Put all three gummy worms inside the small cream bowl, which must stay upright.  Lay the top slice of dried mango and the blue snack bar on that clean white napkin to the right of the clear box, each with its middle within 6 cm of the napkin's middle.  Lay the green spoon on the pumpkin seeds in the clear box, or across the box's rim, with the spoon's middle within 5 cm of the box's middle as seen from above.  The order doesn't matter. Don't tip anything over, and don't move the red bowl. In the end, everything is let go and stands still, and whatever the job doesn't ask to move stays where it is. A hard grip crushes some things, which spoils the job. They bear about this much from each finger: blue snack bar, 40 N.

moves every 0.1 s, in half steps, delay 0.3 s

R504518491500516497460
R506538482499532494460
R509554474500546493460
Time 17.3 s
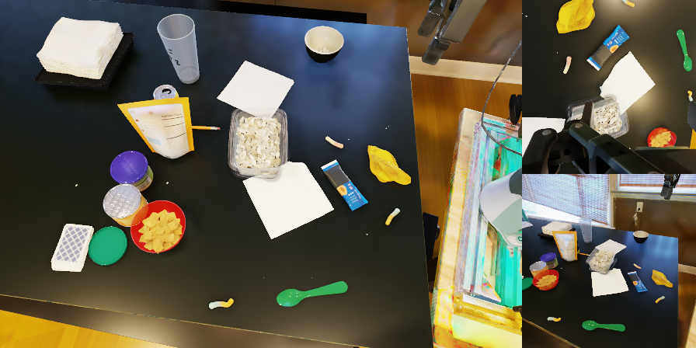C563 R562598357482596477476473407087e679525315

R510560470500554493460
R513562470501558496468
R513560470501560496478
R515558471502560497487
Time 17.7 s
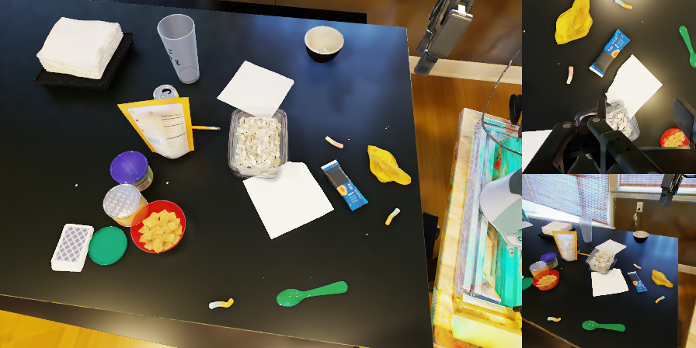C563 R563604354484596479459474412056e679526312

R515558471502560497500
R515558471502560497500
R515560474502560497500
R515560474504560495500
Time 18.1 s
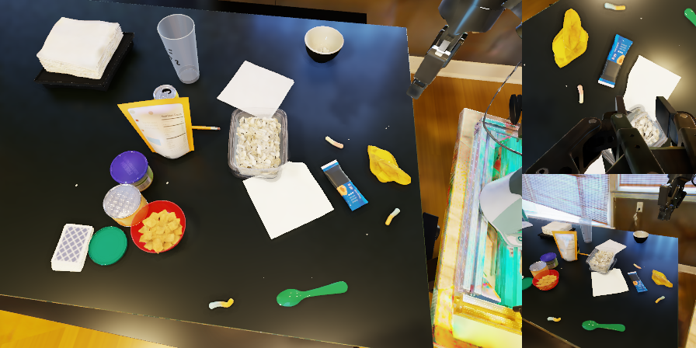C563 R564612350484597482438476425033e680527307

R514560475504560495500
R514560475504562495500
R514560478502562497500
R514560478501560496500
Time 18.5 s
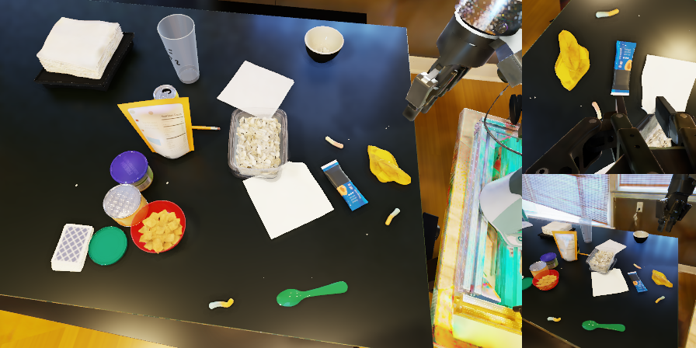C563 R567623344485598488417480448033e682530301

R514560481501560496500
R513560480502560494500e493514457
R512560481502560494500e475522423
R512560481505560494500
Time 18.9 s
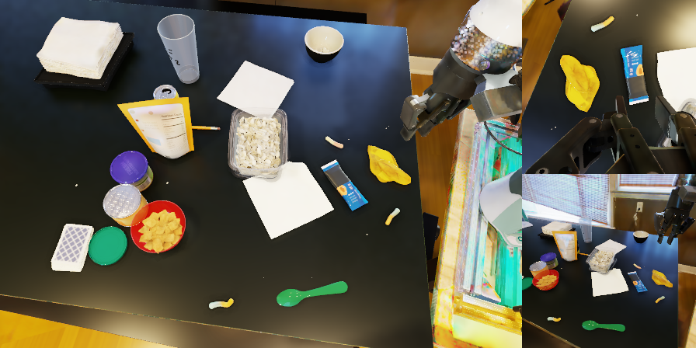C563 R569632339486599491405485474033e681531296

R512560487505560494500
R514558491506560492500
R520556490504560491500
R519554484504560491500e471584390
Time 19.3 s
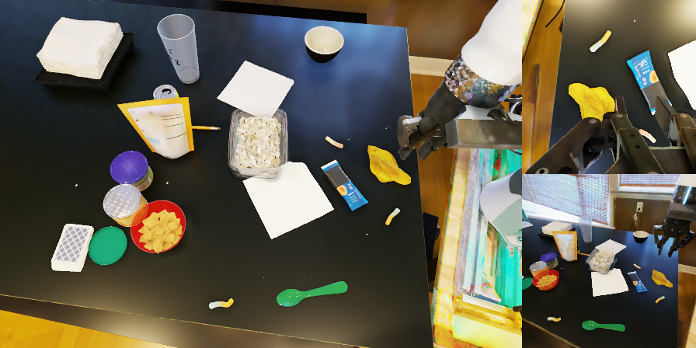C563 R570642334488599494401488502033e676534285

R519554482502560491500
R517554480502558491500
R516556479502558491500e481528466
R514558478500558490500
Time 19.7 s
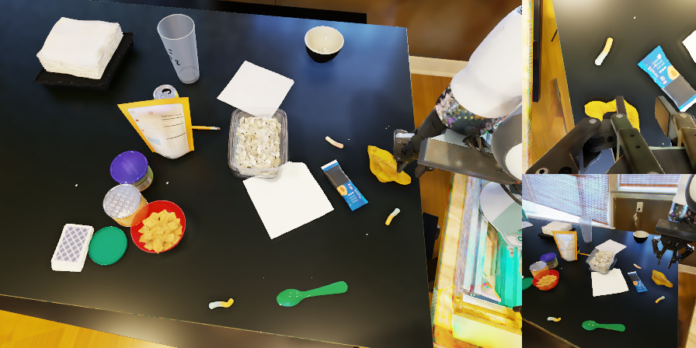C563 R572650331492600497404493527033e669542270

R512560474500560490500
R509564474499550492500
R504564475498538496500
R498556476497528498500
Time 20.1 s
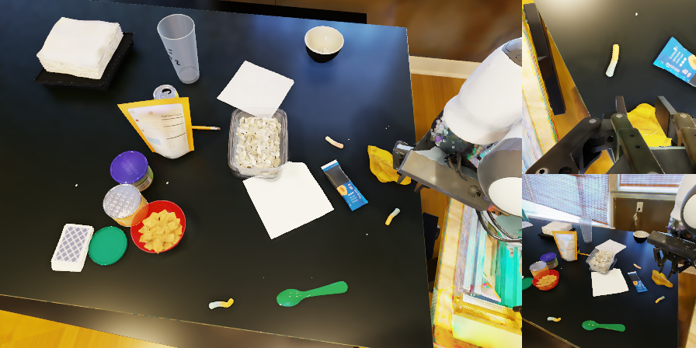C563 R575660327497600500417498556033e667547264

R494550478496518499500e450480500
R490542483497510500500e450484500
R490536487497506500500
R490530490
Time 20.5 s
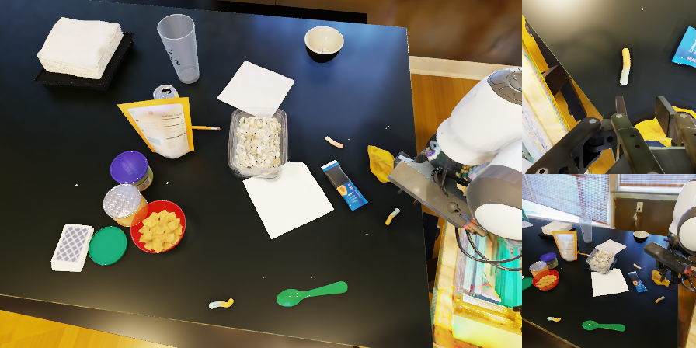C563 R577667325500600501426499567033e664547263

R489526492
R489524492
R489524492
R489524492
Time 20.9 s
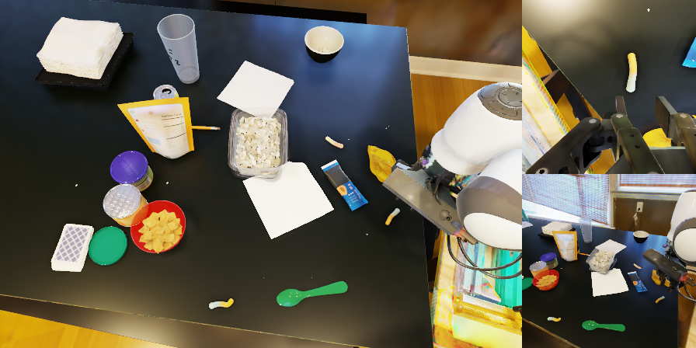C563 R578672324501600501429500570033e659546262

R489518492
R488512493e478496499
R488508496e484498498
R488504496
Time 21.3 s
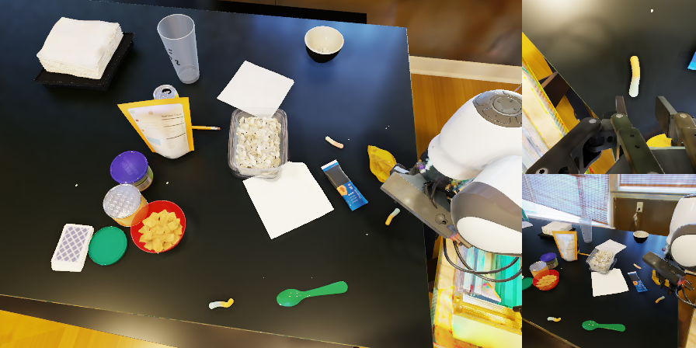C563 R578675323501600501429500571033e656545262

R490504497
R490504497
R491502498
R493502500
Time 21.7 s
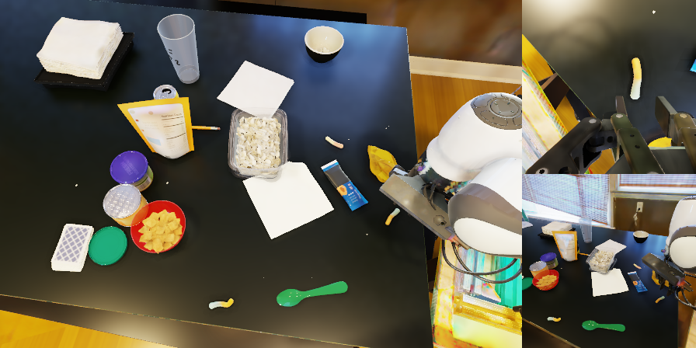C563 R577676322501600500429500570033e655545262

R496500499
hold
hold
hold
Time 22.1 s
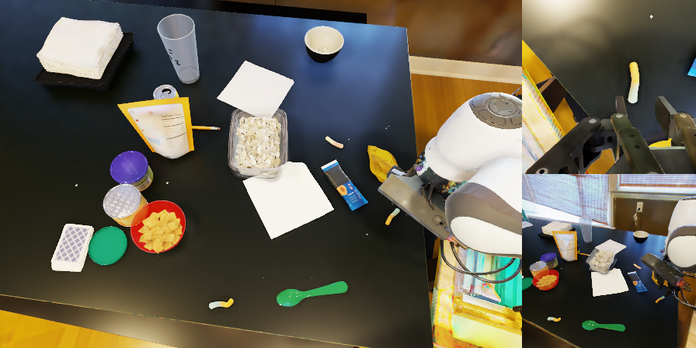C563 R576676322500600500429500570033e654545261

hold
hold
hold
hold
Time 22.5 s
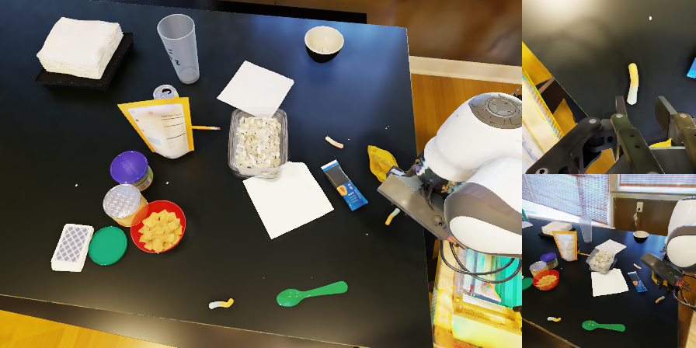C563 R576676322500600500429500570033e653545261

R498524499
R497542498
R497548498
R494546498
R491540498
R491532498
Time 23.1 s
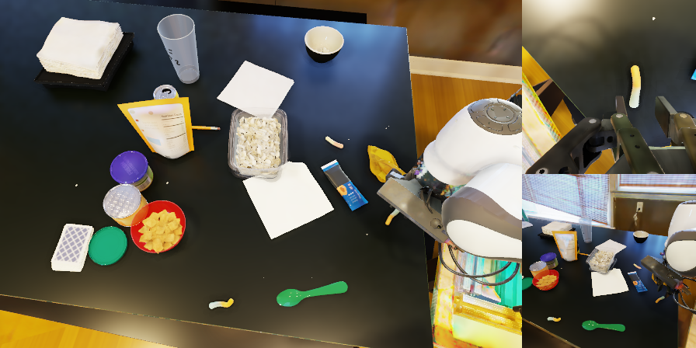C563 R576680322500600500429499570033e650546261

R493528500
R494522501
R496516502
R498514503
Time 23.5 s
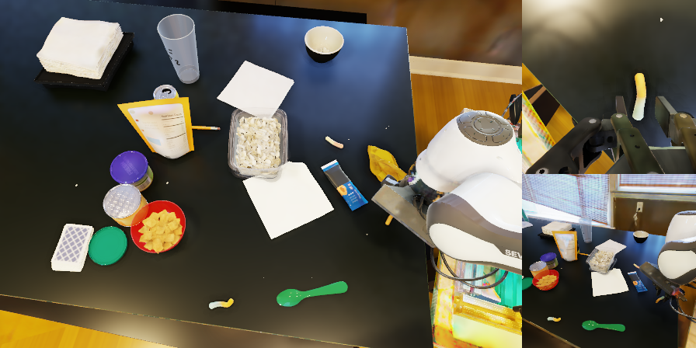C563 R576686321500600500429500570033e643547259

R496512505
R498512506
R497512508
R497510508
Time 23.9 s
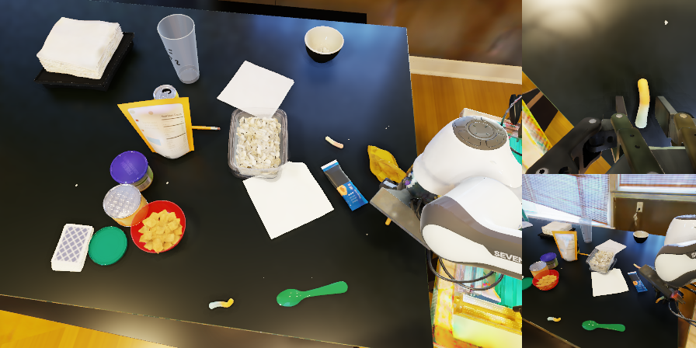C563 R576688321500600499429501570033e640548258

R496510509
R496508509
R496510509e485510494
R496510509e485510494
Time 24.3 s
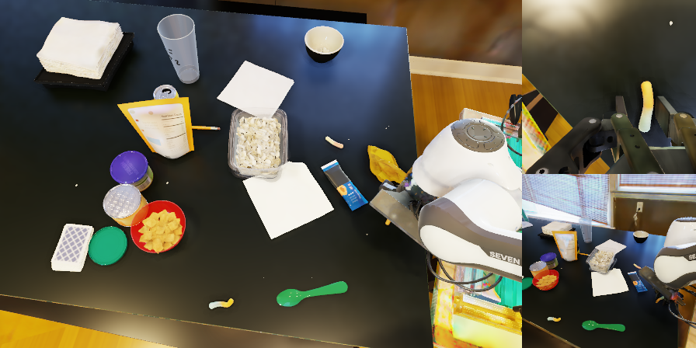C563 R576689320500600499429501570033e639548258

R497510508
R497510508
R498510506
R498510506
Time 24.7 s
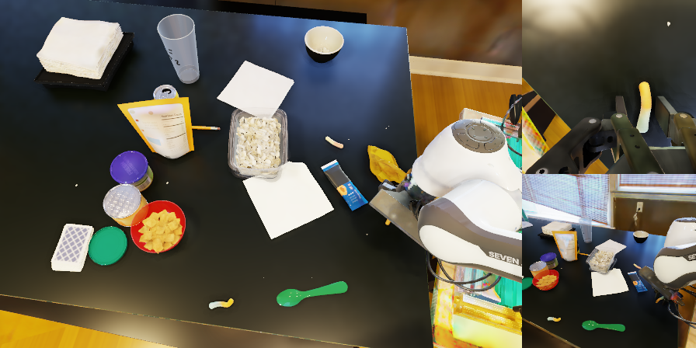C563 R576689321499600499429500570033e639548258

R498510506
R498510506
R500510507
R500510507
R500510507
R500510507
R498510506
R500510507
R498504506503500500466
R500498507503500500466
R500500500500500500468
R500500500500500500478
R499500502500500500488
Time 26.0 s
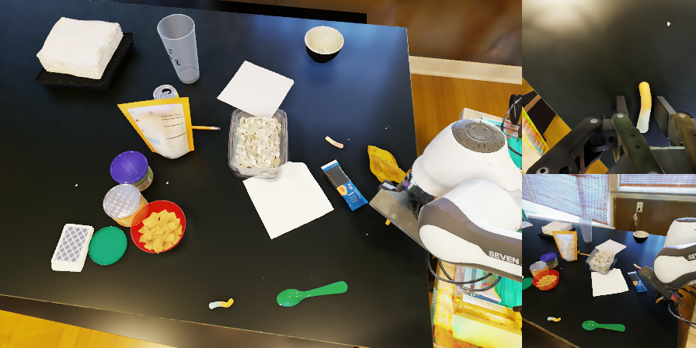C563 R576689321499600499429500570026e639548258

R500500500500500500491
R500500500500500500491
R500500500500500500492
R499482504
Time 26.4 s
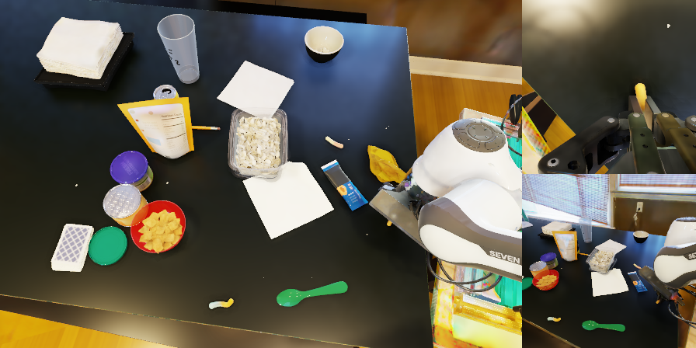C563 R575689320499600499429500570008e639548258

R500464507
R495446529500498500492
R498436549500496497492
R499440567500488497492
R500448576498480496492
R500456580496474495492
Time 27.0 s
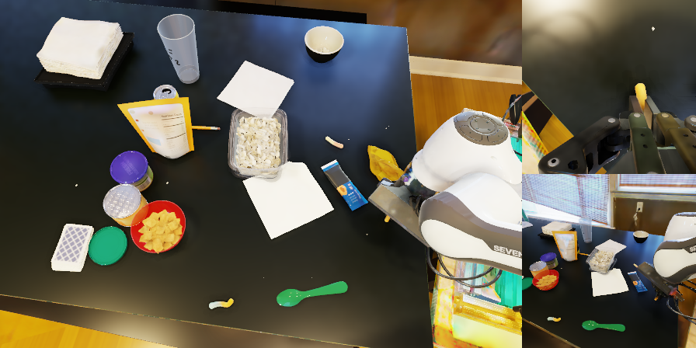C563 R573684323497600499428498569007e640546259

R498462586496470492492
R494464588495470494492
R486462588495468494492
R482464587496468495492
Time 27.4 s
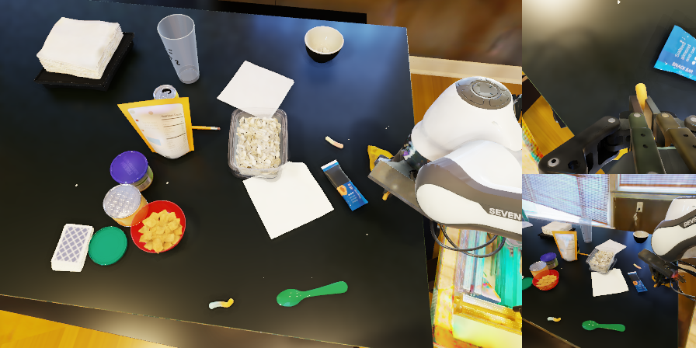C563 R571676336497600501421497561007e636543263

R480464586496468495492
R482468587496468495492
R482472587494468495492
R482476587494468495492
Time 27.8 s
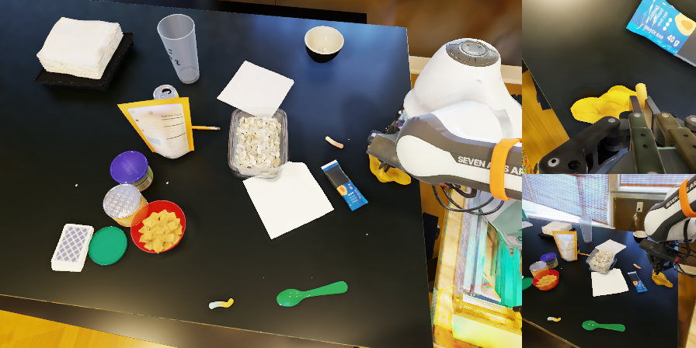C563 R568671350497600501412497548007e624542266

R479480587494468495492
R479484587494468495492
R479488587494466495492
R479494587494466495492
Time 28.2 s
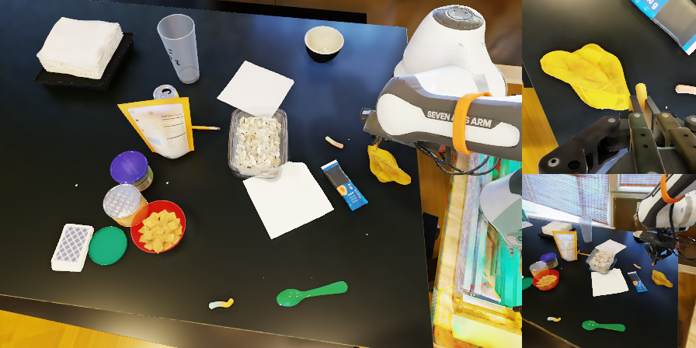C563 R565668364498600502406497534007e612541273

R478498589495466494492
R477500590496466495492
R478500591496466495492
R477500593498466496492
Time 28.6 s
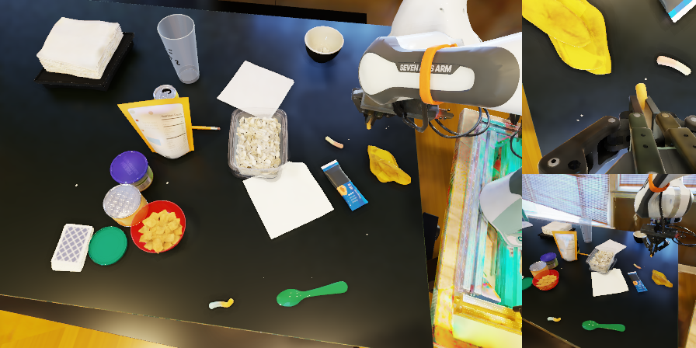C563 R562666378498600500402498519007e601539284

R479500594498466496492
R479500594499466494492
R479502594499466494492
R480502596499466494492
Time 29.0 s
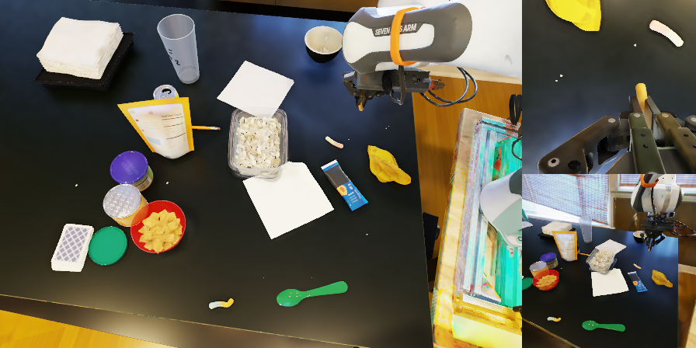C563 R559666392498600500400498503007e592539296

R482504594499466494492
R483504595498466493492
R484506594499466492492
R486508592497466490492e451546568
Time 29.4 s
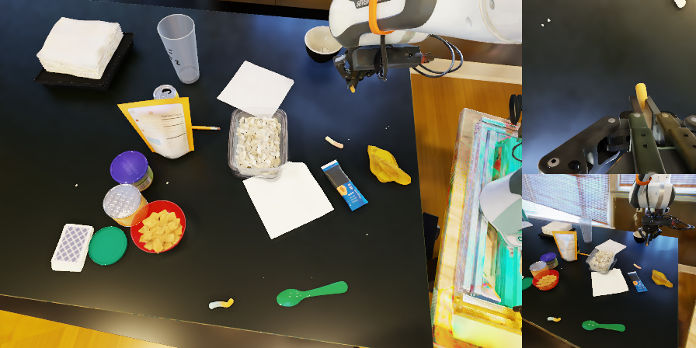C563 R555666406497600500401497487007e586540308

R488512592496466489492
R490516593497466488492
R492518594498466486492
R493522592498466486492
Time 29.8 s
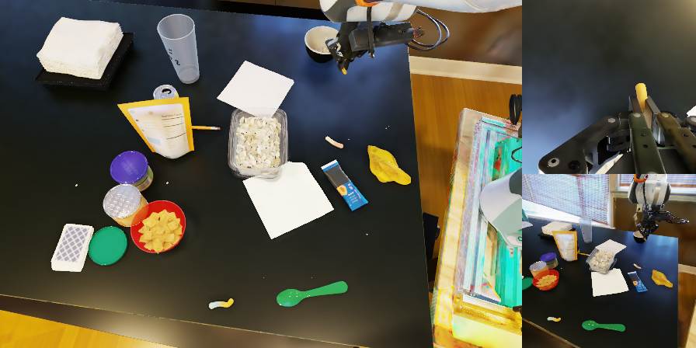C563 R551665419494600501404495473007e582542318

R493522592496464485492
R499522564496474485492e453572542
R500522560496476485492e452576537
R499522554496478485492
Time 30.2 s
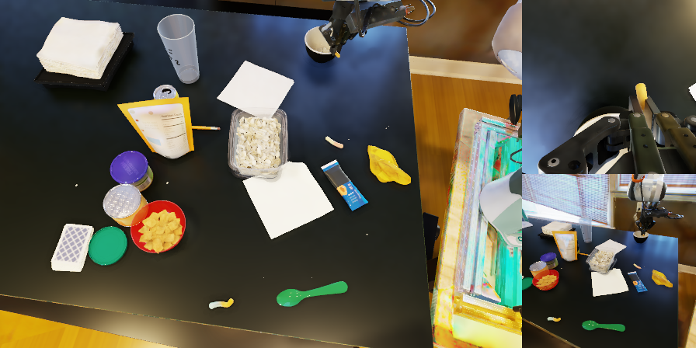C563 R547665435494600502410495457007e578547329

R496522552497478488492
R498522539497484488492
R500522533496490489492e464570518
R499522527494494491492e465570513
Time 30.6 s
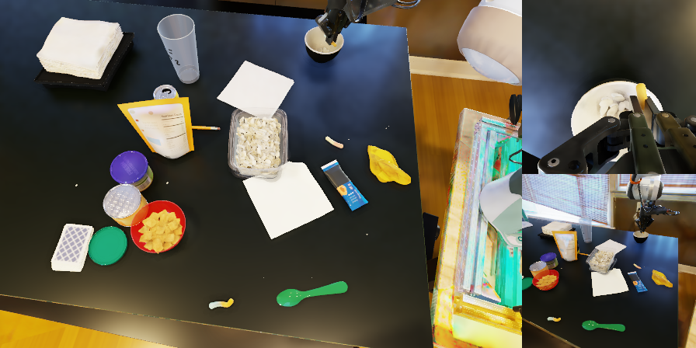C563 R546665444496600502415498447007e574553335

R501520526496494492492
R505520526497494490492
R506518522497496490492
R507516518496496489492e472564507
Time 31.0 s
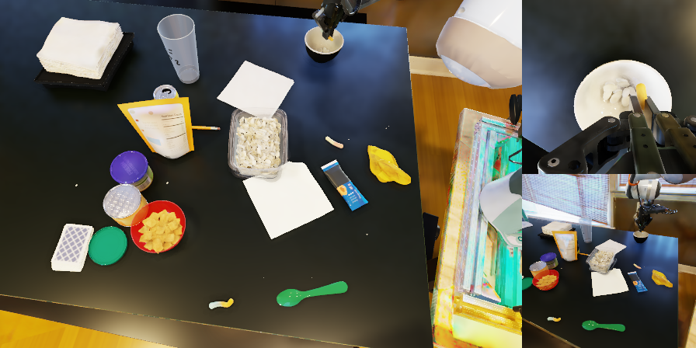C563 R544666448496600501417497444007e572558339

R505514516494496491492e472564504
R507514518497496490492
R509516514497496490492
R511516506497498490492
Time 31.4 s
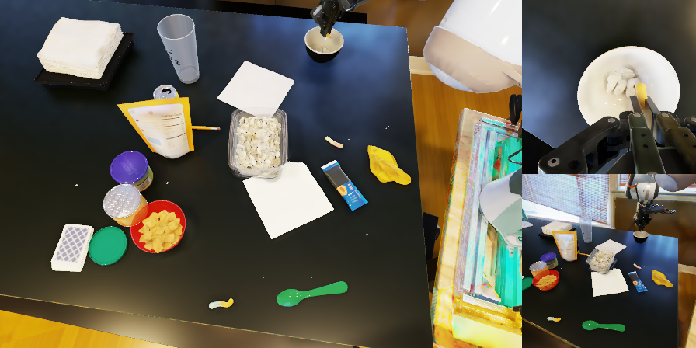C563 R543666451496600501418497443007e570562340

R510514500496498489492e483542500
R511510498496498492492e485538496
R511510496496498492492
R512510494497500490492
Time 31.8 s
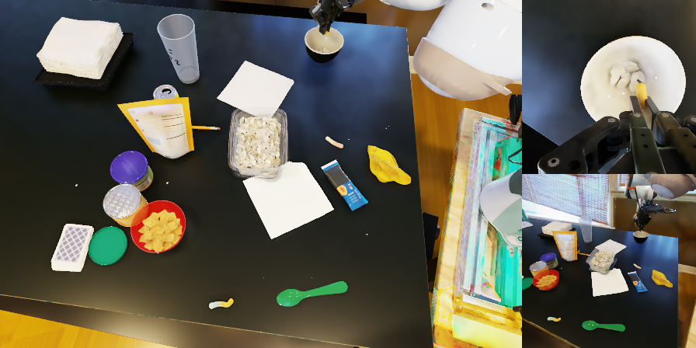C563 R543667454496600501419498442007e568566341

R509510494497500490492
R505508496500500493492
R502504497
hold
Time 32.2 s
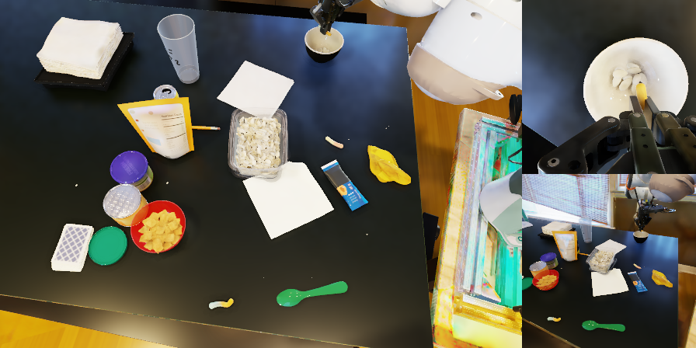C563 R544668454499600499419499441008e567569341

R500498497
R501496498
R501496498
hold
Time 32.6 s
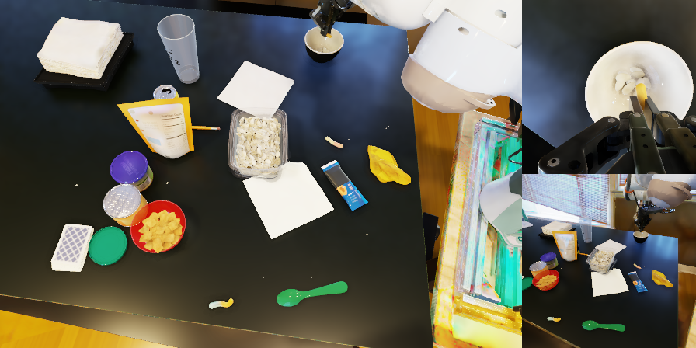C563 R544669454501600500420501441008e566572340

hold
R501500496
R501500496
R501500496
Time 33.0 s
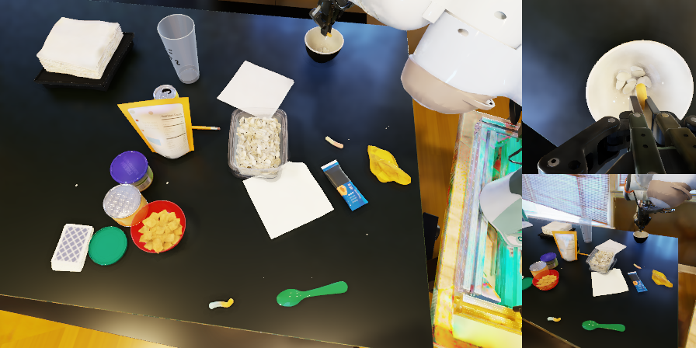C563 R544668454501600501419501441008e566572340

R498498496
R498498496
R497498498
R497498498
R497500498
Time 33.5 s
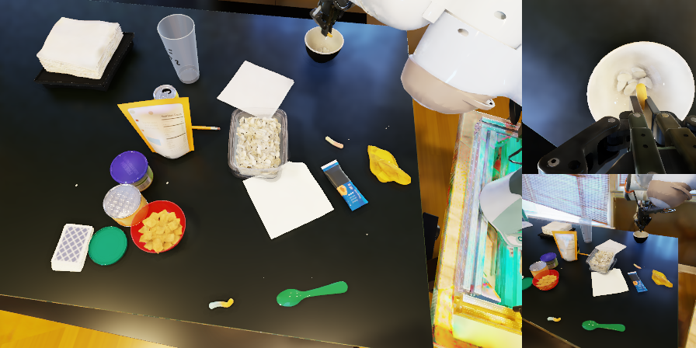C563 R545668454501600501419501442008e566571340

hold
R498524496
R499544494
R500548497
R502550507e486548502
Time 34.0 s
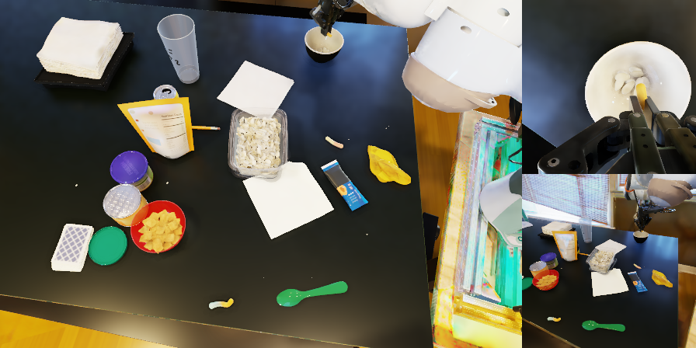C563 R544668453500600500419500442008e566571340

R505546516e484556501
R507544523505498496492
R513536522506496495492
R510532523505496494492
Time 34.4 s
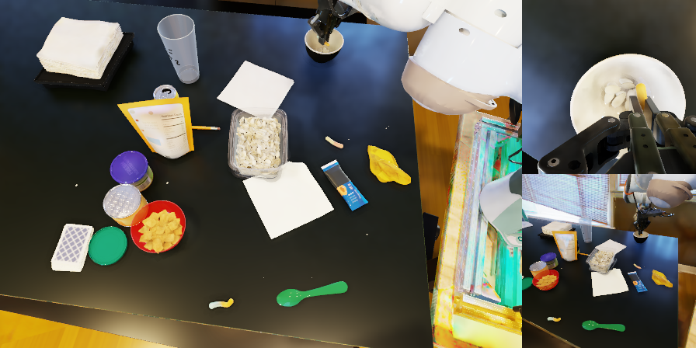C563 R543674450498600497418496443008e566573340

R509528522506496495492e484560498
R506528522505496496492e485562496
R506524522505494494492
R507522520506494492492
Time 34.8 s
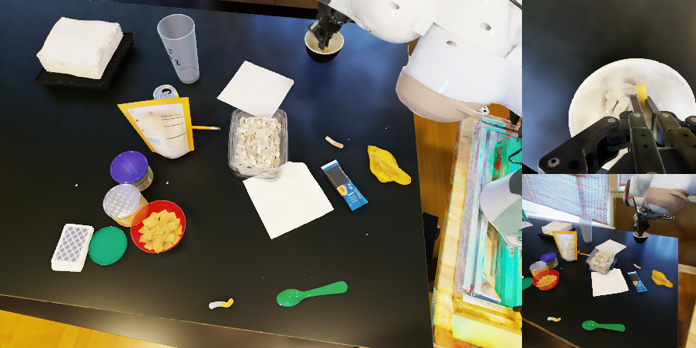C563 R543678450498600497418497444008e565576340

R504522518506494492492
R504516515506494492492
R505512516506494492492e489558492
R505508516505494494520e489554492
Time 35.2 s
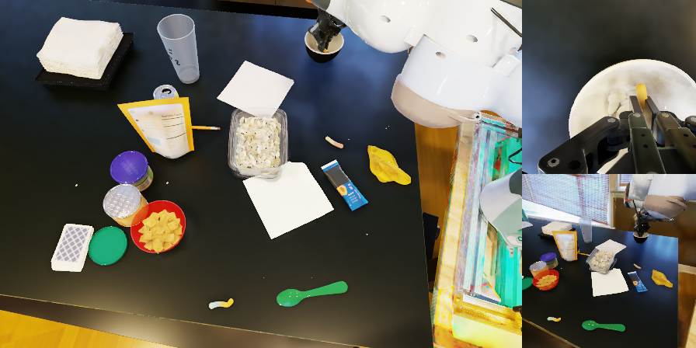C563 R544681451497600497417496444008e564579340

R505506516506494492520
R507508518504494491520
R505508516504494491511
R505508514503494492500
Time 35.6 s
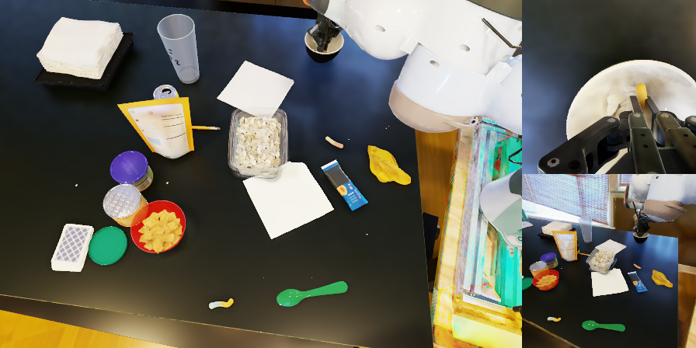C563 R543681451496600497417495444012e563582339

R506508509504496495500
R506508505
R506504502
hold
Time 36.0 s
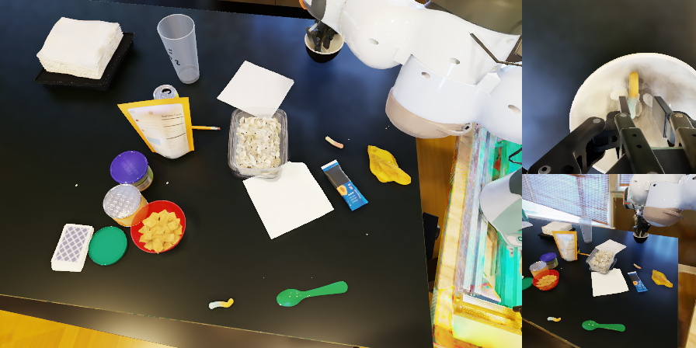C563 R544682453499600499419499442028e563586339

R501496498
R498494499
R498496496
R498498496
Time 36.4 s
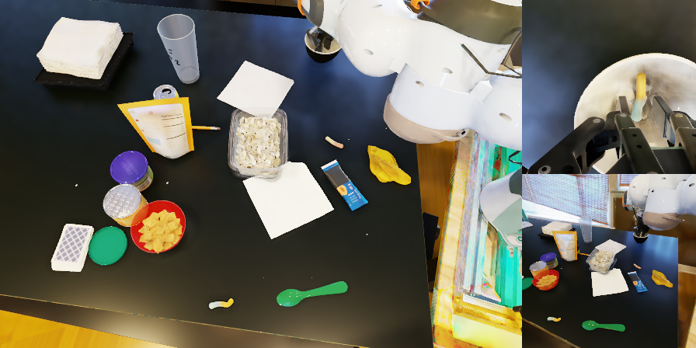C563 R544683453501600500419501441028e562588338

R498498496
R498498496
R498498496
R498498496
R498498496
R500498497
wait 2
R500502497
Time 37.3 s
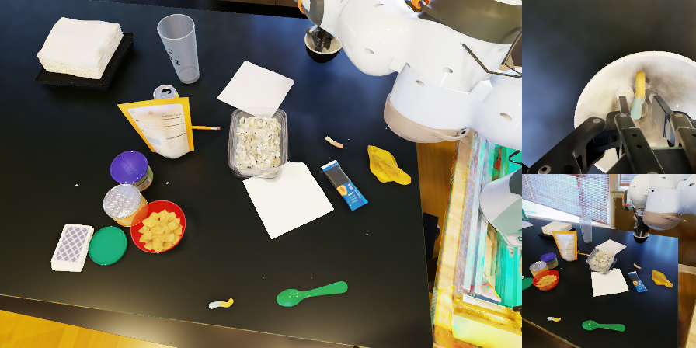C563 R544682453500600500419500441028e562588339

R501504498
hold
hold
hold
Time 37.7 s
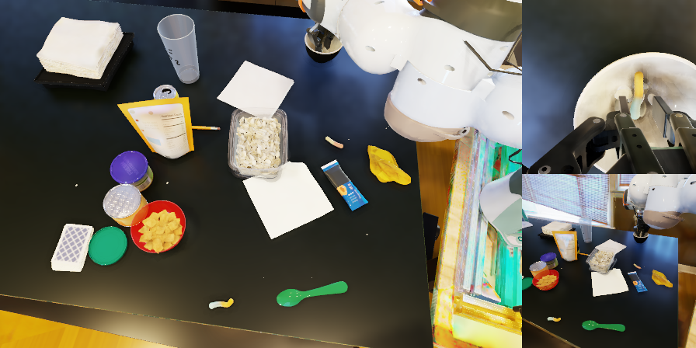C563 R544682453499600499419499442028e562587338

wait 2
R500478503
R500456503
R501428498
R504408491
R506402469498496496500e500468457
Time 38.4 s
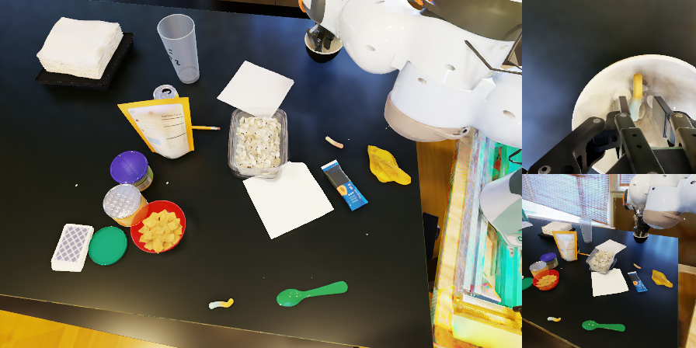C563 R544682452499600499419499442028e562586338

R506406449498494496500e498468440
R507426428499492494506
R509444412500490493506
R512464398500488493505
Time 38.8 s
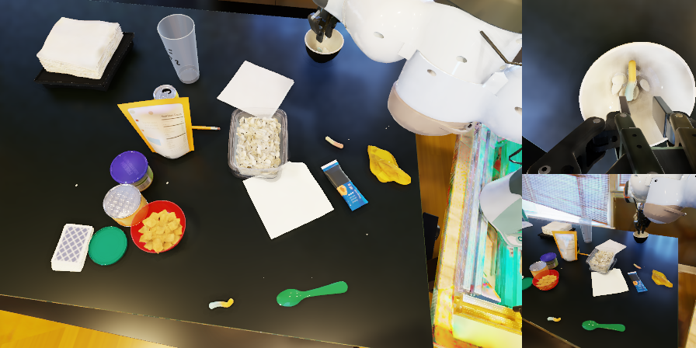C563 R543669452497600499420497441028e563581335

R514474392502488494500
R515480394501488496500
R519482396501488496500
R518484400502488497500
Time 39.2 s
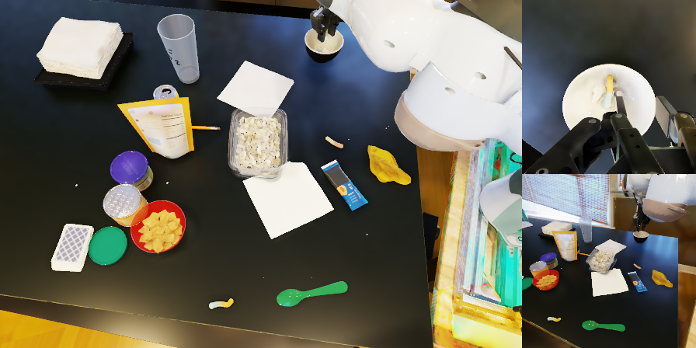C563 R543663440498600499423498436034e563577324

R516484402502488497500
R515484404505488496500
R513482407505488496500
R512484408507488498500
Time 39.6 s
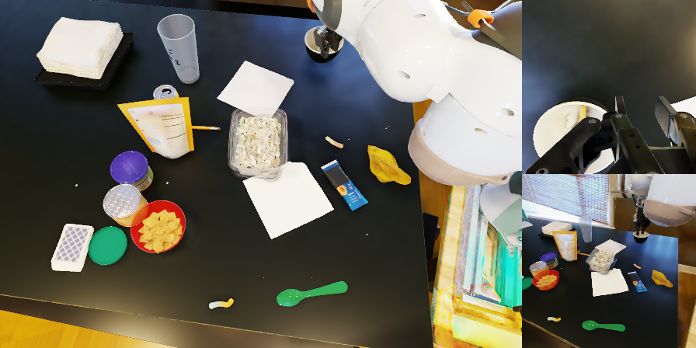C563 R544663424499600497427497432034e565575310

R510486410508488499500
R510492414508488499500
R508496416507488500500
R506502419509488502500
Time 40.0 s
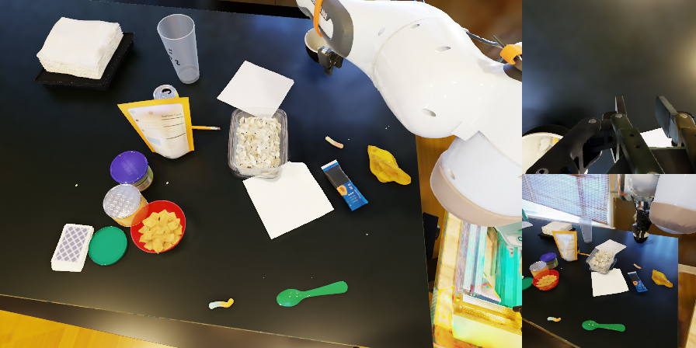C563 R545663409500600496431497427034e568574297

R504506422509488502500
R501514426509488504500
R499524429509488504500
R498534433509488504500
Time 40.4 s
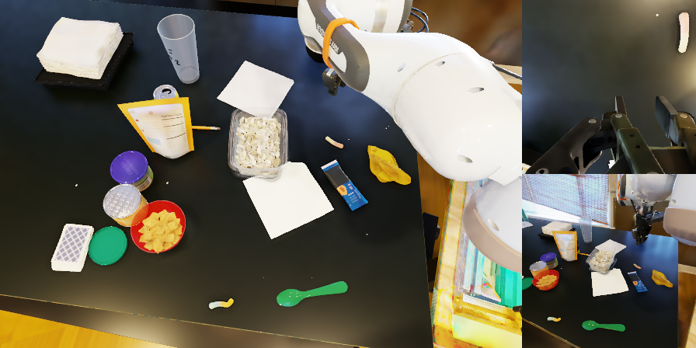C563 R546666395502600496436498423034e574573285

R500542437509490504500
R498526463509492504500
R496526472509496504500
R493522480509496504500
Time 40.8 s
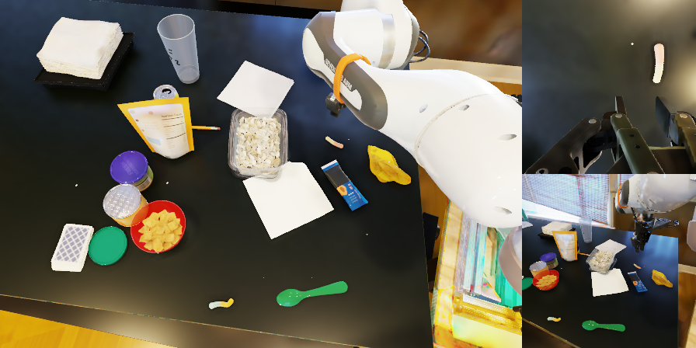C563 R547670384502600495441498419034e579573277

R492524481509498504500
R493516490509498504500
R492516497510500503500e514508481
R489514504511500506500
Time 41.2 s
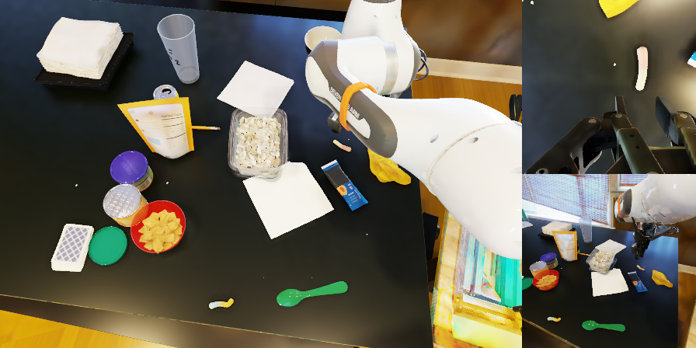C563 R547676376502600495443497418034e583574271

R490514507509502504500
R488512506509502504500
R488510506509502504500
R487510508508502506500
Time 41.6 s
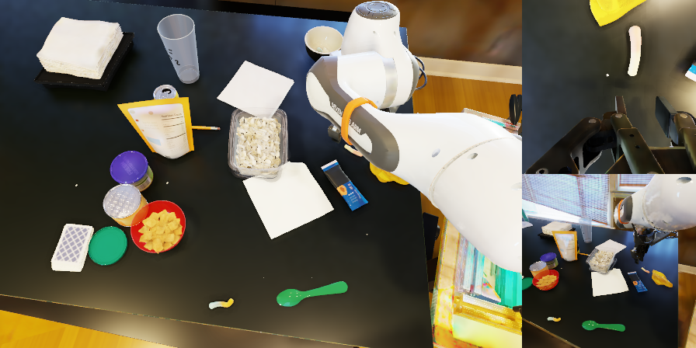C563 R548680373503600496445498417034e584575270

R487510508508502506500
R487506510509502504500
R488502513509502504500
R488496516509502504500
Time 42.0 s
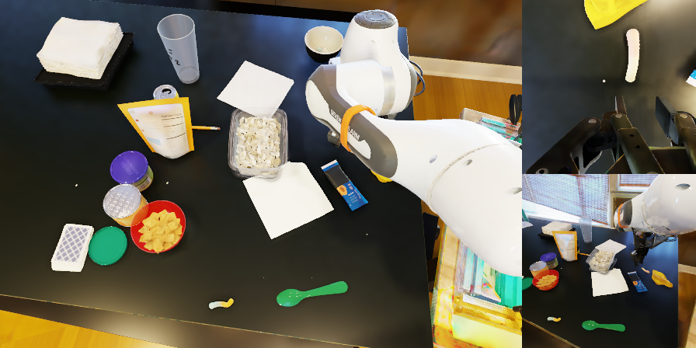C563 R548683372502600496444498417034e584576269

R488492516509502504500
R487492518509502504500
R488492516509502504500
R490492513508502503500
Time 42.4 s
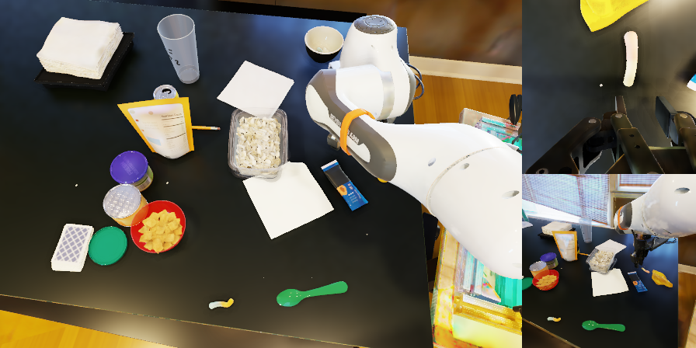C563 R548685371502600496444498417034e584576269

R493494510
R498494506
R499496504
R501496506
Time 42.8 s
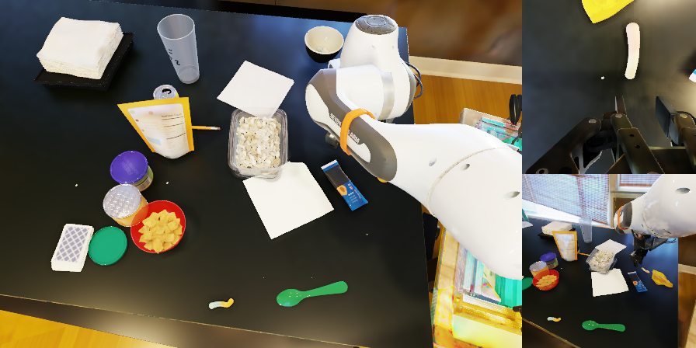C563 R547685372500600498444499417034e585576269

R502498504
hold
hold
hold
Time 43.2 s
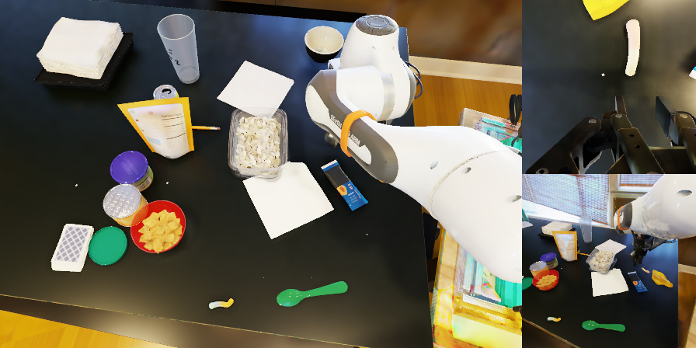C563 R546684373500600500444500417034e585577268

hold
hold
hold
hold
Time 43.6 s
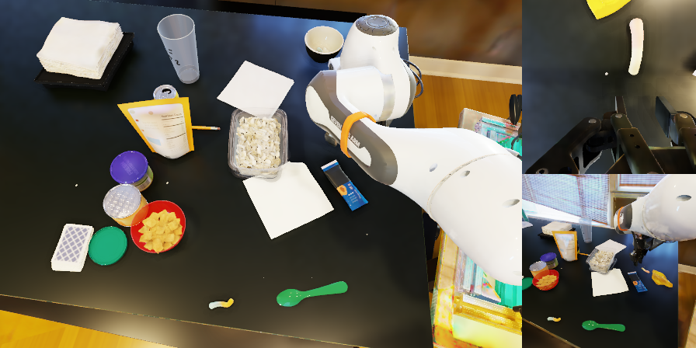C563 R547684373501600500444501417034e585577268

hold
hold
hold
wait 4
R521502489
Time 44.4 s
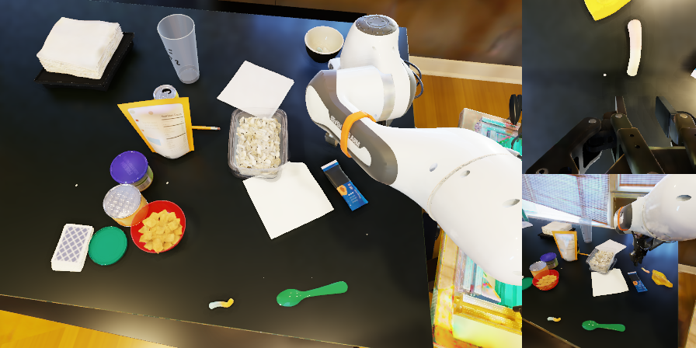C563 R547684373501600500444500417034e585577268

R537504481
R548504473
R547506471
R541506473
R534508478
R526508485
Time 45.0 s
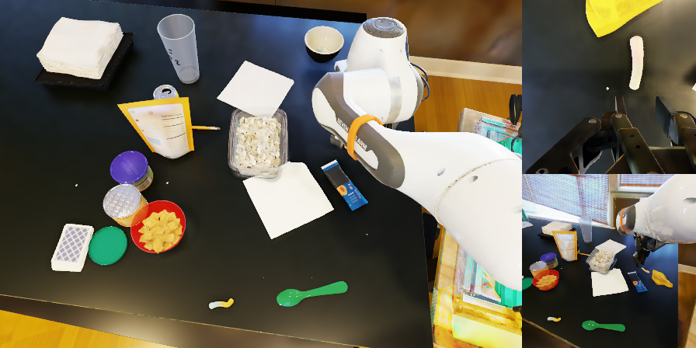C563 R552685371501600500442500418034e588577265

R521510489
R517514490
R517516490
R514520491
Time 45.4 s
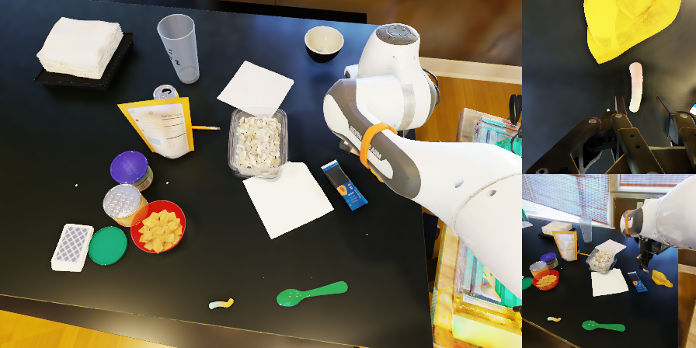C563 R556685368501600500442500418034e591578262

R510522493
R506520495
R504518498
R504514501
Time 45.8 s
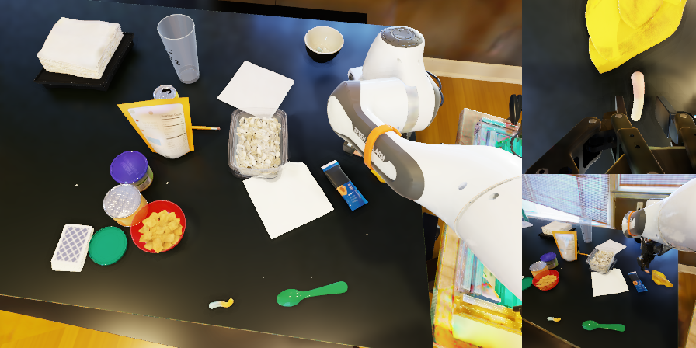C563 R557686367501600499442500419034e591578262

R503512502
R503510502
R504510505
R504510505
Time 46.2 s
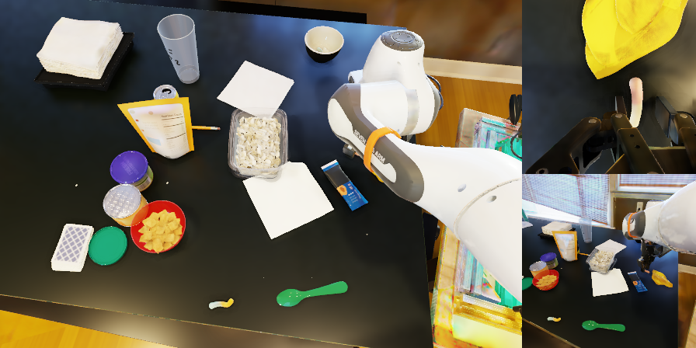C563 R557687366501600499442499418034e591578262

R503508502
R502506501
hold
hold
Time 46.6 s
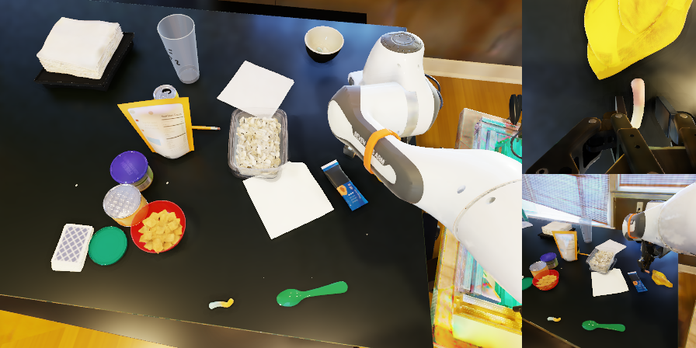C563 R558688367501600500443500418034e592578262

hold
hold
hold
hold
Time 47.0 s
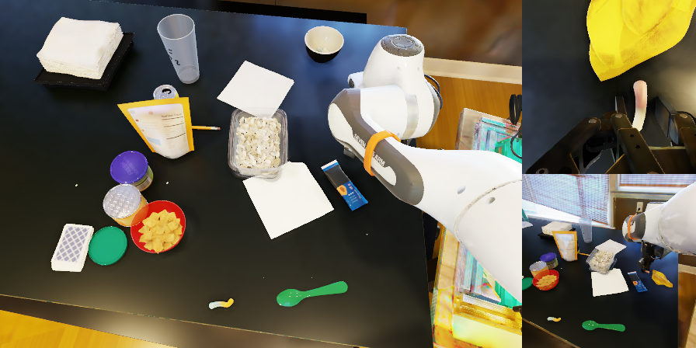C563 R558689367501600500444501417034e591577262

R500498500500500500466
R499498502500500500466
R499498502500500500468
R499498502500500500478
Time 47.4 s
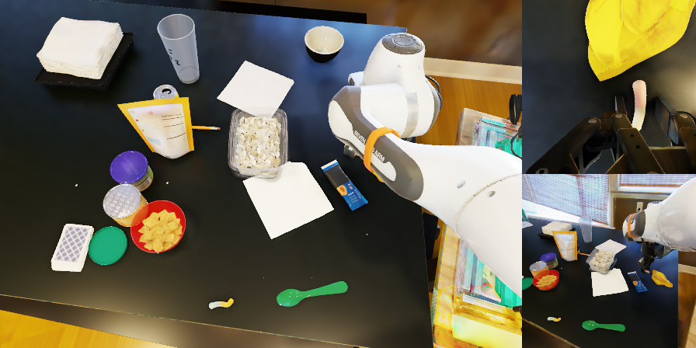C563 R558689367500600499444500417032e591576263

R499498502500500500488
R499498502500500500491
R499498502500500500491
R500498500500500500492
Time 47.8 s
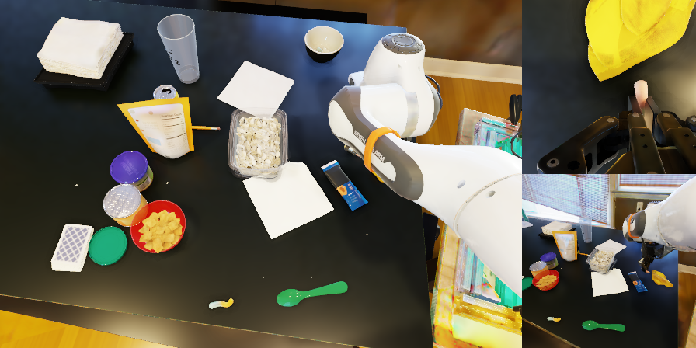C563 R558689367500600499444500417009e591576263

R500480503
R499462504
R498440519
R501426528
R501420536
R499422542495502496492
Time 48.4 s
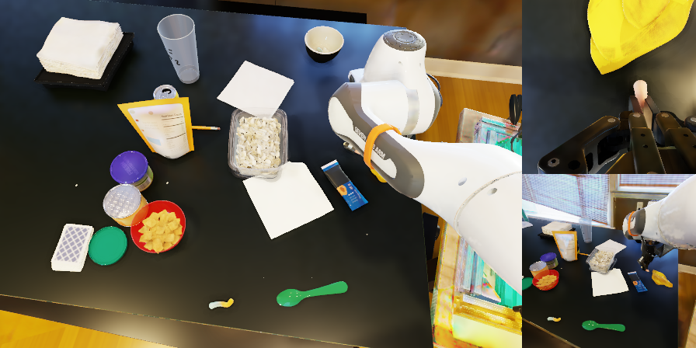C563 R557686369499600501443500418008e591576263

R498428549494504495492
R493434555492504497492
R488438562492504497492
R486442565492504497492
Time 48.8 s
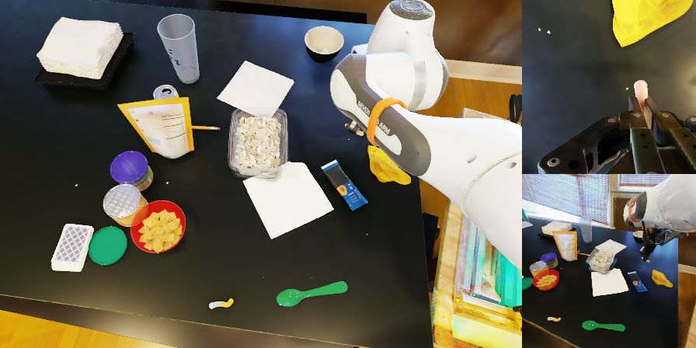C563 R556675376499600503443501418007e590573265

R485446569494504495492
R484452571494504495492
R483460572494504495492
R482466577494504495492
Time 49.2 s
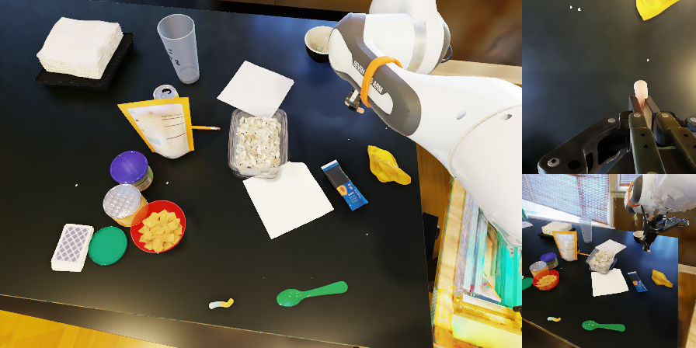C563 R555665387498600502440501420007e584570272

R481474578494504495492
R481480581492502494492e454486593
R481488581492502494492e458488599
R478496581491502496492
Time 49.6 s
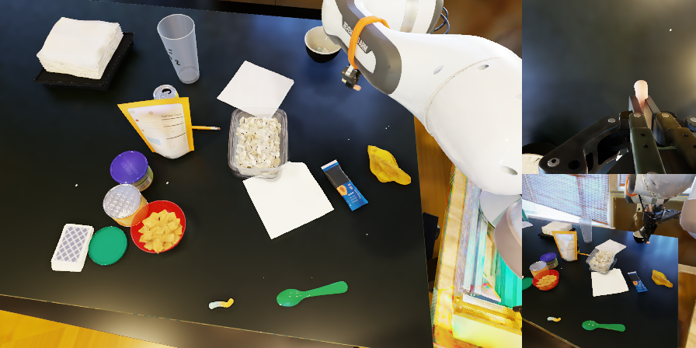C563 R553659401498600503438501422007e576569284

R477502580491502496492
R477506580491502496492
R475506579492502494492
R475506579492504494492
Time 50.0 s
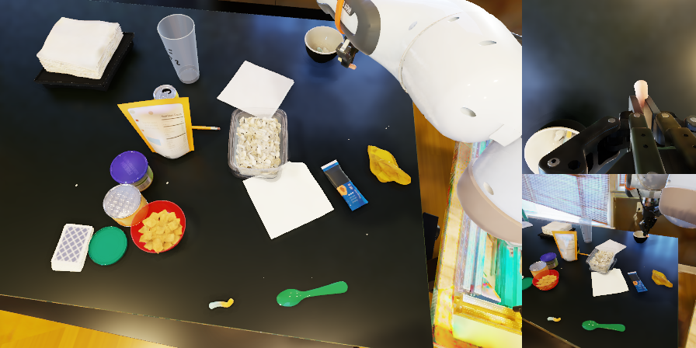C563 R551657416498600503436501423007e570568297

R475506579492504494492
R475508579492504494492
R477514580492506494492
R477520580492506491492
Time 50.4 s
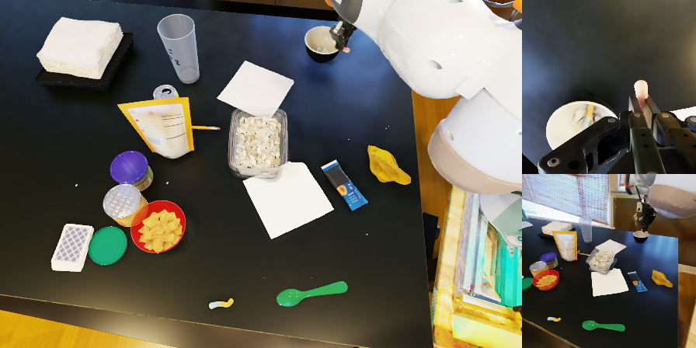C563 R549657430497600503434500425007e566569311

R478536576492506491492
R480552573493506490492
R484574558494506488492
R485588544494508488492
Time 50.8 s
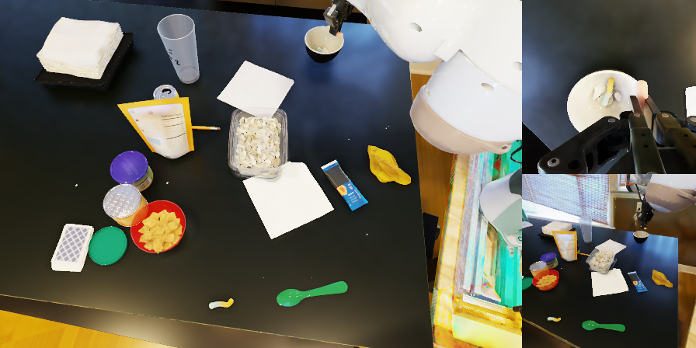C563 R547657444495600502433498426007e565571325

R485578524496506489492
R484578511497504490492
R485570504498504493492e486568509
R484566501499504494492e486566505
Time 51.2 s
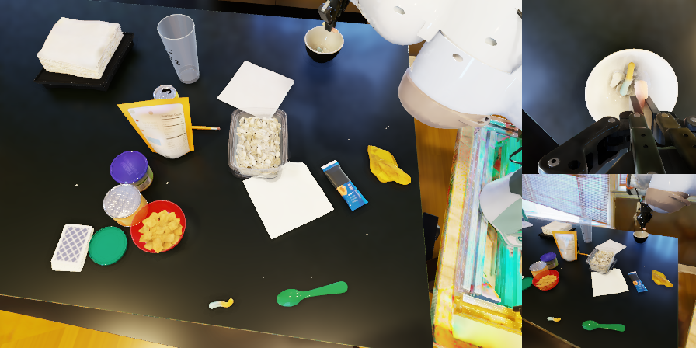C563 R546663452497600500432498427007e564574335

R490558500499504494492
R494554498499504494492
R494548495499502494492
R491544496
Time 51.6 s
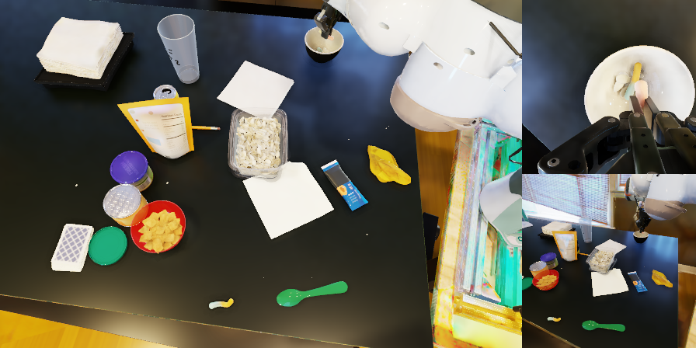C563 R545672453498600500431499427007e563581337

R491542496
R490536497
R491536498e496538502
R491536498e496538502
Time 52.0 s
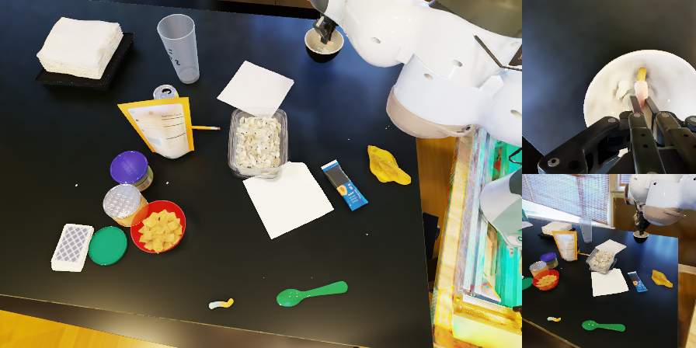C563 R545675453499600500431499427007e563584338

R493534500
R494530498
R495524496
R494520498498502496520
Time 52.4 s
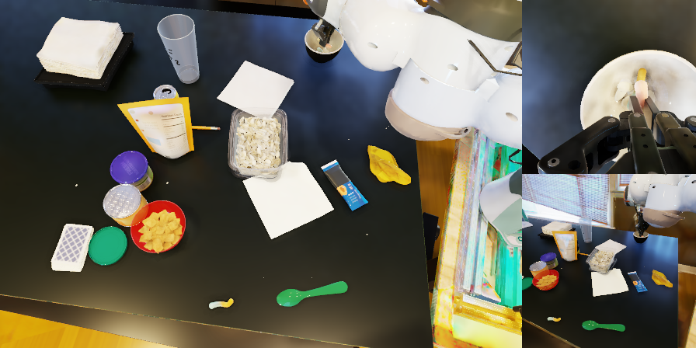C563 R545678453498600500431499428007e562586338

R492518497498502496520
R495516496498502496520
R496514495497502498511
R499510494
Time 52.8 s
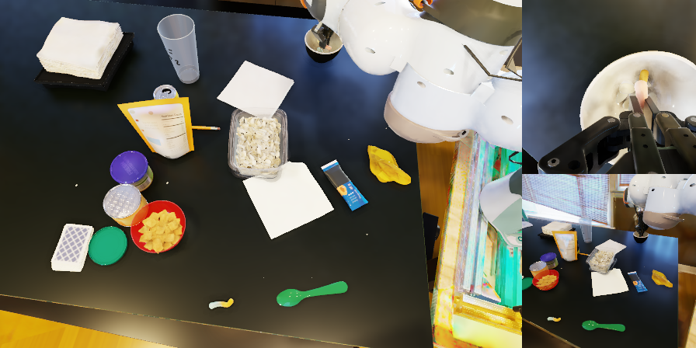C563 R545679453499600500431499427012e562587338

R501504496
hold
R500494497
R498494499
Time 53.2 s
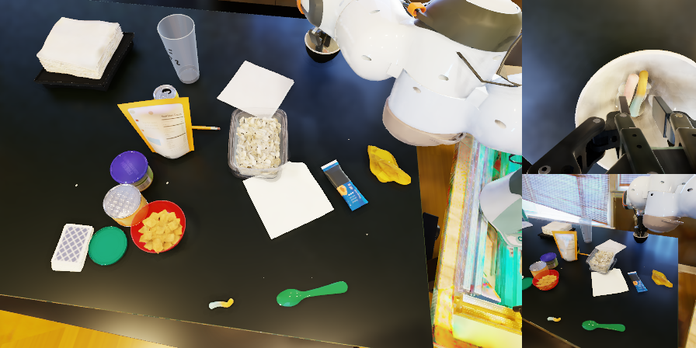C563 R544682453501600500431500428028e562590338

R497494498
R497494498
R497494498
R500494497
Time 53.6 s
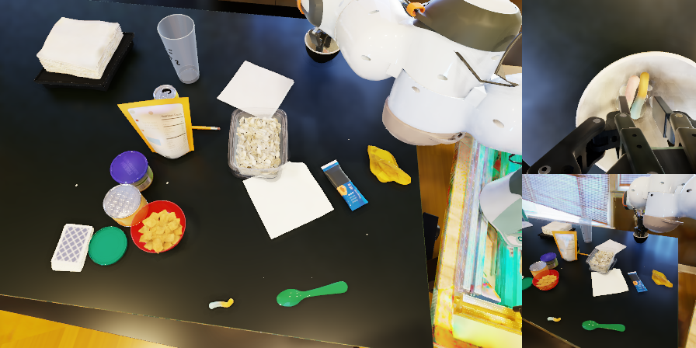C563 R544682453501600499431500428028e562590338

R500496497
R500496497
R500498497
hold
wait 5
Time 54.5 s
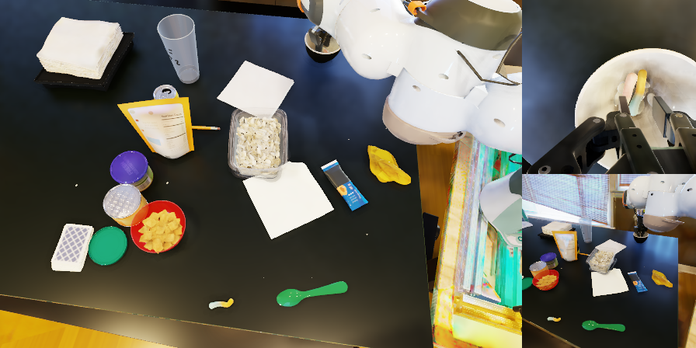C563 R544681453500600499430499428028e562589338

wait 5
R500478497
R500456497
R504432488
R510414477
R521430453
R529454429
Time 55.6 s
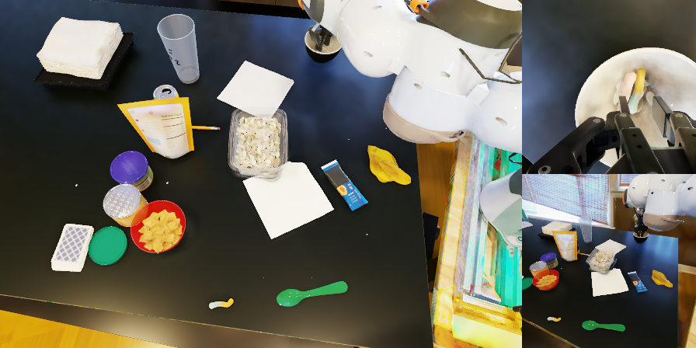C563 R544678453499600499430498429028e562587337

R538480411501498496540
R545496404502498494540e495494394
R550498405505498494540e499498392
R548496411506498495540
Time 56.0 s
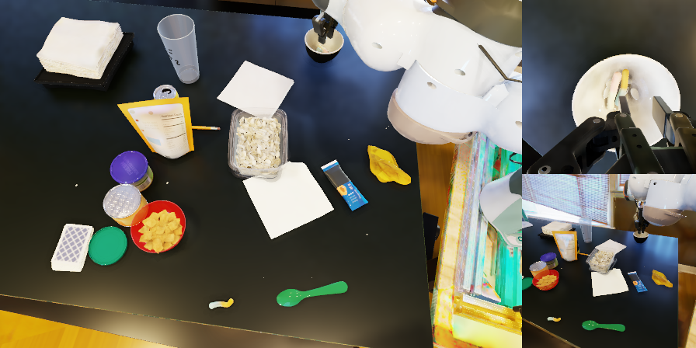C563 R545670446497600497429496429029e562582331

R544492415507498498531
R540490420508498499522
R538488423509500502513
R537486425509500502500
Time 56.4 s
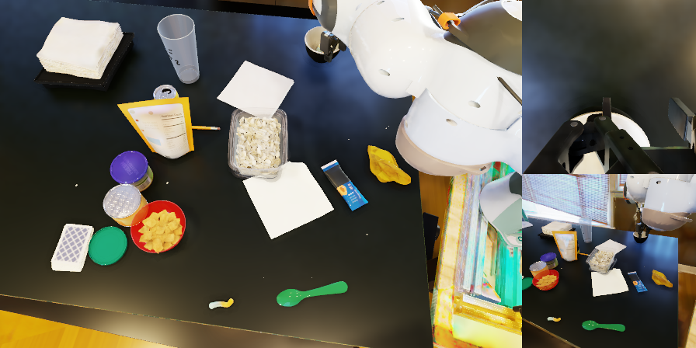C563 R550671432500600496429497429062e562581319

R536484427509500502500
R534484428510498503500
R533484427510498503500
R532484429512498504500
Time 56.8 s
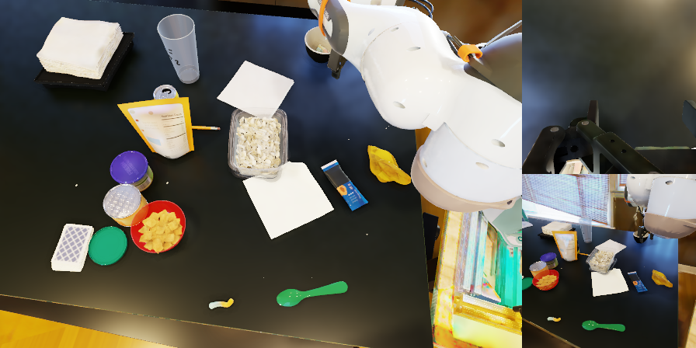C563 R556672418501600495429497430079e564579305

R532484429512498504500
R532482431512498504500
R532482431510500503500
R531482433510500503500
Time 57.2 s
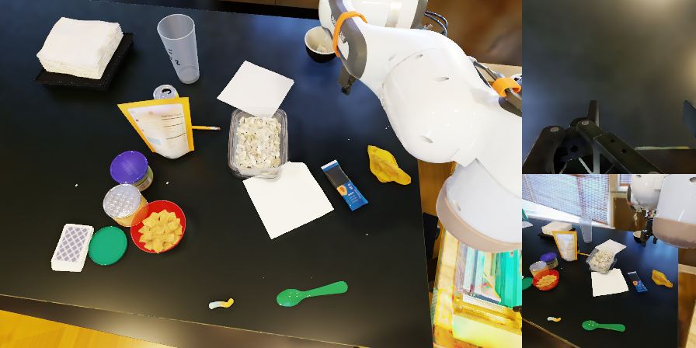C563 R561672403501600494429497430079e570577291

R528484433512502504500
R526486432512502504500
R526490432513504502500
R525492434513504502500
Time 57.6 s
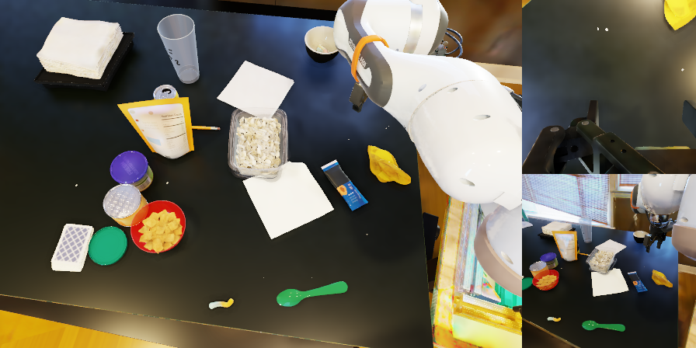C563 R567672390502600494430497429079e577576278

R524496435512504504500e593486417
R523496437514502505500e596484422
R521500436514502505500
R521506436511504506500
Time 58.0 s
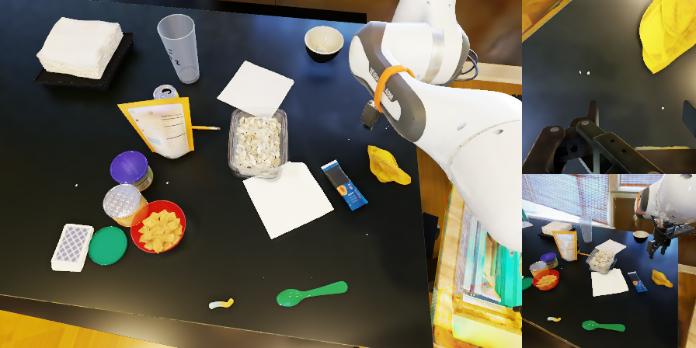C563 R572673376503600494429498430079e588575266

R521512436511504506500
R522516439512504504500
R512508464512502504500
R509510469512502504500
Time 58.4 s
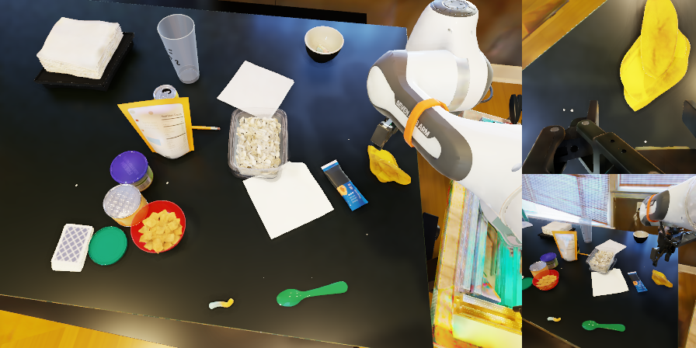C563 R576675363502600494429497430079e601573257

R503510477512502504500
R503512480511504506500
R498506489511502506500
R495508496511502506500
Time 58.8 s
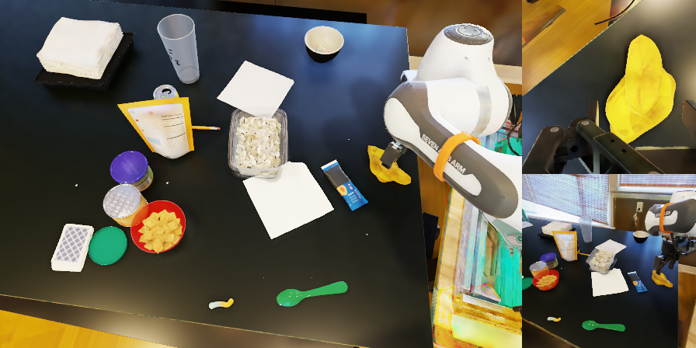C563 R580679354502600495429498430079e613572251

R490510503511502506500
R487514508511502506500
R486512509511502506500
R486510512511502506500e506496499
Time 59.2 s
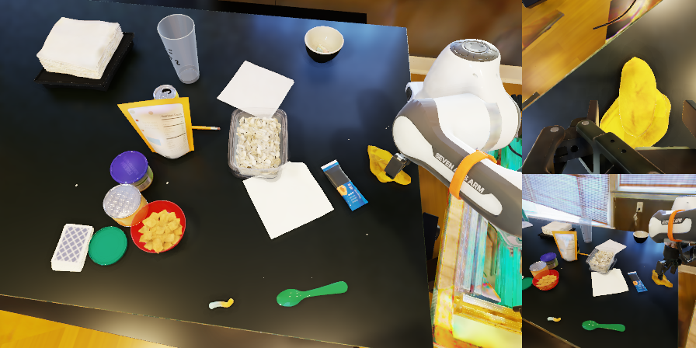C563 R582681350502600495429498430079e619571249

R484510511509502504500e504494501
R486510509509502504500
R484508511509502504500
R482502514511502506500
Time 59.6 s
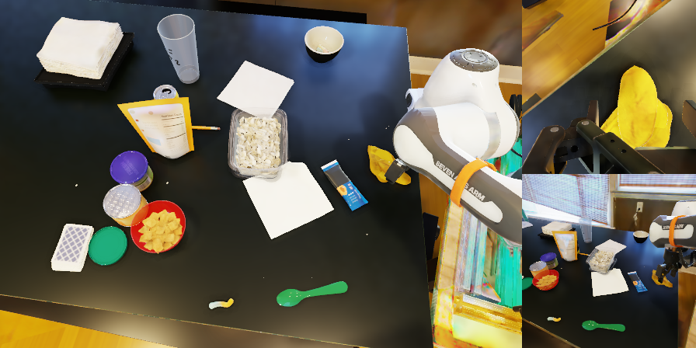C563 R583684349502600495429498430079e620571249

R481498518511502506500
R480494520511502506500
R480492520509502504500
R480492520509502504500
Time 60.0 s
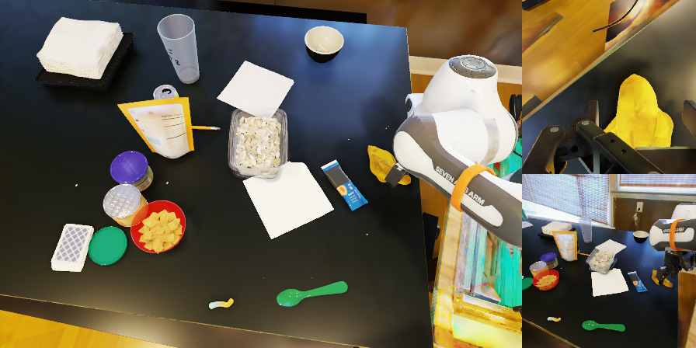C563 R583686347502600495429498430079e620570249

R481494516509502504500
R484496511505502504500
R489496504
R495498504
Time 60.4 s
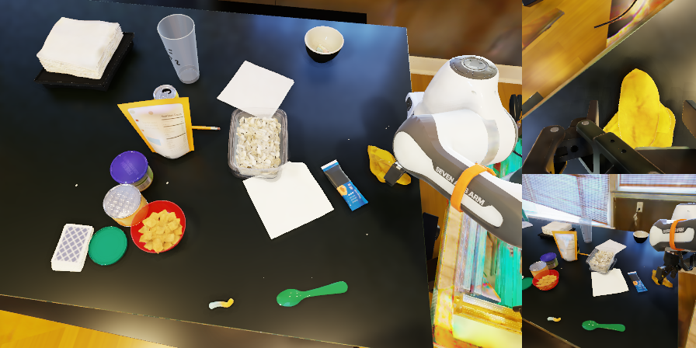C563 R582686349501600498428499431079e620570249

hold
hold
hold
hold
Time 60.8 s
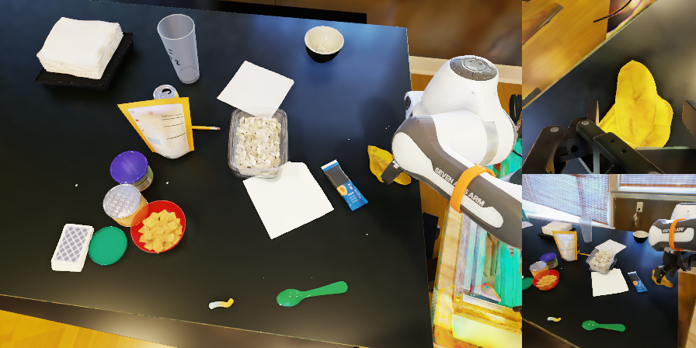C563 R581686349500600499428499431079e620570249

R508500496
R516502489
R522504484
R525504484
R528508483
R528510483
R525512487
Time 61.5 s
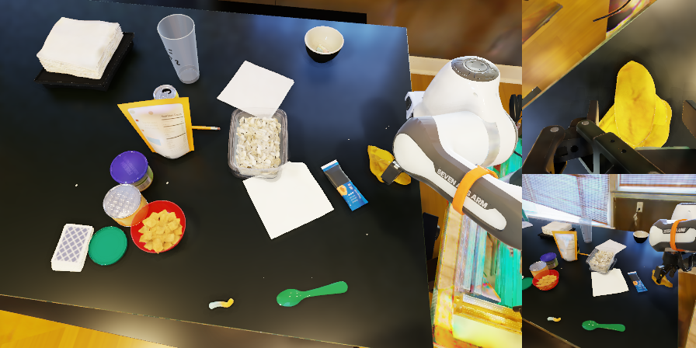C563 R581685349500600499428499431079e622571249

R521514489e511478506
R519516492e503476510
R514514491
R514514491
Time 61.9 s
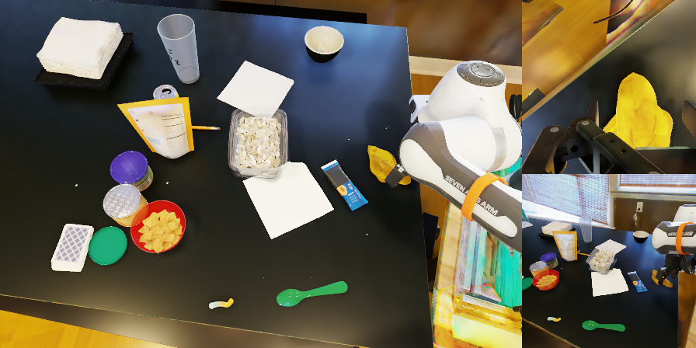C563 R583686347500600500428500431079e625571248

R513512490
R512510491
R512508491
R510506493
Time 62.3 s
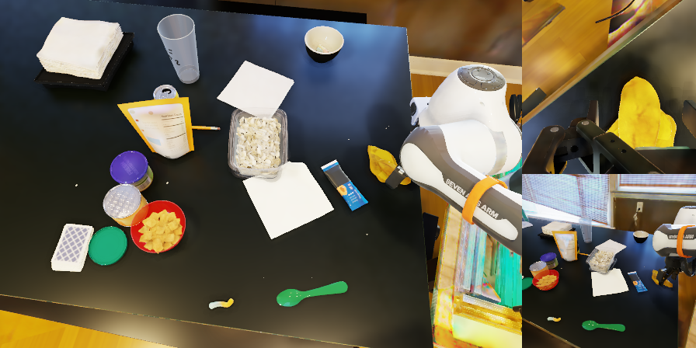C563 R584687347500600501428500431079e625571248

R510506493
R510506493
R510506493
R508504496
R504504498
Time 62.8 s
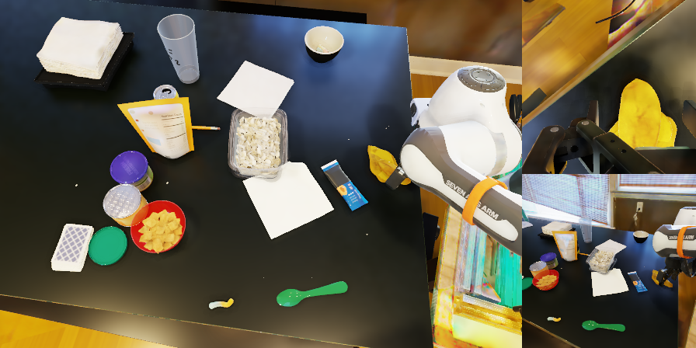C563 R584688347500600500428500431079e625570248

hold
hold
hold
hold
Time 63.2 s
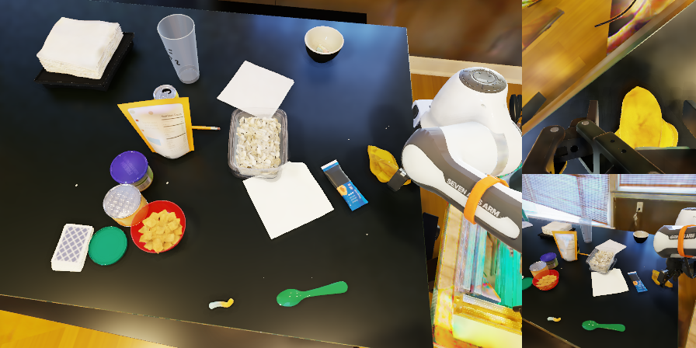C563 R586689346500600499427499432079e624568249

hold
hold
R499498502503498500460
R499498502503498500460
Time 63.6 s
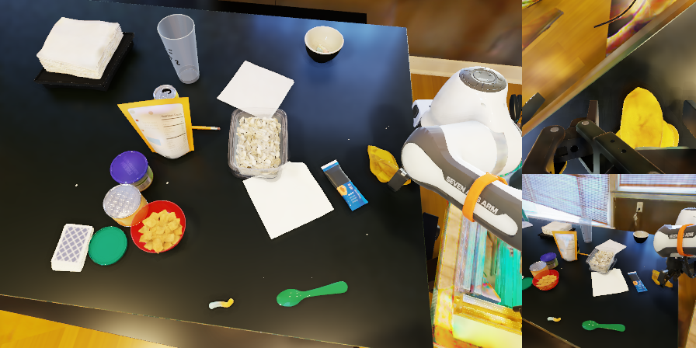C563 R586689346500600499427499431079e624568249

R497498500503498500460
R498498499503500500460
R498498499502500501460
R498498499500500500460
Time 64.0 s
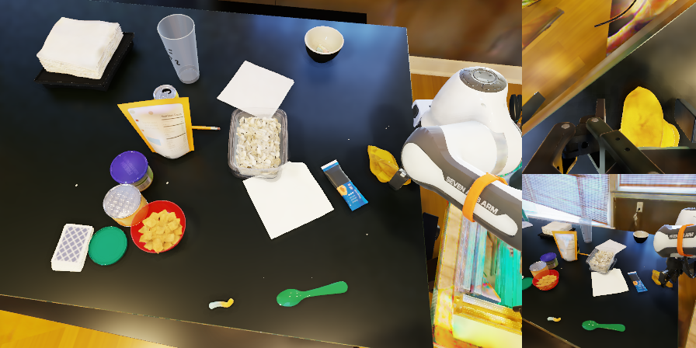C563 R586689346500600499428499431058e624568249

R500500500500500500460
R500500500500500500460
R500500500500500500460
R499482502
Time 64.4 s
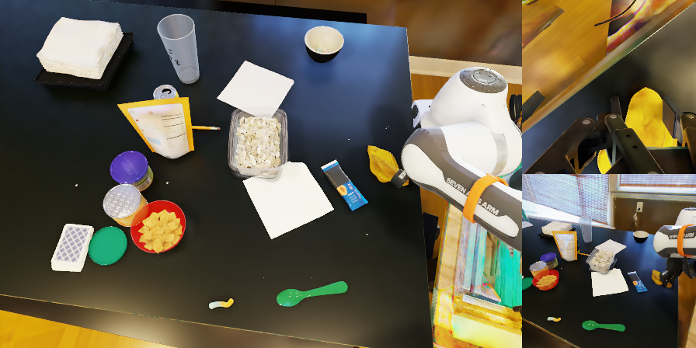C563 R585689346500600499428500431042e624568249

R496464505
R481444516
R472430524
R459430531497500498490
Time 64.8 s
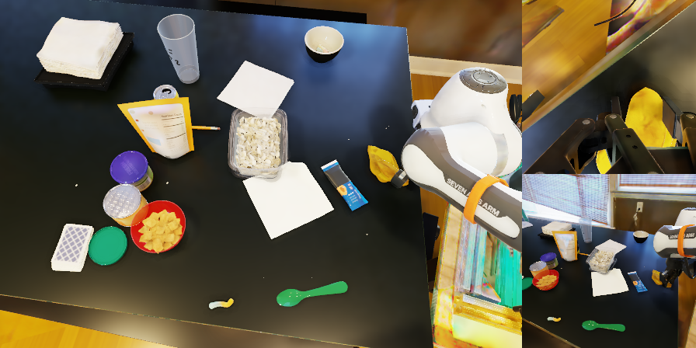C563 R585688346500600500428500430042e625568249

R449436537495498496490
R442442544496496495490
R437446550496496495490
R434450558496494495490e402496536
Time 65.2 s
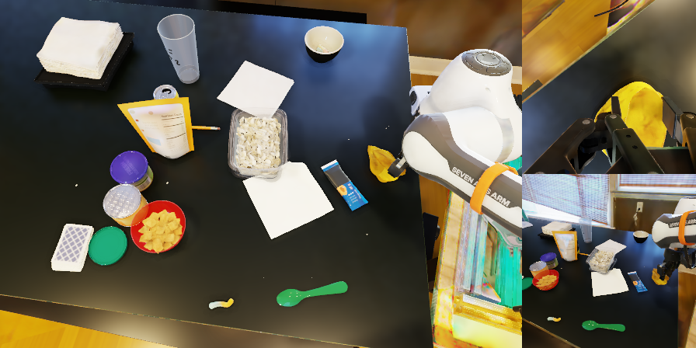C563 R580679350498600501430500429042e625566249

R432450559495494496490e400492542
R432454559494492495490
R431458561494492495490
R431462561494492495490
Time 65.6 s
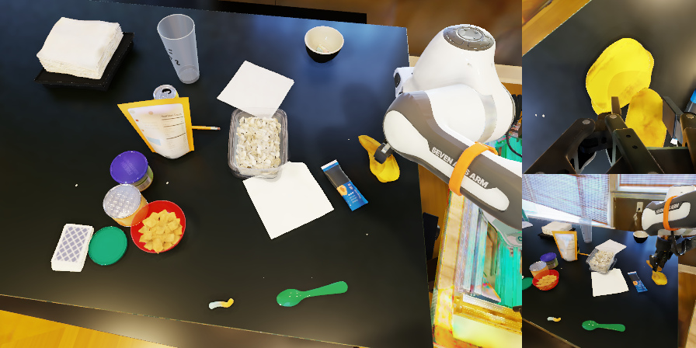C563 R570672356498600503431501427042e617567252

R430466562494492495490
R429470564494492495490
R429474564494490495490
R428482566494490495490
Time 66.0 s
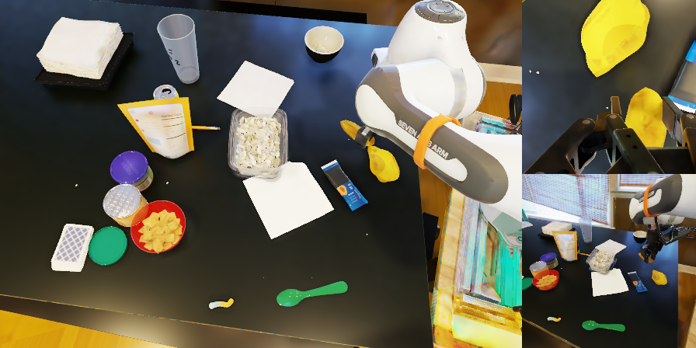C563 R558667364498600503434501425042e604566258

R428488566494490495490
R428494566494490495490
R429496567495490494490
R429494567495490494490
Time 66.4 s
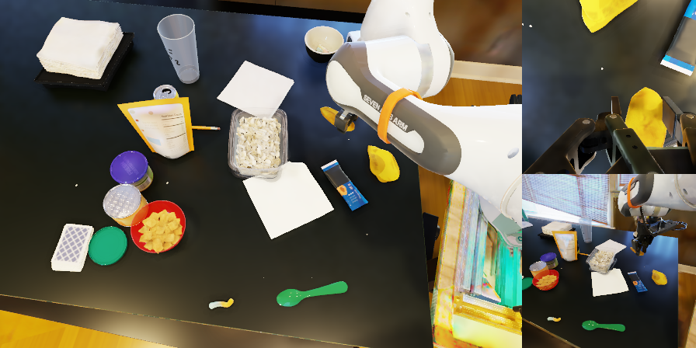C563 R547664371498600502437500423042e595566264

R430494570495490494490e429498587
R428492571495490494490e432500589
R427492573495490494490
R427490573494492495490
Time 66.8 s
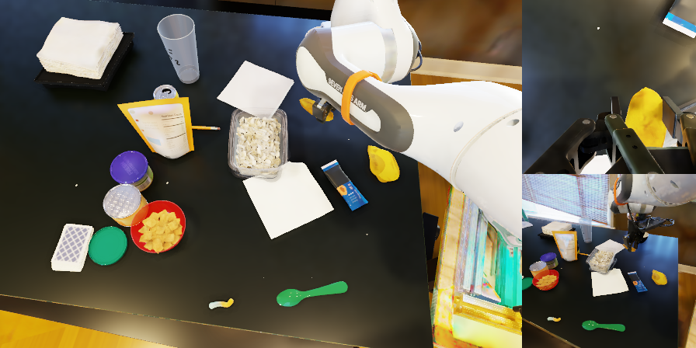C563 R534664380498600502440500420042e584567274

R428490576495492496490
R429490577496492495490
R430494580498490493490
R432500579498490493490
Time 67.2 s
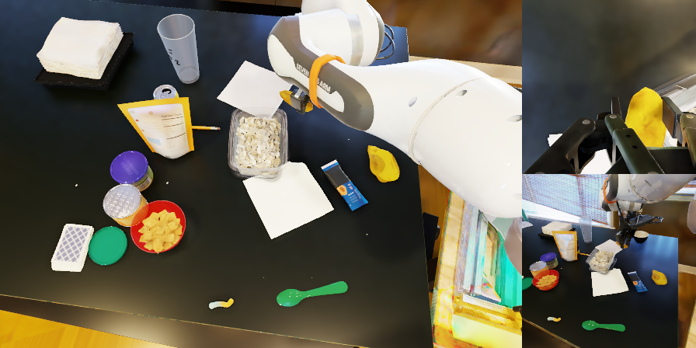C563 R522665387498600501443499418042e576569284

R431506581499490492490
R436516582499492492490
R438524581500492493490
R445538576500492493490
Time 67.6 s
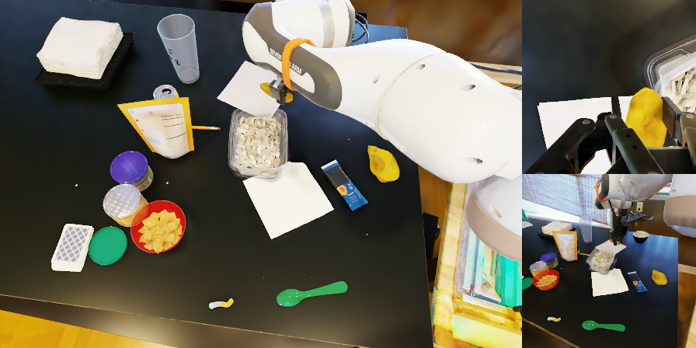C563 R512666394497600500447498415042e571571293

R451548571500494493490
R467534557499496494490
R473534552
R477530547
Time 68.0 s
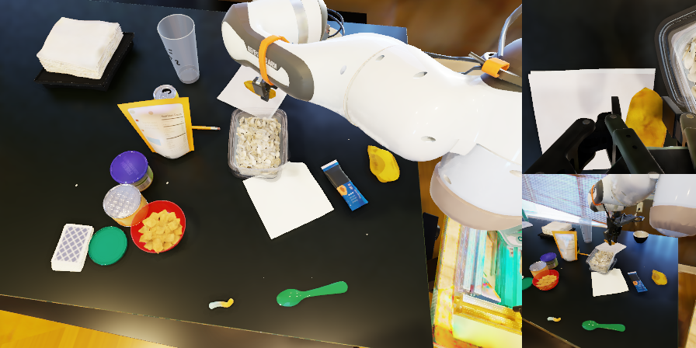C563 R502672401498600499451499413042e566577303

R475528543
R480514540
R485512539
R488508539
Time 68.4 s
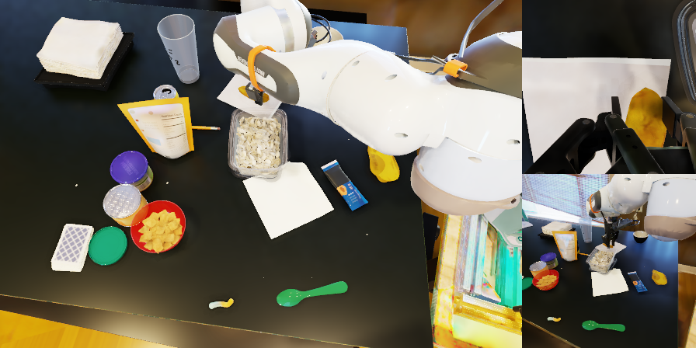C563 R498681404501600498453499412042e563583309

R489506537
R489502537
R491500538
R491500538505504504490
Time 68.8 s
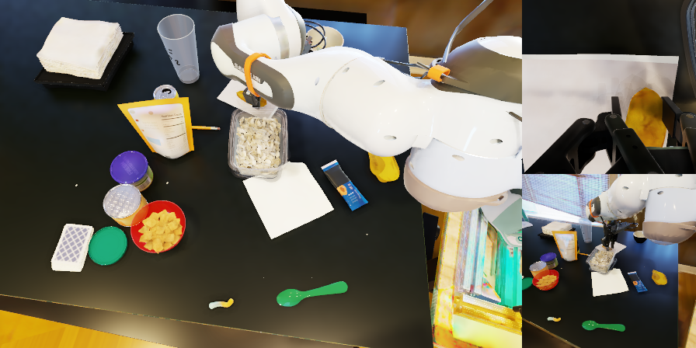C563 R497685405502600498453499412042e562586312

R492498537505504504490
R492498537505504504490
R492496537
R493496535
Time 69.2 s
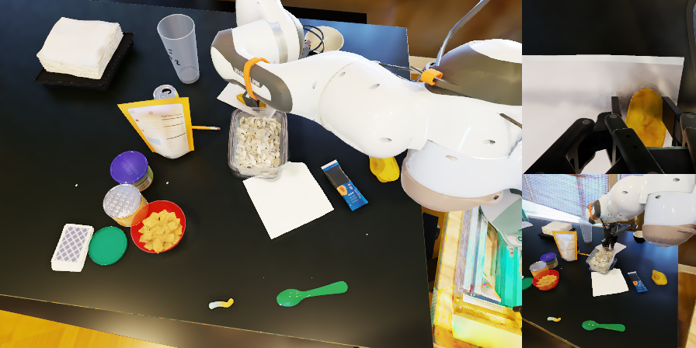C563 R497688405502600498453499412042e561588312

R493496535
R493496535
R493496535
R493496535
R496496532
R497496523
R499496514
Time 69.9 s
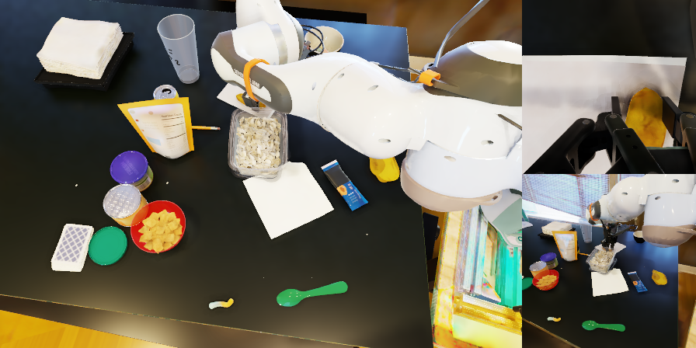C563 R497689406501600499453499412042e561588313

R499496504
R500496497
R499496494
R500496493
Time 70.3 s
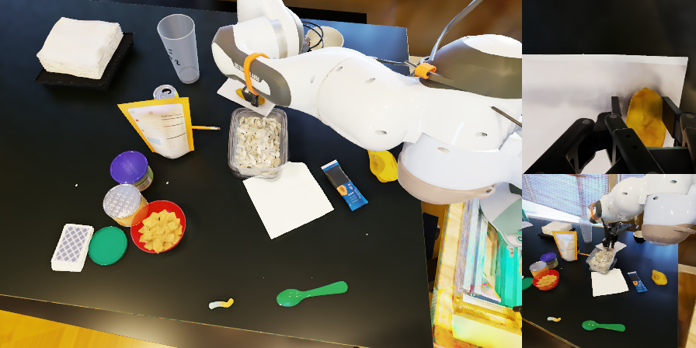C563 R496689410500600500452500412042e561589316

R500496493
R502496494
R502496494
R502496497
R504496498
R504496498
R506496499
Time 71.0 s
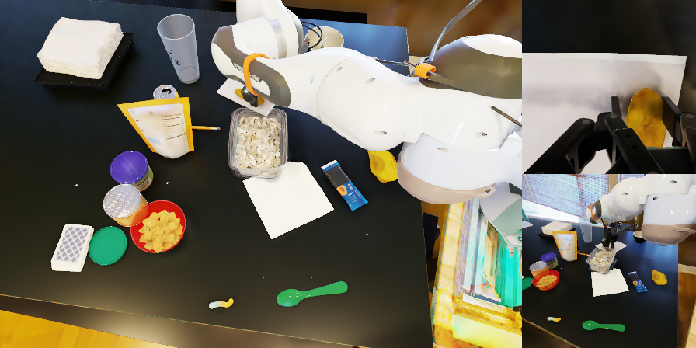C563 R496689410500600500452500412042e561589315

R506496499
R504496501
R506496502
R504490501
R504482501
R503478502
R502474504
R502478511
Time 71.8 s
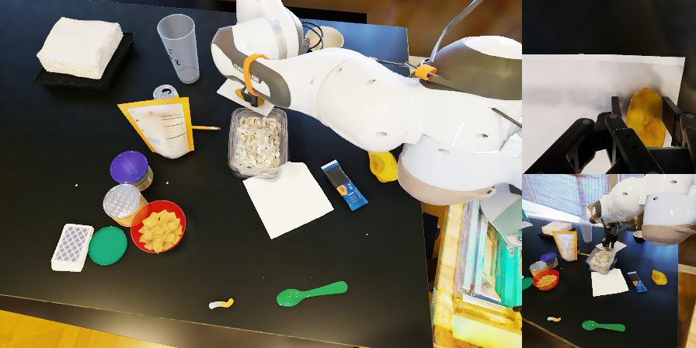C563 R496688410500600500452500412042e561589315

R502482517
R503488512
R502494514
R501498516494498498490
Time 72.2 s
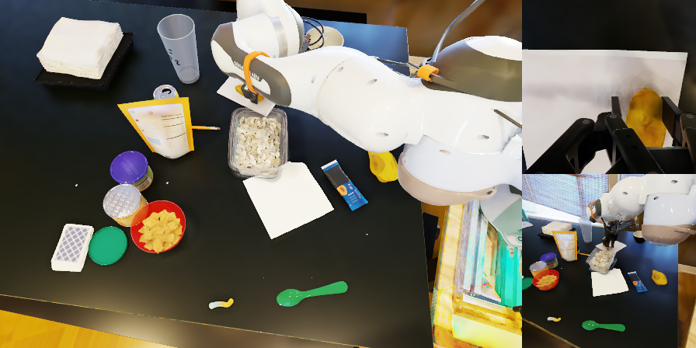C563 R496686411500600502451501413042e561588315

R500500513494496498490
R497504510494496498490
R495508506494496498490
R493512502494494498490
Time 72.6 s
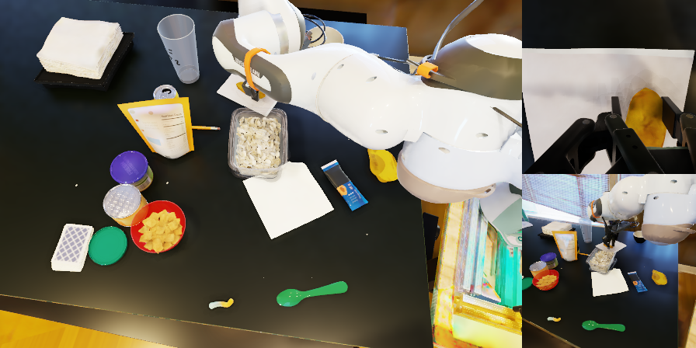C563 R497686413500600502450502413042e561588316

R493516502494494498490
R493516502494494498490
R495516504494494498490
R494514505497494498490
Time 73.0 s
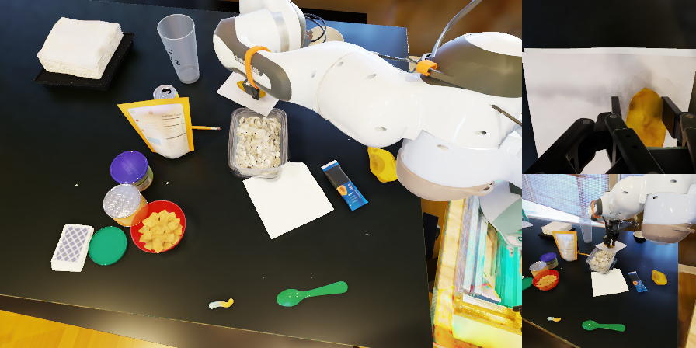C563 R497686414500600502450501413042e561588316

R494512505497494498490
R494510505497494498490
R494508505497494498490
R494508505496496499490
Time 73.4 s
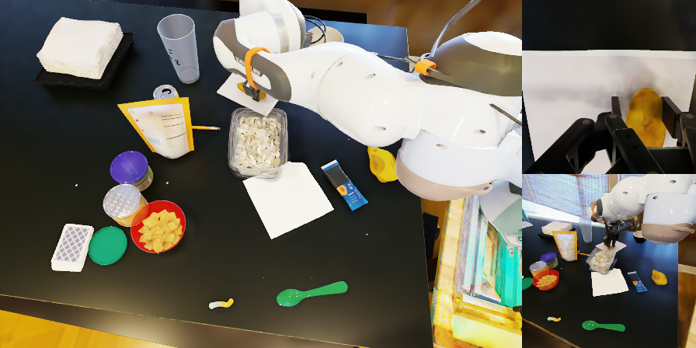C563 R497687413500600501450501413042e561589317

R494508505496496499490
R495508506
R496506505
hold
hold
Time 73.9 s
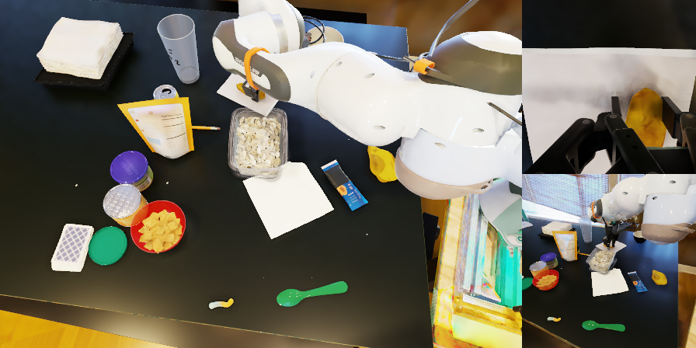C563 R496688414500600501451500413042e561589318

R501498496
R501498496
R502498497
hold
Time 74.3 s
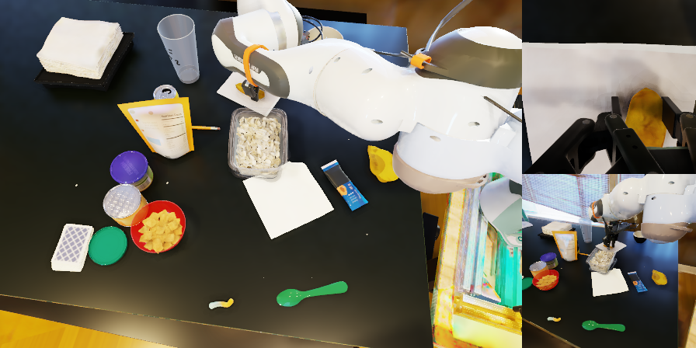C563 R496688414500600499452499412042e561589320

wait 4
R501498498501500498515
R501498498501500498515
R501498498500500500515
R501498498500500500510
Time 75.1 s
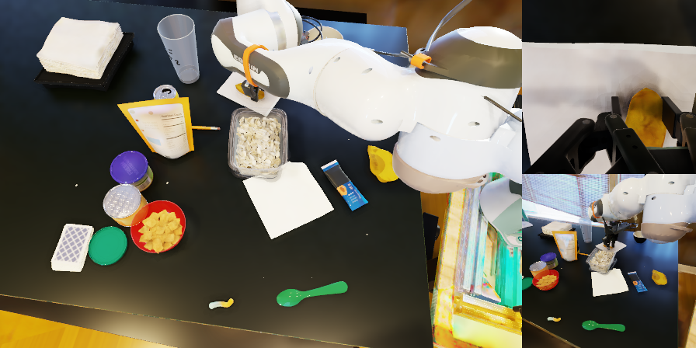C563 R496688414500600499452499412042e561589320

R504476498
R505454496
R511430486500504500511
R517414475499510502511
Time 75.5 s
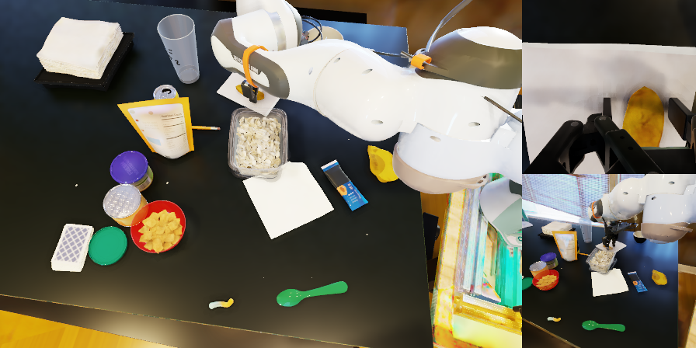C563 R496688414501600499452500412057e561589319

R525408461499514502509
R529408452498518503500
R538420441498520503500
R546432432496520502500
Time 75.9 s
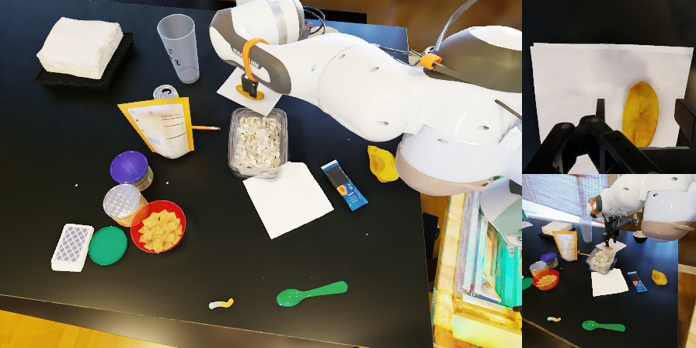C563 R498678413502600501451502413068e562585315

R554448425496520502500
R560460420496520502500
R563472417498520503500
R566480417498522503500
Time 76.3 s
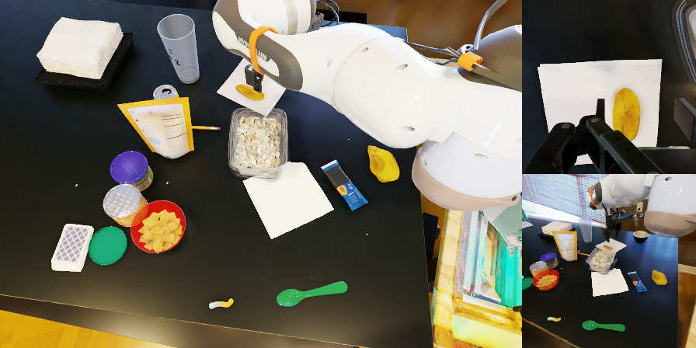C563 R501668407501600501445502416067e564579307

R566488417499522502500
R564492418500520503500
R562494422500520503500
R560496425501520506500
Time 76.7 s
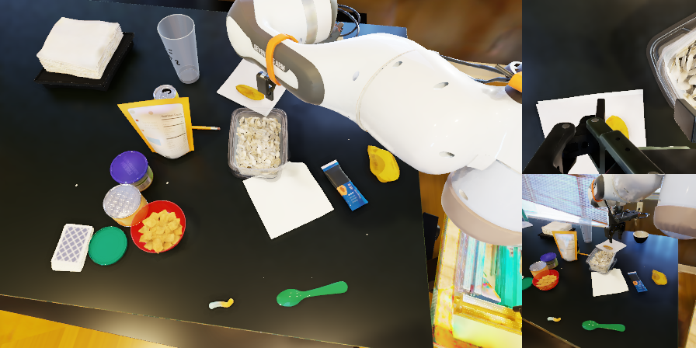C563 R511664394502600500438501422067e570574293

R556496427502520507500
R554496428502522507500
R553498427501522508500
R550500427503522510500
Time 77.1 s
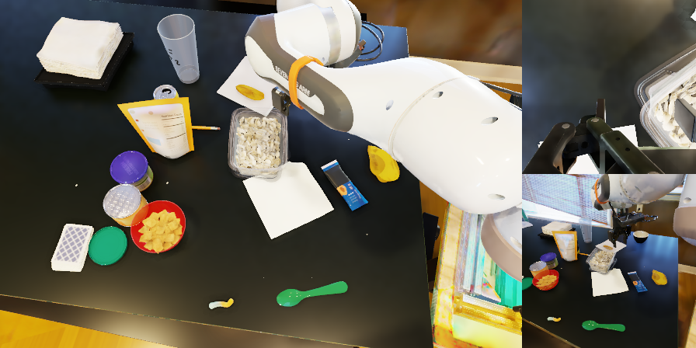C563 R521664382504600499432502427067e577571282

R549506429503520510500
R548510431503520510500
R546514432503522510500
R545518434503522510500
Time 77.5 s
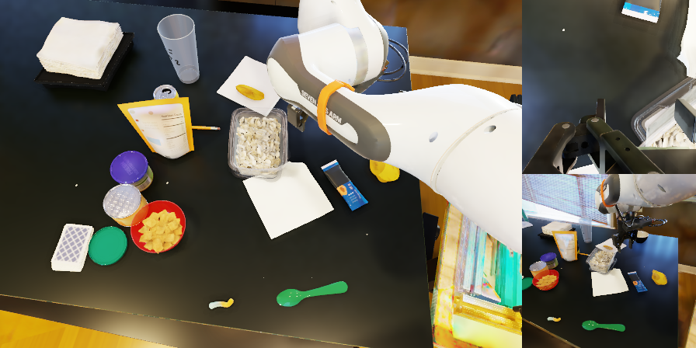C563 R529664370505600498426502433067e586569271

R544524435503522510500
R544528435504522508500
R542534439506520509500
R542540441506520509500
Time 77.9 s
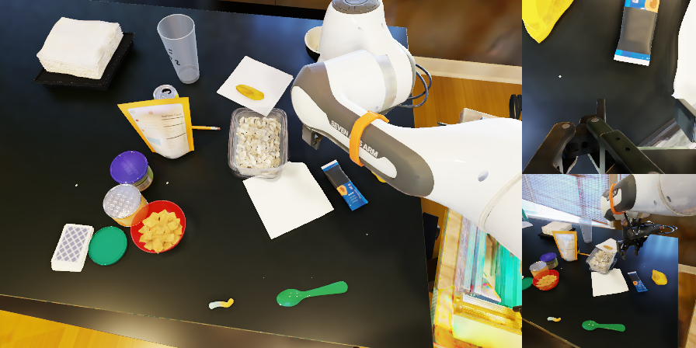C563 R538667359504600498421502439067e596568262

R526534462504516508500
R524536468505514506500
R517534475505512506500
R514534478504510508500
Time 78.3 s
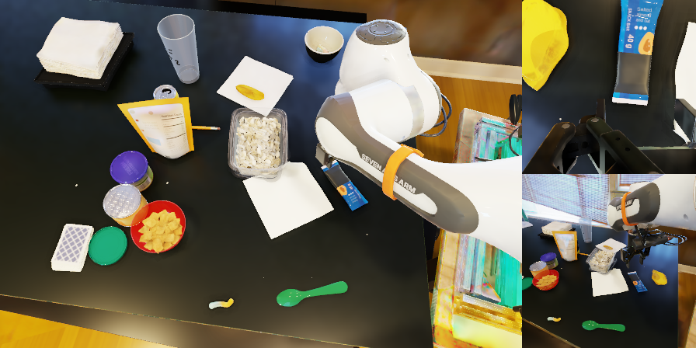C563 R544671350503600498417502445067e604569256

R508526483504508508500
R503526490504506508500
R499526494504506508500
R495528496505506506500
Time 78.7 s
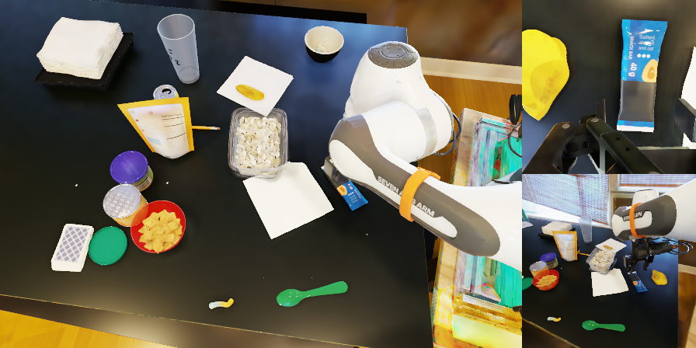C563 R549676344503600498415502448067e610570253

R496528499504504505500
R494526498504504505500
R493524500504504508500
R492522501504504508500
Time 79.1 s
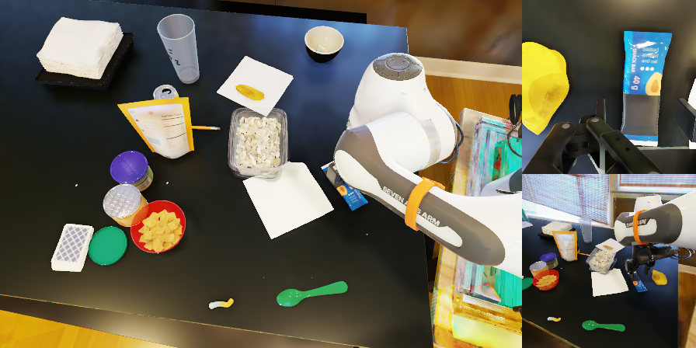C563 R551680343503600498414502448067e612570252

R493520502504504508500
R492514504505504506500
R491510506505504506500
R490506507505504506500
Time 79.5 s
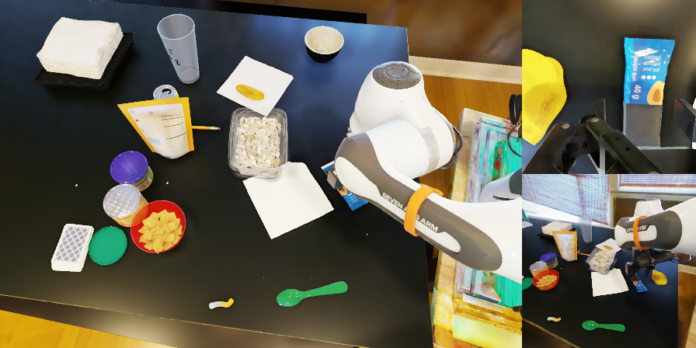C563 R551682342503600498414502448067e612571252

R488506506505504506500
R488506506505504506500
R488506506505504506500
R491504506504504505500
R495502504
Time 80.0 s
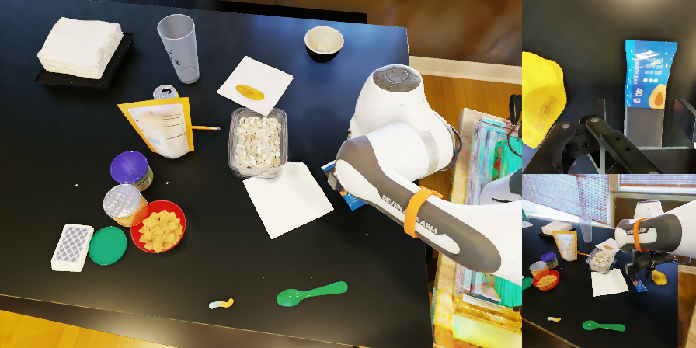C563 R551683342503600499414502449067e612571252

hold
hold
hold
hold
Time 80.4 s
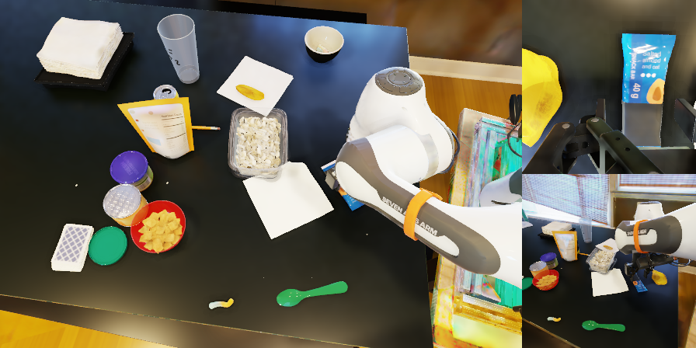C563 R550684342500600500413501450067e612571252

Re494470515
Re488444529
R501500496e482420544
R502500494e477404557
R502498494494500498500e472398569
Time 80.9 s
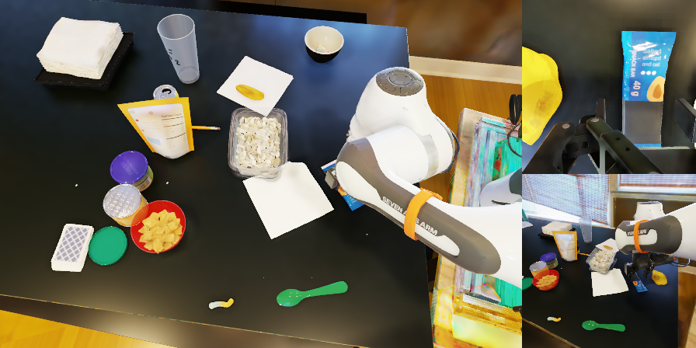C563 R550684343500600501413501450067e612570252

R500498497494500498500e469398577
R498498499493500500500e471402581
Re477412580
R497502498e482422577
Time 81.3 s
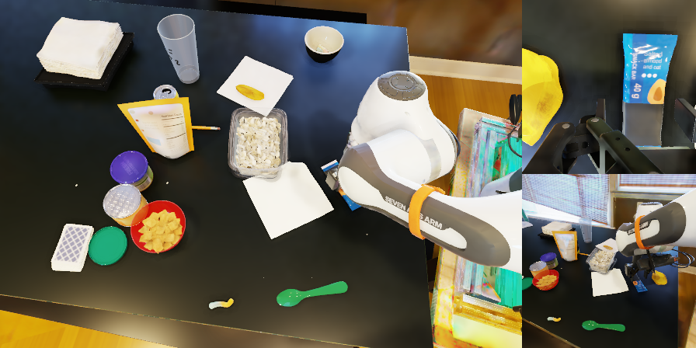C563 R550684342500600502413501450067e610558259

Re487432573
Re491440571
R503502500e494446571
R506502502e493448575
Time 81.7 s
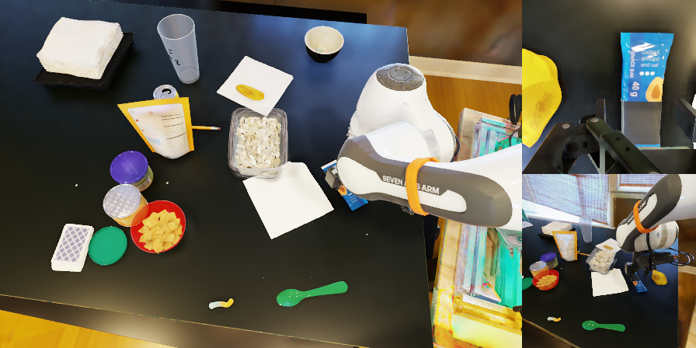C563 R550683342500600498413499450067e607546270

R509502504e494450581
R509502504e494450588
R508500503e495452589
hold
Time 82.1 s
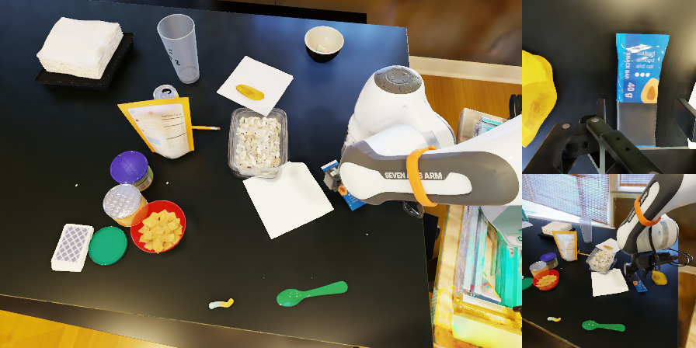C563 R549684342500600499414500449067e605537282

hold
hold
R503504502
R504506505507498498500
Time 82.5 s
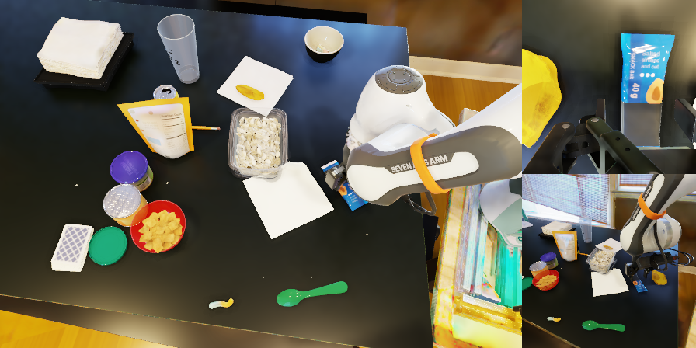C563 R550683342500600498413499450067e605532292

R502506507507500498500
R501506508
R500504510
R500504510
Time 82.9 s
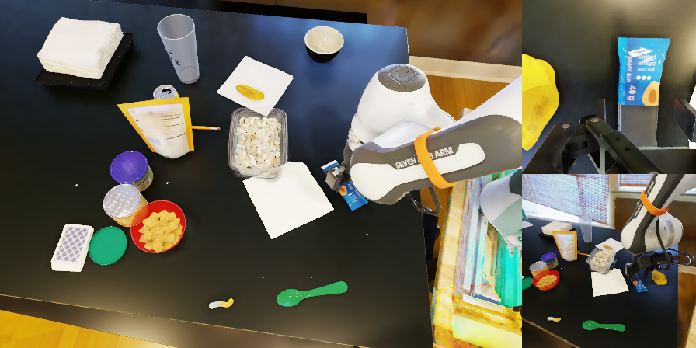C563 R550683341499600498413498450067e605530295

R500502507
R496502505
R494500501
R494498498
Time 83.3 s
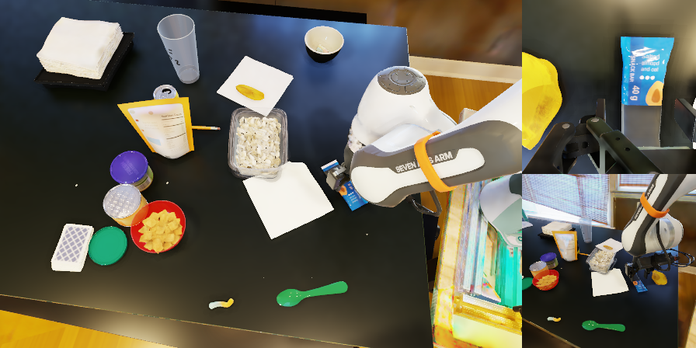C563 R550684342500600499413500450067e605531294

R494498495
R496498495
R498500496
R501500496
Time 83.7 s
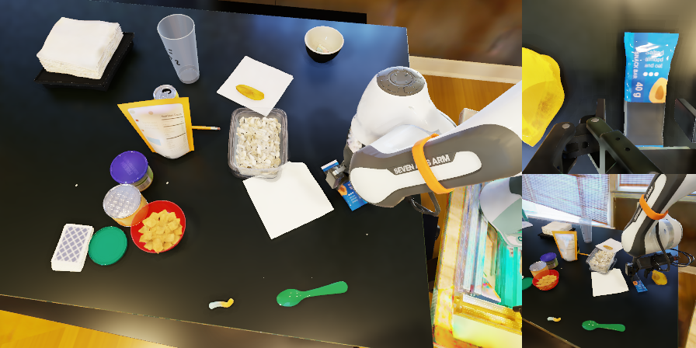C563 R550684343500600501413500450067e604531293

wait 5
R498506499
R497512498
R495516496498502499500
R494520498
R493522502
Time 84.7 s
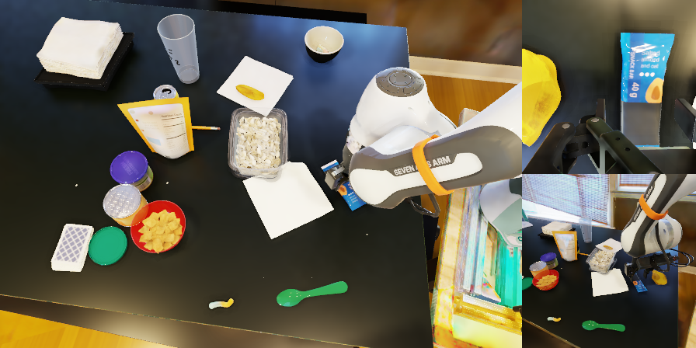C563 R550684342500600501413500450067e604532292

R494520505
R494518505
R494516505
R494514505
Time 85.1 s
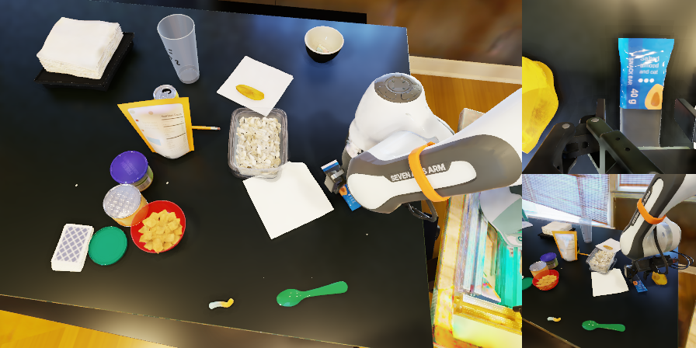C563 R550686341501600501413501451067e603533291

R493510502
R493506502
R493504502
R493504502
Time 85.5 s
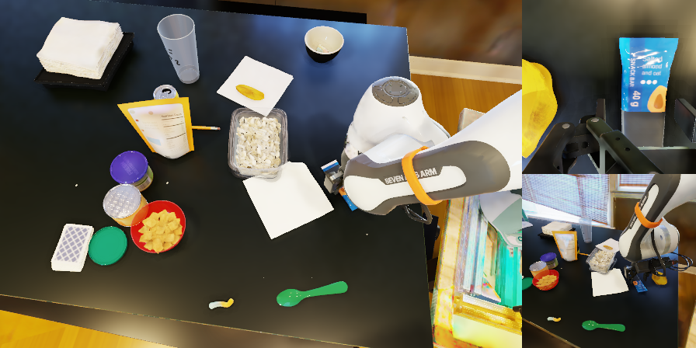C563 R550688342501600502412502452067e601534290

R493504502
R493504502
R496502502
hold
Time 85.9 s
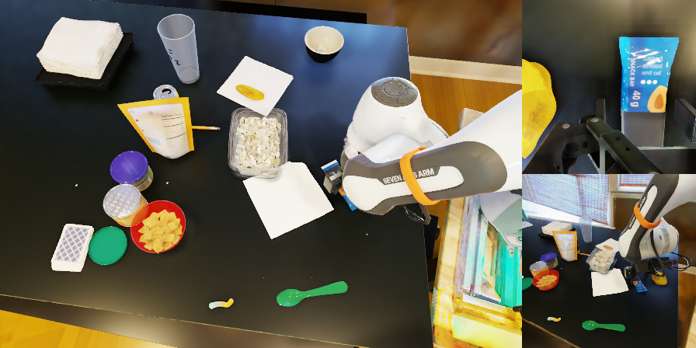C563 R549688342501600501413501451067e601535290

hold
hold
hold
hold
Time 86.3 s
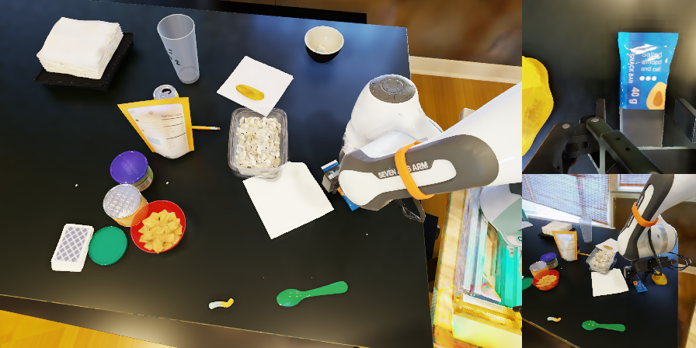C563 R549688342500600500413500451067e600535291

R500500500500502500460
R500500500500502500460
R500500500500502500460
R500500500500500500460
R502500501500500500460
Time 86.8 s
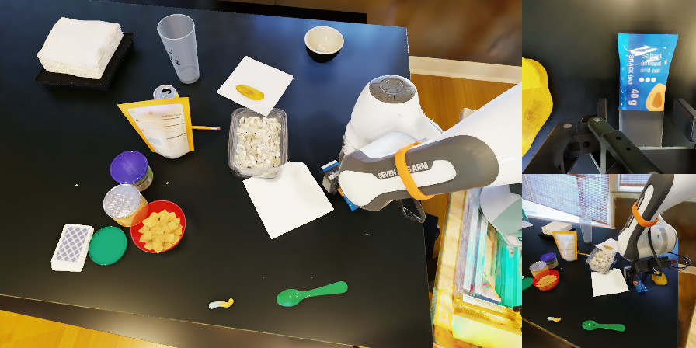C563 R549688342500600500413500451060e600535291

R502500501500500500460
R502500501500500500460
R502500501500500500460
R500480503
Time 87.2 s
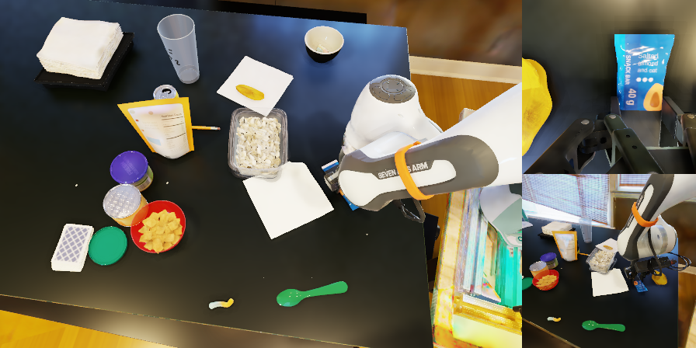C563 R549688342500600500413500451043e600535291

R499462504
R490442523
R483428532
R479426541496494499490
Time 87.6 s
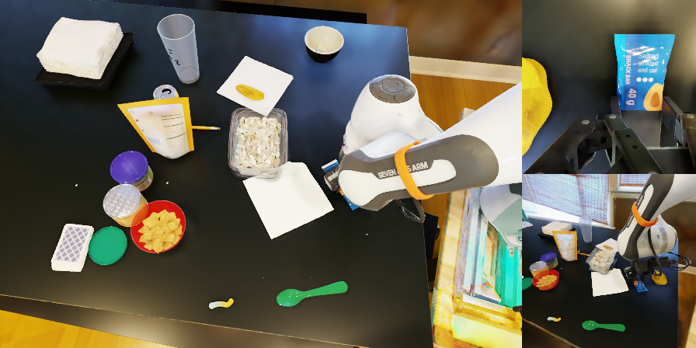C563 R548688343500600500413500451042e600535291

R473428549494490501490
R466434555494488501490
R464438558496486499490
R461446561496482499490
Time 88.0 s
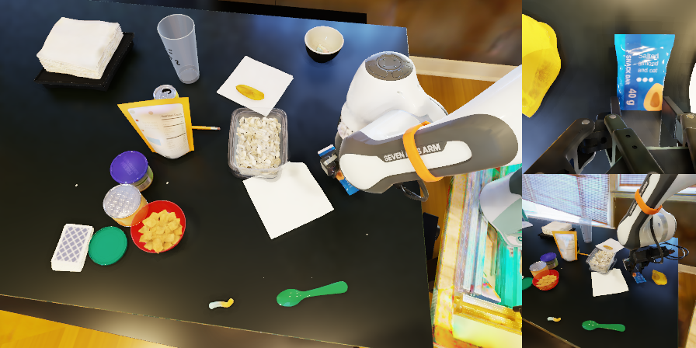C563 R545679350500600502414501449042e603532293

R461450568496482499490
R458456576497482498490
R458460581497482498490
R458466586498482496490
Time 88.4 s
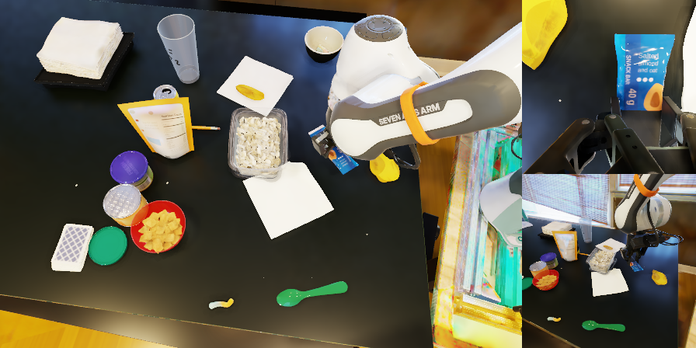C563 R539671359499600501417500444042e604530297

R456472587500480497490
R455482589501480496490
R452488589504480495490
R453494592504480495490
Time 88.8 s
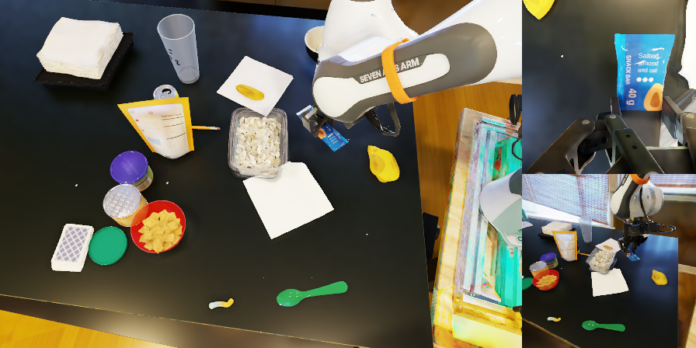C563 R533665370498600499422498438042e599531302

R452498594505480494490
R452500594503480492490
R450502595503480492490
R449504597502480494490
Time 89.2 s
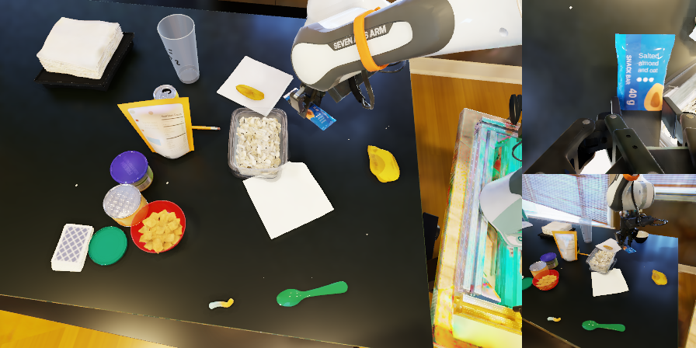C563 R526663382497600498428497431042e592534308

R448506599504482495490
R446510597504482495490
R445512596502482497490
R443516595502482497490
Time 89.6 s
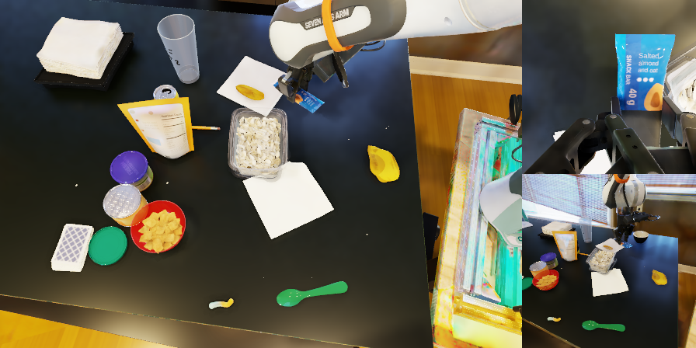C563 R519664396499600498435498424042e583541316

R442520597504482498490
R440524595503482500490
R439526594503482500490
R438530591502482501490e451596558
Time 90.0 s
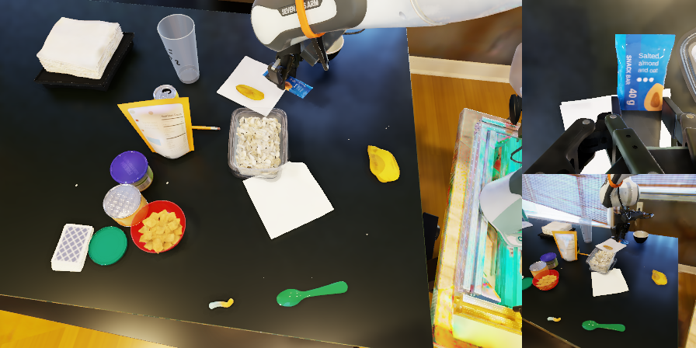C563 R513668409500600499441499419042e576549324

R438532591502482501490e454604558
R450520570503486500490
R456524565506490499490
R459520557506492499490
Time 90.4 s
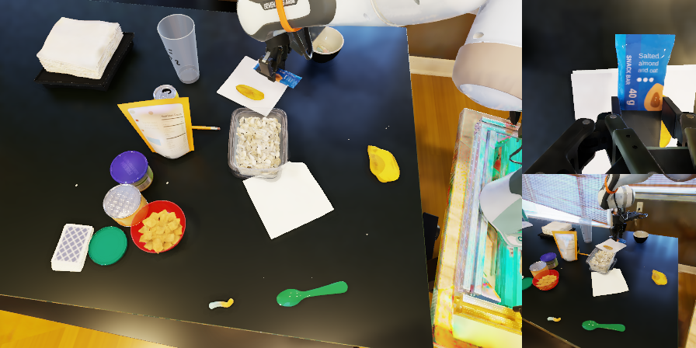C563 R506674420500600497448497415042e570560332

R461516555506494499490e478576526
R465516546e480572520
R471514541
R476510535506496499490
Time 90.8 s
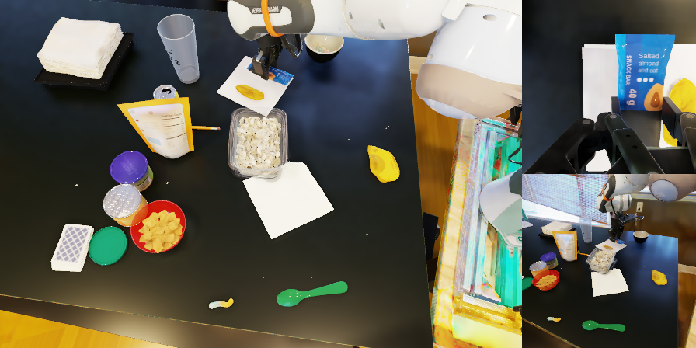C563 R503679426501600498451498413042e566569337

R480502530506498499490
R483494525e491540498
R485490524e490536493
R486488522
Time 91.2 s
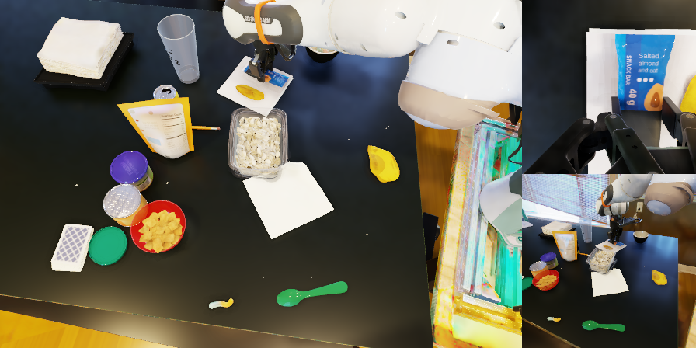C563 R501686429501600497452498412042e564578339

R488490519507498500490
R489492514507498500490
R490492513507498500490e492522487
R492492511506500499490e494522488
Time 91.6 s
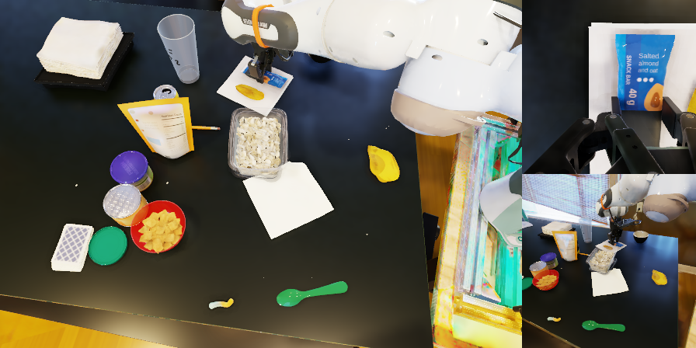C563 R500688431500600496452497412042e563583340

R492492511507500498490
R493492512508498499490
R493492512508500499490
R493492512508500499490
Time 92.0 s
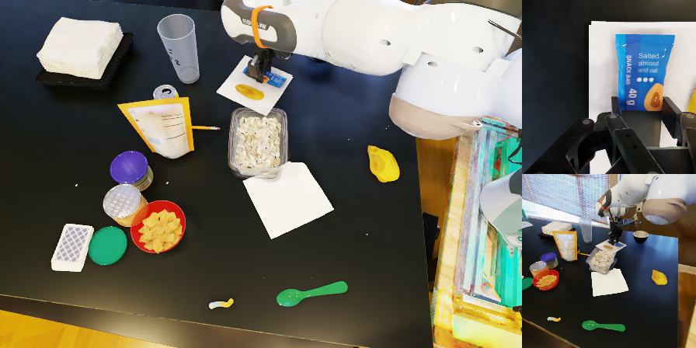C563 R500688431500600496452496412042e563584339

R494492511506500499490
R494492511
R497492508
R498492506
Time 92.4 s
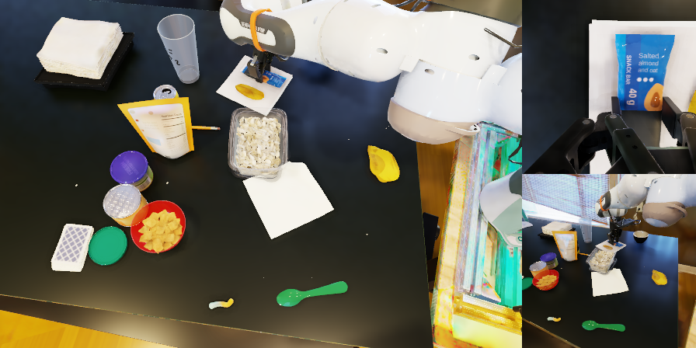C563 R499688431501600498453499412042e562585338

R499492504
R498492503
R499492502
R499494502
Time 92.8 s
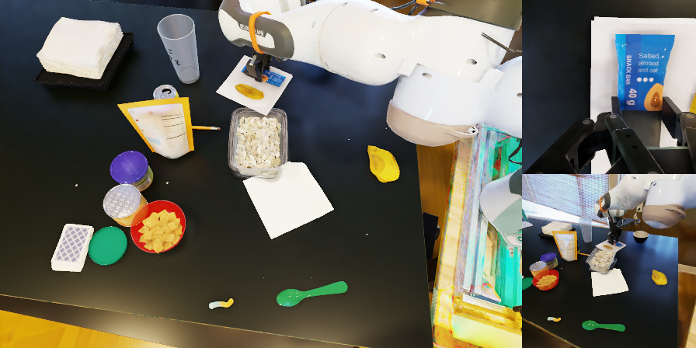C563 R499688432501600499453500412042e562586338

R497494500
R498496499
R498496499
hold
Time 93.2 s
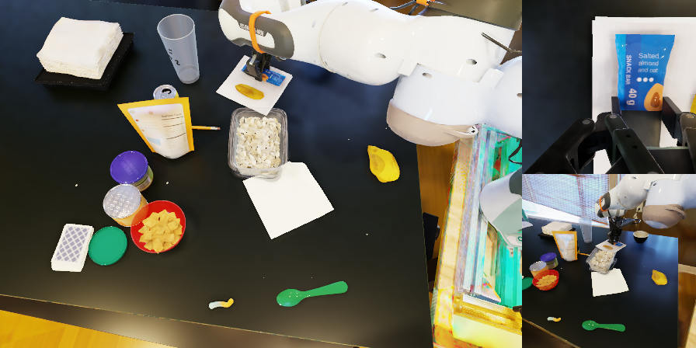C563 R499687432501600499452500412042e562586338

hold
hold
hold
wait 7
R501502498500500500518
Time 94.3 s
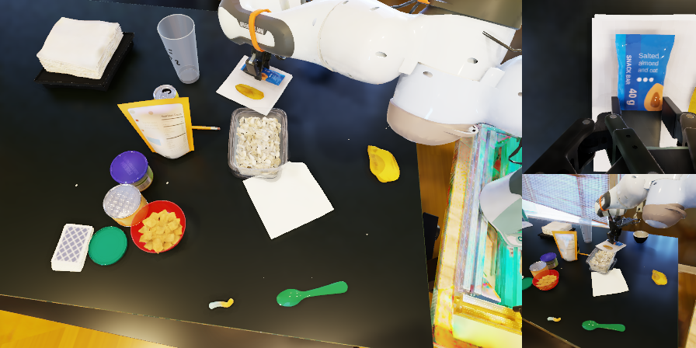C563 R498686433500600499452500412042e562586338

R501502498500500500518
R501500498500500500518
R501500498500500500512
R504478495e496504479
R504458491e496494472
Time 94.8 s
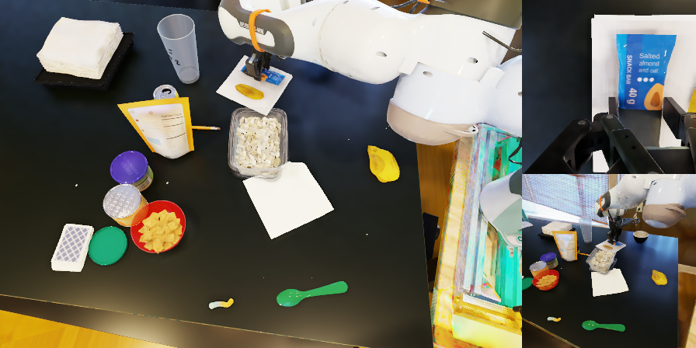C563 R498687432500600499452500412052e562586338

R507438470501496498482
R511428446498492499482
R512428421498488499484
R517432408497486500494
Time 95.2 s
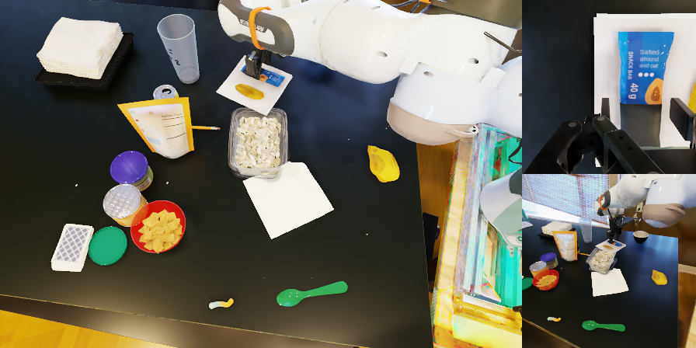C563 R499683433500600500452501412057e562584336

R525440401496484499500
R531446400497484498500
R535456398497484498500
R536460399497486498500
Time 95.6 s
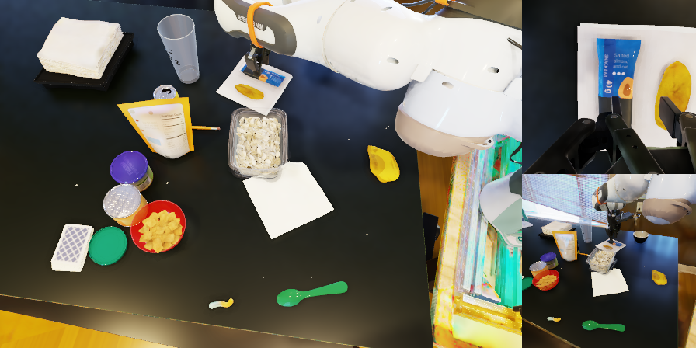C563 R498674423500600501457501410041e563578326

R536468399498486499500
R535472401501484498500
R534476403501484498500
R531480406503484500500
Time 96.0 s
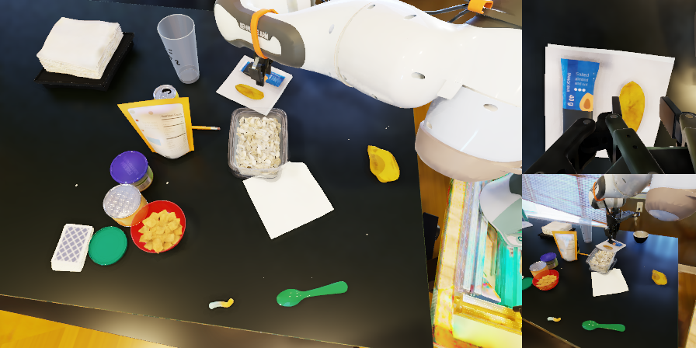C563 R500670411500600499462499408041e565573315

R530480407504484501500
R529482412504484501500
R528480413503486502500
R526480412503486502500
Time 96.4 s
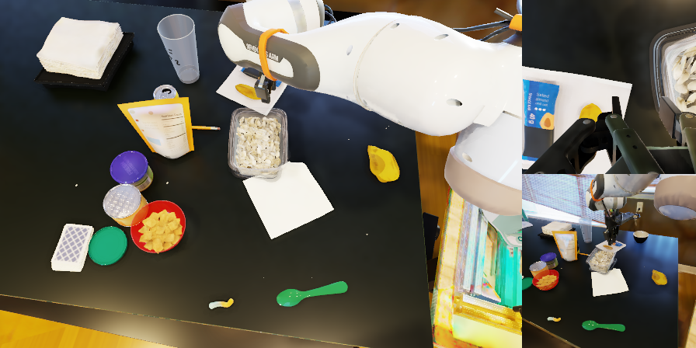C563 R504669393502600498469498405041e569567302

R525478414505486504500
R522478414505484504500
R522478414504484505500
R521478416504484505500e559464439
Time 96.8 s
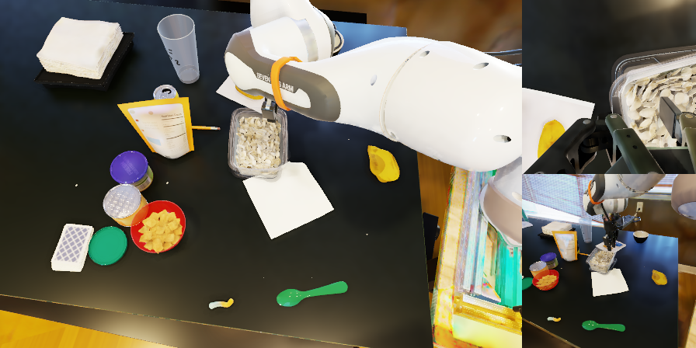C563 R506669381502600498474499403041e574564293

R520476417504486505500
R518476416504486505500
R518474416502486504500
R518474416502486504500
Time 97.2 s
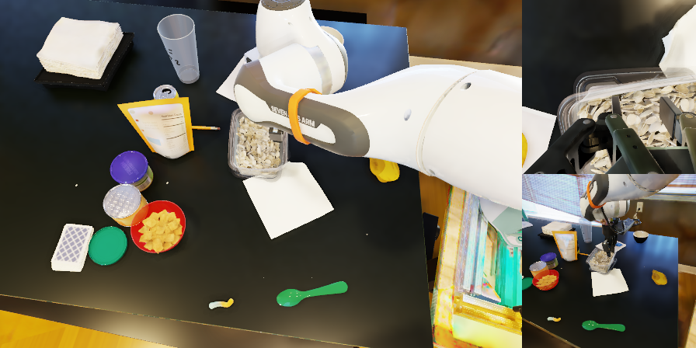C563 R509670365503600499482499402041e581560282

R519476419504488505500
R518476420504488505500
R516476419504488505500
R514476418504490505500
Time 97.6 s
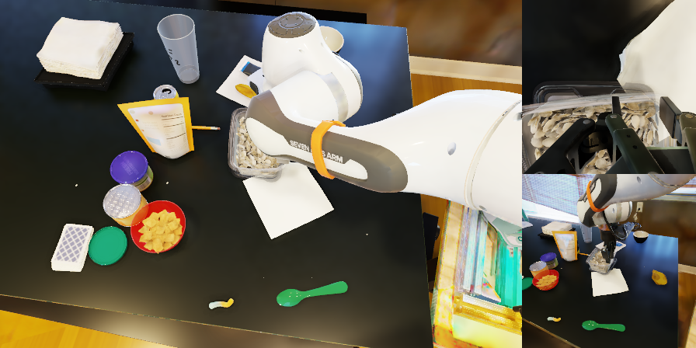C563 R512669350503600498490498401041e589557275

R513478417504490505500
R512480418504490505500e567476468
R512482418504490505500e565478471
R510484420504492505500
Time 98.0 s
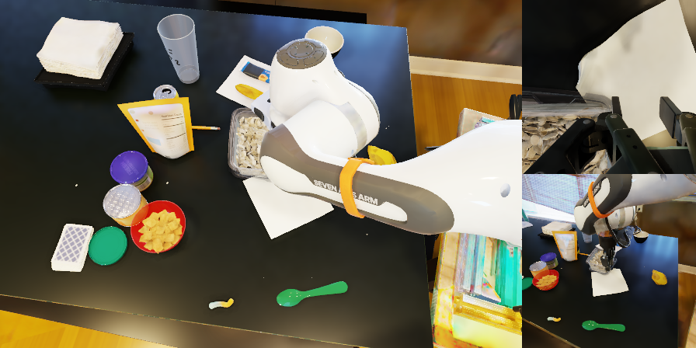C563 R515670336503600498497498400041e598555269

R512488418502492507500
R510490420502492507500
R509496419502492507500
R508500416502492507500
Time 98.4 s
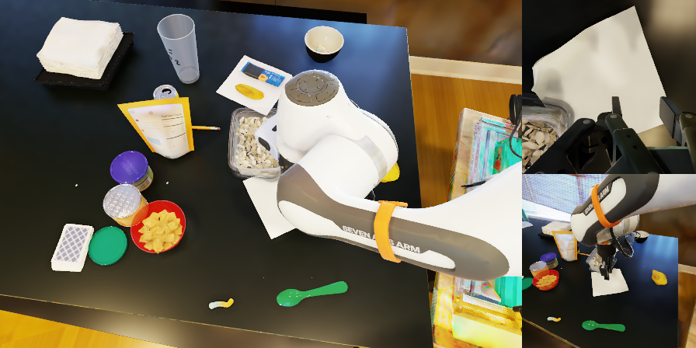C563 R518670322503600499504499400041e606553265

R506504416501492506500
R504506415501492506500
R501506416500492507500
R500506414501492508500e541498486
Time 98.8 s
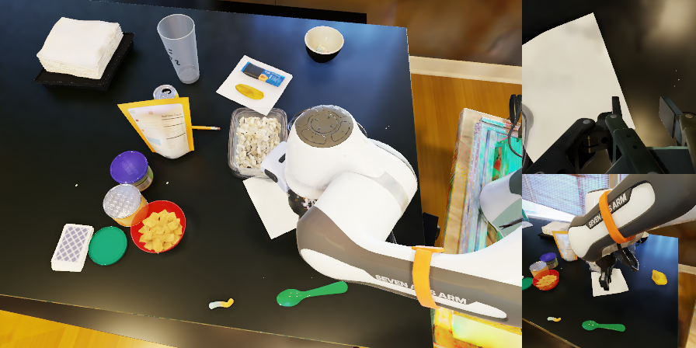C563 R520672310504600500510499400041e612552262

R498508413498492509500
R498508413498492509500
R493500440498496509500
R489502444498500509500
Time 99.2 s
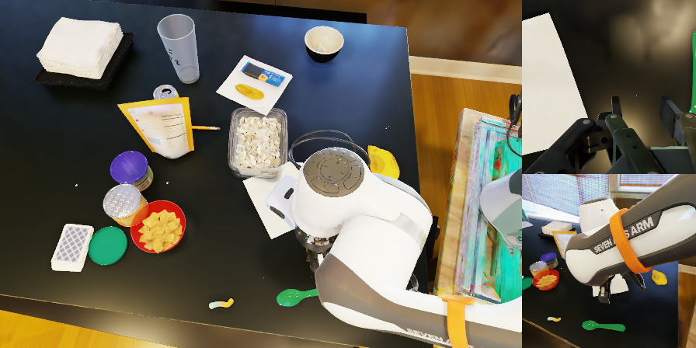C563 R524675296504600501518500402041e618552259

R486502449498502509500
R485504451497502508500
R482502461497502508500
R479506471498504509500
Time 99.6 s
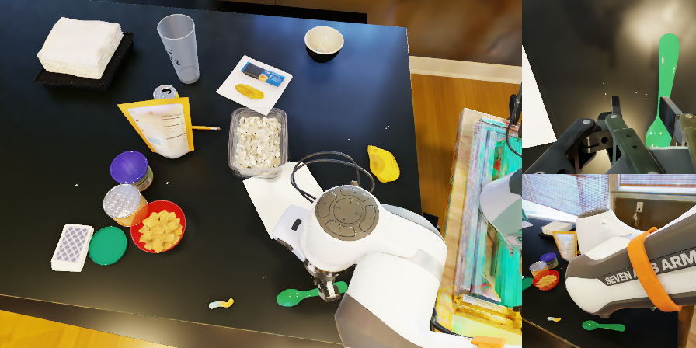C563 R526677287504600501522500402041e622552258

R477508480500504507500
R476510485500506507500
R475512486500506507500
R473512489501506508500
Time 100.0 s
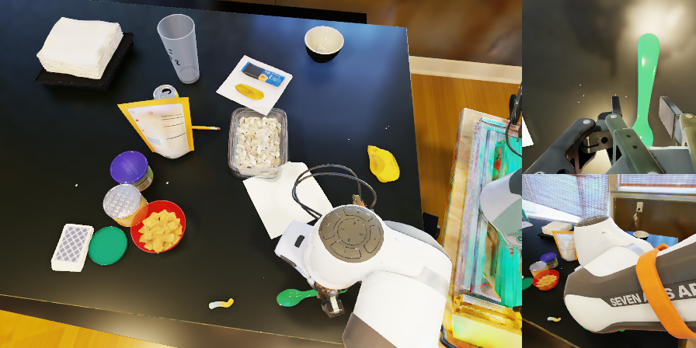C563 R527680281504600500523499403041e623553257

R470512493501506508500
R469514494501506508500
R468512499501506508500
R468508503501504508500
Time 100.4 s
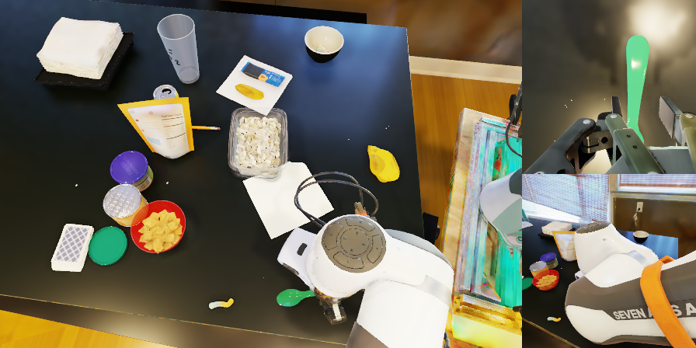C563 R528682279504600499523498403041e623553257

R465504506502504507500
R467500507502504507500
R465500506502504507500
R468500506502504507500
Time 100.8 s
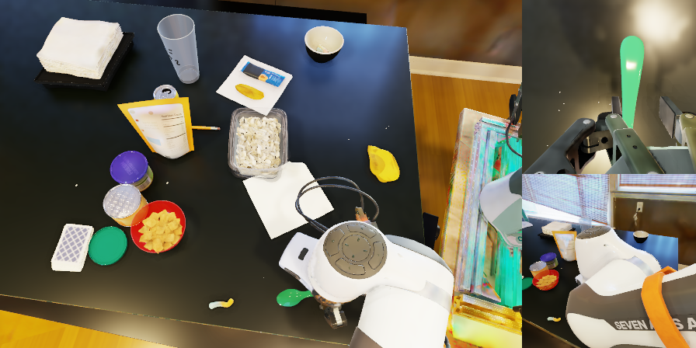C563 R529684277504600499523498403041e623554257

R472500507502504507500
R480498507502502504500
R488498506
R496496502
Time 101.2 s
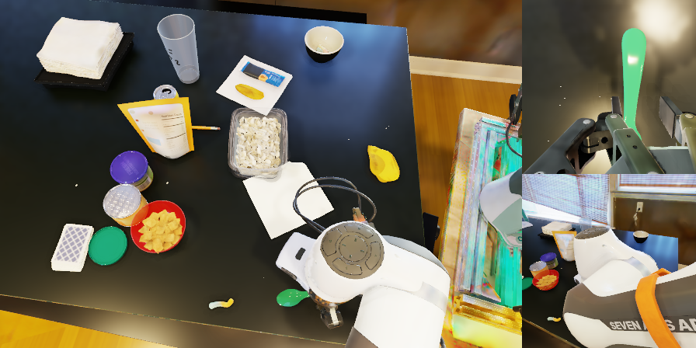C563 R526684277502600499521499402041e622556256

R501496498
R505496496
R507496498
R508496496
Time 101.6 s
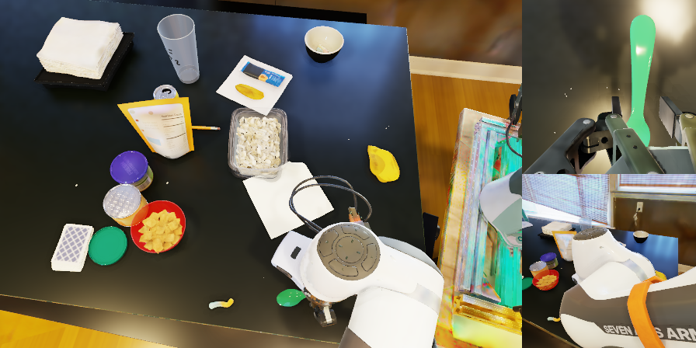C563 R524684278500600501521501402041e622558254

R508496496
R508498496
R508498496
R505498496
R505498496
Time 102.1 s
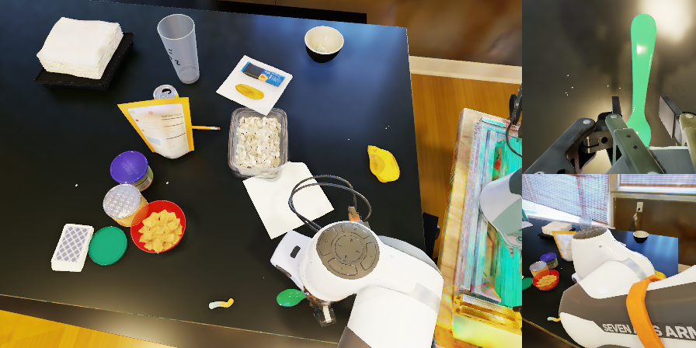C563 R524684279501600500521500402041e622558254

R504498498
R503498500
hold
hold
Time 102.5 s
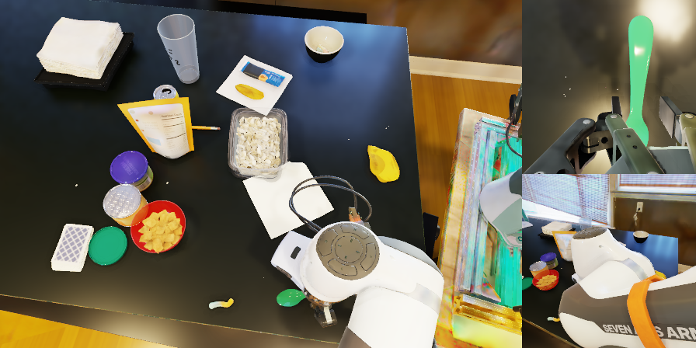C563 R524684278501600500521500402041e622558254

R506506502
R509512502500502500500
R509518502
R507522500
R506526499
R502524501
R498524503
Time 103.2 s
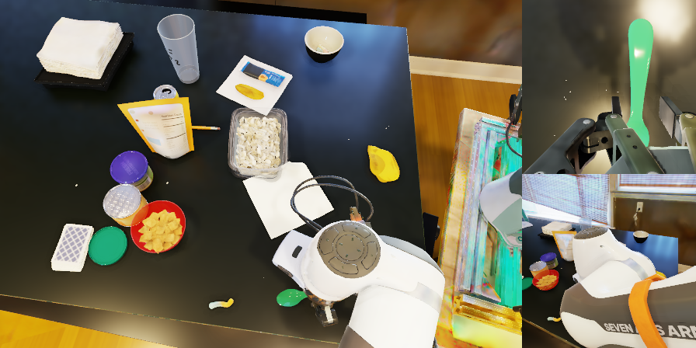C563 R525685278501600500520499402041e622558254

R494522505
R492522507
R491520508
R490518510
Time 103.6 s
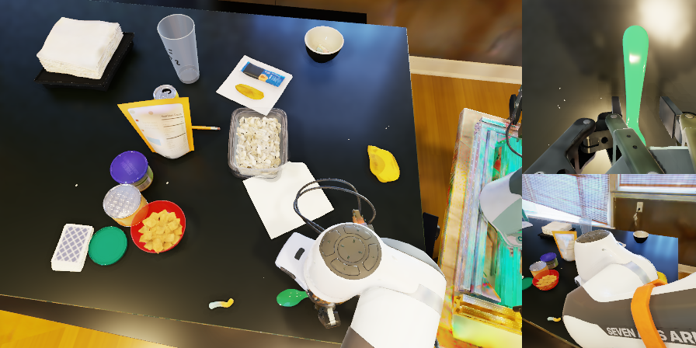C563 R527686277502600499520498402041e622558254

R489518512
R487518510
R487516510
R488512509
R490506503
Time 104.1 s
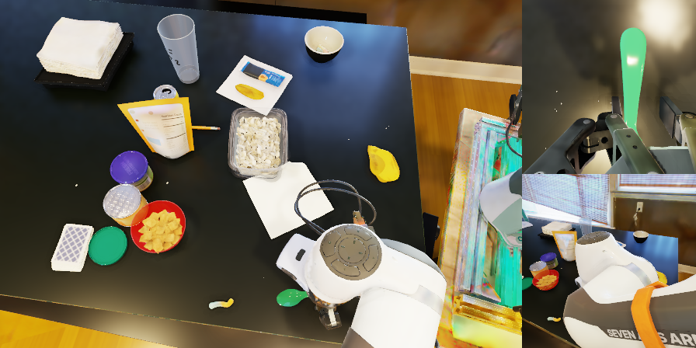C563 R527687277502600499520498402041e622558254

R491502498
R494498495
R495498496
hold
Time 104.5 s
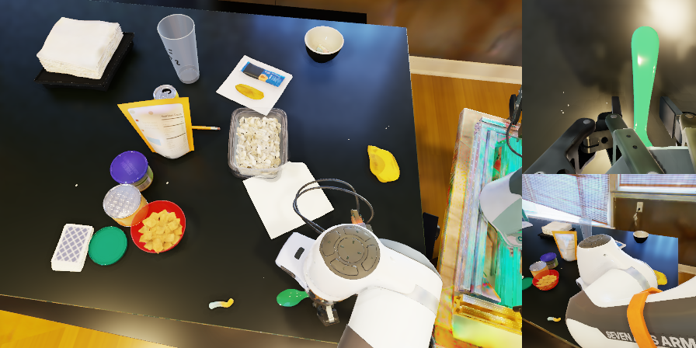C563 R526689279501600500520500402041e621559254

hold
hold
hold
hold
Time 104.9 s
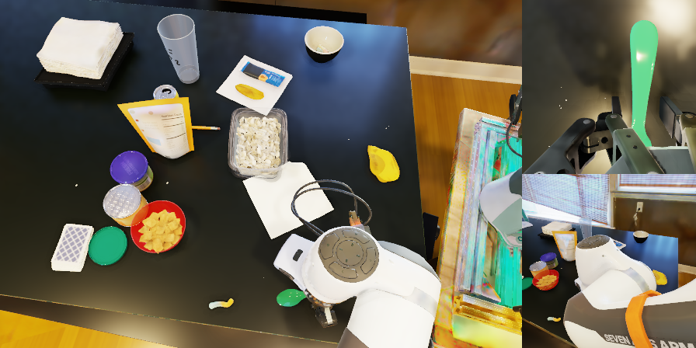C563 R525689278501600500520500402041e621560254

hold
R501498498500502500460
R501498498500502500460
R501498498500502500460
R501498498500502500471
R501498498500502500480
R503498500500502500484
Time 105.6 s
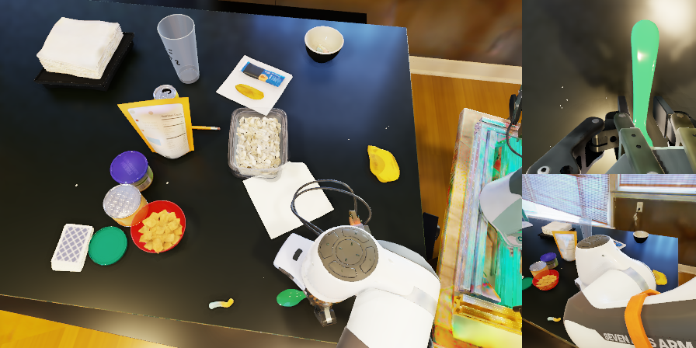C563 R525689278501600500520500402019e621560254

R503498500500500500484
R503498500500500500484
hold
hold
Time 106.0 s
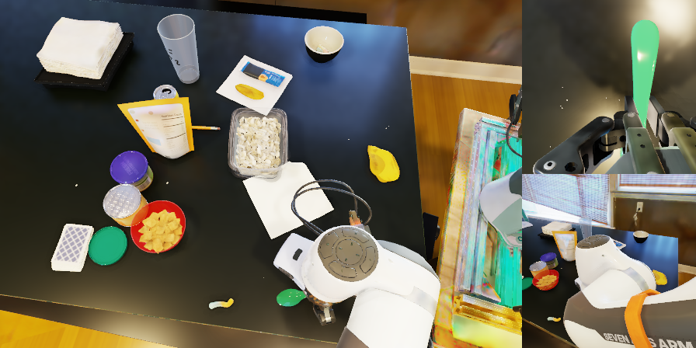C563 R525689278501600500520500402016e621560254

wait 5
R502480501
R500462503
R497440520
R497426533500496497490
R498422549498490496490
R499422557498482493490
R499426564496476492490
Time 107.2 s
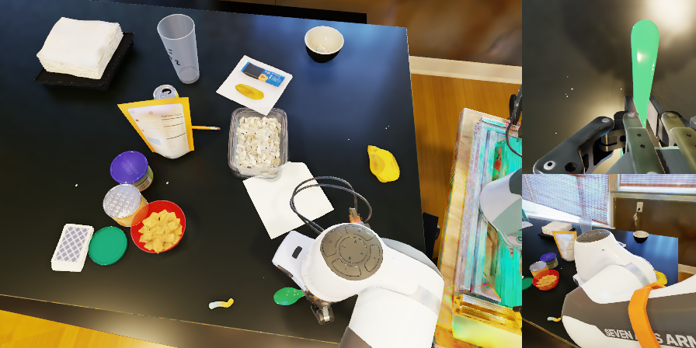C563 R523684279498600501520502402016e622558254

R499430567496474492490
R495436569496472492490
R494442571496472492490
R490448576496470492490
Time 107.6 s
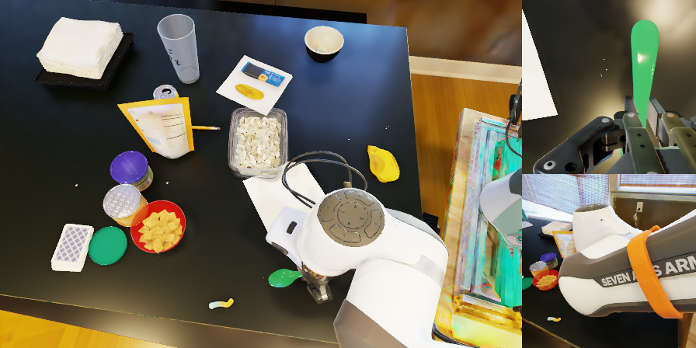C563 R520672289497600502527503404016e622552258

R487452580496470492490e460454553
R484458584496470492490e456458555
R482462584496470492490
R476468585495470494490
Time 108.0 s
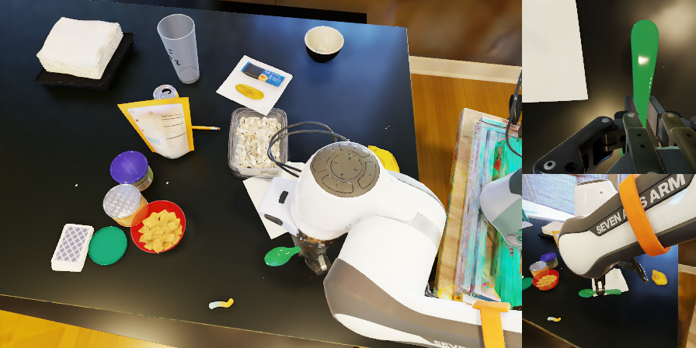C563 R517663300497600502539503408016e620548262

R473472585495470494490
R469478587495470494490
R469484587495470494490
R469490587496470495490
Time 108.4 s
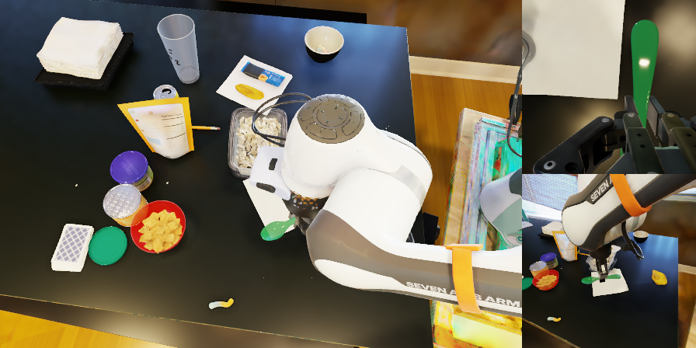C563 R515660311498600502548503412016e615544267

R468496586496470495490
R468498586498468493490
R465500586498468493490
R465498586496468495490
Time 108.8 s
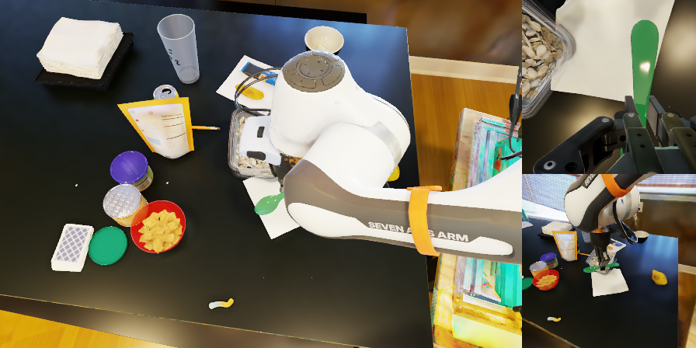C563 R510657327498600502559502420016e606543274

R465498586496470495490e436500564
R465500589496470495490
R466502587496470495490
R464504588496468495490
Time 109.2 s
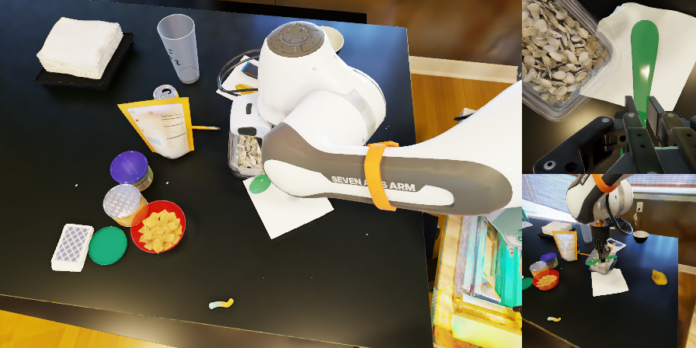C563 R506658338498600502568503427016e599543279

R465508589496468495490
R465518586496468495490
R468530586498470493490
R476528562498476493490
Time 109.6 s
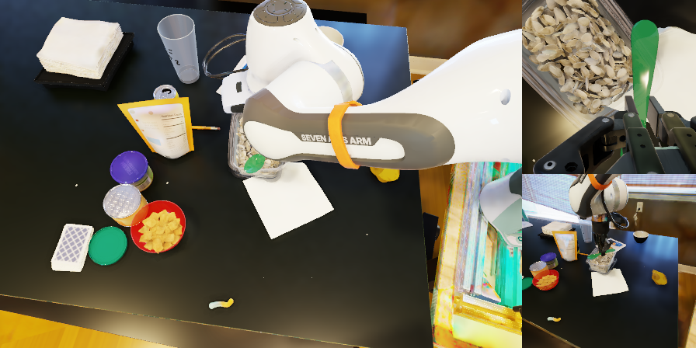C563 R502658351498600502577503436016e591545287

R481542548500482493490
R485550536500486493490
R485554529500490493490
R486554525501492496490
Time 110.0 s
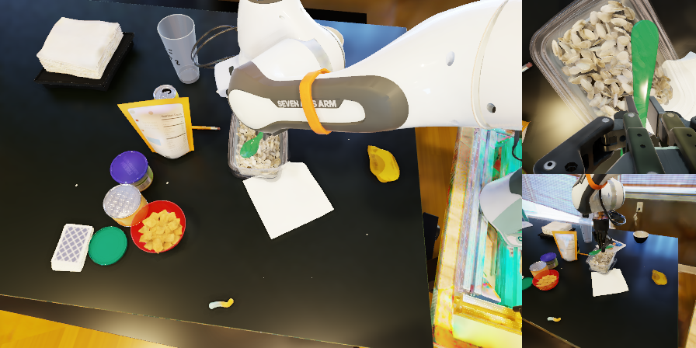C563 R498661363498600500583502445016e584547294

R486548522500494497490
R484542518
R484534515
R484530515
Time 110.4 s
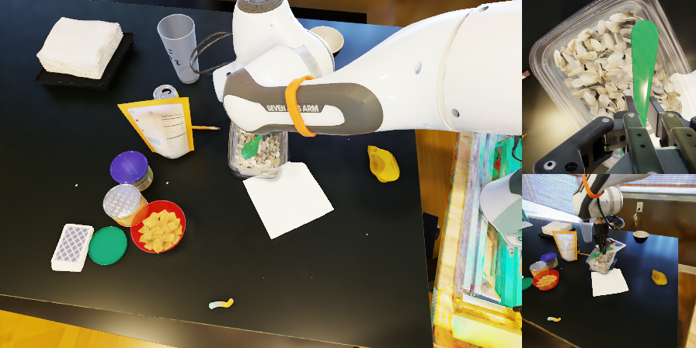C563 R498667365500600500585500447016e581550296

R485528514
R485526514
R486526515
R486524515
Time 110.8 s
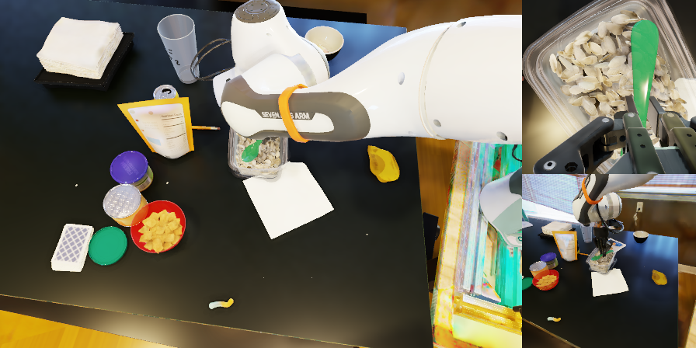C563 R498671365501600500585499447016e579553296

R486520515
R486516515
R485512514
R485512514
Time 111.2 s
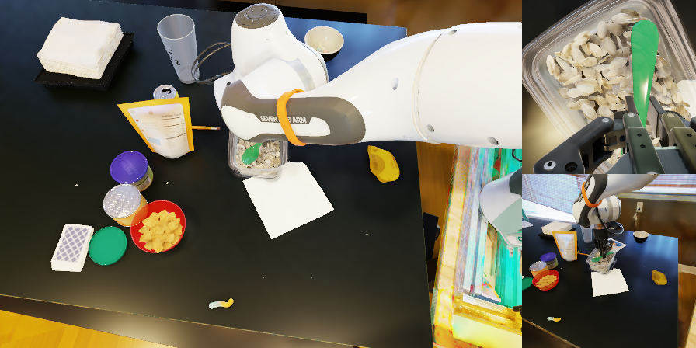C563 R498673365502600500585499447016e578554296

R488510513
R492508511
R495504506
hold
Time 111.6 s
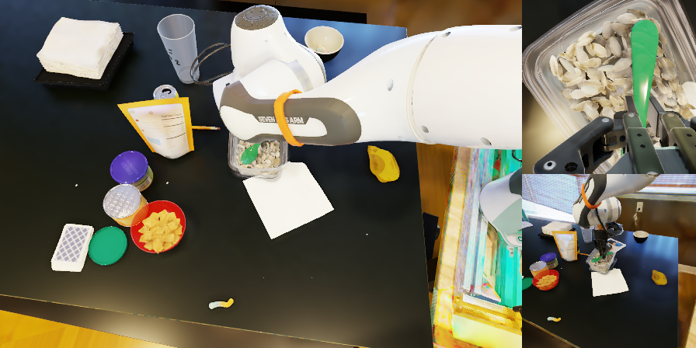C563 R497675366501600500586499448016e577555297

R498498496
R501498496
R502498497
R504498498
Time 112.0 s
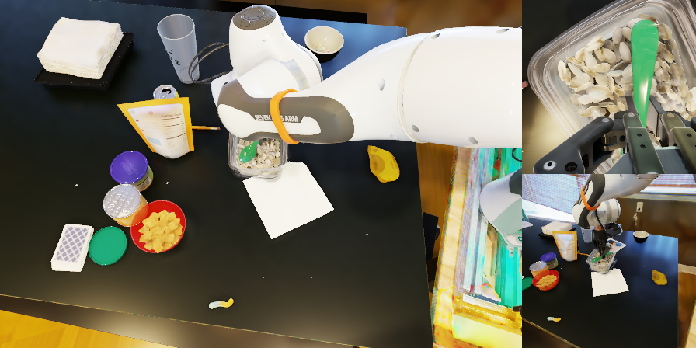C563 R496675367501600500586499449016e576556298

R504498498
R504498498
R504498498
R504498498
R504498498
R504498498500500500518
R504498498500500500518
R504498498500500500518
R504496498500500500510
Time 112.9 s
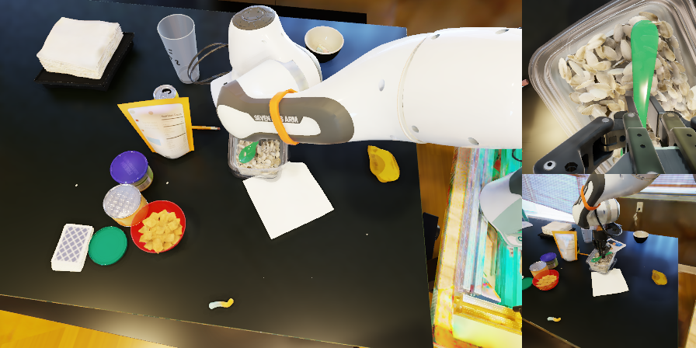C563 R496675367501600500586499449016e576556298

R502476497
R504454495
R498436476500508500500
R497428455498514499500
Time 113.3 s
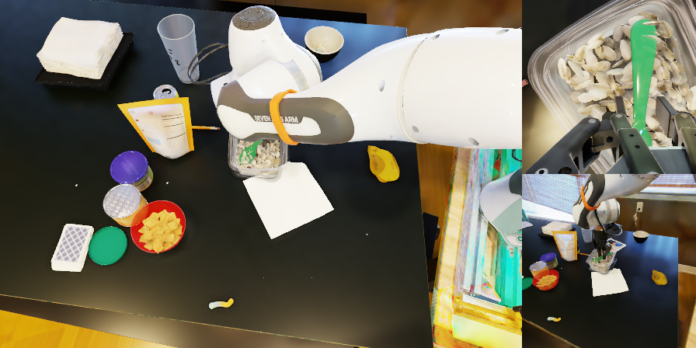C563 R496675367501600500586499449034e576556298

R497438428498522496500
R498454413496524495500
R500472407498526493500
R500484410500528493500
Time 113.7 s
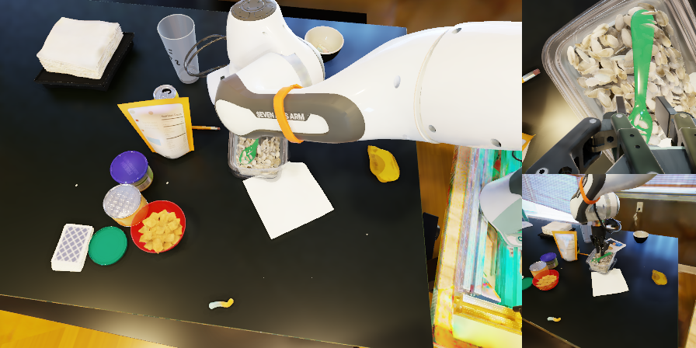C563 R494668364498600501584502446033e579554295

R500490414500528493500
R498492416500530493500
R497494418500530493500
R494494418500530493500
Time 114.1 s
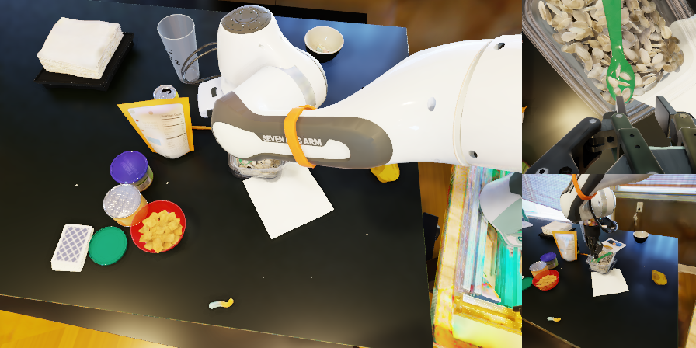C563 R491664350497600500577502436033e583552289

R492494418502530494500
R487496418502528494500
R483496417502528494500e509514472
R480498417502528494500e506518472
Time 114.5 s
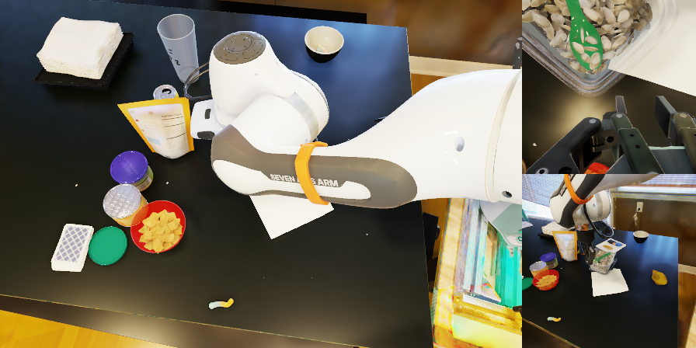C563 R489664336498600499567501426033e587552284

R479500419503530492500
R479504419503530492500
R476510419505528494500
R474514418505528494500
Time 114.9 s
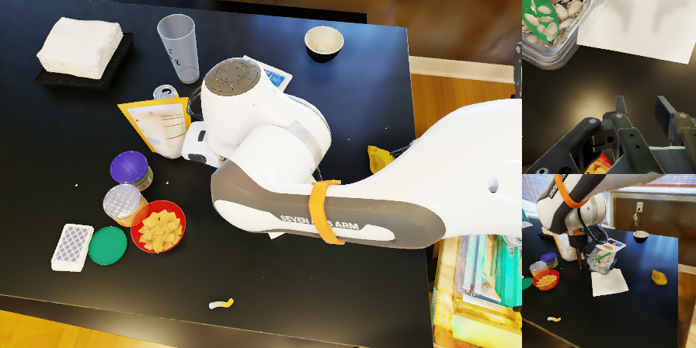C563 R487663322498600498556500417033e590552280

R476520416505528494500
R476524416505530494500
R474530415504530495500
R473534417504530495500
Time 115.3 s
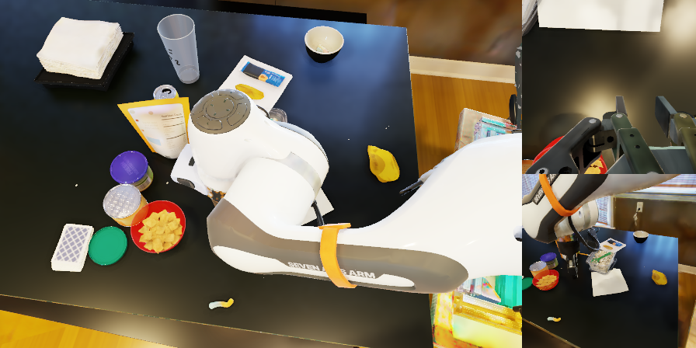C563 R484663307498600498543499410033e592554275

R474540418502528494500
R475544421502528494500
R474548422502528494500
R475552423504530495500
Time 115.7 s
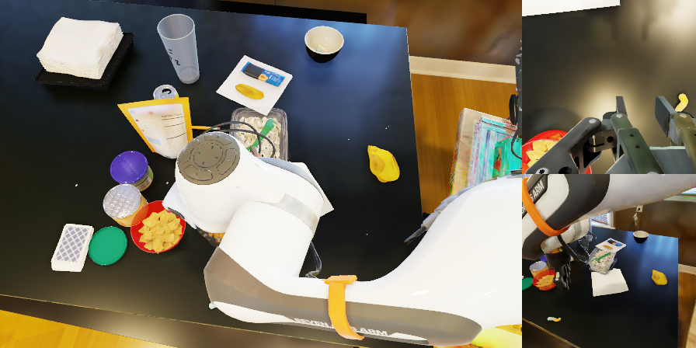C563 R482666295498600499531499405033e592558272

R480540447504522495500
R482542454504516495500
R483542460504512495500
R483540460502510494500
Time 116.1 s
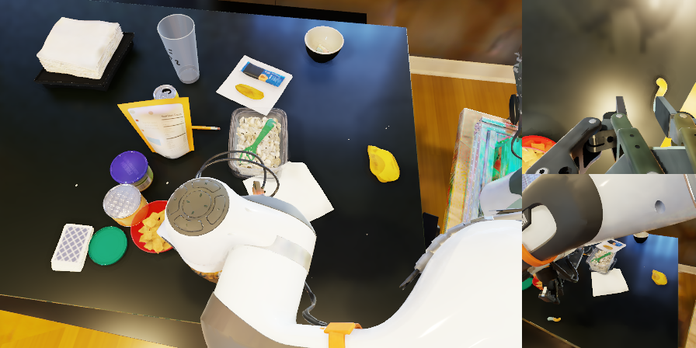C563 R479671284498600498518499402033e591564268

R486534469502506494500
R487534478502504494500
R491536486502504494500
R490536490499504494500
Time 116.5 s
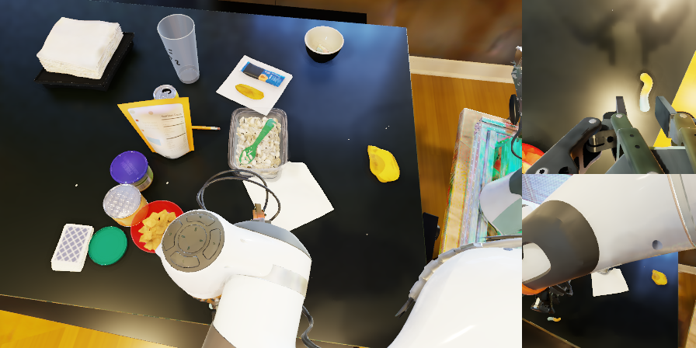C563 R478676276498600500513500401033e591569266

R492534491499502494500
R489532494
R488530493
R488530493
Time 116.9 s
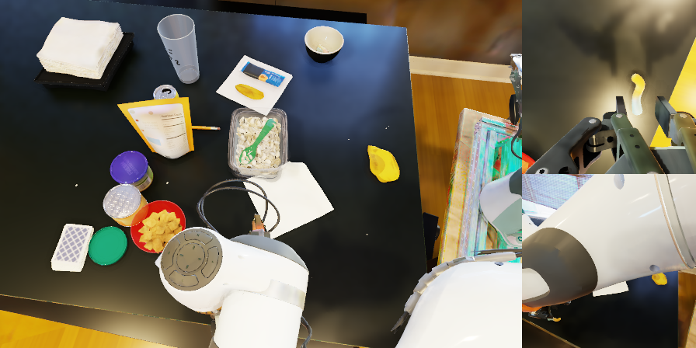C563 R478679274499600500512500401033e590571265

R488528493
R489524494
R490520497
R488516499
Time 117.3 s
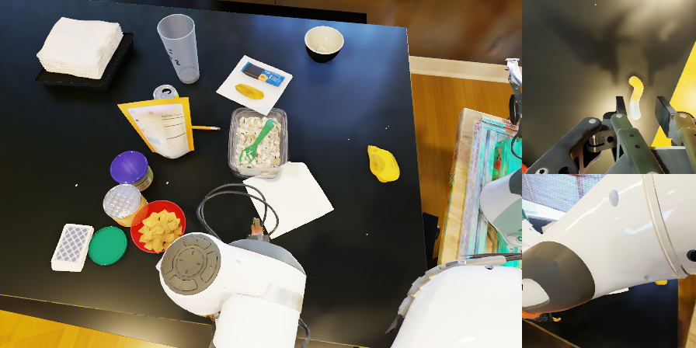C563 R478682273499600500512500401033e589573265

R488514499
R490512500
R492512501
R494508501
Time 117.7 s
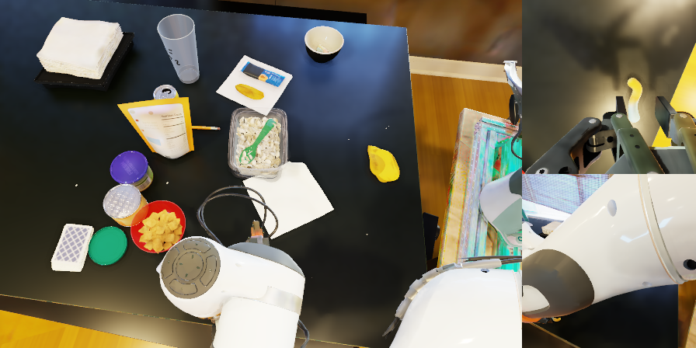C563 R477683273499600500512500401033e589574265

R500504500
hold
R504498498
R503496500
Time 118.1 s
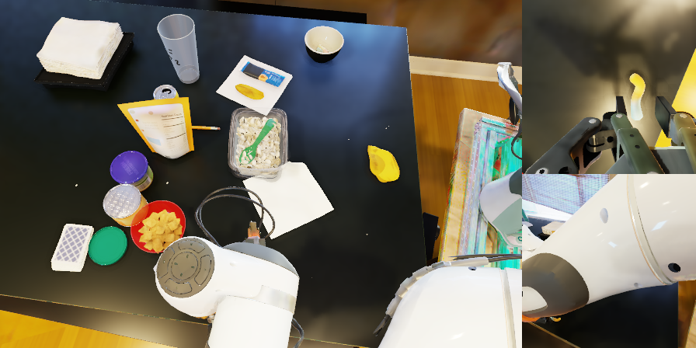C563 R476685273500600500511500401033e587576266

R503496502
R503496502
R503496502
R503496502
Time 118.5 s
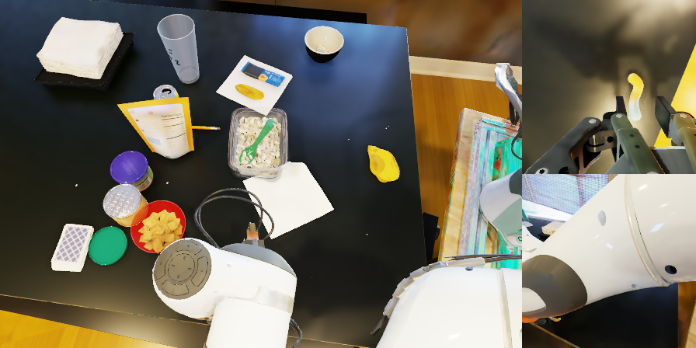C563 R476685273501600499511499401033e587576266

R503496502
R503496502
R502504504
R502510504
R502514504501498498500
R502518504
R502524504
R500524503
R499522502
R497520500
R494516498
R494514498
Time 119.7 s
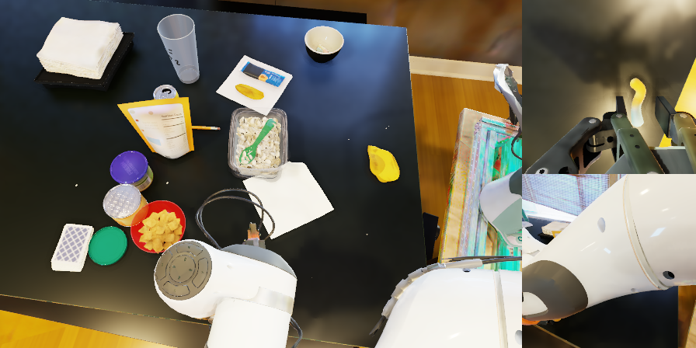C563 R477687273502600500511500401033e587577266

R491512498
R491510498
R491510498
R491510498
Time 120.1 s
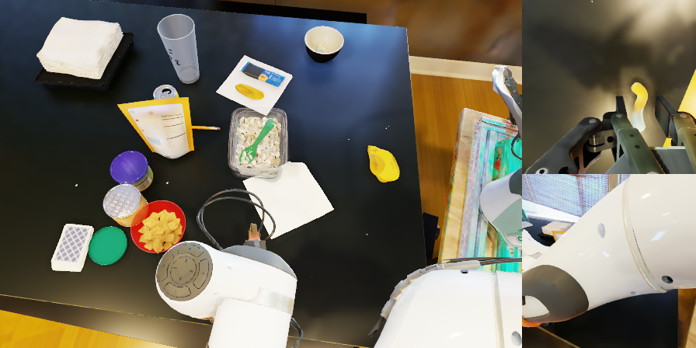C563 R477688273502600500511500401033e587578266

R491510498
R491508498
R493504500
R494502498
R496500499
hold
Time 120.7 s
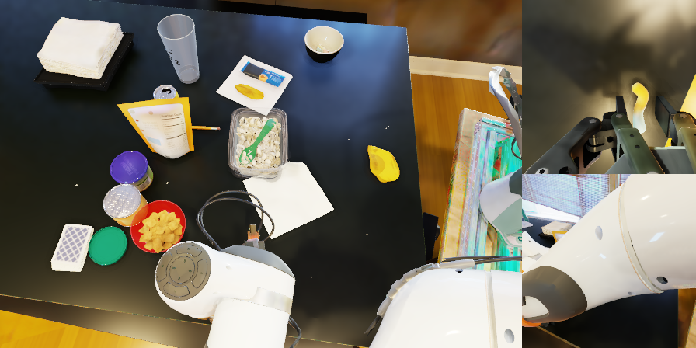C563 R477689273502600500512500401033e586578267

hold
hold
hold
hold
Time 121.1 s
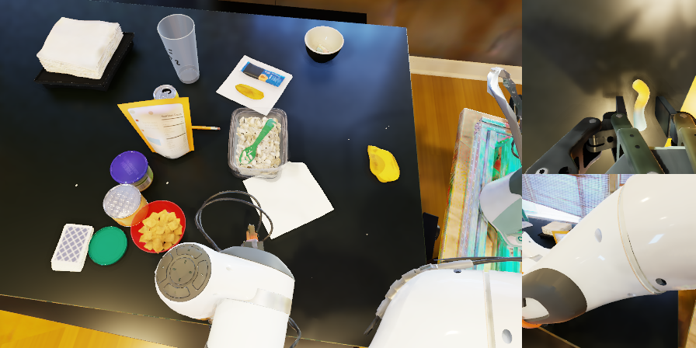C563 R476689273501600500512500401033e586578267

R503500500500500500466
R503500500500500500466
R502500501500500500469
R502500501500500500478
R503500500500500500487
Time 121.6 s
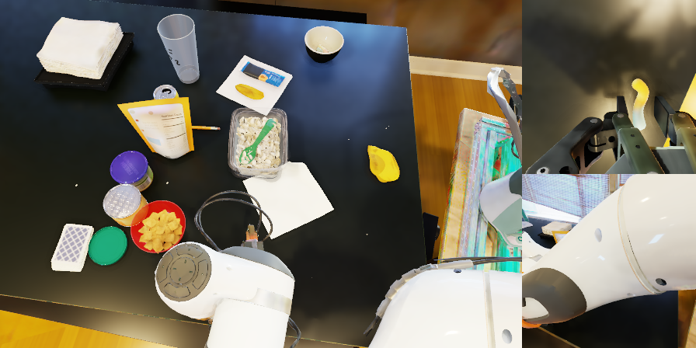C563 R476689273501600500512500401026e586578267

R503500500500500500489
R503500500500500500490
R502500501500500500490
R505482504
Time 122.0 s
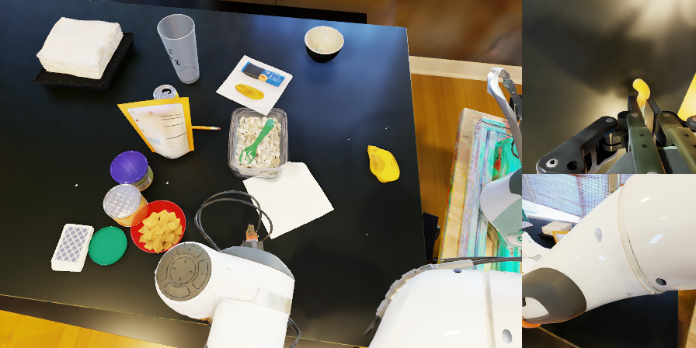C563 R476689273501600500513500401010e586578267

R505462506
R512444527
R522428544
R536426562
R548428572
R556436578
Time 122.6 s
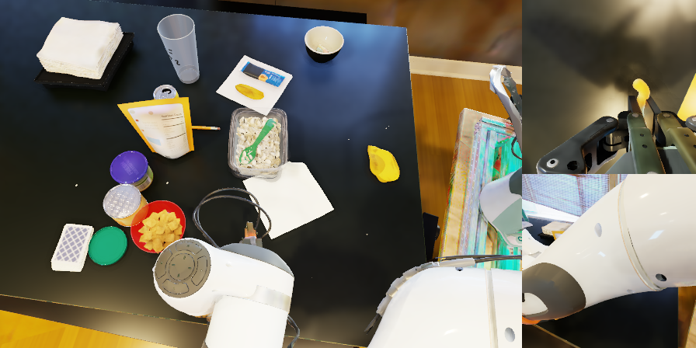C563 R475685276499600500513500401010e586576267

R561440582
R564444581
R564446581
R562448580
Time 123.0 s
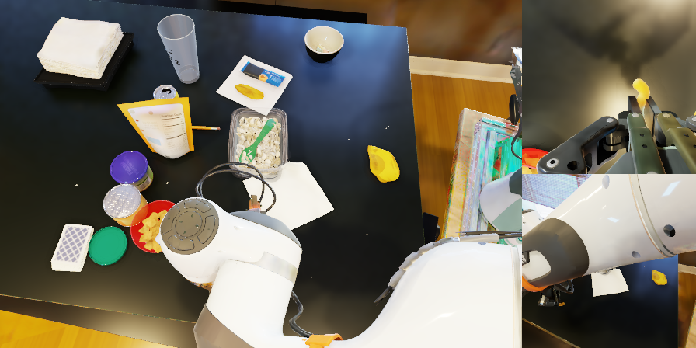C563 R477677287499600500512500401010e589570268

R560448580
R558448579
R557448581
R558450579
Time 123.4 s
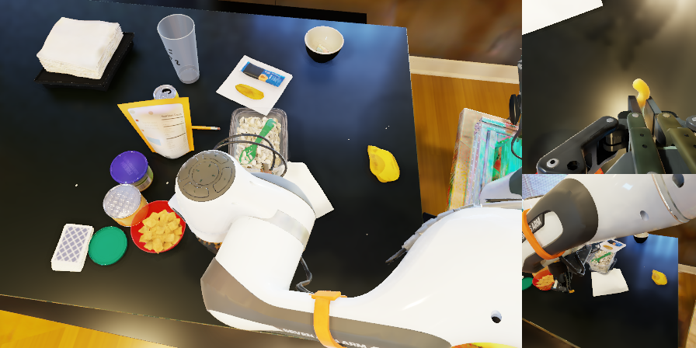C563 R482672298499600500512500401010e590564269

R556450578
R556454578
R555456579e523438533
R555460579e521440536
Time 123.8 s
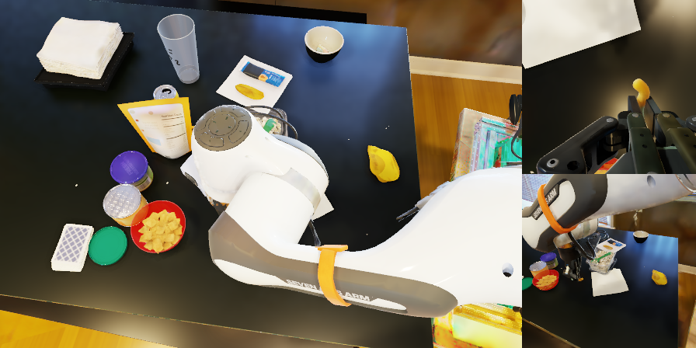C563 R487666311500600500512500401010e592558272

R555464579
R554468581
R552472584
R549478587
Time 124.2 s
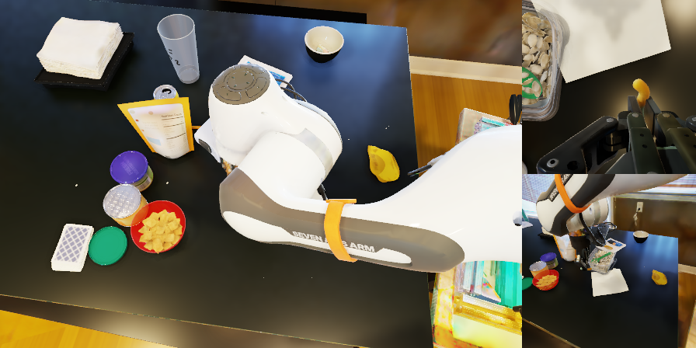C563 R493662323500600501512501401010e593553275

R549482587
R548486589
R548488589
R546490588
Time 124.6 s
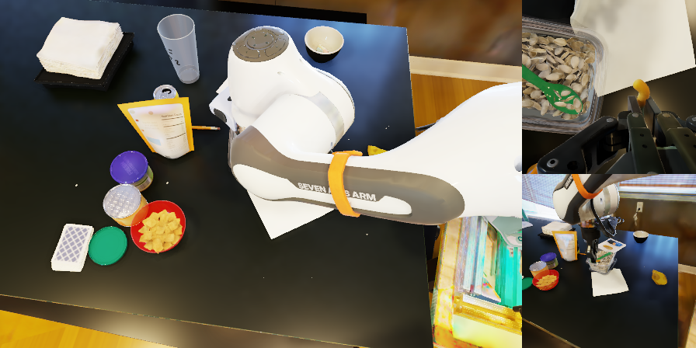C563 R498659336500600501512501401010e593549279

R546490588
R546490585
R546490585
R545490587
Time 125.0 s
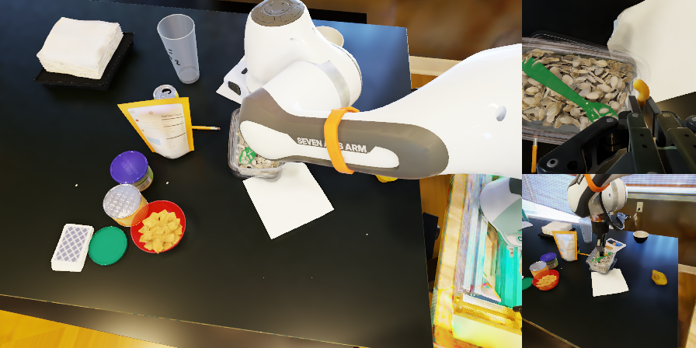C563 R504658352500600500512500401010e591547284

R545490587
R545490587e495472556
R545490587e495472556
R543490585
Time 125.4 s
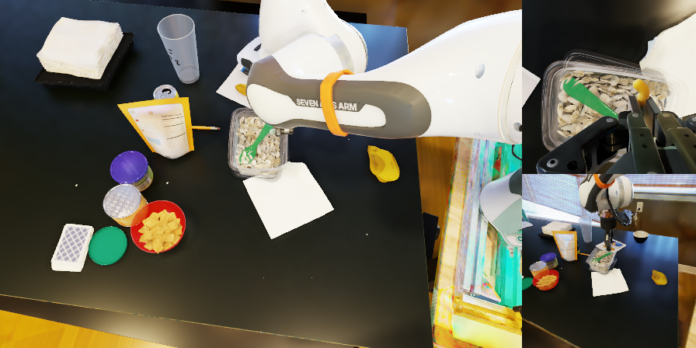C563 R510658365500600501512501401010e589546289

R541492581
R540494580
R538496582
R537496581
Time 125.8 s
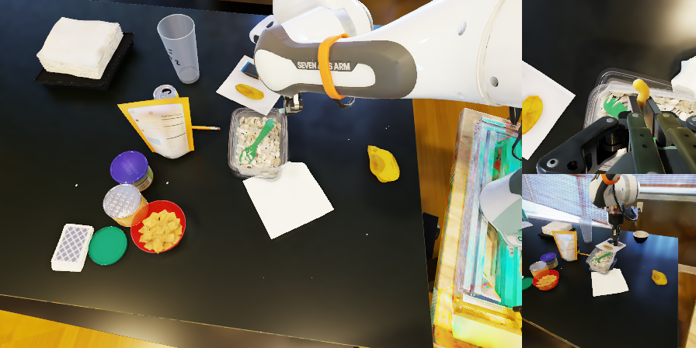C563 R516658379500600501512501401010e586545295

R534496584
R532494584
R529492585
R528492586
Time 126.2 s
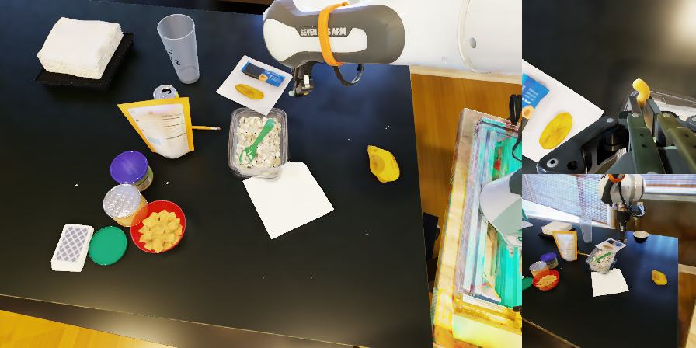C563 R522658392500600501511501401010e583545302

R528494586
R529494587
R531494589
R531496589
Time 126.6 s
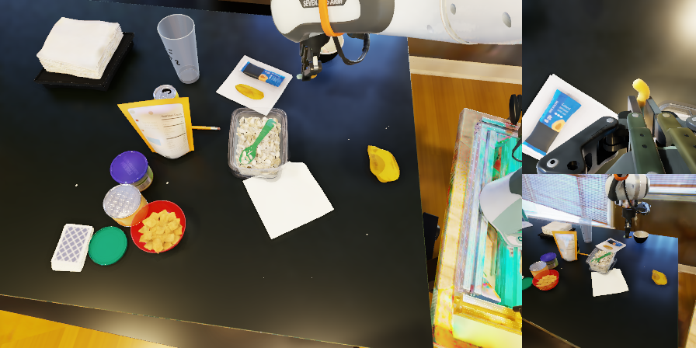C563 R526658404499600501511501401010e581545309

R531496589
R534498588498498493490e485514569
R534500588498498493490e485518569
R534500588498498493490
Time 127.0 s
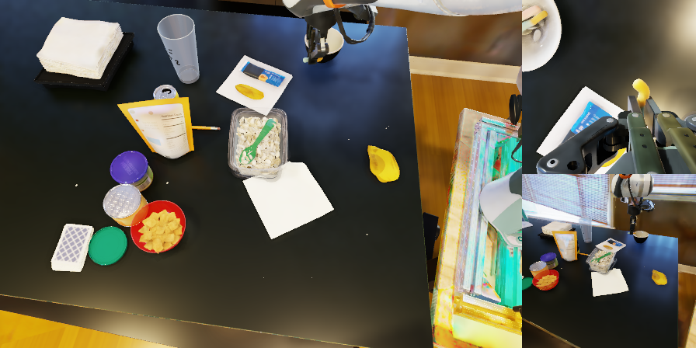C563 R531657419498600501511501401010e579546319

R534500588495498494490
R535504587496498492490
R534506588496496492490e474548563
R533520585496496492490e468560561
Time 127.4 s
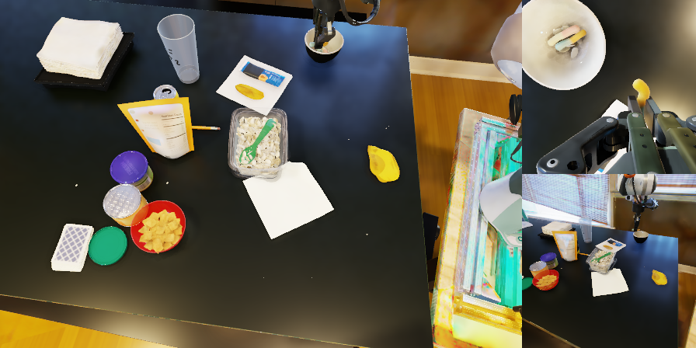C563 R537657432497600502511502401010e577548328

R528532582495498494490
R520556570496498495490
R514572558496498495490
R505560536496498495490e463580529
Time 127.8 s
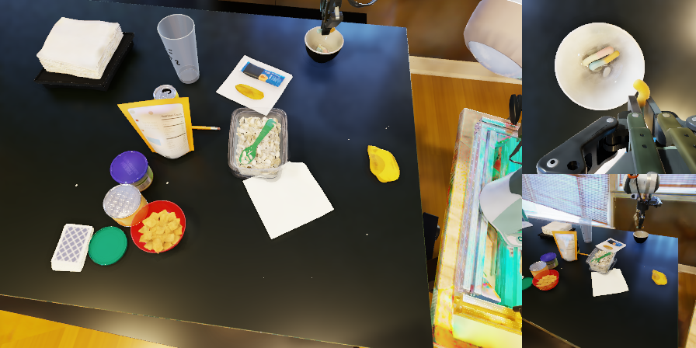C563 R542658445498600502512502401010e575552336

R499558524e462580517
R495550514
R496546509
R497534508
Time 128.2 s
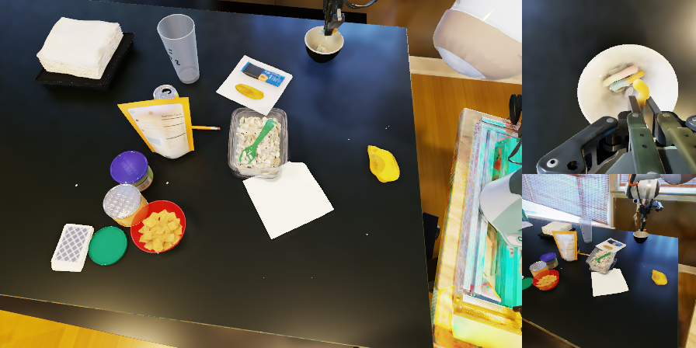C563 R545667451499600501512501401010e572559342

R498526506e477558497
R496520505e478556496
R496518505
R498516503
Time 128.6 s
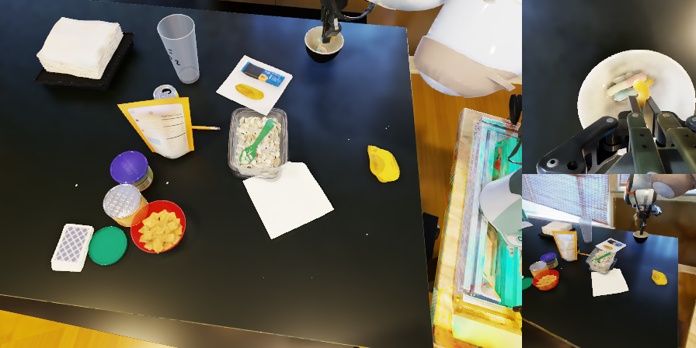C563 R545674452500600502512502401010e569567342

R496510499
R497508498e481548488
R497508498e482550487
R498506499
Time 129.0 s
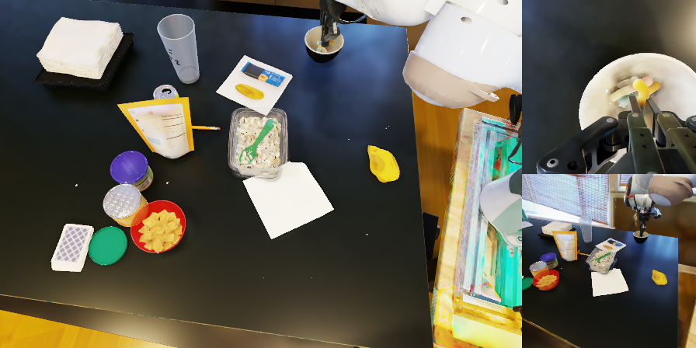C563 R545678453499600501512501401010e567572342

R498504499
R498500496
R496496495497500498518e490532490
R496492495497500498518e490528490
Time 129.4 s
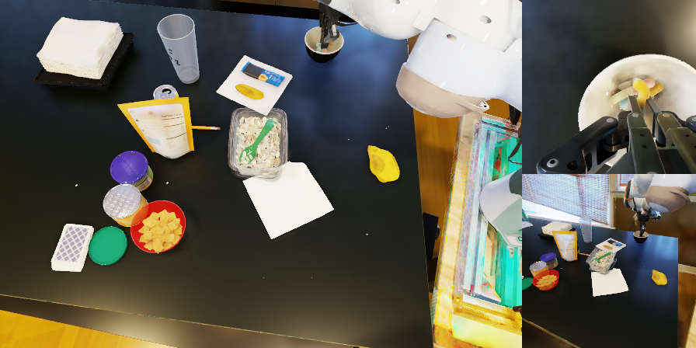C563 R545680454499600501512501401010e565576341

R498492499497500498518
R500498500500500497510
hold
R501504498
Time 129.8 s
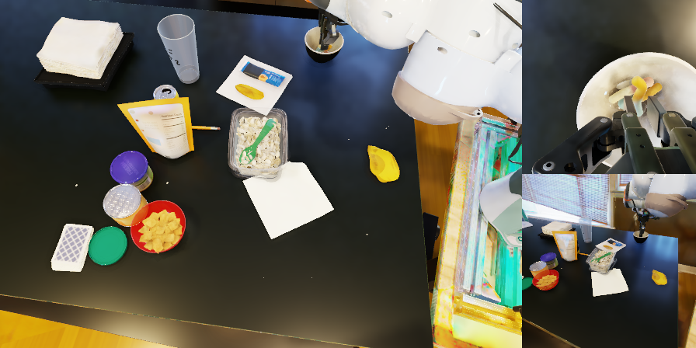C563 R544679453500600500512500401027e564579341

hold
hold
hold
hold
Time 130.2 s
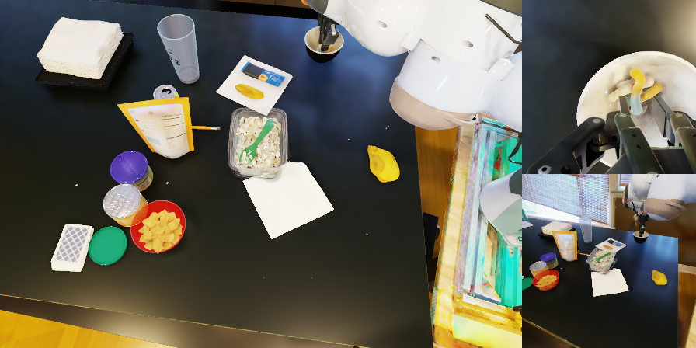C563 R545680453501600500513500401028e564581340

hold
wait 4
R500478497
R500456497
R500430497
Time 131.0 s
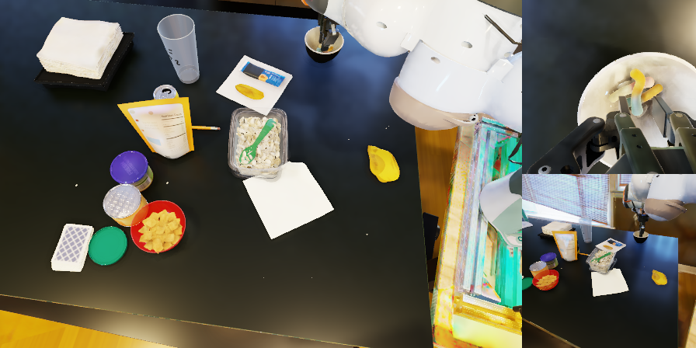C563 R545679453501600500512500401028e564580340

R502412494
R507404488498498499540e506460479
R510402483497498498540e508456476
R518406476497498498540
R523410473498500496540
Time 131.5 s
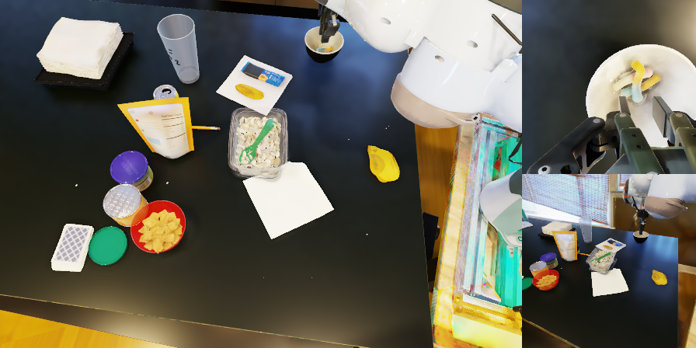C563 R544671454500600501512501401029e564579339

R529416465497500498539
R534418458497500498530
R529442465498500499521
R523466473498498499511
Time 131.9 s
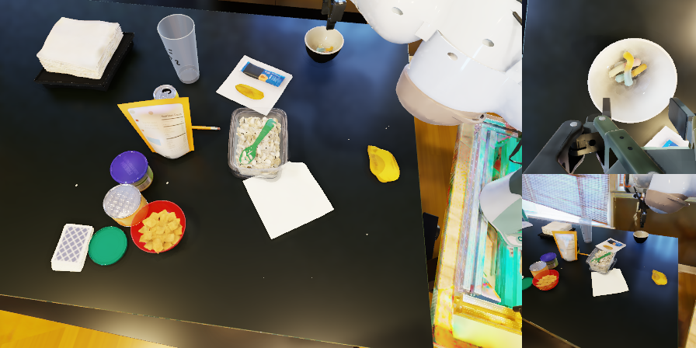C563 R544657453500600501512501401062e565574336

R517488480
R517500488
R516502492
R516502495
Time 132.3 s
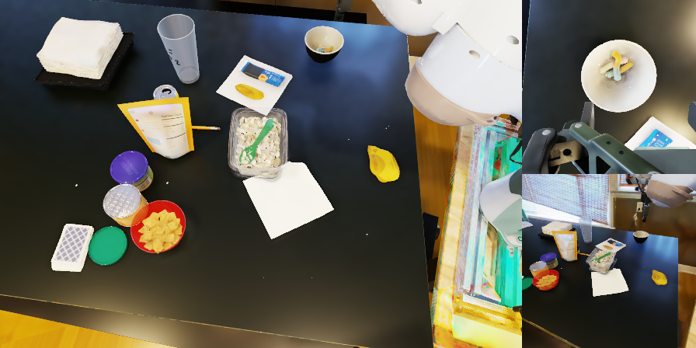C563 R546648449499600501511501401087e566569331

R512500494
R505500496
hold
hold
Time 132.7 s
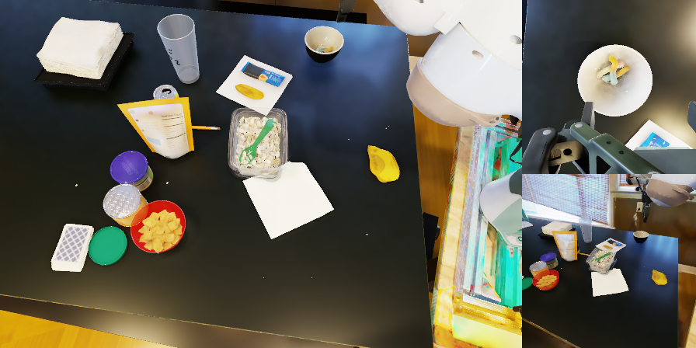C563 R548648448501600500512500401087e566568331

hold
R498502503
R499502504
R501502506
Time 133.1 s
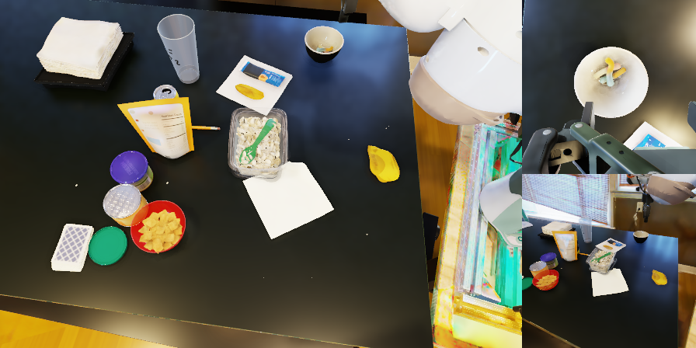C563 R548648447501600499513499401087e566567331

R501502506
hold
hold
hold
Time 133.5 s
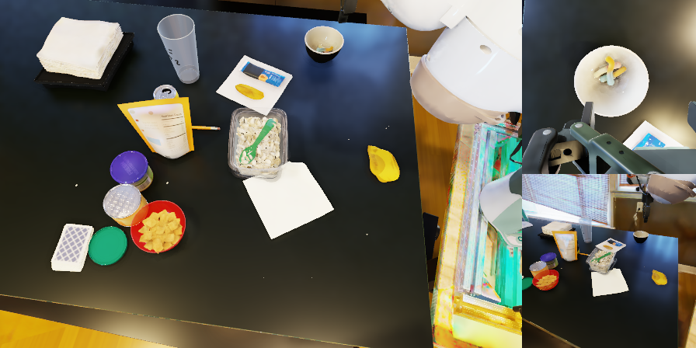C563 R548648448500600500513500401087e566567331

hold
hold
hold
hold
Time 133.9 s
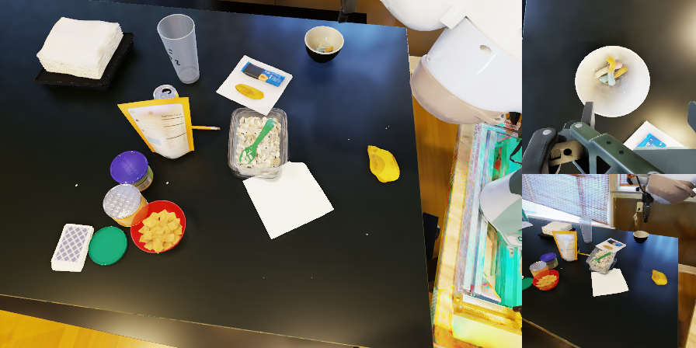C563 R548648448500600500513500401087e566567331

hold
hold
hold
hold
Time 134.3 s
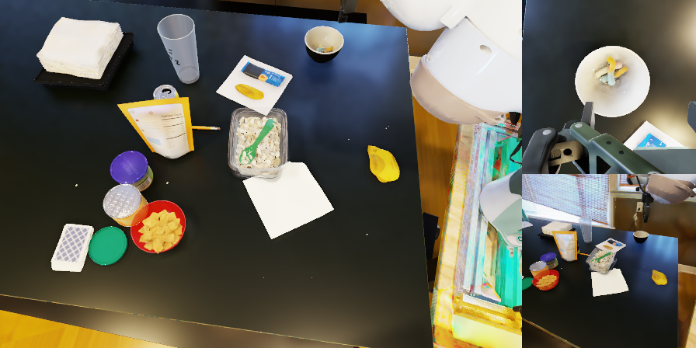C563 R548648448500600500513500401087e566567331

hold
hold
hold
hold
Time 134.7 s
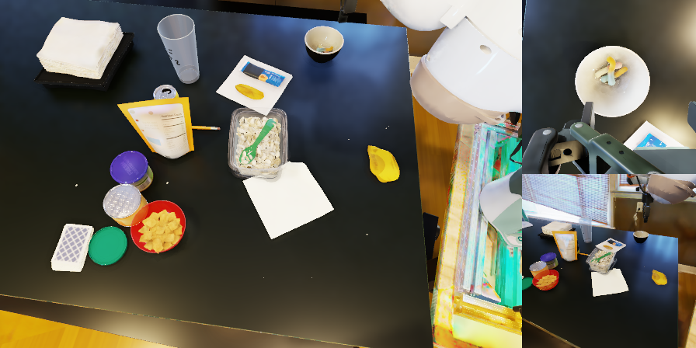C563 R548648448500600500513500401087e566567331

done
